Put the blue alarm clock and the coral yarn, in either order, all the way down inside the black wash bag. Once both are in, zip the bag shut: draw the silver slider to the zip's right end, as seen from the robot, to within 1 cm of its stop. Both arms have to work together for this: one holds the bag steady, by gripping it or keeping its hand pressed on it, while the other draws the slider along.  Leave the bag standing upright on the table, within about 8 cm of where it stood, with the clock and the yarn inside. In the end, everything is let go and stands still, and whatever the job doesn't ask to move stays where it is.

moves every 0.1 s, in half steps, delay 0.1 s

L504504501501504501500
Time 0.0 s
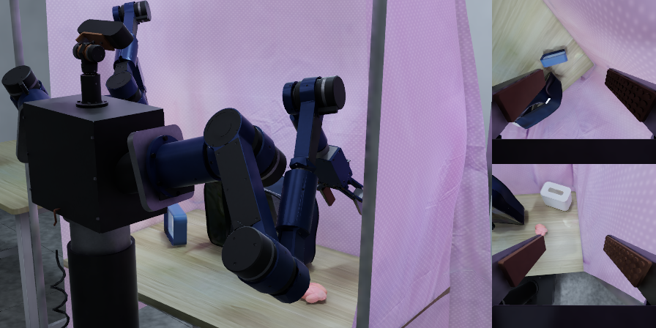C516 R556628601541582541571499430076 L421615783519596520487482598076

L508518506500512506500
L520532509498526510500
L530548510500538514500
L535566510500548517500
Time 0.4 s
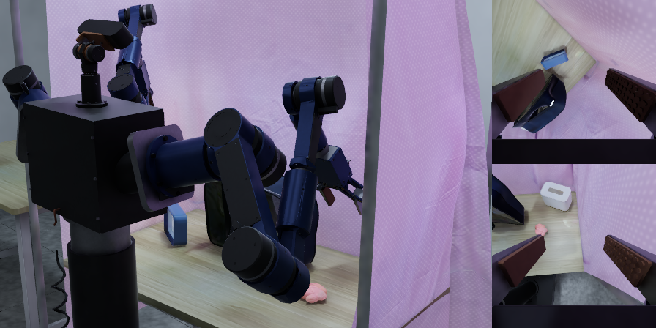C516 R556628601541582541571499430076 L426621784517597517506481598076

L541582507497556517500
L541598502494560517500
L538610496491562517500
L535618488490564515500
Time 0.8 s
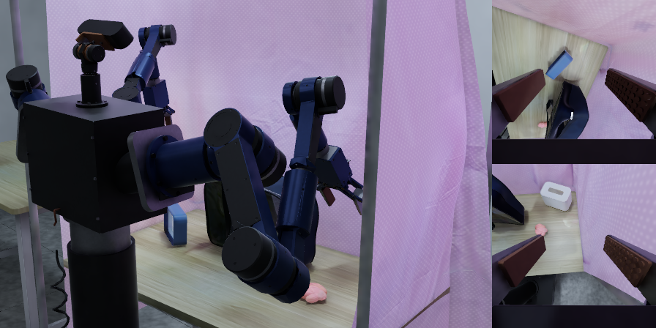C516 R556628601541582541571499430076 L435637785513599510546486588076

L528622480487564513500
L521622473486562511500
L513618468484556507500
L506606466483548506500
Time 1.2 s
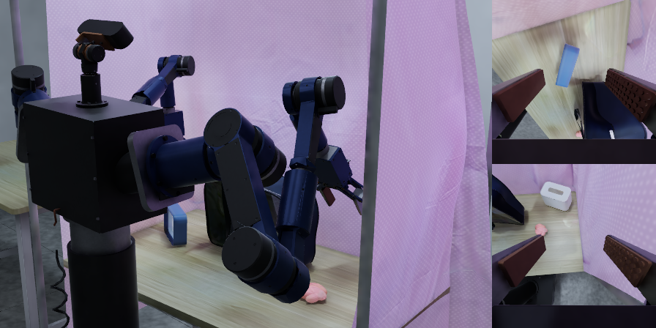C516 R556628601541582541571499430076 L442661780506600496582497557076

L502588467486538506500
L497566475489528503500
L496542484493516501500
L494518494
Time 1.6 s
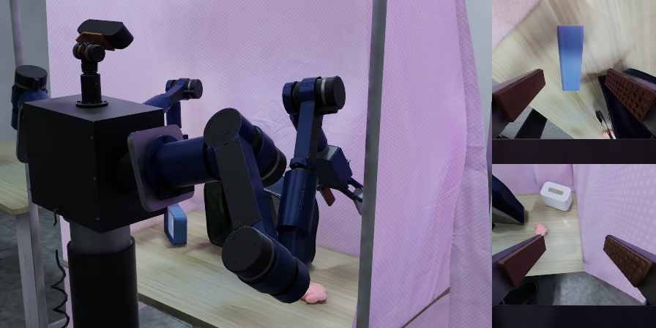C516 R556628601541582541571499430076 L443678774502599486594503533076

L496506499
L496504501
L496502501
L496502501
L496504501
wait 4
L499512499
L497524497
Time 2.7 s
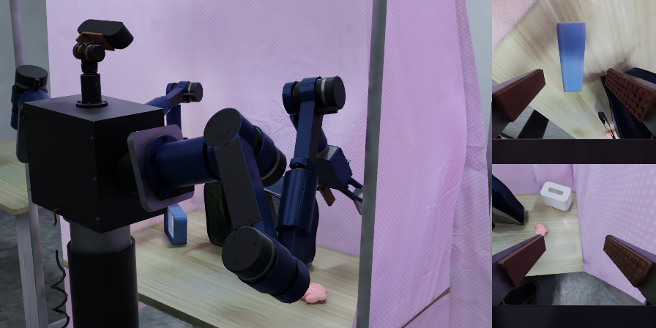C516 R556628601541582541571499430076 L443679774502599486594503533076

L496526496
L497526494500498500500
L497528494
L496530496
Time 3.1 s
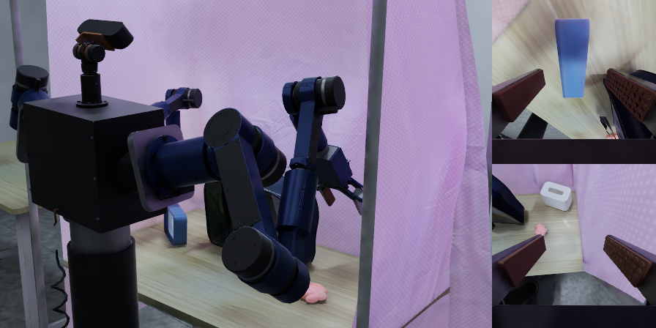C516 R556628601541582541571499430076 L442684773502599486594503533076

L497518497
L499516496
L501524496
L501526496
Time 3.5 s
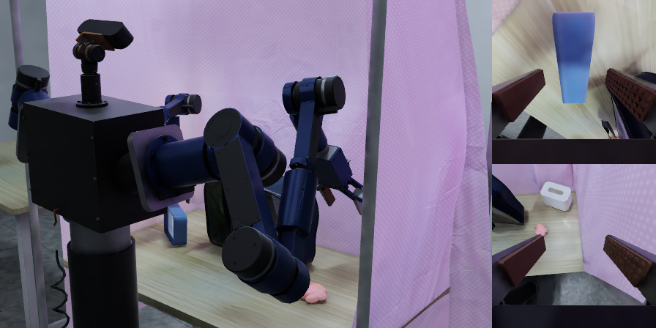C516 R556628601541582541571499430076 L442689772502599486594503533076

L500516497
L500512497
L500514497
L500516497
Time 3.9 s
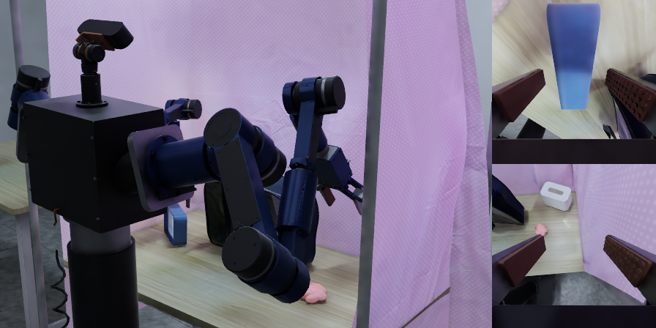C516 R556628601541582541571499430076 L442692772502599486594503533076

L500514497
L501504499500500500493
L504496501500500500493
L504496501500498500487
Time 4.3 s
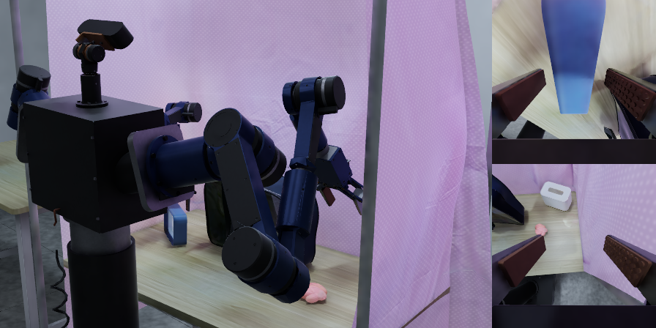C516 R556628601541582541571499430076 L442694771502599486594503533073

L501498499500500500487
L500500500500500500487
L500500500500500500487
L500500500500500500487
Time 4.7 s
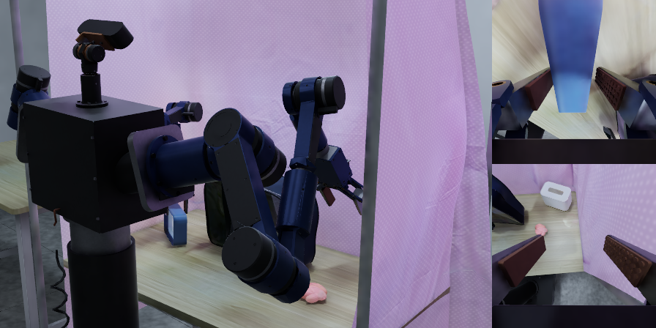C516 R556628601541582541571499430076 L443694771502599486594503533052

L500500500500500500487
L500500500500500500487
L500500500500500500487
L500500500500500500493
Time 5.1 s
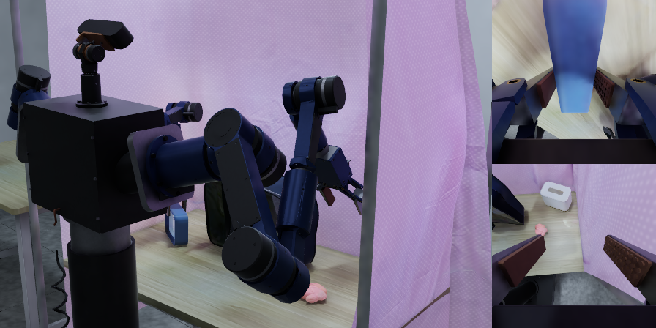C516 R556628601541582541571499430076 L443694771502599486594503533045

L500500500500500500493
L500488500500500500493
L500476500
L501472501
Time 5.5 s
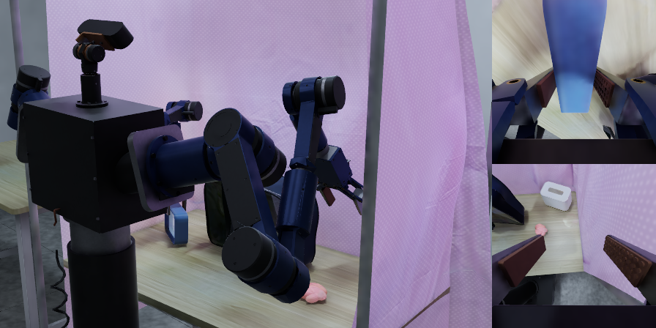C516 R556628601541582541571499430076 L443693771502599485594503534045

L501472501
L500470500
L500482500
L501496501
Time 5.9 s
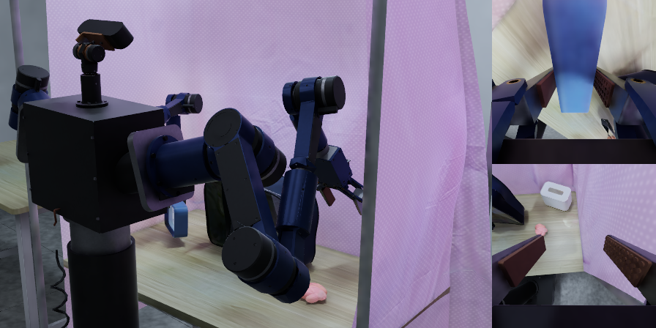C516 R556628601541582541571499430076 L443687771502599486594503534045

hold
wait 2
L510474496497498500490
L530410488493494501490
L547332479487488504490
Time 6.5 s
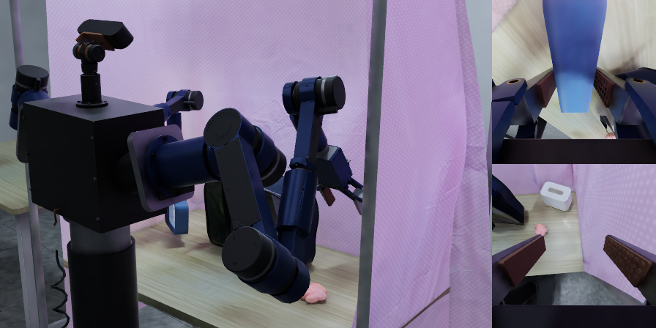C516 R556628601541582541571499430076 L445679769501598483593505535045

L544274471487486507490
L523256463489486508490
L503284463491486508490
L496358476496490504490
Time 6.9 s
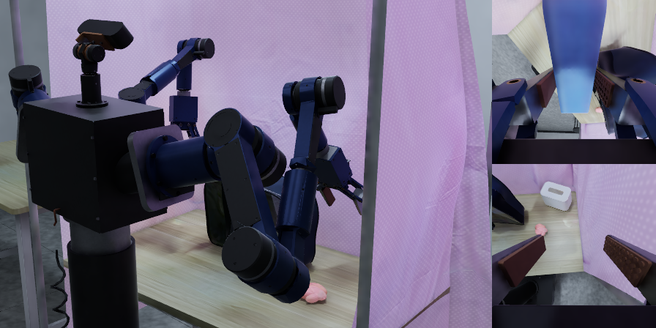C516 R556628601541582541571499430076 L450632761497596473588516544045

L497442491
L499488499
hold
hold
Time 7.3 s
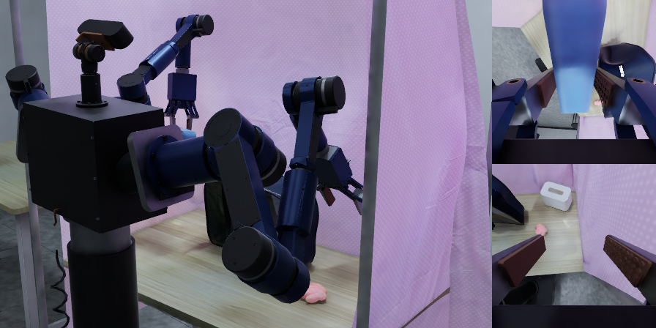C516 R556628601541582541571499430076 L449625760497596473587516546045

hold
L507500501
L523500506503498500490
L544500507507494499490
L565500506510492499490
L585500501511492497490
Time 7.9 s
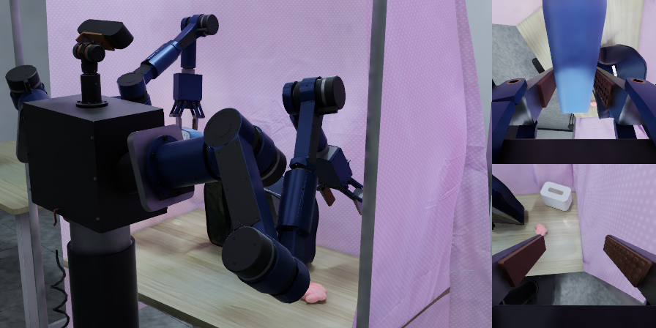C516 R556628601541582541571499430076 L458625761498597477585514550045

L598498494511490494490
L605496484510488493490
L609496474507488493490
L608496464506488492490
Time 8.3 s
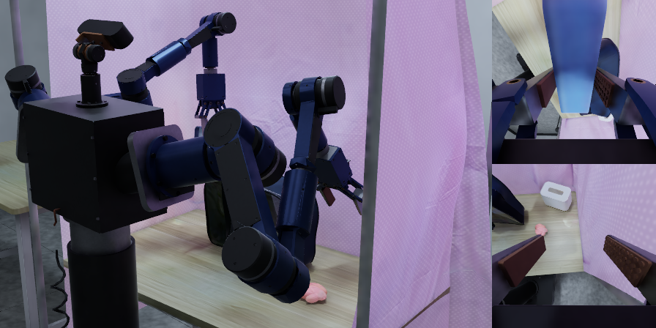C516 R556628601541582541571499430076 L480625758504599484580506559045

L601496454503486492490
L592496446500488492490
L578498446500490492490
L561498451500490494490
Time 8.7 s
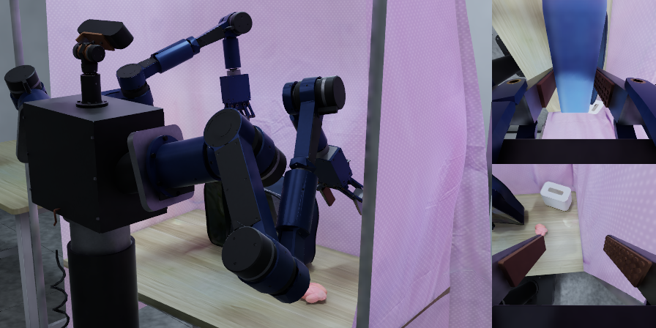C516 R556628601541582541571499430076 L500624748512598486574500567045

L544498459499494496490
L524500476
L509500492
hold
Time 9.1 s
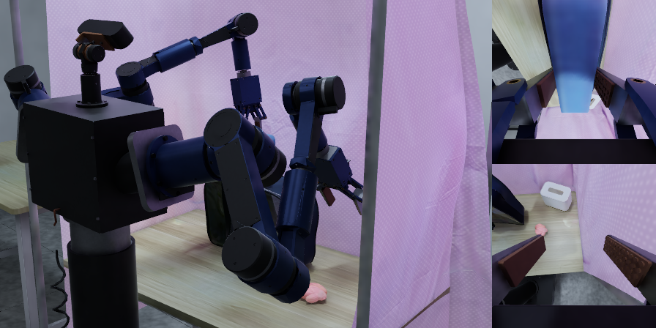C516 R556628601541582541571499430076 L506624742514598486572499569045

hold
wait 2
L501512501501498501490
L500524503
L500528503503500503490
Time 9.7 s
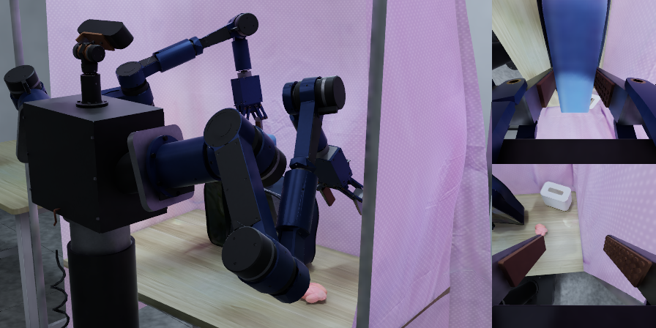C516 R556628601541582541571499430076 L506626742514598486571499570045

L500530503
L497530503503500503490
L497528503503500503490
L499528501503502503490
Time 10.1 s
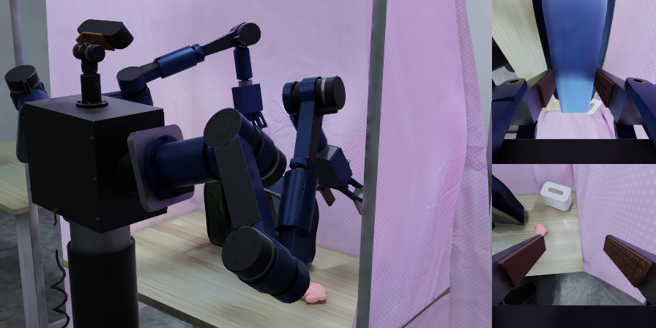C516 R556628601541582541571499430076 L506632743512599489571499570045

L500528500
L501528499
L500528497500500503490
L499530499
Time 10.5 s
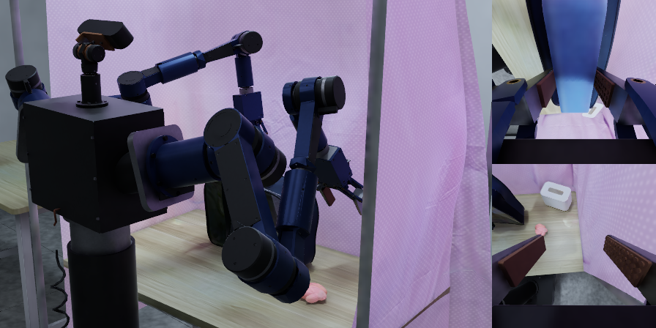C516 R556628601541582541571499430076 L506637743511599489572499570045

L499530499
L500528497
L500528497
L497528500
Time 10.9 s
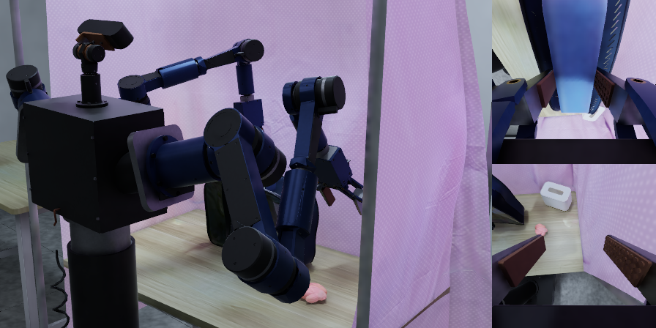C516 R556628601541582541571499430076 L506643743511599489572500570045

L497528500
L499530501
L497530503
L497528503
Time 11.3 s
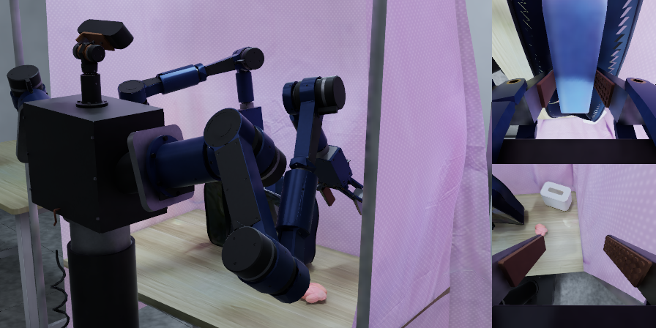C516 R556628601541582541571499430076 L506650743511599489572500570045

L497528503
L497528503
L497528503
L497530500
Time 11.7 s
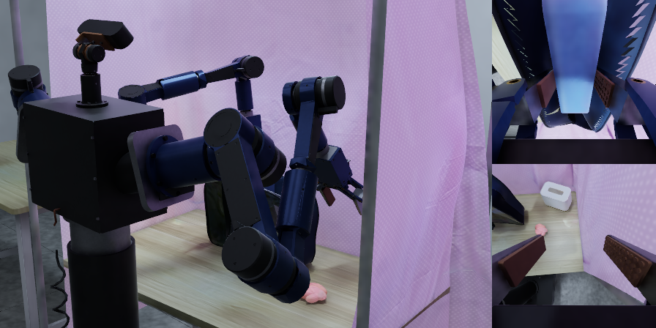C516 R556628601541582541571499430076 L506655744511599489572500570045

L497530500
L497528500
L499528501
L499530501
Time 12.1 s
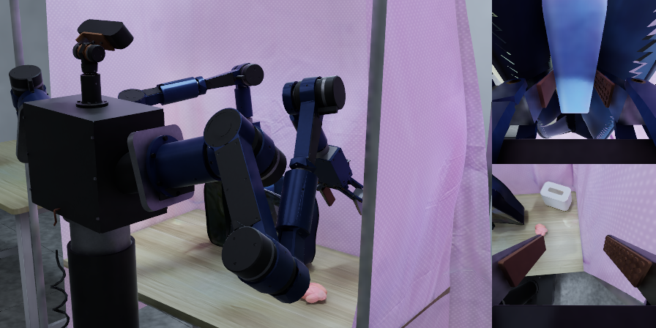C516 R556628601541582541571499430076 L505661744511599489571500570045

L497530500
L497528500
L499528501
L499530501
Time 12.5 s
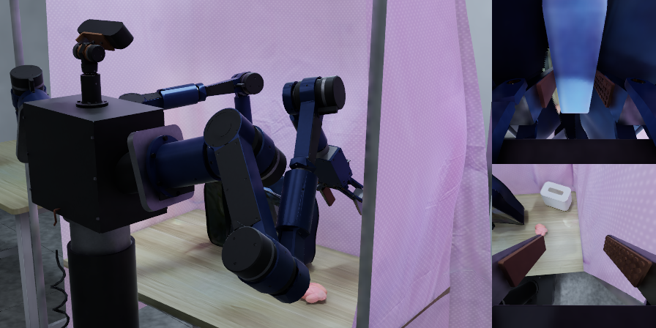C516 R556628601541582541571499430076 L505667745511599489571500570045

L497530500
L497528500
L499528501
L499528501
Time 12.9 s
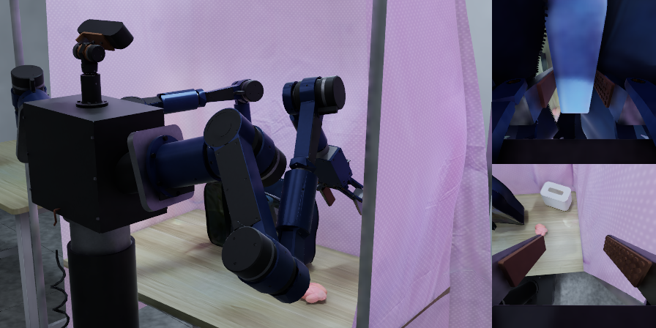C516 R556628601541582541571499430076 L505672745511599489571500570045

L496530501
L497528503
L497528503
L497530503
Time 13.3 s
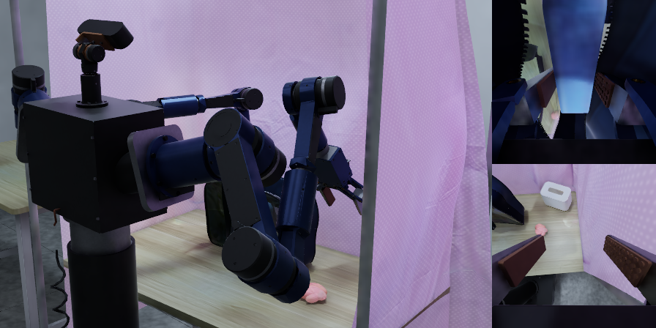C516 R556628601541582541571499430076 L505679745511599489571500570045

L497530503
L497528503
L497528503
L499524501
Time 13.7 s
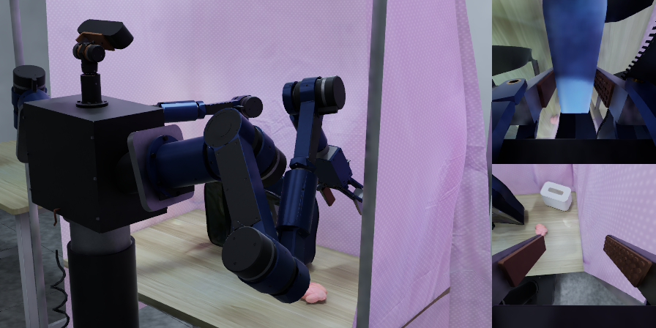C516 R556628601541582541571499430076 L504685745511599489572500570045

L497518500
L499516499
L499516499
L500508500501500501514
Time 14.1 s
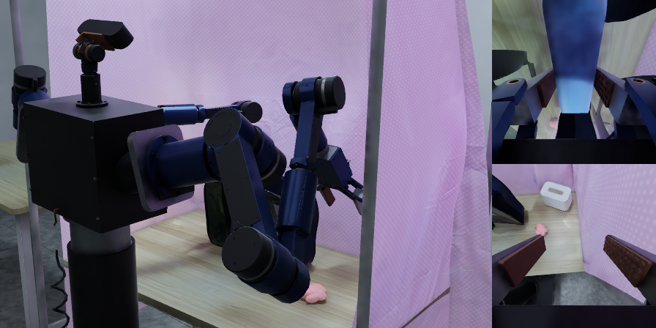C516 R556628601541582541571499430076 L504689746511599489572500570045

L500502500501500501512
L500500500500500500510
hold
hold
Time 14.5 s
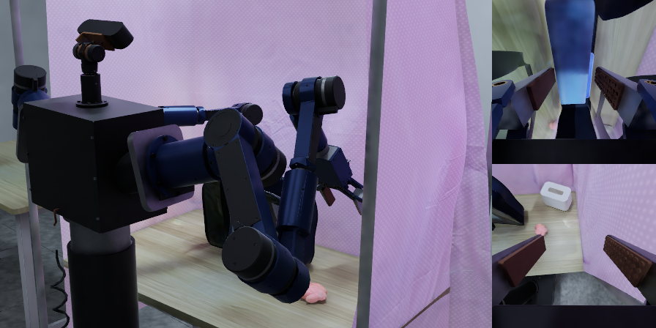C516 R556628601541582541571499430076 L504689746510599490572500570055

hold
hold
L499488501
L497476503
L499476501
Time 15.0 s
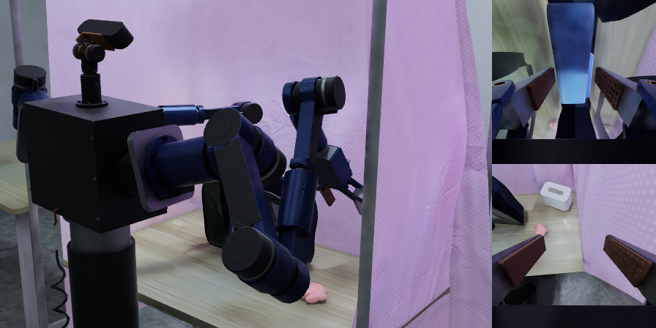C516 R556628601541582541571499430076 L503688746510599490571500570055

L500488500500500500493
L500496500500500500493
L500500500500500500487
L500500500500502500487
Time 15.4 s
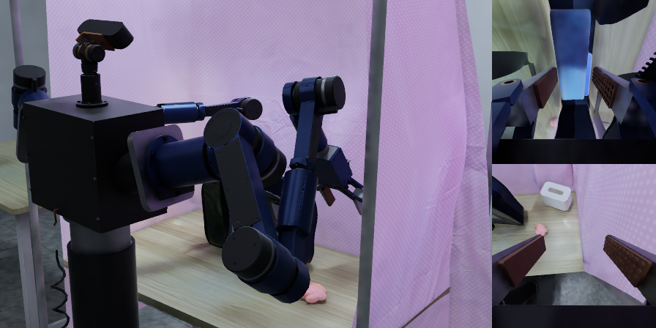C516 R556628601541582541571499430076 L503685746510599490571500570047

L500500500500500500487
L500500500500500500487
L500500500500500500487
L500500500500500500487
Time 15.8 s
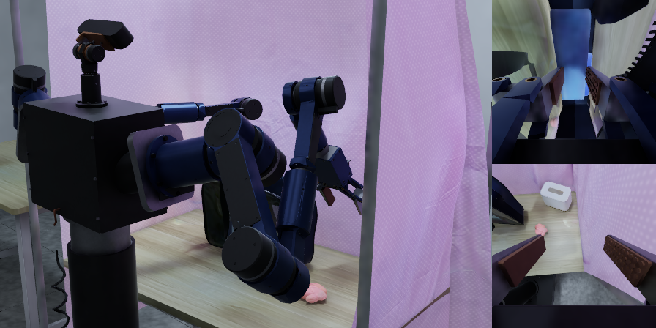C516 R556628601541582541571499430076 L503685746510599490572500570024

L500500500500500500487
L500500500500500500489
L500500500500500500491
L500500500500500500494
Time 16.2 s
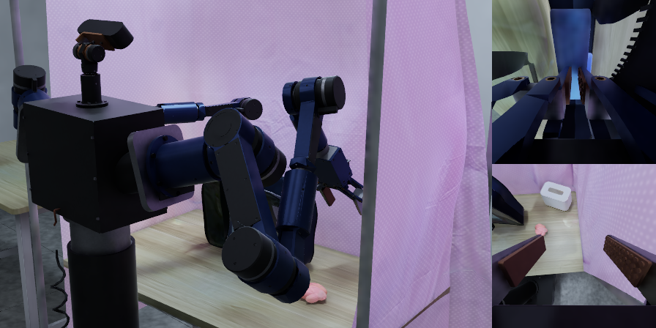C516 R556628601541582541571499430076 L503685746510599490572500570004

hold
hold
hold
hold
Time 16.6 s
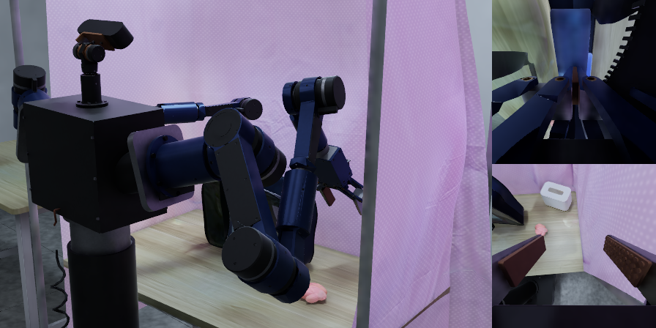C516 R556628601541582541571499430076 L503685746510599490572500570000

L500488503
L499476504
L497472506
L497472506
L499472504
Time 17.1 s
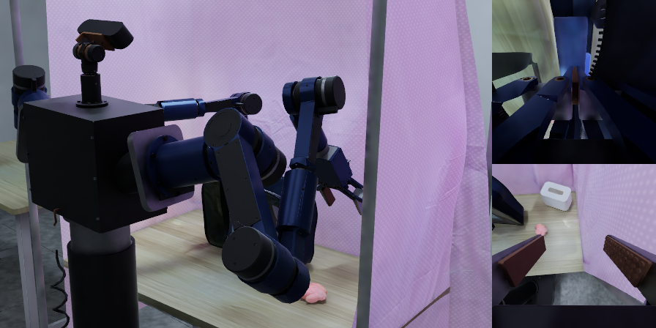C516 R556628601541582541571499430076 L503680747510599490572500570000

L499472504
L499482501
L499480501
L497474500
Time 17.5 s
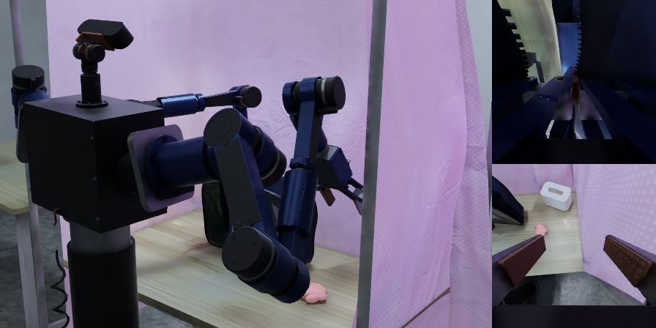C516 R556628601541582541571499430076 L502675748510599490572500570000

L500472500
L500472500
L499470501
L499470501
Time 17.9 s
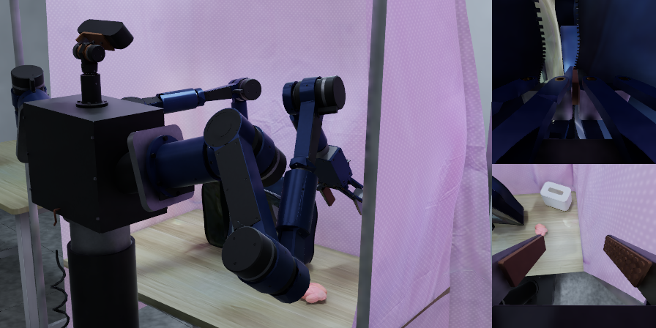C516 R556628601541582541571499430076 L502670747510599490572500570000

L500482500
L500482500
L499476501
L500470503
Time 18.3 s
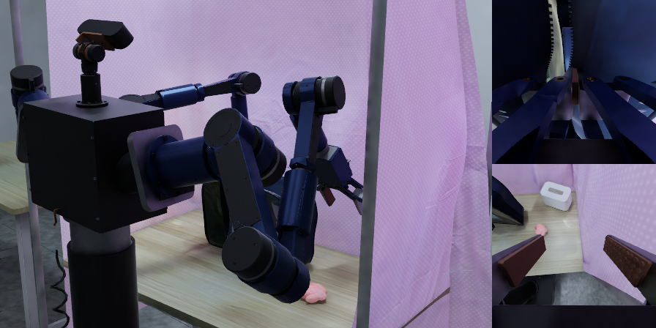C516 R556628601541582541571499430076 L502666747510599490572500570000

L500470503
L500472503
L500472503
L500482503
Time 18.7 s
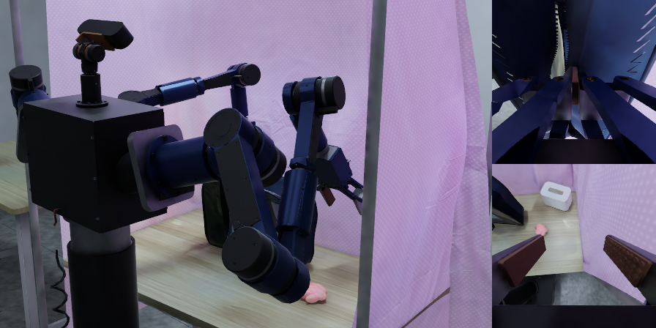C516 R556628601541582541571499430076 L501660748510599490572500570000

L500482500
L500474500
L500470500
L500470500
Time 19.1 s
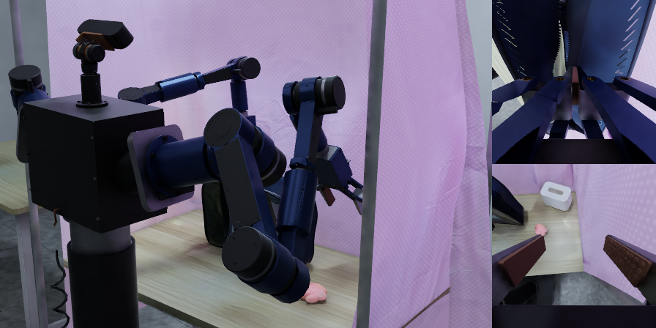C516 R556628601541582541571499430076 L501655748510599490572500569000

L501472501
L501472501
L500480500
L500492500
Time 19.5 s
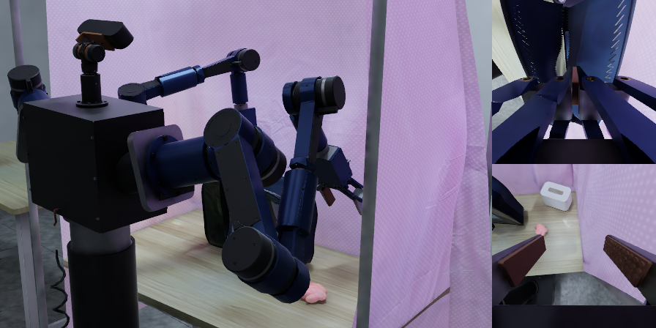C516 R556628601541582541571499430076 L501649748510599490572500569000

hold
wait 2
R499498501
R499492507500496497500
R497482514500490494500
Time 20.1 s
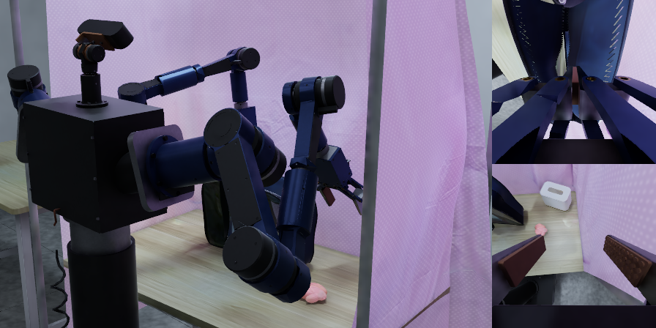C516 R556628601541582541572499430076 L501649748510599490572500569000

R494472520500486492500
R493464524499482487500
R491456528499480484500
R490448530499478482500
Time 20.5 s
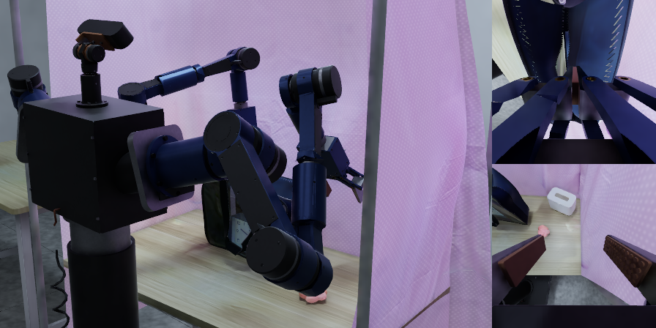C516 R555622605542579545579493438076 L501649748510599490572500569000

R487442530496476479500
R484434530496476476500
R483428525496476470500
R480424520495476466500
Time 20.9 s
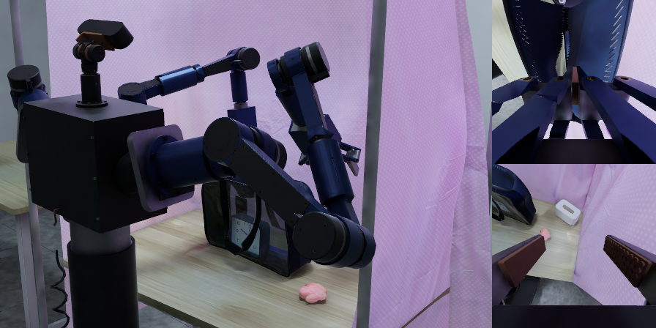C516 R552607611547572551586476455076 L501649748510599490572500569000

R479420515493478465500
R476416510493480462500
R475414503492484458500
R472414494493488456500
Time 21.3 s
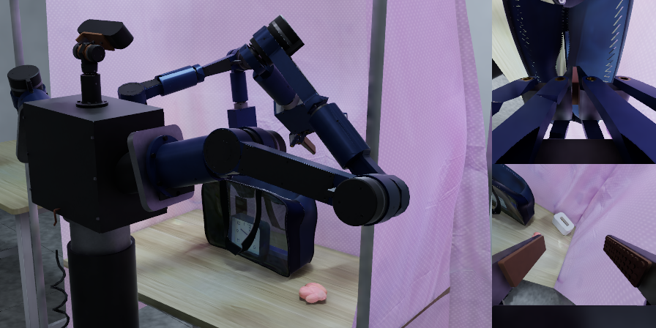C516 R547593613556562555583454468076 L501649748510599490572500569000

R470414487493490453500
R468414481493494453500
R466416474496500453500
R465420470496502453500
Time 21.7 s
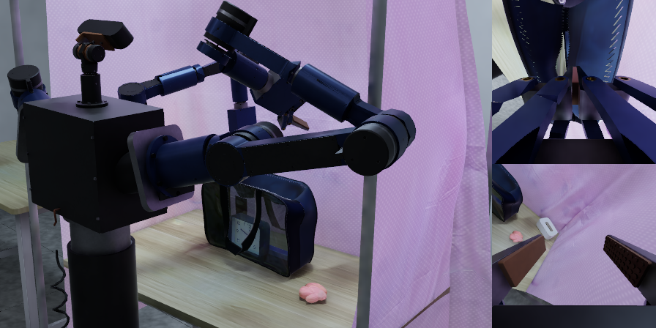C516 R541575610571544555565428475076 L501649748510599490572500569000

R464424466498506455500
R461430460502508456500
R461438457503510458500
R461446457503512460500
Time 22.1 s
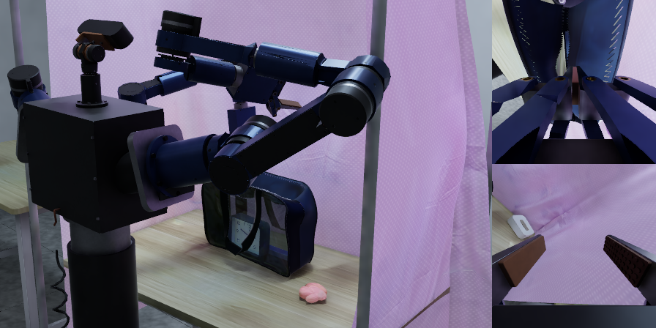C516 R534560602584520551538411474076 L501649748510599490572500569000

R462452459503514463500
R465460459505514468500
R468468462504512473500
R472474469504512479500
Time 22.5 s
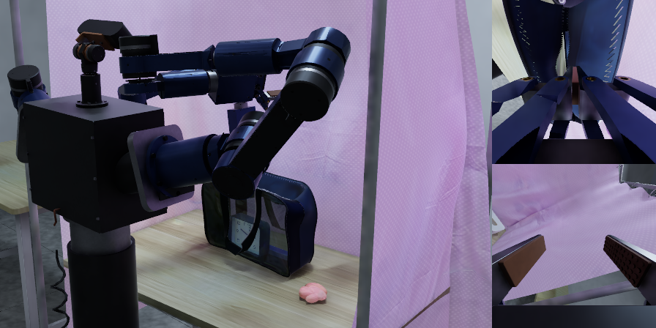C516 R525550592591495542510406469076 L501649748510599490572500569000

R478480474506510483500
R483486480504506487500
R490492487503504492500
R496498496
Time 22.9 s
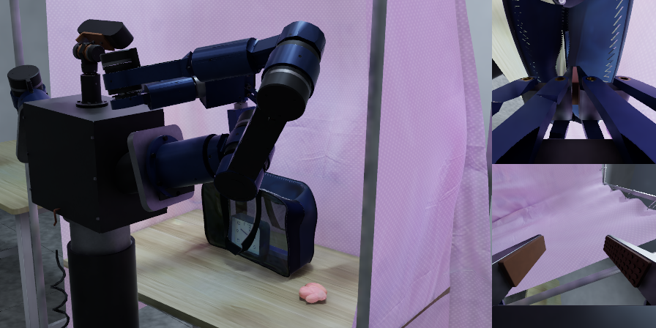C516 R522547588592486537500406466076 L501649748510599490572500569000

hold
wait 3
R500500500499500501500
R504504504496502504500
R507510510490504507500
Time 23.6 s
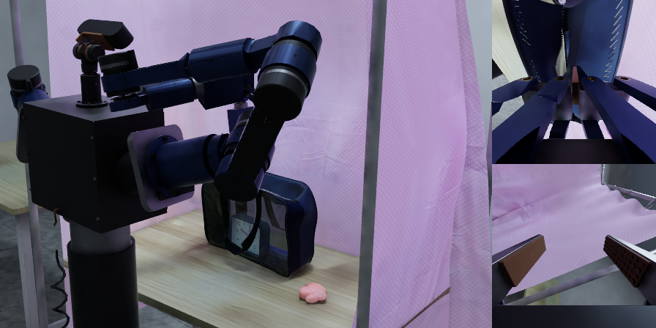C516 R522547588592486537499406466076 L501649748510599490572500569000

R511516514484506510500
R515522519482510513500
R518528521477512514500
R521532524473512515500
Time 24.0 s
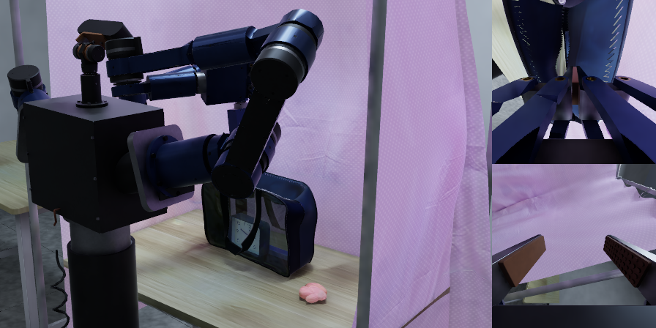C516 R525552592595499531506402479076 L501649748510599490572500569000

R524538524470514518500
R524544524469516520500
R524548524467516521500
R527554521464516521500
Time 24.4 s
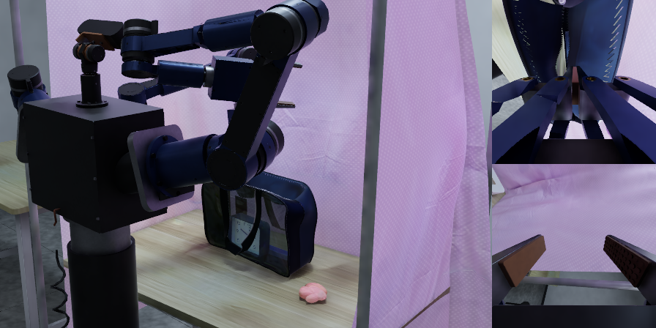C516 R530560597596518519518402500076 L501649748510599490572500569000

R527558519464518521500
R525562517464518521500
R524566513463518519500
R521566507463518519500
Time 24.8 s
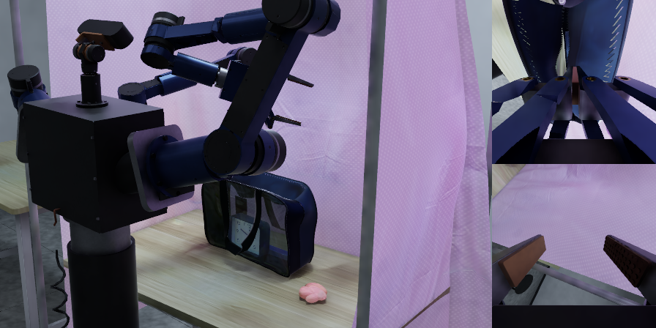C516 R535571600594533502532407519076 L501649748510599490572500569000

R520566503463516519500
R517564500466516517500
R514562497469516517500
R511556494470514515500
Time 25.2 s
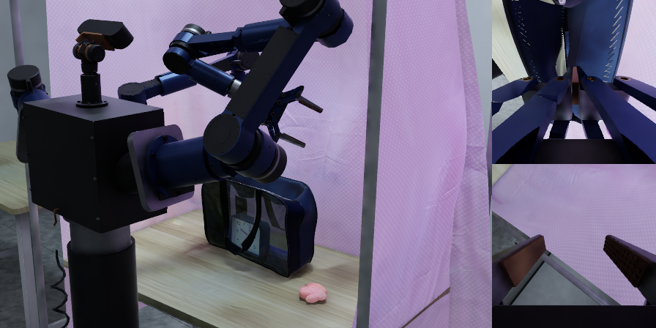C516 R539586601587544479549421537076 L501649748510599490572500569000

R510552493473512512500
R507544490477510511500
R504536490483508508500
R503526494487506507500
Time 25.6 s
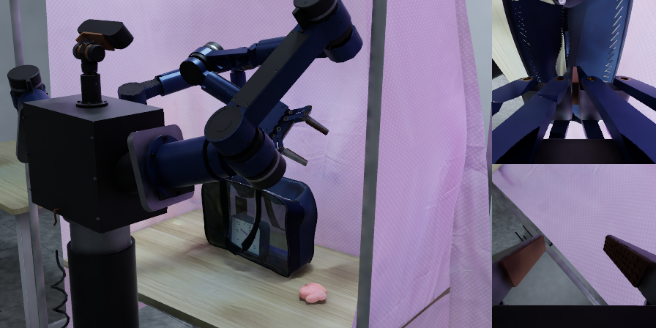C516 R540594599582546467557431545076 L501649748510599490572500569000

R503514497491502503500
R501506499
hold
hold
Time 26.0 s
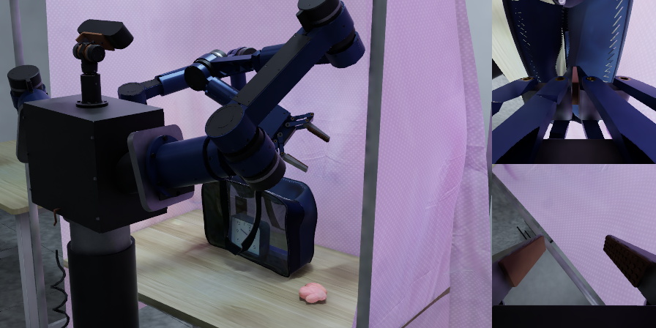C516 R540597599581546463559434547076 L501649748510599490572500569000

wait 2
R497504503500502503500
R493516513500504508500
R484530527501508516500
R476546541504512521500
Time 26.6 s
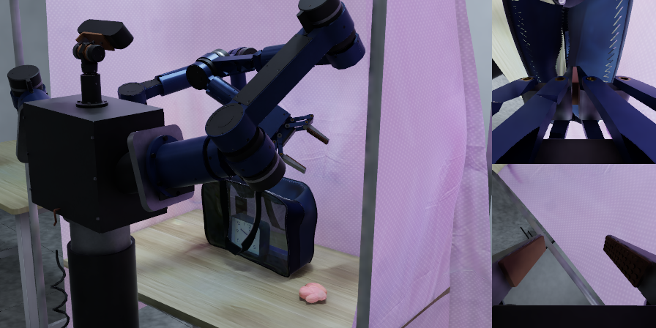C516 R539599601578549461563437545076 L501649748510599490572500569000

R470560555505514528500
R465570568507518533500
R461580577508522534500
R461588589508526537500
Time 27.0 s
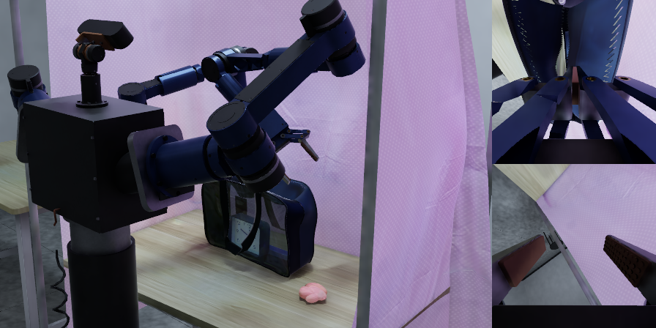C516 R532613614560567456580450534076 L501649748510599490572500569000

R462596599510530538500
R468602607512532535500
R476608613515534533500
R488614613515536530500
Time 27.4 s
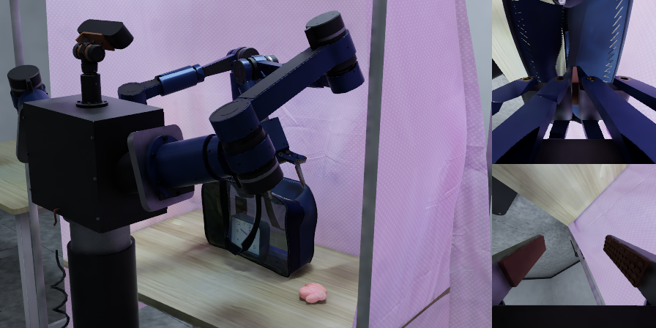C516 R525634636529584453596472510076 L501649748510599490572500569000

R502618610515538527500
R516622605515540524500
R533624596515540519500
R546624584514538511500
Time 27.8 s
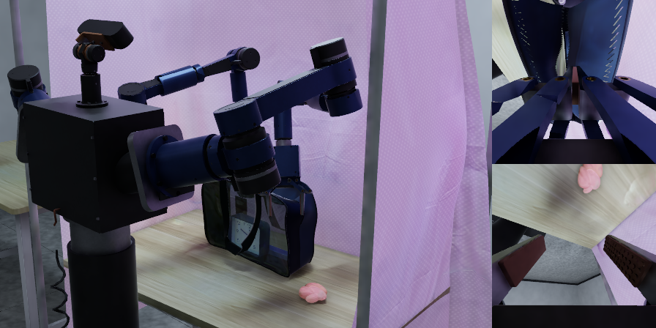C516 R526659660500592461598492480076 L501649748510599490572500569000

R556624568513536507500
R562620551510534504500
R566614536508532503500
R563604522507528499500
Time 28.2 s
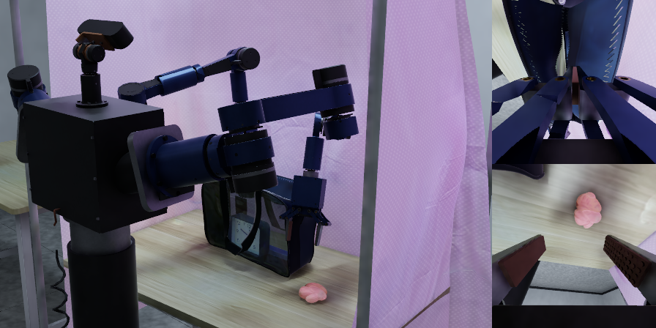C516 R539684675486595472589500455076 L501649748510599490572500569000

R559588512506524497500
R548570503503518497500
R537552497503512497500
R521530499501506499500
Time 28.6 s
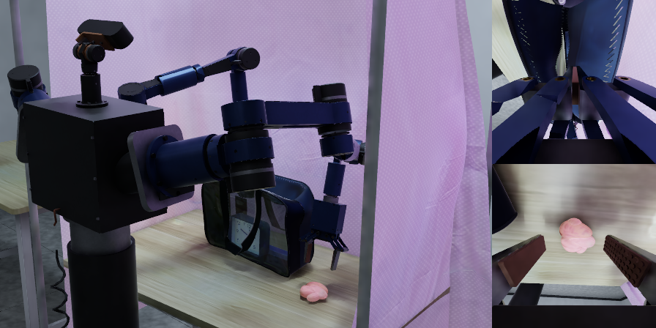C516 R551702678484597480580501440076 L501649748510599490572500569000

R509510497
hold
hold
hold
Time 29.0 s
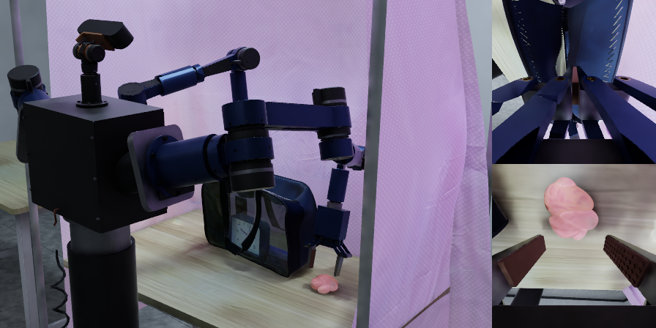C516 R552704677484597479580500440076 L501649748510599490572500569000

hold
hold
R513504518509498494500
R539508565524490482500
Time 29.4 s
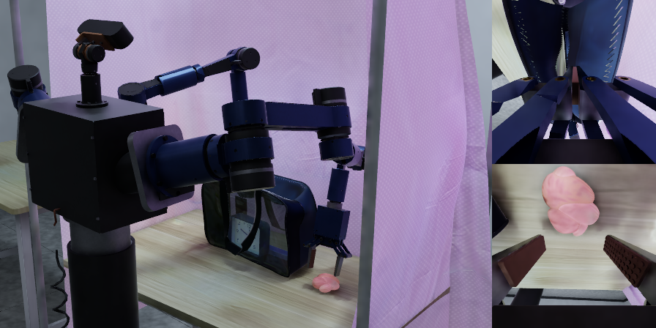C516 R553704678485597481580501440076 L501649748510599490572500569000

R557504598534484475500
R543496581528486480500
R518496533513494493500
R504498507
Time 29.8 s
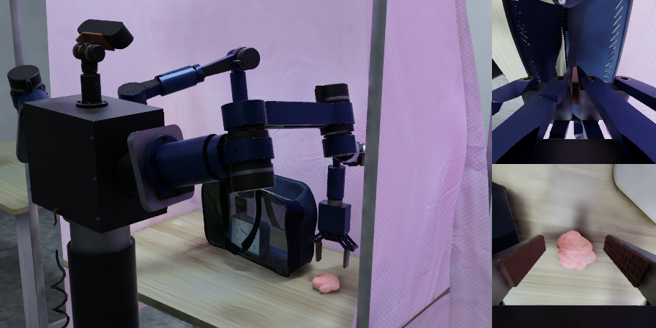C516 R562705694499600500585500447076 L501649748510599490572500569000

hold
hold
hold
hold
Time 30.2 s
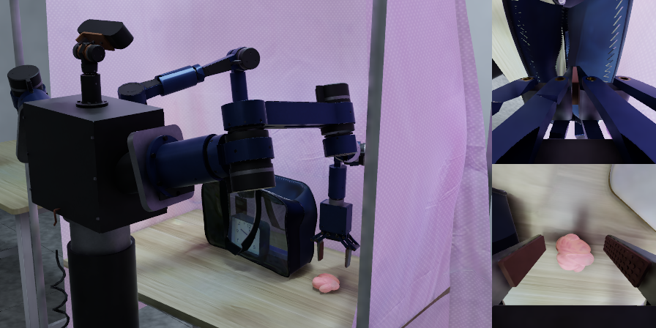C516 R562705694499600500585500447076 L501649748510599490572500569000

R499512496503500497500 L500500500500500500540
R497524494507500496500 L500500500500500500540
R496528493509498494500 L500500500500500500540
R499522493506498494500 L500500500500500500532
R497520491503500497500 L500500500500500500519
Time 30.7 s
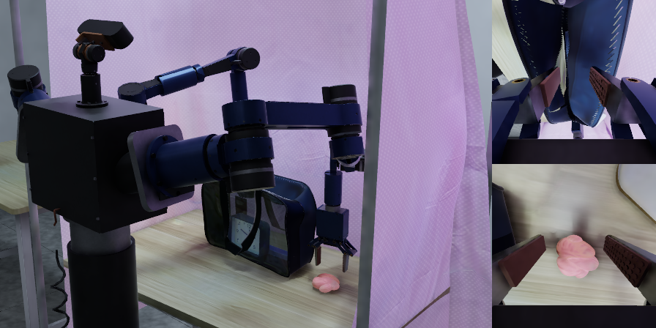C516 R561709693503600505586500448076 L501649748510599490572500569050

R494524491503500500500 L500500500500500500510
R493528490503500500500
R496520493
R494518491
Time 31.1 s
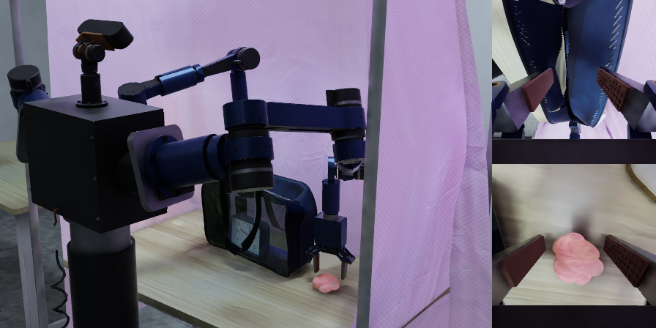C516 R560714692503600507586501448076 L501649748510599490572500569059

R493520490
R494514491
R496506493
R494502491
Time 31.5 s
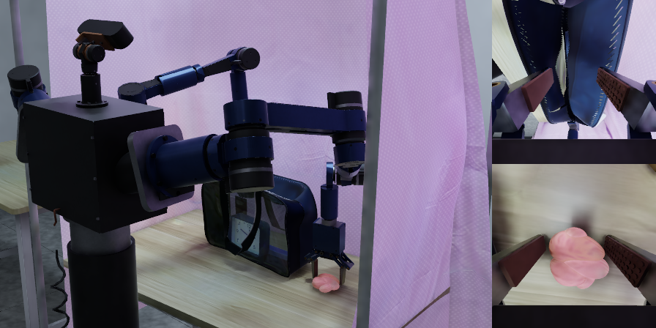C516 R559717691503600507586501448076 L501649748510599490572500569059

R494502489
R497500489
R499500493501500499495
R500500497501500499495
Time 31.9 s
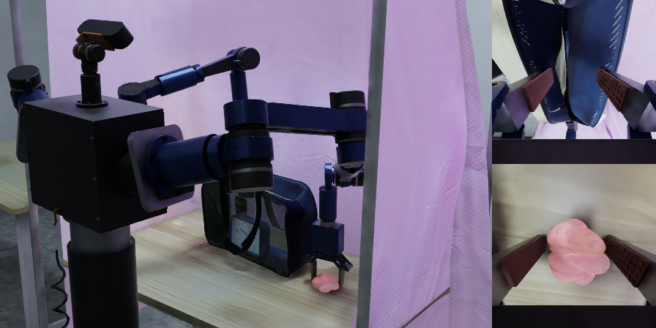C516 R558717689504600507586501448075 L501649748510599490572500569059

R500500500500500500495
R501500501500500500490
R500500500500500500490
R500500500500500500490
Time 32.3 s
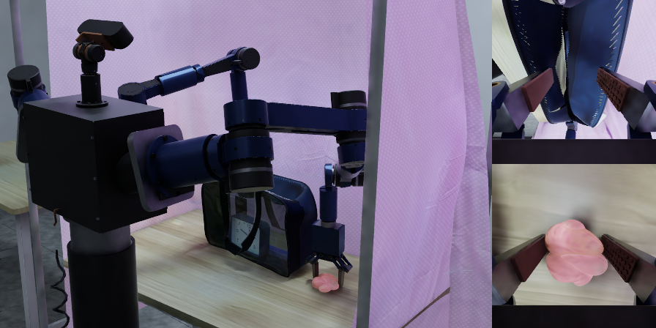C516 R558717688504600508585500448063 L501649748510599490572500569059

R500500500500500500490
R500500500500500500495
R500498500500500500490
R501500501500500500490
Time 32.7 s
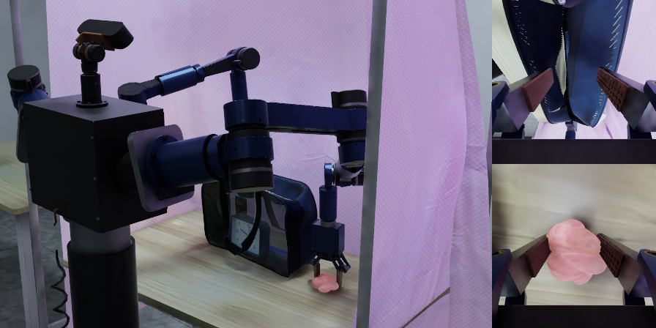C516 R558716688504600508585500448059 L501649748510599490572500569059

R500498500500500500495
R500498500500500500495
R500492500500500500495
R500486500500500500505
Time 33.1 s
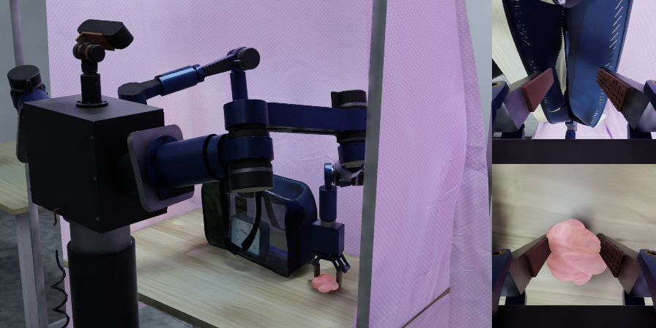C516 R558716688504600507585500448058 L501649748510599490572500569059

R500486500
R500486500
R499488501497500500500
R501490501
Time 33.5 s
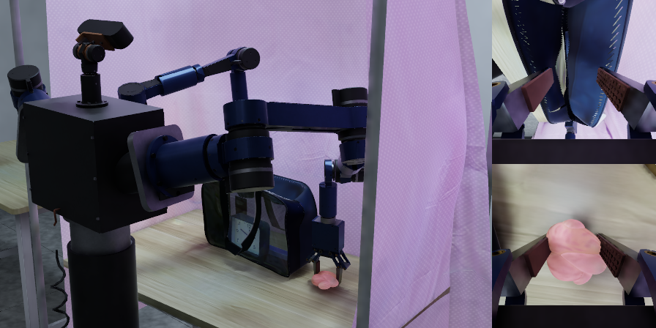C516 R558713688504600507585500448058 L501649748510599490572500569059

R500490503
R500490500
R500492500
R500494500
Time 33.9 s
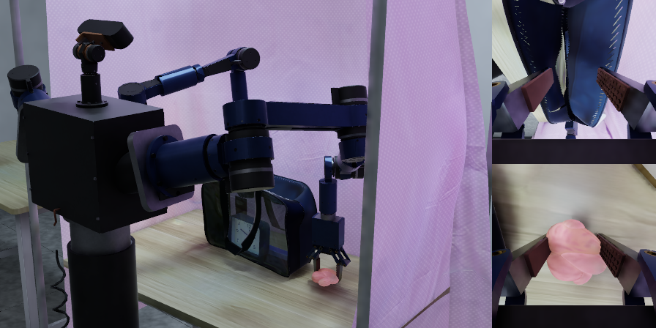C516 R558711688504600506585500448058 L501649748510599490572500569059

R500494500
R500494500
R500494500
R499494501
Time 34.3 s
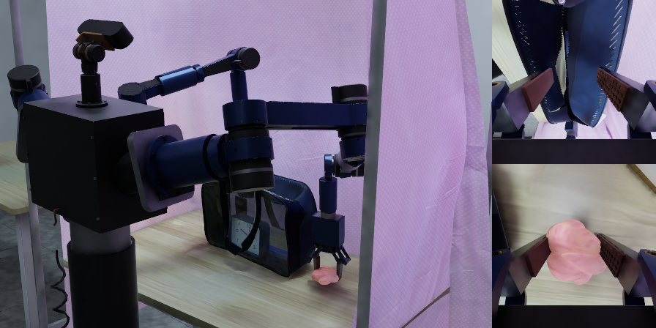C516 R558710688504600506586500448058 L501649748510599490572500569059

R500494503
R501496501
R500496500
R500496500
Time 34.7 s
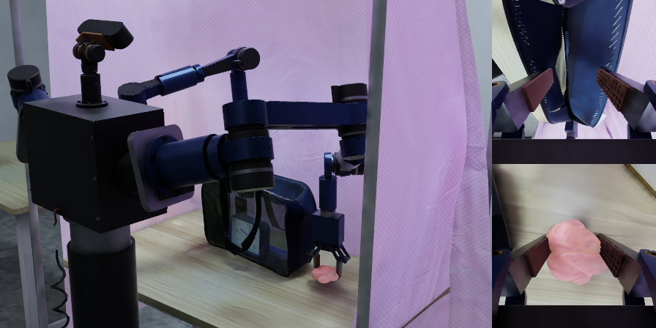C516 R558709688504600506586500448058 L501649748510599490572500569059

R500494500
R500494500
R500496500
R500496500497500500500
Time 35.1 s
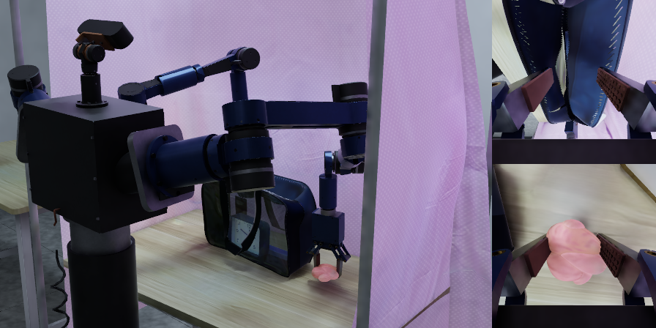C516 R558708688504600506586500448058 L501649748510599490572500569059

hold
hold
hold
hold
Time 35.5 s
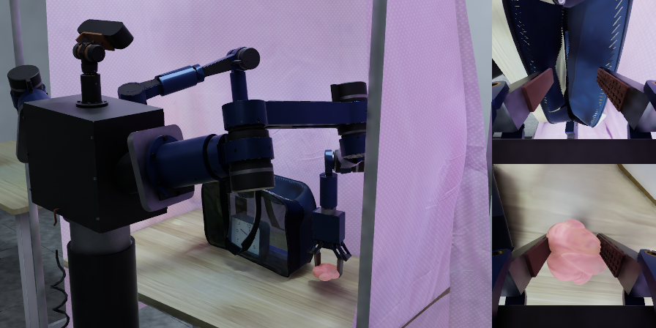C516 R558708688504600505585499448058 L501649748510599490572500569059

L503500500499496499500
L506496500493486496500
L508492500486472491500
L516486502480458489500
L521480504473448487500
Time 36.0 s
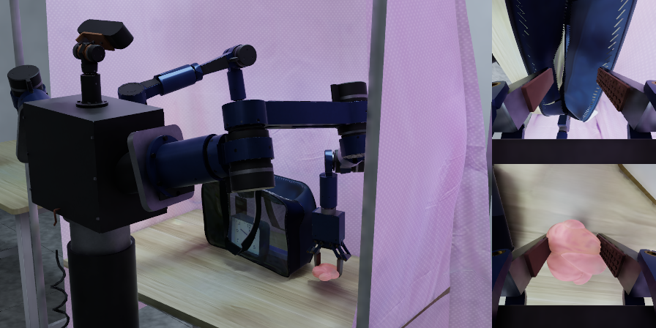C516 R558708688504600505585499448058 L503646748518597483557504582059

L524472510468442484500
L525464517465438484500
L528456520462438484500
L527448524459438484500
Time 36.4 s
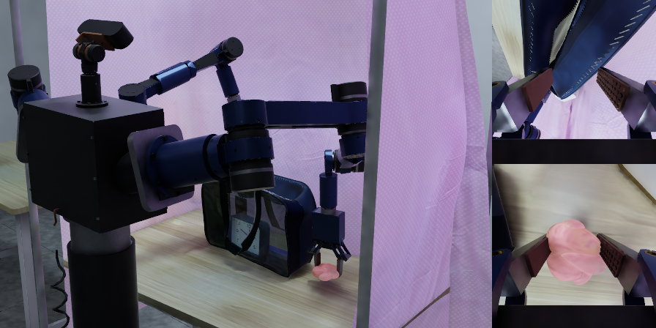C516 R558708688504600505585499448058 L508640750536589473522520595059

L522444531459442484500
L520444534462448484500
L515448533465454484500
L510454530470462487500
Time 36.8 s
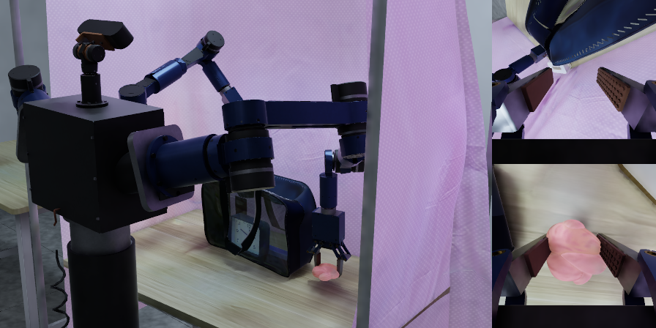C516 R558708688504600505585499448058 L513627757561572468484551585059

L505464526477474491500
L503478514486486494500
L500492506494494497500
hold
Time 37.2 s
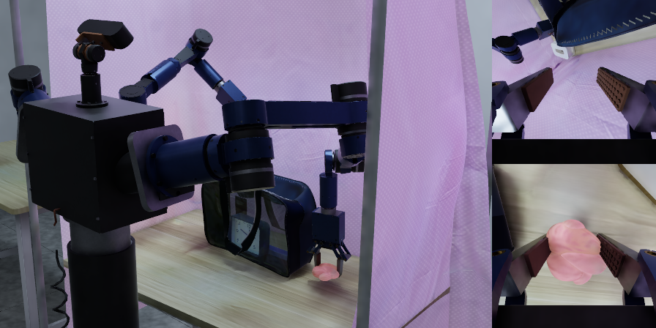C516 R558708688504600505585499448058 L514622761568566468477561576059

hold
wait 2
R506490509503506500500
R517466531510522502500
R532434558516540504500
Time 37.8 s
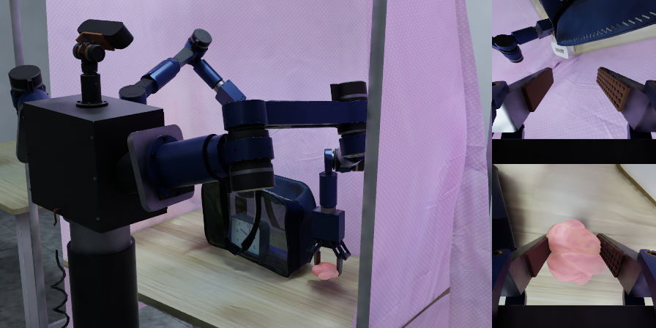C516 R559706689504600506583500444058 L514622761568566468476561576059

R546402581524552507500
R554378595530562510500
R557364595530566513500
R553360591530560516500
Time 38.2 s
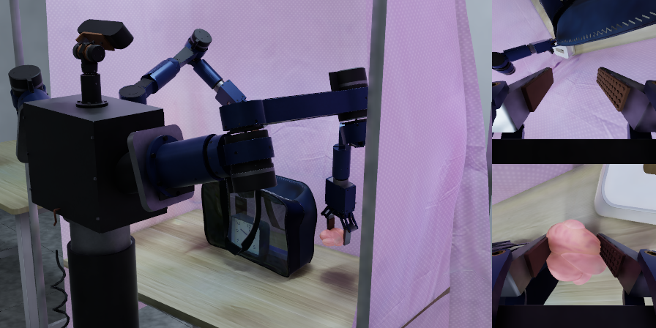C516 R569681709503597525547520414058 L514622761568566468476561576059

R546366578528552517500
R536392557523542514500
R522432534514526509500
R508472514506508503500
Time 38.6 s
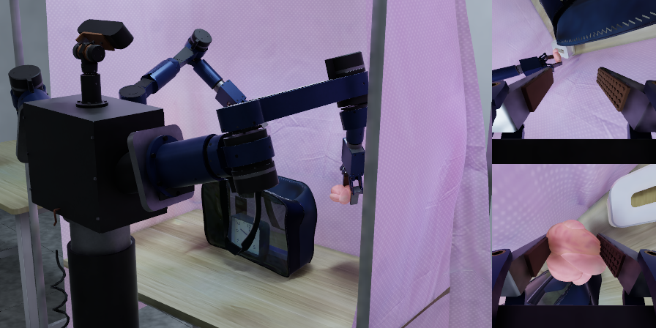C516 R577658722504592540516538409058 L514622760568566468476561576059

R503494503
hold
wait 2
R479496521507504504500
R426480573521510516500
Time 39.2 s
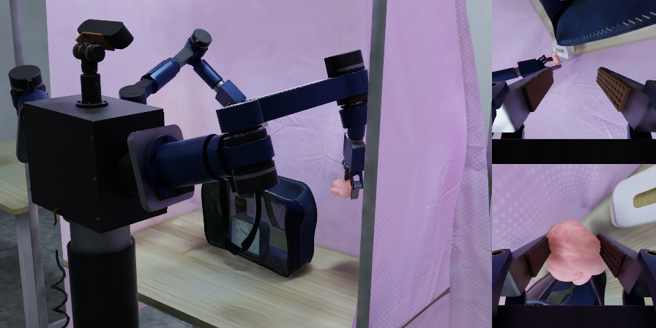C516 R576657724503591542514541410058 L514622760568566468476561576059

R362458622538518530500
R315436640545522543500
R308424624542522551500
R335430592532518550500
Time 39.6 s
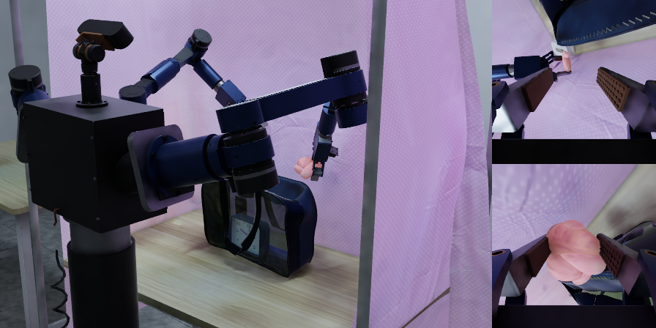C516 R547647748490575565488564424058 L514622760568566468476561576059

R393454551518510533500
R459482518507504513500
R491496503
hold
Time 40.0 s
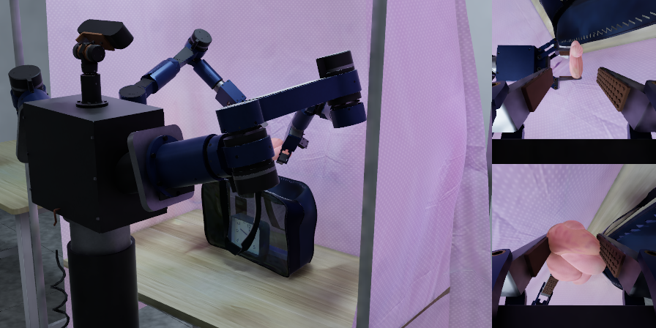C516 R528639758481564575470568434058 L514622760568566468476561576059

hold
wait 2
L509508497
L517518494
L518522493
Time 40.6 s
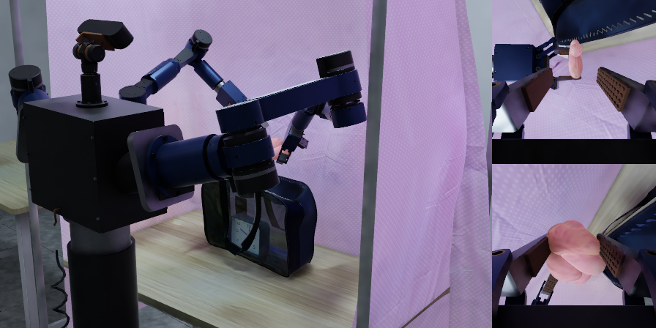C516 R528639758481564575470568434058 L516623760568566468476561576059

L518522493
L517520494
L517518492
L518518490
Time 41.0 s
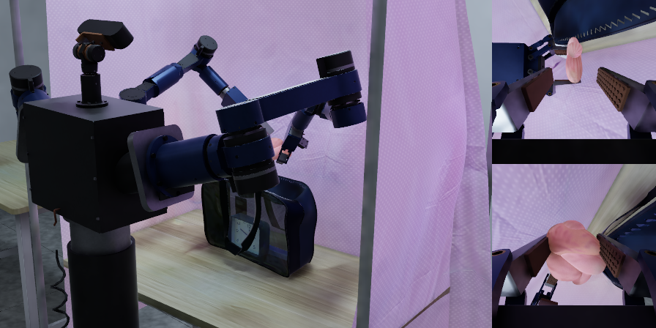C516 R528639758481564575470568434058 L520627759568566468476561576059

L518520490
L516518490
L516516490
L513512493
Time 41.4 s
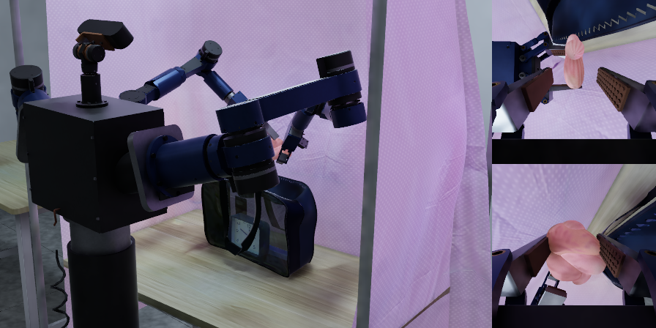C516 R528639758481564575470568434058 L523631757568566468476561576059

L504506496500500500495
L500502500500500500495
L500500500500500500495
L500500500500500500490
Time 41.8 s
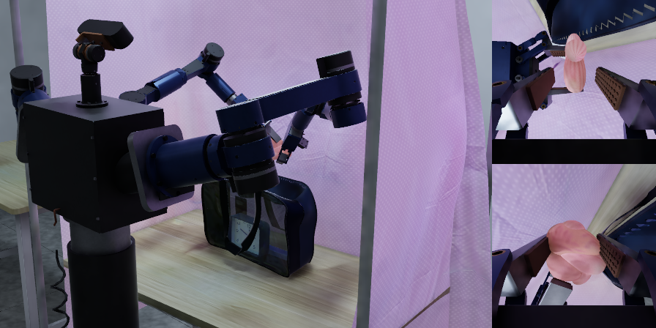C516 R528639758481564575470568434058 L524632756568566468476561576055

L500500500500500500490
L500500500500500500490
L500500500500500500490
L500500500500500500490
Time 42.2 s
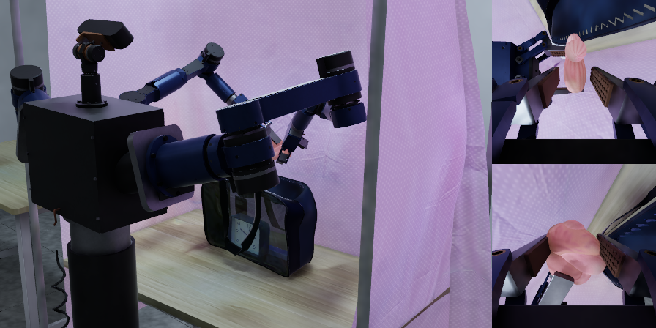C516 R528639758481564575470568434058 L524632756568566468476561576042

L500500500500500500490
L500500500500500500490
L500500500500500500490
L500500500500500500490
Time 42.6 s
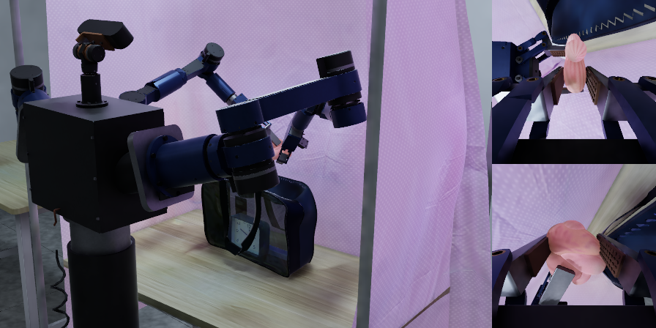C516 R528639758481564575470568434058 L524632756568566468476561576024

L500500500500500500490
L500500500500500500490
L500500500500500500491
L500500500500500500495
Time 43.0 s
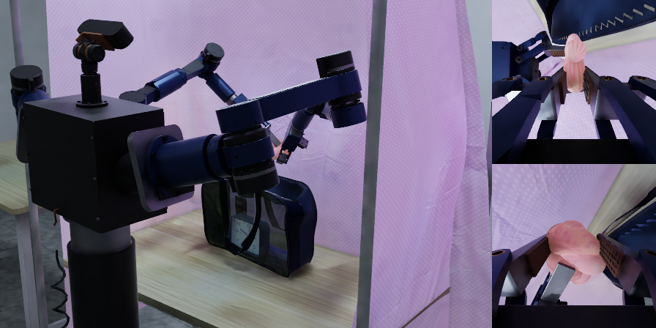C516 R528639758481564575470568434058 L524632756568566468476561576018

L500500500500500500495
R500502500500500500517 L500500500500500500495
R501502501500500500517 L500500500500500500505
R500500500500500500513
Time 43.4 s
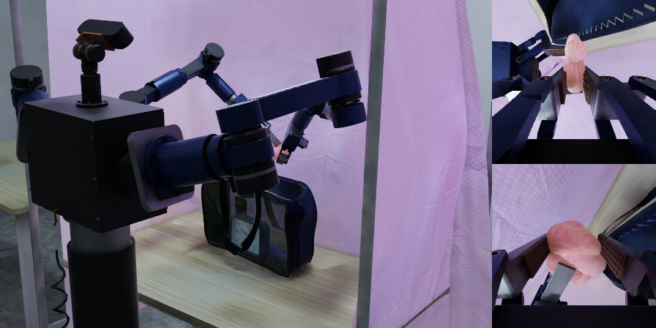C516 R528639758481564575470569434071 L524632756568566468476561576017

hold
hold
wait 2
L493496501
L487494501
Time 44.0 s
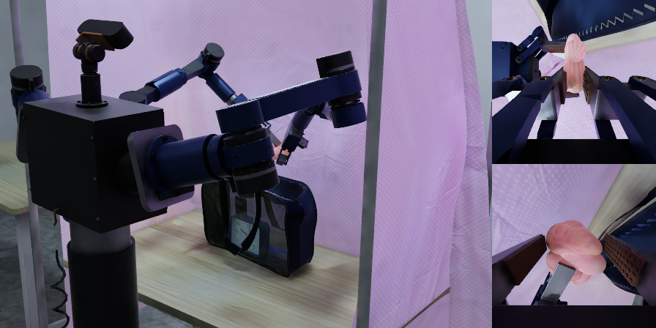C516 R528639758481564575470568434074 L523632757568566468476561575018

L487492501
L489492503
L489492503
L490494501
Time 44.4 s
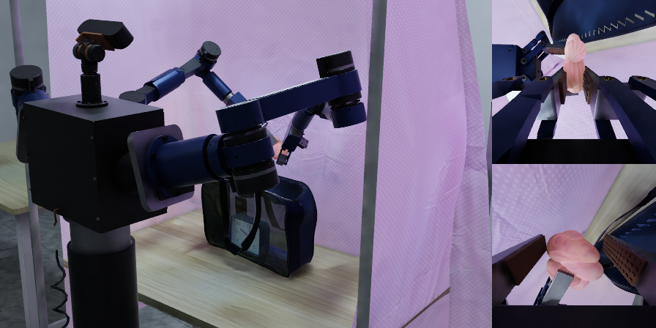C516 R528639758481564575470568434074 L521630757568566468476562575017

L492494500
L493494501
L493496501
L493496501
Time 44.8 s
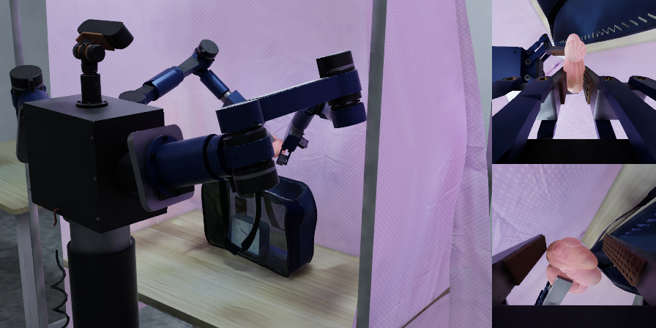C516 R528639758481564575470568434074 L519629757568566468476562575017

L494496500
L496496501
L496498501
L496498501
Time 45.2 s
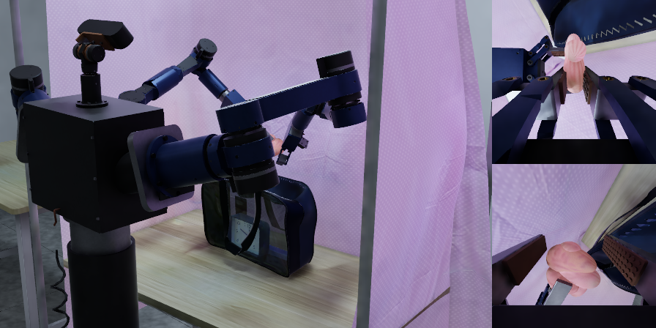C516 R528639758481564575470568434074 L518629757568566468476562575017

L496498501
L496496501
L497496500
L497498500
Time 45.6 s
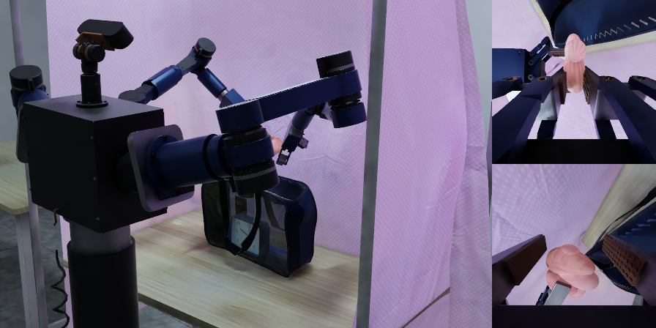C516 R528639758481564575470568434074 L517628758568566468476562575018

L494498500
L494498500
L496498501
L497496500
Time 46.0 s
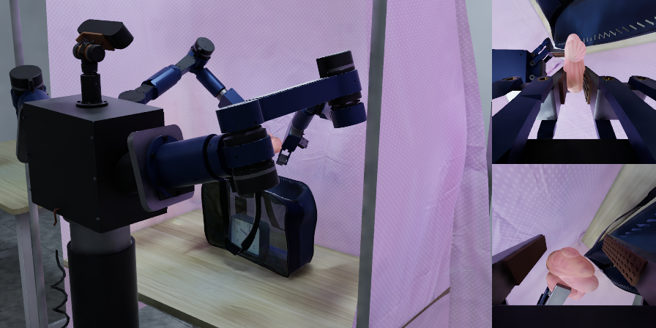C516 R528639758481564575470568434074 L516628758568566468476562575017

L497496500
hold
hold
hold
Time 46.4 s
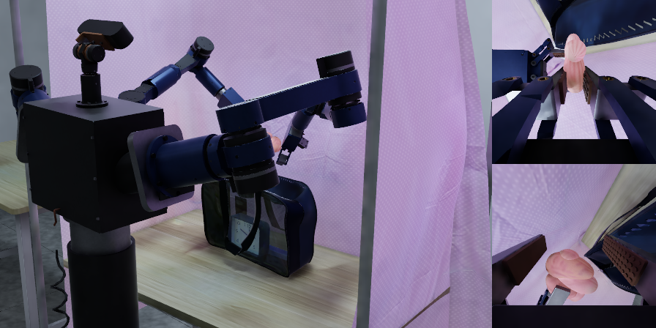C516 R528639758481564575470568434074 L516627758568566468476561575017

hold
R504504490497494494500
R519510462490482479500
R537516430482470464500
R552516407475460457500
R559512397475458460500
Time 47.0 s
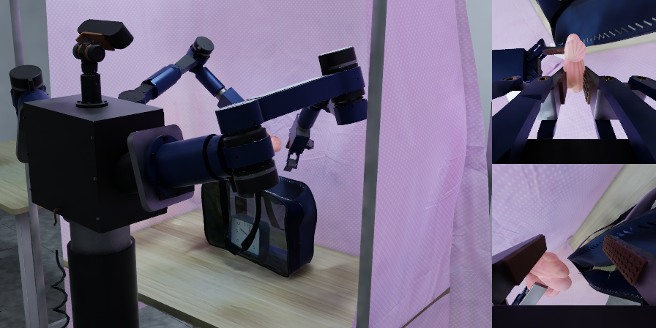C516 R534643744482577561502562422074 L516627758568566468476561575017

R553504411479466467500
R537500441486478480500
R516498479496492493500
R503498497
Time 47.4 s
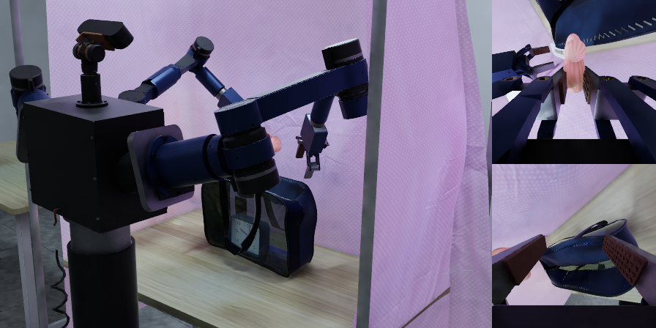C516 R542644731485586550525552418074 L516627758568566468476561575017

R499500499
hold
hold
hold
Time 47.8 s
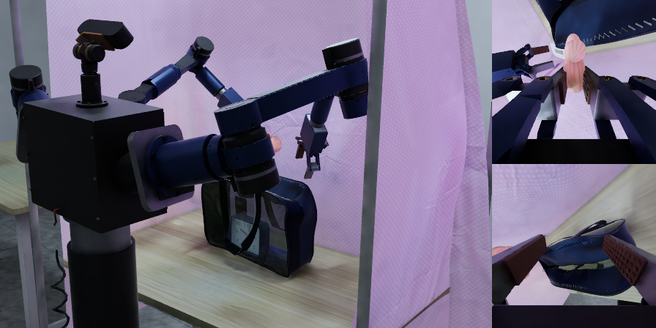C516 R542644731485586550525552418074 L516627758568566468476561575017

R494502491499494496500
R475508469493474484500
R455512440486452469500
R447514420483436457500
R454510408482426453500
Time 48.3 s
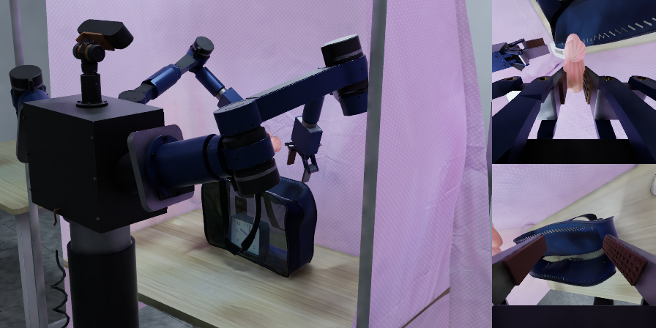C516 R535646721489591540553539425074 L516627758568566468476561575017

R468506405479426453500
R482502414481434457500
R492498432486448466500
R499496459490468479500
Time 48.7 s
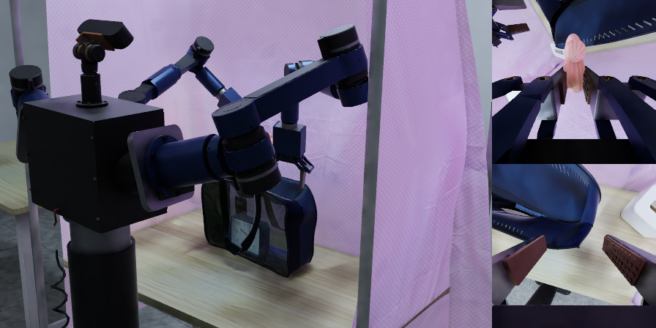C516 R529648700505597523594503465074 L516627758568566468476561575017

R500498486496488493500
hold
hold
hold
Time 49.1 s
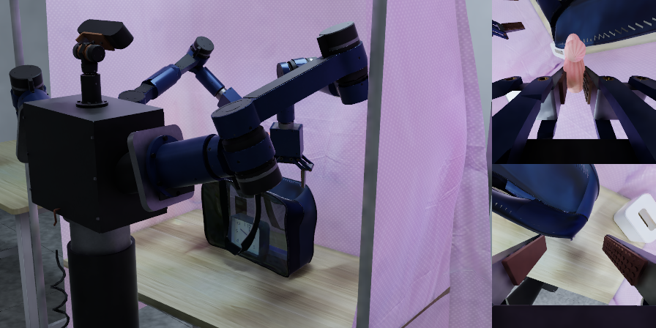C516 R530647698507597522595499470074 L516627758568566468476561575017

hold
L501502496503504500500
L504504484511516500500
L507506468521528499500
L510510451530540499500
L510512442535550499500
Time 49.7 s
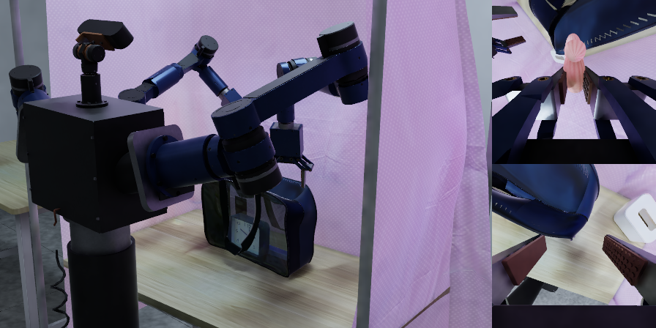C516 R530647698507597522595499470074 L517629752562570466493549587017

L509512438540558498500
L508510436541564496500
L505510436538564496500
L502510442537562497500
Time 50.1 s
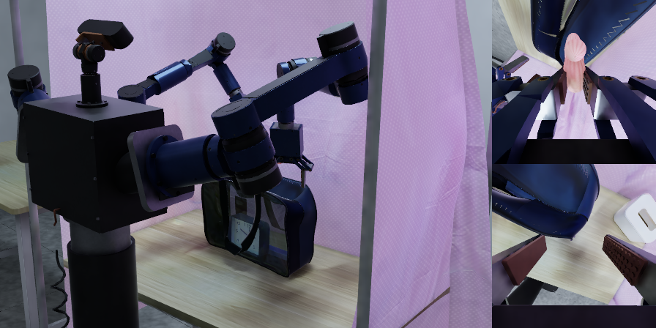C516 R530647698507597522595499470074 L518631739549579463531524592017

L499508450533558496500
L498504460527550496500
L497502472520536497500
L499500482513522499500
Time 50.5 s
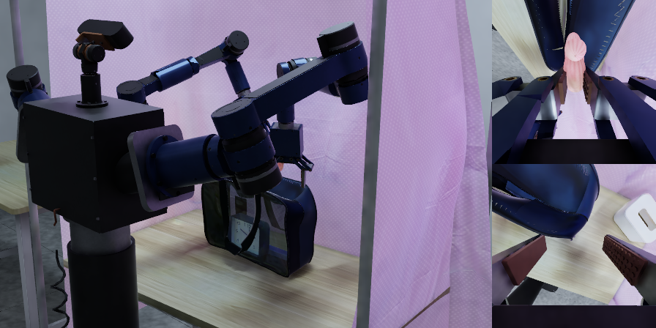C516 R530647698507597522595499470074 L518633729536586465568502573017

L500502492506508500500
hold
hold
hold
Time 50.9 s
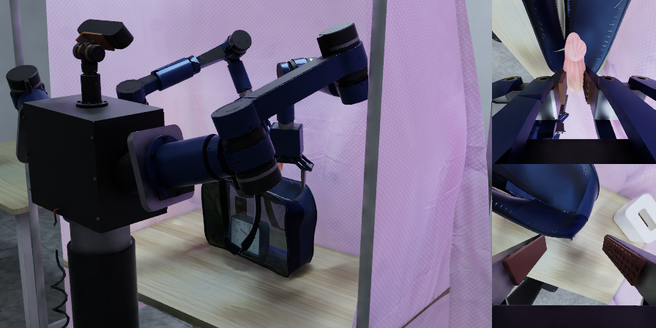C516 R530647698507597522595499470074 L518633728535587466570500571017

hold
R500500500500500500495 L501512499
R501500499500500500495 L503522497
R500500500500500500495 L501528496
R500500500500500500490 L503528497
R500500500500500500490 L504528496
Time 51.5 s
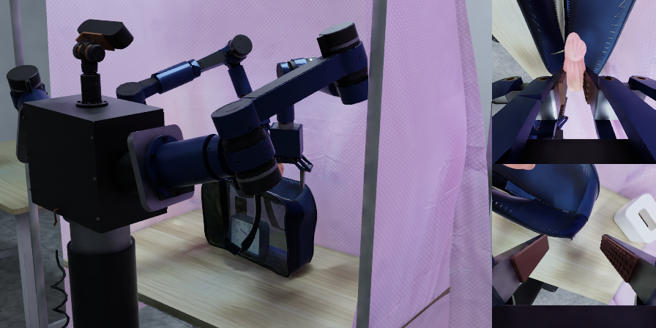C516 R530647698507597522595499470068 L518637728535587466570500571017

R500500500500500500490 L503528494
R500500500500500500490 L501530496
R500500500500500500490 L501520499
R500500500500500500490 L503520497
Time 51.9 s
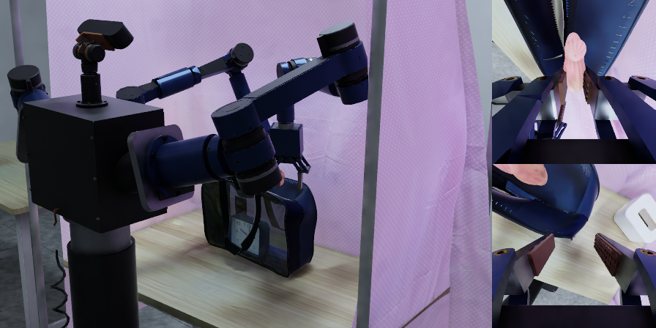C516 R530647698507597522595499470050 L519644727535587466570500571017

R500500500500500500490 L504524496
R500500500500500500490 L503528494
R500500500500500500490 L501528496
R500500500500500500490 L501530496
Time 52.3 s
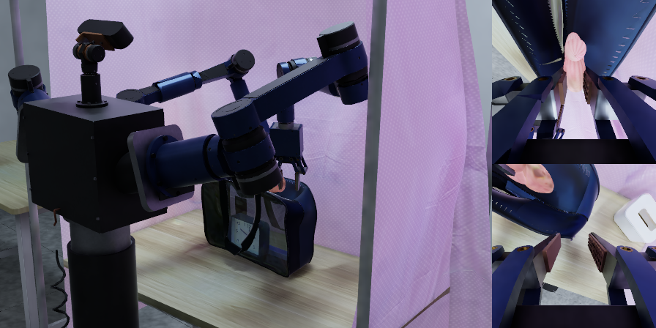C516 R530647698507597522595499470037 L520649727535587466570500571017

R500500500500500500490 L503530494
R500500500500500500490 L503528494
R500500500500500500490 L503518497
R500500500500500500490 L501518499
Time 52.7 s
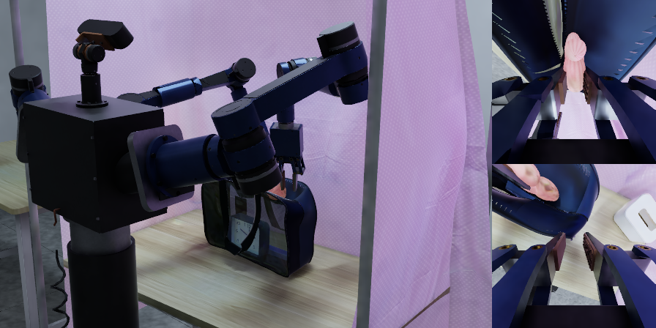C516 R530647698507597522595499470022 L520654726535587466570500571017

R500500500500500500490 L501524499
R500500500500500500491 L504528499
R500500500500500500493 L504530499
R500500500500500500495 L501530499
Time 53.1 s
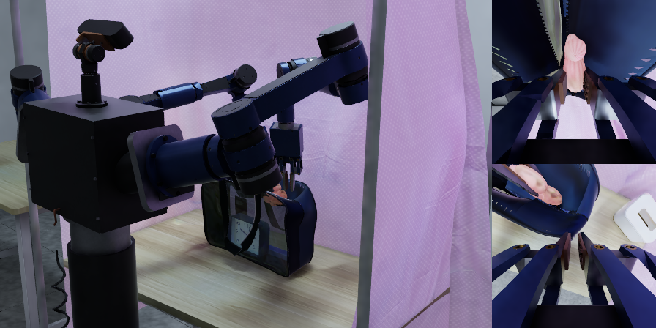C516 R530647698507597522595499470009 L521659726535587466570500571017

R500500500500500500495 L501528499
L504528499
L501520499
L501518496
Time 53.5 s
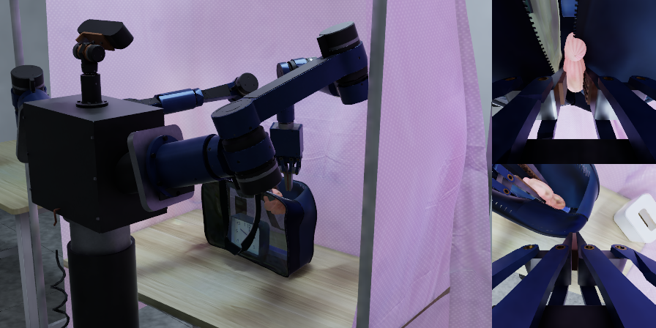C516 R530647698507597522595499470000 L522665725535587466570500571018

L503524494
L503528494
L503528494
L503528494
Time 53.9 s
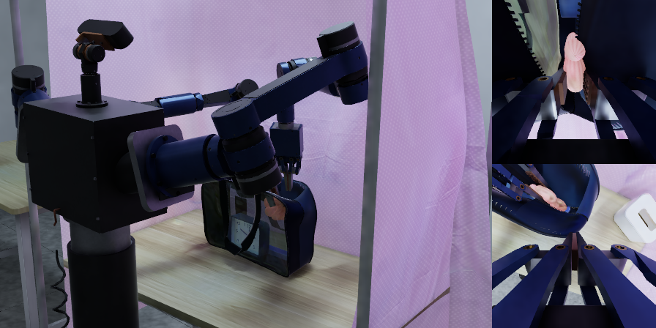C516 R530647698507597522595499470000 L522669725535587466570500571017

L501528496
L501528496
L501518496
L501520496
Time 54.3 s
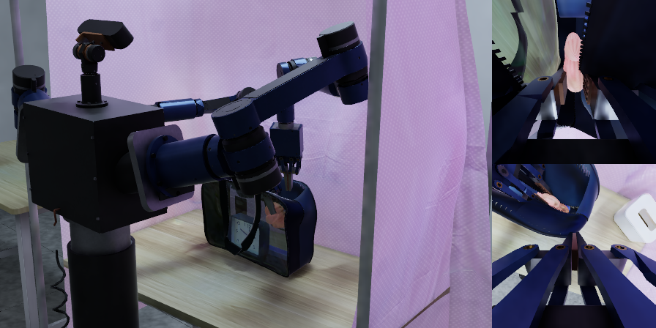C516 R530647698507597522595499470000 L523675724535587466570500571017

L503526497
L503528497
L503528497
L503528497
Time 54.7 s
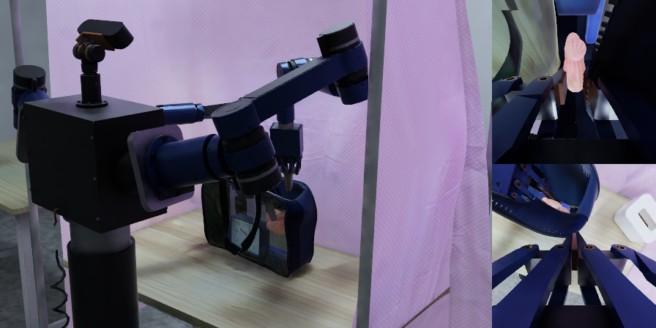C516 R530647698507597522595499470000 L524680723535587466570500571017

L503528497
L503528497
L501520499
L501518499
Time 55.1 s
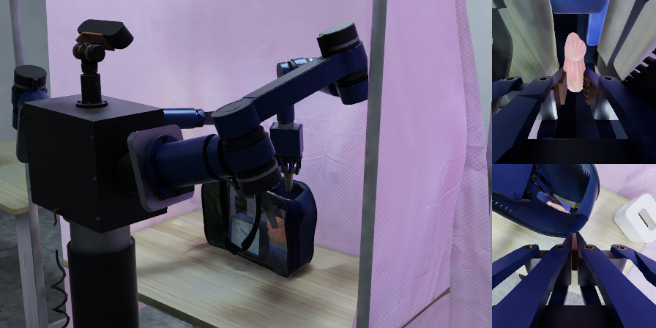C516 R530647698507597522595499470000 L524686722535587466571500571018

L503524497
L503528497
L504530499
L504530499501500499500
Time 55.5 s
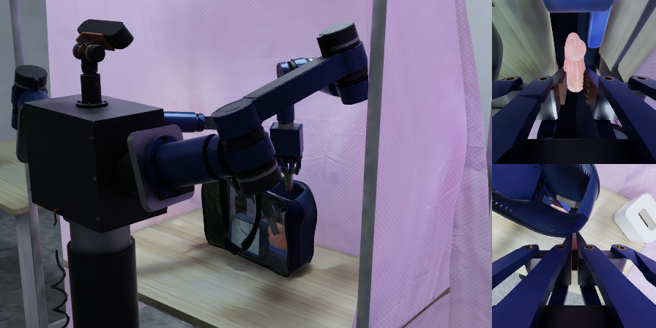C516 R530647698507597522595499470000 L525690721535587466571499571018

L504528499
L503528497
L501518499
L501514501
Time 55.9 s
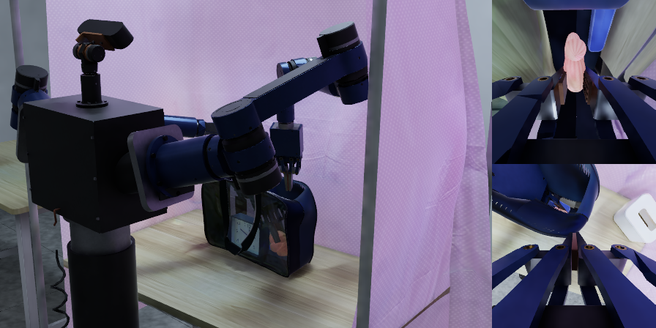C516 R530647698507597522595499470000 L526696721535587466571499571018

L503514500501498499500
L501516499
L500516497
L500510500500500500520
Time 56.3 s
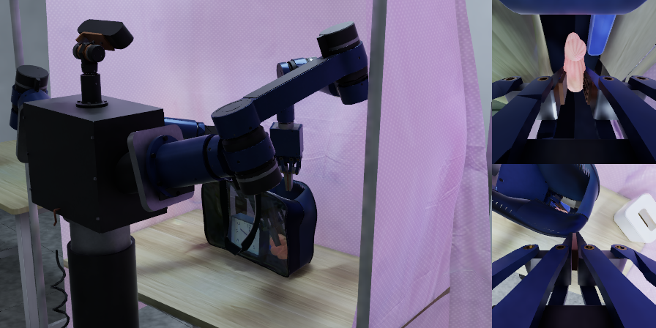C516 R530647698507597522595499470000 L527699721536587467570498571018

L501502501500500500520
L500500500500500500515
hold
hold
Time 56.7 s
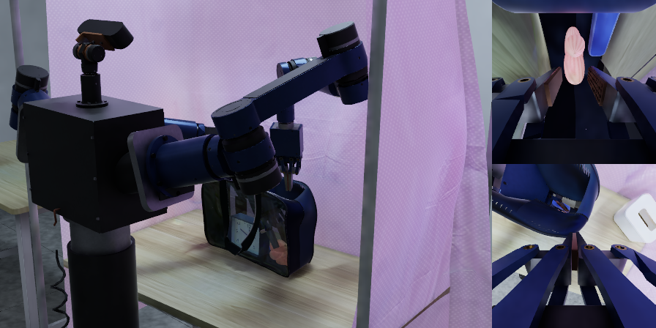C516 R530647698507597522595499470000 L527700721536587467570498571036

hold
hold
L496490504
L491478508
L491476508
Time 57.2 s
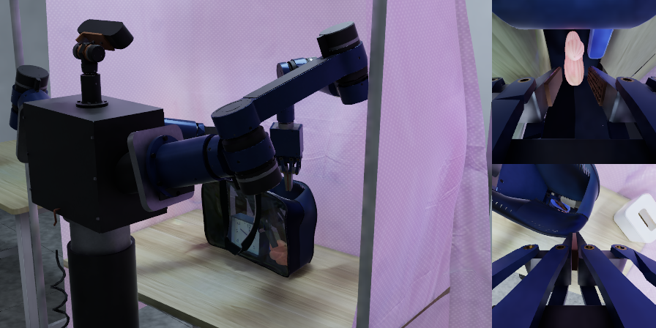C516 R530647698507597522595499470000 L525698723536587467570498572036

L491476508499500501500
L493482507
L493480504
L490476507
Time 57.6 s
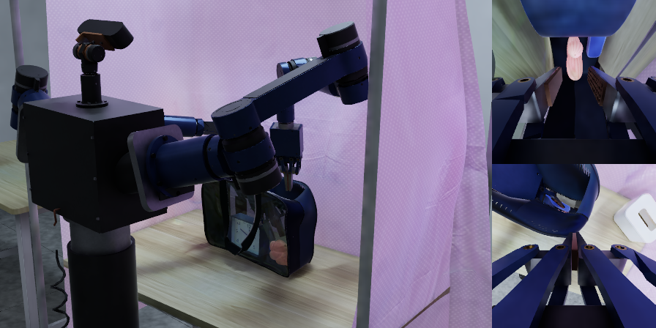C516 R530647698507597522595499470000 L524694724535587467570499572036

L490476507499502501500
L489476506
L491480506
L499490501499500499495
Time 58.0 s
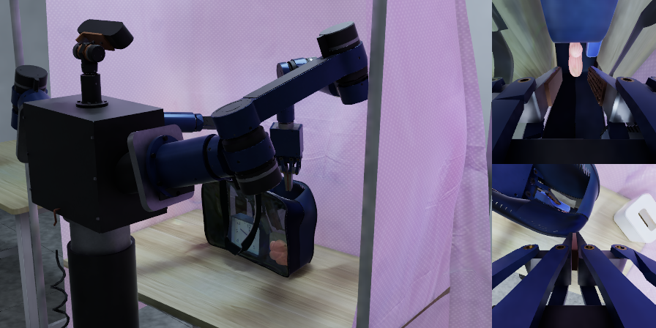C516 R530647698507597522595499470000 L521689725535587466570500571036

L501498499500500500495
L500500500500500500490
L500500500500500500490
L499500501500500500490
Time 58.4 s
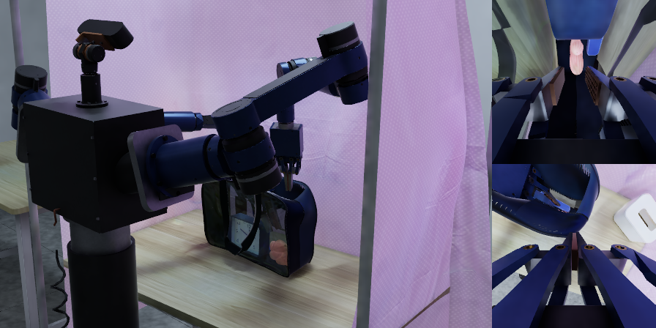C516 R530647698507597522595499470000 L521689725535587465571500571024

L500500500500500500490
L500500500500500500490
L500500500500500500491
L500500500500500500494
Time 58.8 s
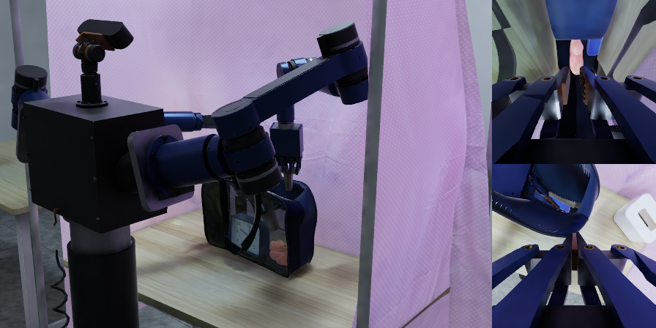C516 R530647698507597522595499470000 L521689725535587465571500571010

L500500500500500500495
L500500500500500500495
hold
hold
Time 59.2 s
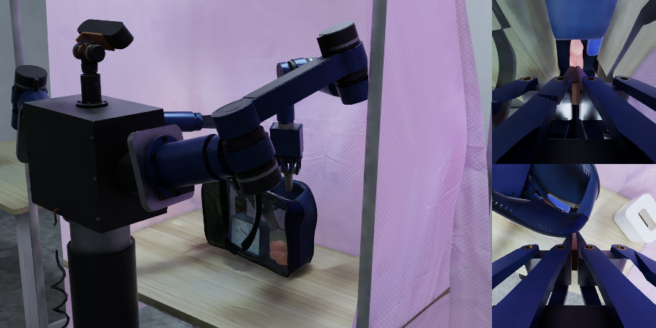C516 R530647698507597522595499470000 L521689725535587465571500571000

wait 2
L496490504
L491480508
L490476513
L491476511
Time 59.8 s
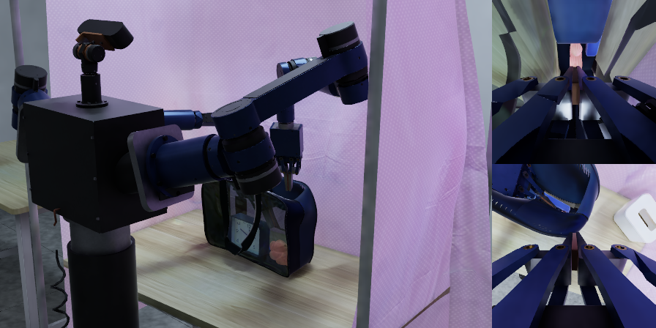C516 R530647698507597522595499470000 L520686727535587466570500571000

L491476511
L491476511
L491476511
L494482508
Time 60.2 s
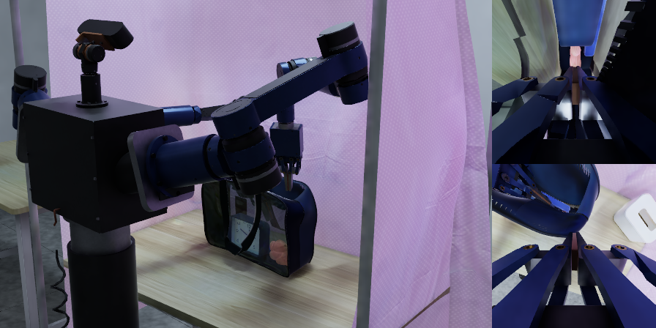C516 R530647698507597522595499470000 L518681729535587466570500571000

L494482506
L493476507
L491474508
L491474508
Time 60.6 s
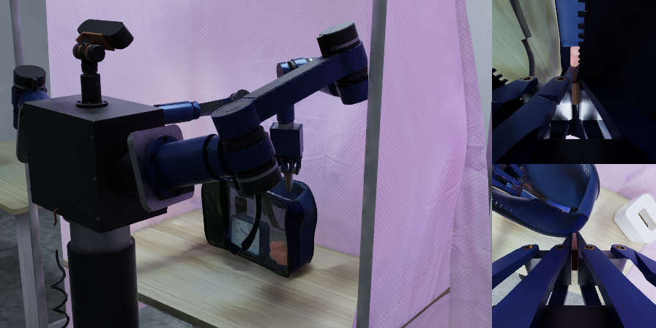C516 R530647698507597522595499470000 L516677730535587465570500571000

L493474507
L494472508
L491472508
L494482506
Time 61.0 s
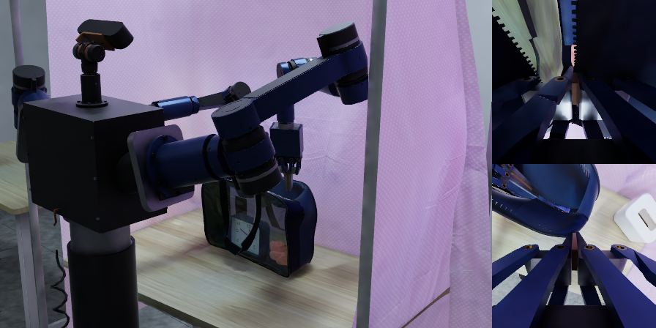C516 R530647698507597522595499470000 L514670732535587465570500571000

L497482506
L496476504
L496472504
L496472504
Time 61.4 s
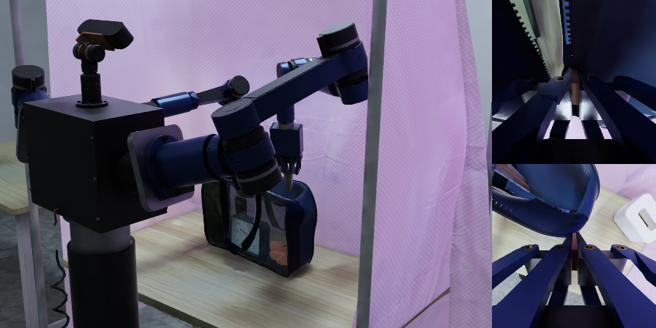C516 R530647698507597522595499470000 L514666733535587465571500571000

L494472506
L494472506
L496472504
L497482503
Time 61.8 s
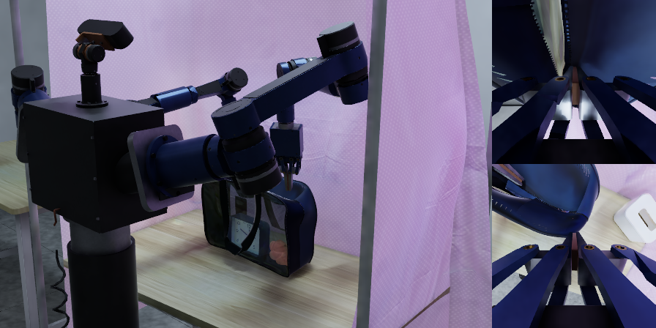C516 R530647698507597522595499470000 L512661733535587465571500571000

L500480503
L501474501
L501472501
L500476500
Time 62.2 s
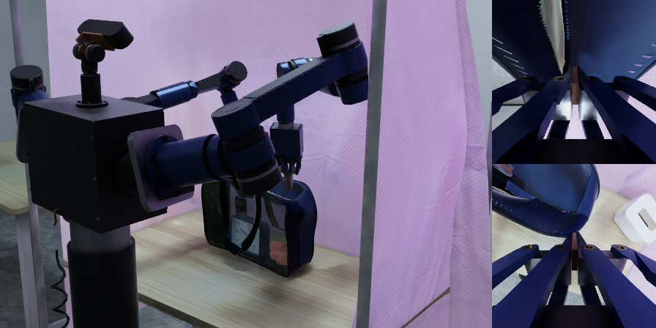C516 R530647698507597522595499470000 L512655734535587465571500571000

L500478500
L501480501
L501482501
L500484500
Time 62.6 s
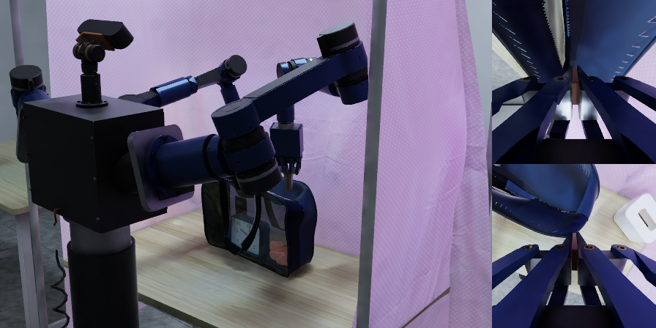C516 R530647698507597522595499470000 L512651734535587465571500571000

L500486500
L500488503
L500488503
L500492500
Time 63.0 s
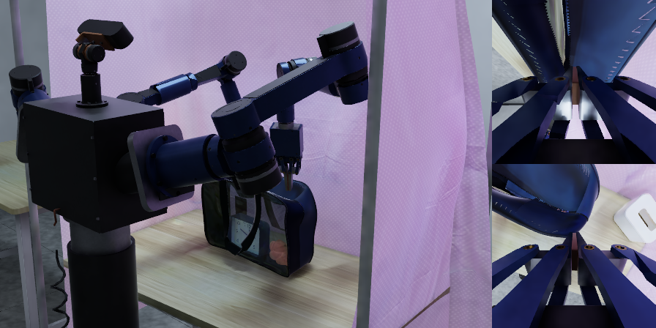C516 R530647698507597522595499470000 L512649734535587465571500571000

L500494500500500500526
L500492500500500500526
L500492500500498500521
L501492499500500500505
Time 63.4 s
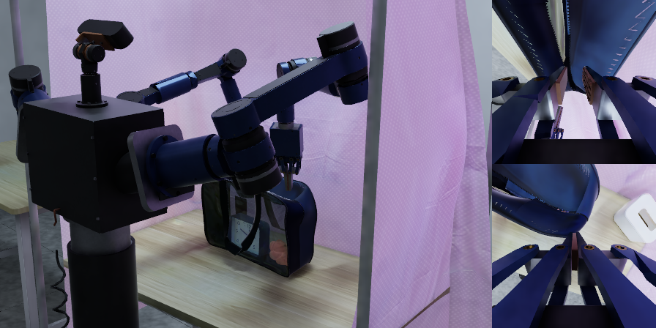C516 R530647698507597522595499470000 L512647734535587465571500571023

L500492500
L500494500
L500494500
L500494500
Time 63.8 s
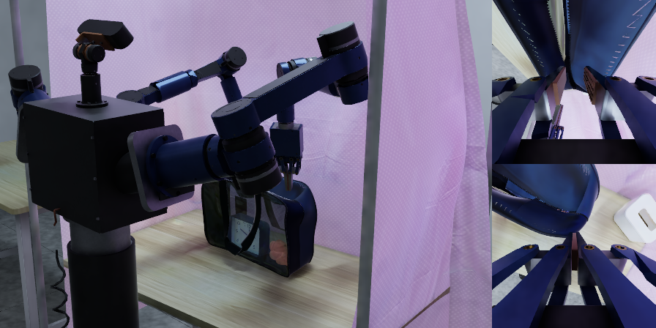C516 R530647698507597522595499470000 L512646734535587465571500571025

L500496500
L500496500
L501494501
L500494500
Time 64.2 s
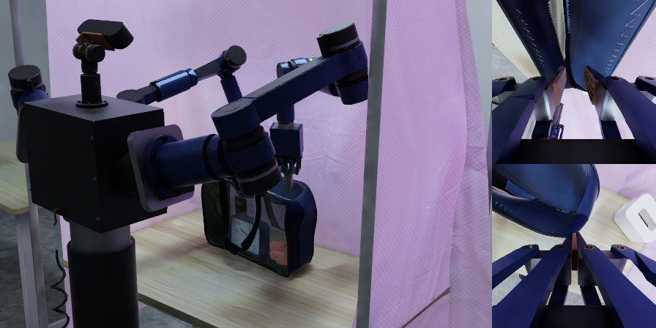C516 R530647698507597522595499470000 L512645734535587465571500571025

L499496501
L500496500
L500496500
L500494500
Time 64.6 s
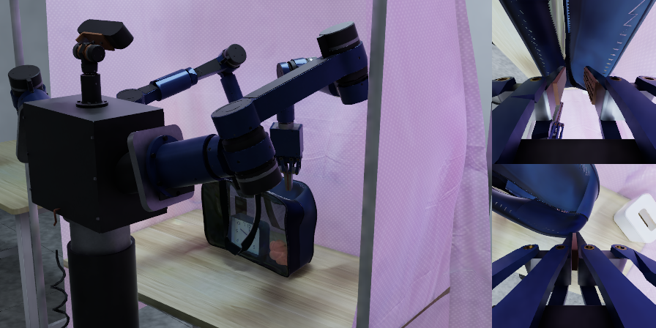C516 R530647698507597522595499470000 L512644734535587465571500571025

L500496500
hold
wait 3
L484504518504498504500
L446512562514492514500
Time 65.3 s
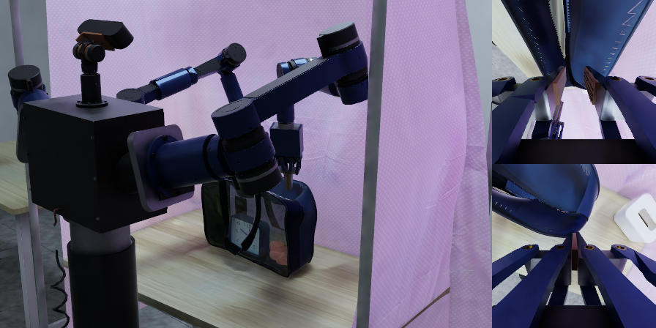C516 R530647698507597522595499470000 L512644735534588466571500571025

L402516602524488524500
L376512616528486529500
L379504602525486529500
L416498563515490521500
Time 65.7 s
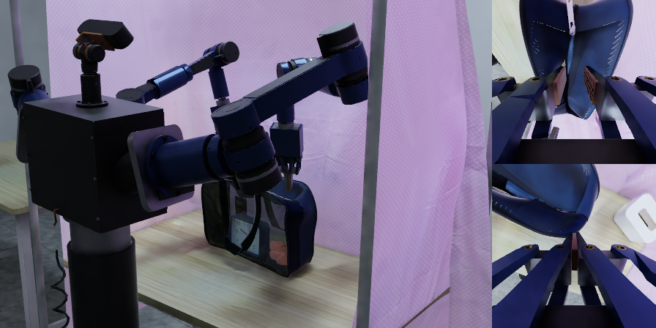C516 R530647698507597522595499470000 L490646756520597484564499577025

L466498522506496509500
L494500503
hold
hold
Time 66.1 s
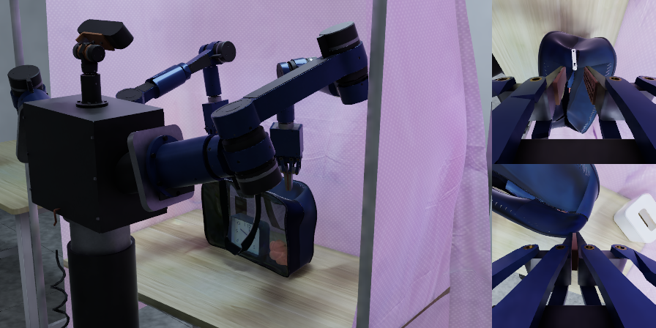C516 R530647698507597522595499470000 L483646761514598489561500579025

hold
R501512501
R501524501501502499500
R501518501
R500518503501502499500 L500510500
R503524506 L500522500
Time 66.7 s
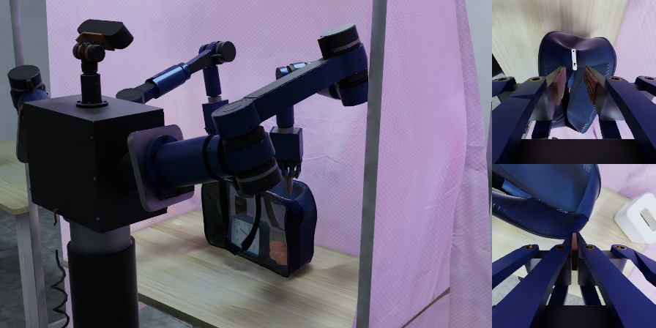C516 R530650699508597523595499469000 L483646761514598490561500579025

R501528504501502499500 L500528497
R501528504 L500528497
R500516503501500499500 L500516500
R500516503 L500514500
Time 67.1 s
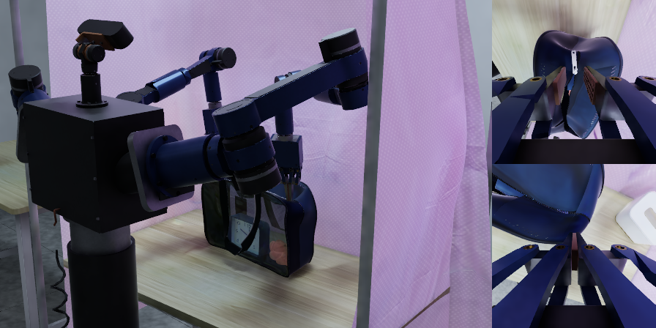C516 R531655700510597524595499468000 L483651761514598490561500579025

R503518503 L500518500
R501518501 L499518499
R500516503 L499516499
R500516503 L501516499
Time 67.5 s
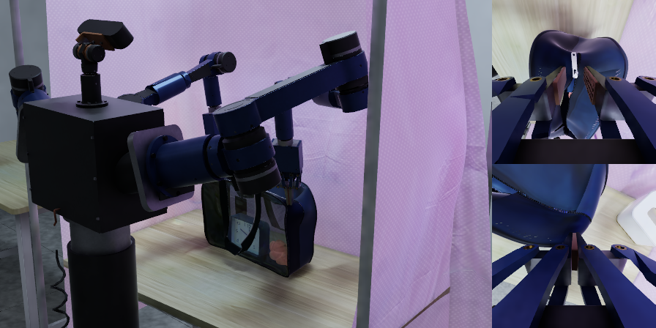C516 R531659701510597524595498468000 L483654761514598490561500579025

R501516501 L500516500
R500514500 L500514500
R500512500 L500512500
R500510500503500500500 L499510499
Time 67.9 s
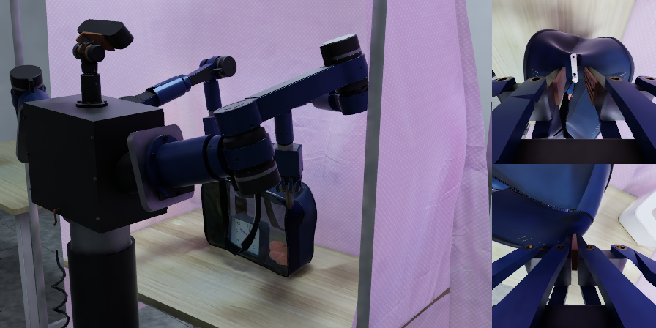C516 R531662701510597524595498468000 L483658761514598490561500579025

R500510500 L499510499
R500510500 L501510499
R500508500 L500508500
R500506500 L500506500
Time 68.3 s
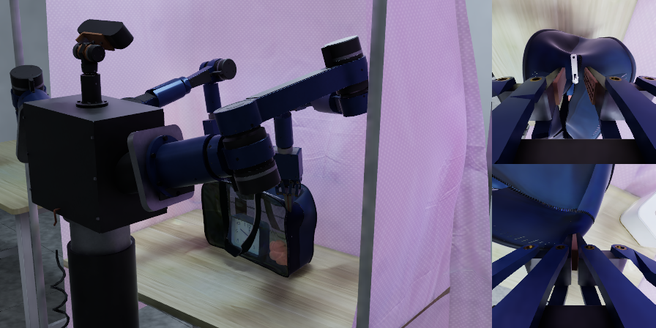C516 R531664701510596525595499468000 L483659761514598490561500579025

R500506500 L500506500
R500506500 L500506500
R500506500 L500506500
R500506500 L500504500
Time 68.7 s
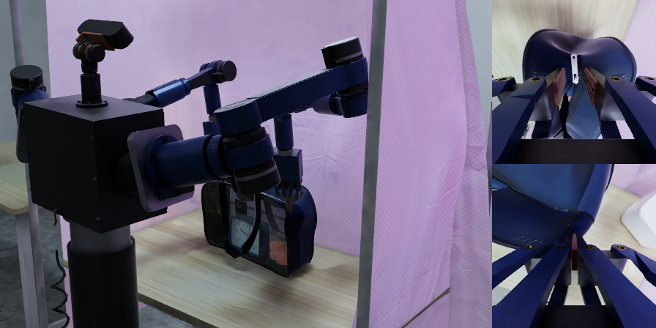C516 R531665701510596525595499468000 L483660761514598490561500579025

R501504499 L500504500
R500504500 L500506500
R500506500 L500506500
R501506499 L500504500
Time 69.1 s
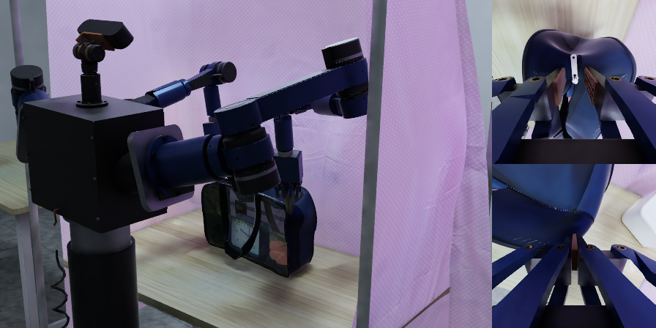C516 R531666701510596525595499468000 L483661761514598490561500579025

R500504500 L500504500
R500504500 L500506500
R500506500 L500506500
R500506500 L500504500
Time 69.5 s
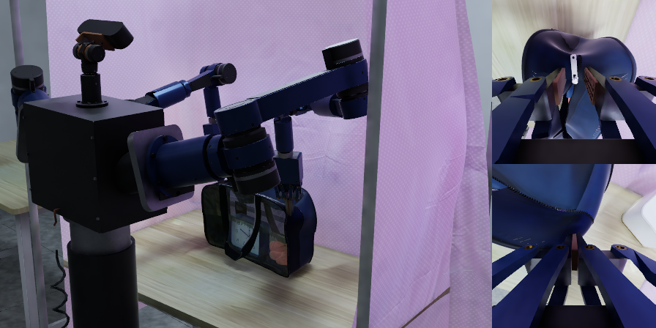C516 R531667701510596525595499468000 L483663761514598490561500579025

R500504500 L500504500
L500502500500500500475
L499500499500500500475
L499500499500500500484
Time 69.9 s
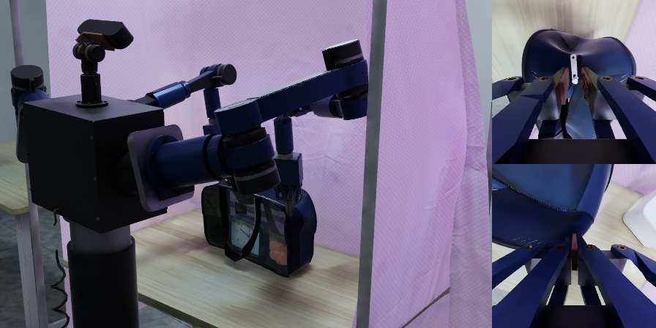C516 R531667701510596525595499468000 L483663761514598490561500579013

L500500500500500500491
L500500500500500500491
L500500500500500500491
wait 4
L509500492499500499491
L517500483496498496491
L523502480496498496491
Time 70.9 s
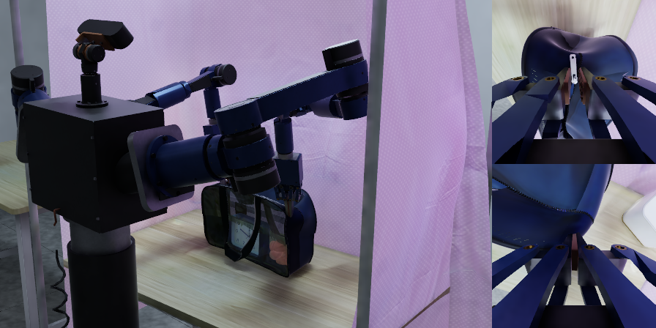C516 R531667701510596525595499468000 L484663760515598489561500579010

L523502480496500496491
L520500480
L520500480499500496491
L521500479497500494491
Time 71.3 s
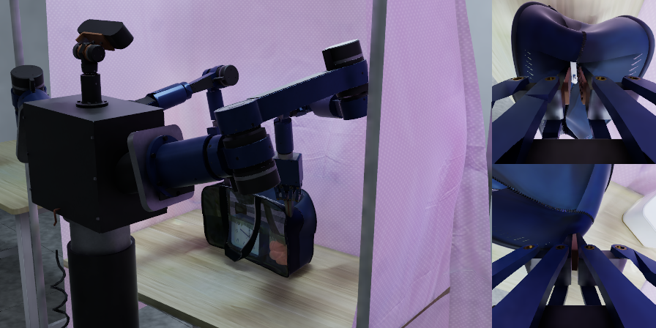C516 R531667701510596525595499468000 L489664756518598486561500579010

L516500485
L517500486497500497491
L521500482496500496491
L520500480496500496491
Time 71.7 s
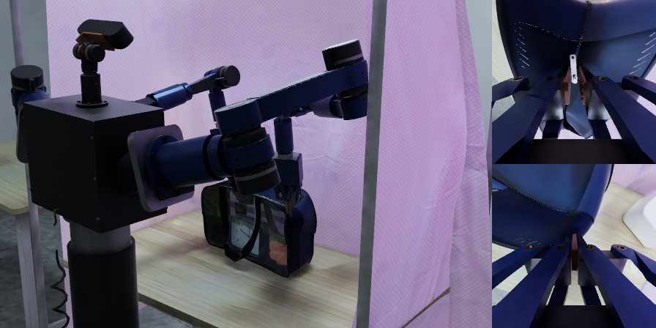C516 R531667701510596525595499468000 L492664752521597484561500579010

L520500480497500497491
L523502480497498497491
L523502480496500496491
L520500480496500496491
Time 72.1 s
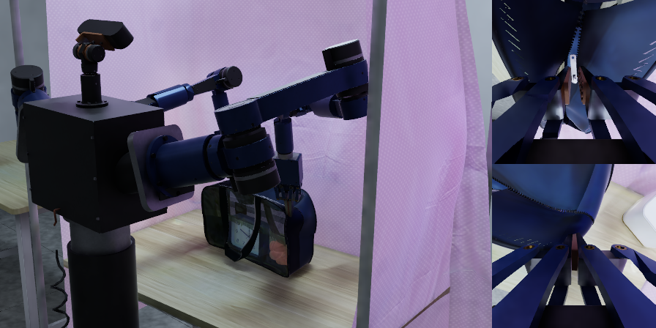C516 R531667702510596525595499468000 L497664748523596482561500579010

L516500485
L516500485497500497491
L519500482
L521500479497500497491
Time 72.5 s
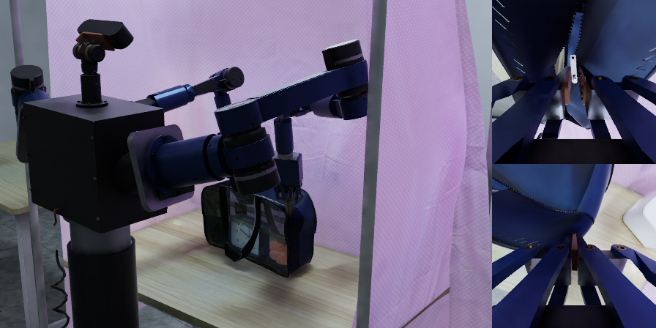C516 R531667702510596526595499468000 L501664745525595480561500579010

L521502479
L520502480497500497491
L521500479
L523500480497500497491
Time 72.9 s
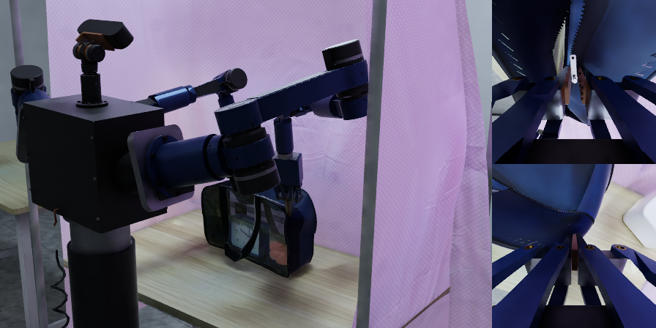C516 R531667702510596526595499468000 L506664740527594478561501579010

L517500486
L514500486497500497491
L519500482496500496491
L521500479
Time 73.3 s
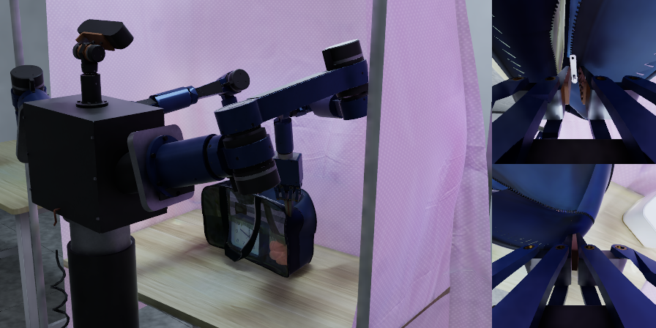C516 R531667702510596526595499468000 L509664737529593476561501579010

L521502479497500497491
L521502482499500496491
L521500482499500496491
L521500479497500497491
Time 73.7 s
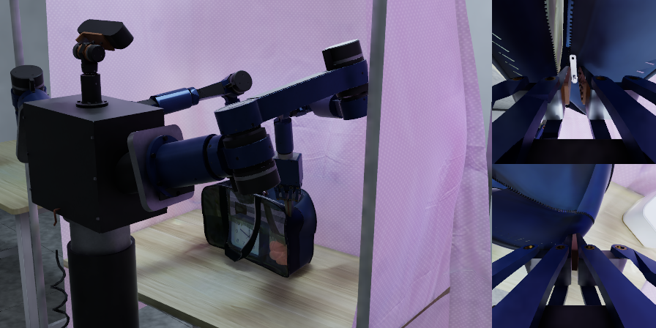C516 R531667702510596526595499468000 L514664732532591475561500579010

L516500485
L516500485497500497491
L519500482496500496491
L520502480496500496491
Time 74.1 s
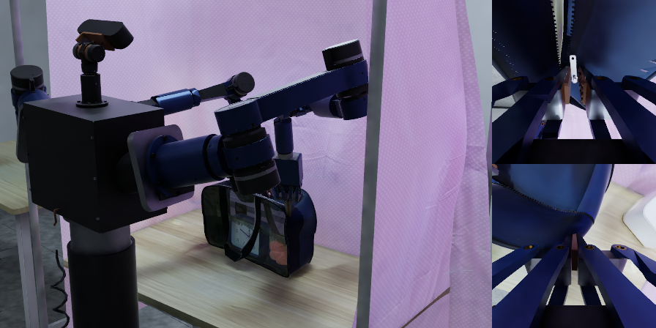C516 R531667702510596526595499468000 L518664729534590473561501579010

L521502482497500494491
L523500480497500494491
L521500479496500496491
L520500480
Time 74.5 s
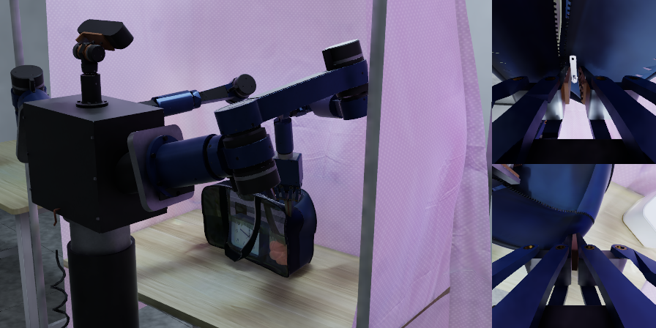C516 R531667702510596526595499468000 L523664724537588470561501579010

L516500485497500497491
L516500485496500496491
L519502482497500494491
L520502480497500494491
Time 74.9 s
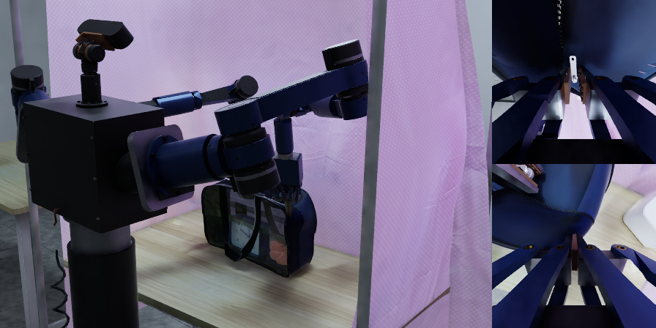C516 R531667702510596526595499468000 L526664721540586469561501579010

L521502479496500496491
L521500479496500496491
L520500480496500496491
L519502482497500494491
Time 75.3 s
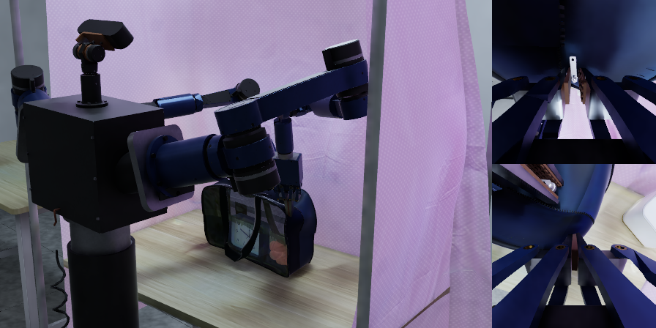C516 R531667702510596526595499468000 L531665716543584466561501579010

L516500485497500494491
L516500485
L514500486497500497491
L513500487496500496491
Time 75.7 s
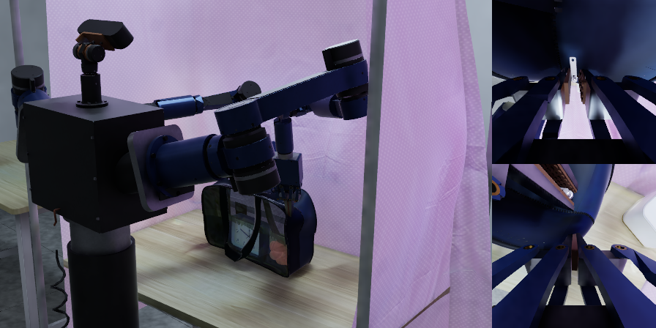C516 R531667702510596526595499468000 L534665713546582465561500579010

L511500489
L511502489497500497491
L510500490
L509500492499500499491
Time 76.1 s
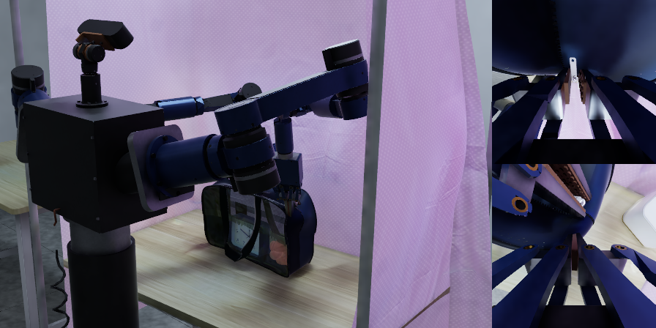C516 R531667702510596526595499468000 L536665711547580463561501579010

L509502492500500497491
L509500494499500496491
L507500493
L506500494
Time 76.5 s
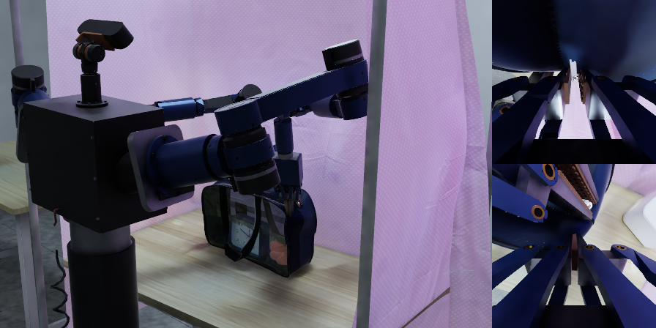C516 R531667702510596526595499468000 L538665710549579462561500579010

L506500494
L504500496499500499491
L504500496
L504500496
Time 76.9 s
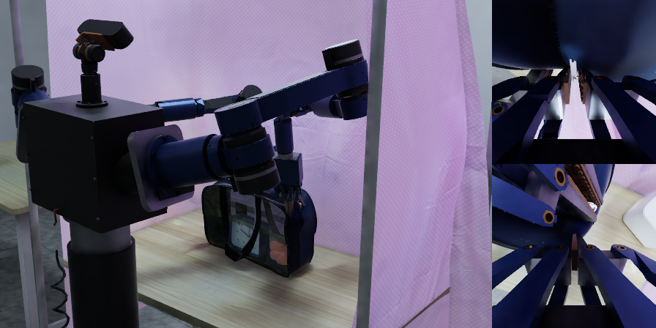C516 R531667702510596526595499468000 L539665709550578462561500579010

L503500497
L504500496499500499491
L504500496
L504500496
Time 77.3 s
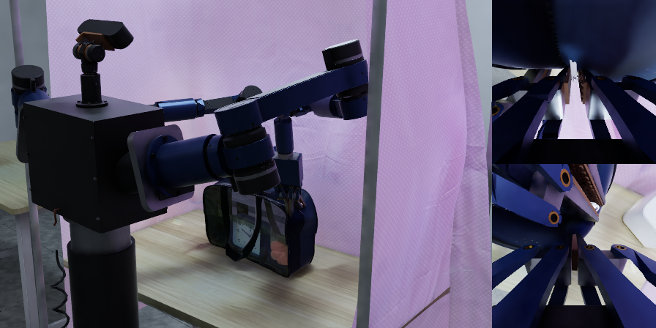C516 R531667702510596526595499468000 L540665709550578462561500579010

L504500496
L504500496499498499491
L504498496
L503500494
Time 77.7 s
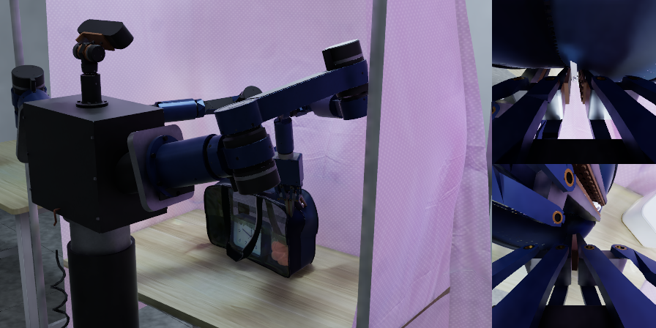C516 R532667701510596525595498468000 L541665708551577462561499580010

L503500494499500499491
L503500494
hold
hold
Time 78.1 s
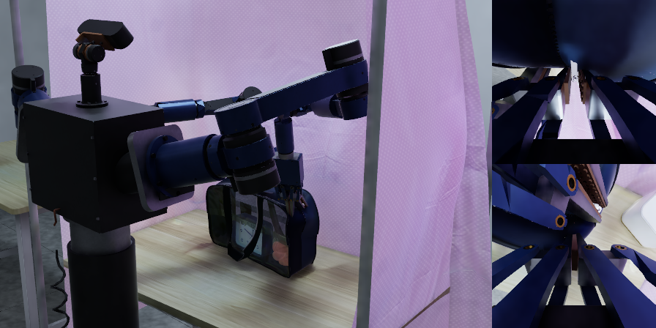C516 R532667701510596525595498468000 L541665708551577462561499580010

hold
hold
L501498499497500500514
L501498499497500500511
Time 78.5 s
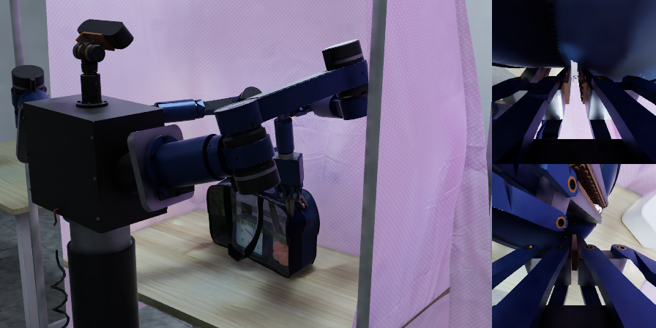C516 R532667701510596525595498468000 L541665708551577461561500580011

L500500497500500500509
hold
hold
hold
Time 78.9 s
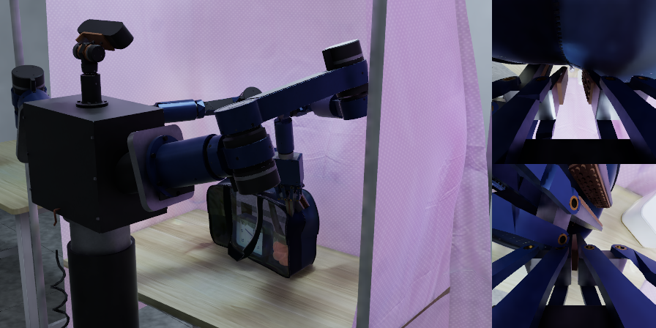C516 R532667701510596525595498468000 L541665707551576461561500579020

L497490503
L491480506
L491476506
L494476503501502501500
R500490497 L494474506
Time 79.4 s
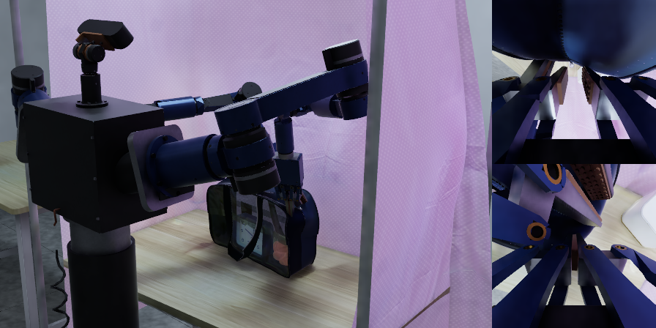C516 R532667701510596525595498468000 L540661707551577461561500579020

R499480496 L493474507
R499476499 L493476507
R500476500 L494476506
R500476497499500499506 L494476506500500500510
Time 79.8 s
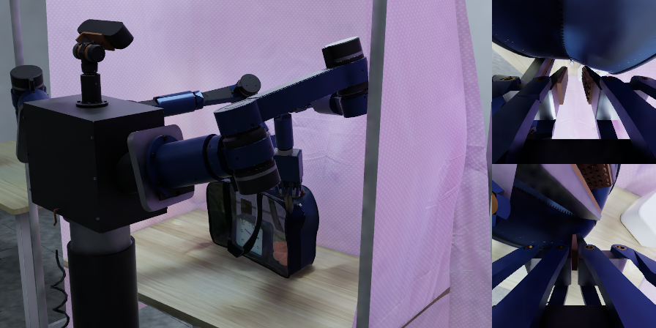C516 R531664701510596525595499468000 L539656709550577461561500579020

R500474497499500499506 L494476506500500500510
R500474500500500500514 L494476506500500500513
R500474500500500500513 L493476507500500500508
R500474497499500499520 L493476507500500500511
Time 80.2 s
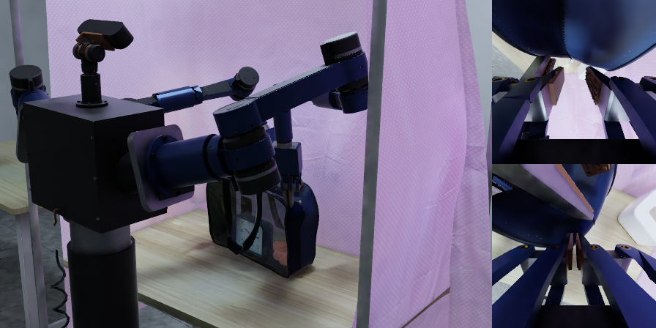C516 R531658700510596524595498468011 L537650710550577460562500579033

R499474499499500499514 L494476506500500500508
R499474499500500500521 L494476506500500500512
R500474497500500500514 L493476507500500500508
R500474497500500500520 L493476507500500500511
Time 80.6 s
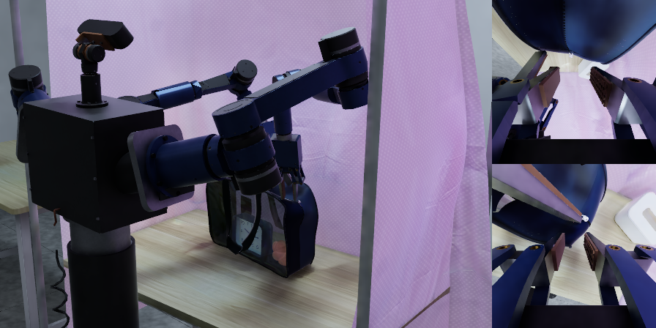C516 R530653700511597524594498467034 L535645711550577460562501579046

R499474496500500500514 L493476504500500500508
R499474496500500500521 L493476504500500500512
R500474497500500500514 L491476506501500499508
R500486497500500500509 L496486504501500499505
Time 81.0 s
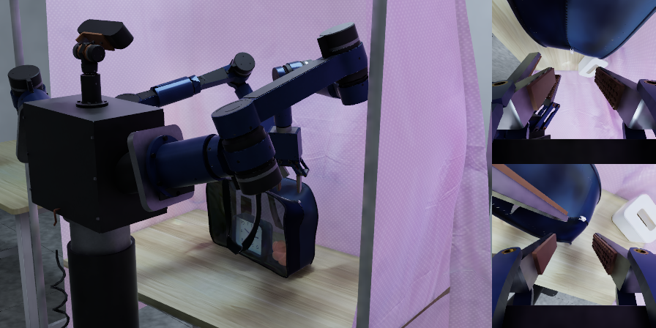C516 R530648699510597523595498467058 L534640713550577460561500579058

R500496500 L500496500
hold
hold
hold
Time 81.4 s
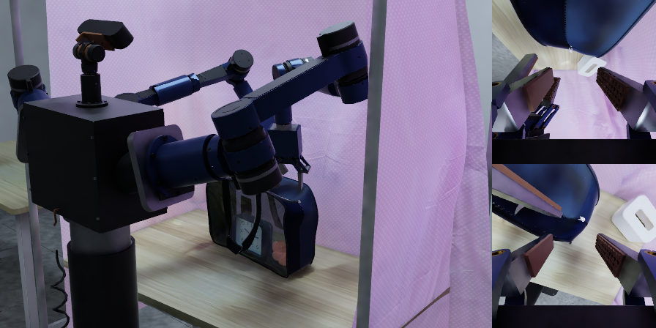C516 R530647699511597524594498467059 L534640713551577461561500579058

hold
hold
hold
hold
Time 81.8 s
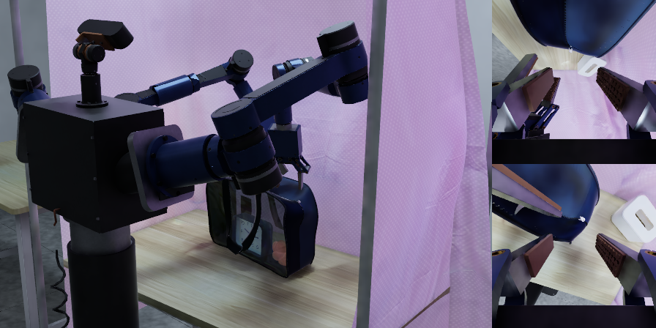C516 R530647699511597524594498467059 L534640713551577461561500579058

hold
hold
hold
hold
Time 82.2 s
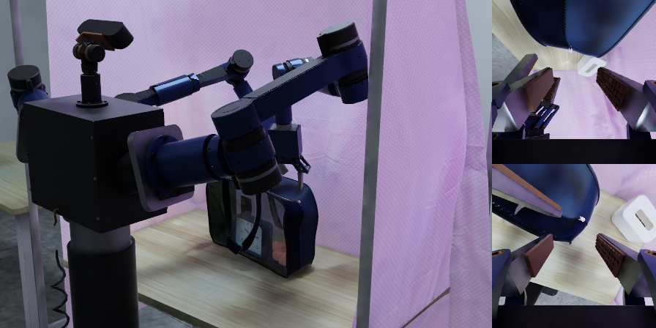C516 R530647699511597524594498467059 L534640713551577461561500579058

hold
hold
hold
hold
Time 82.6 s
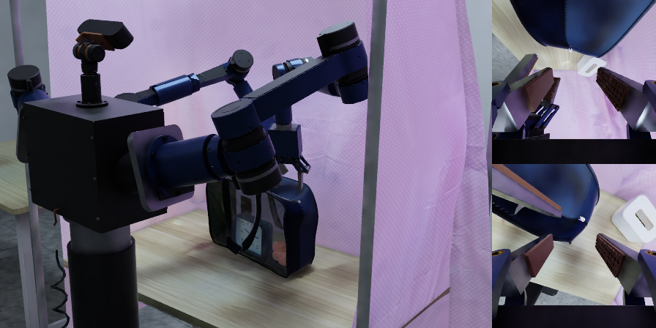C516 R530647699511597524594498467059 L534640713551577461561500579058

done
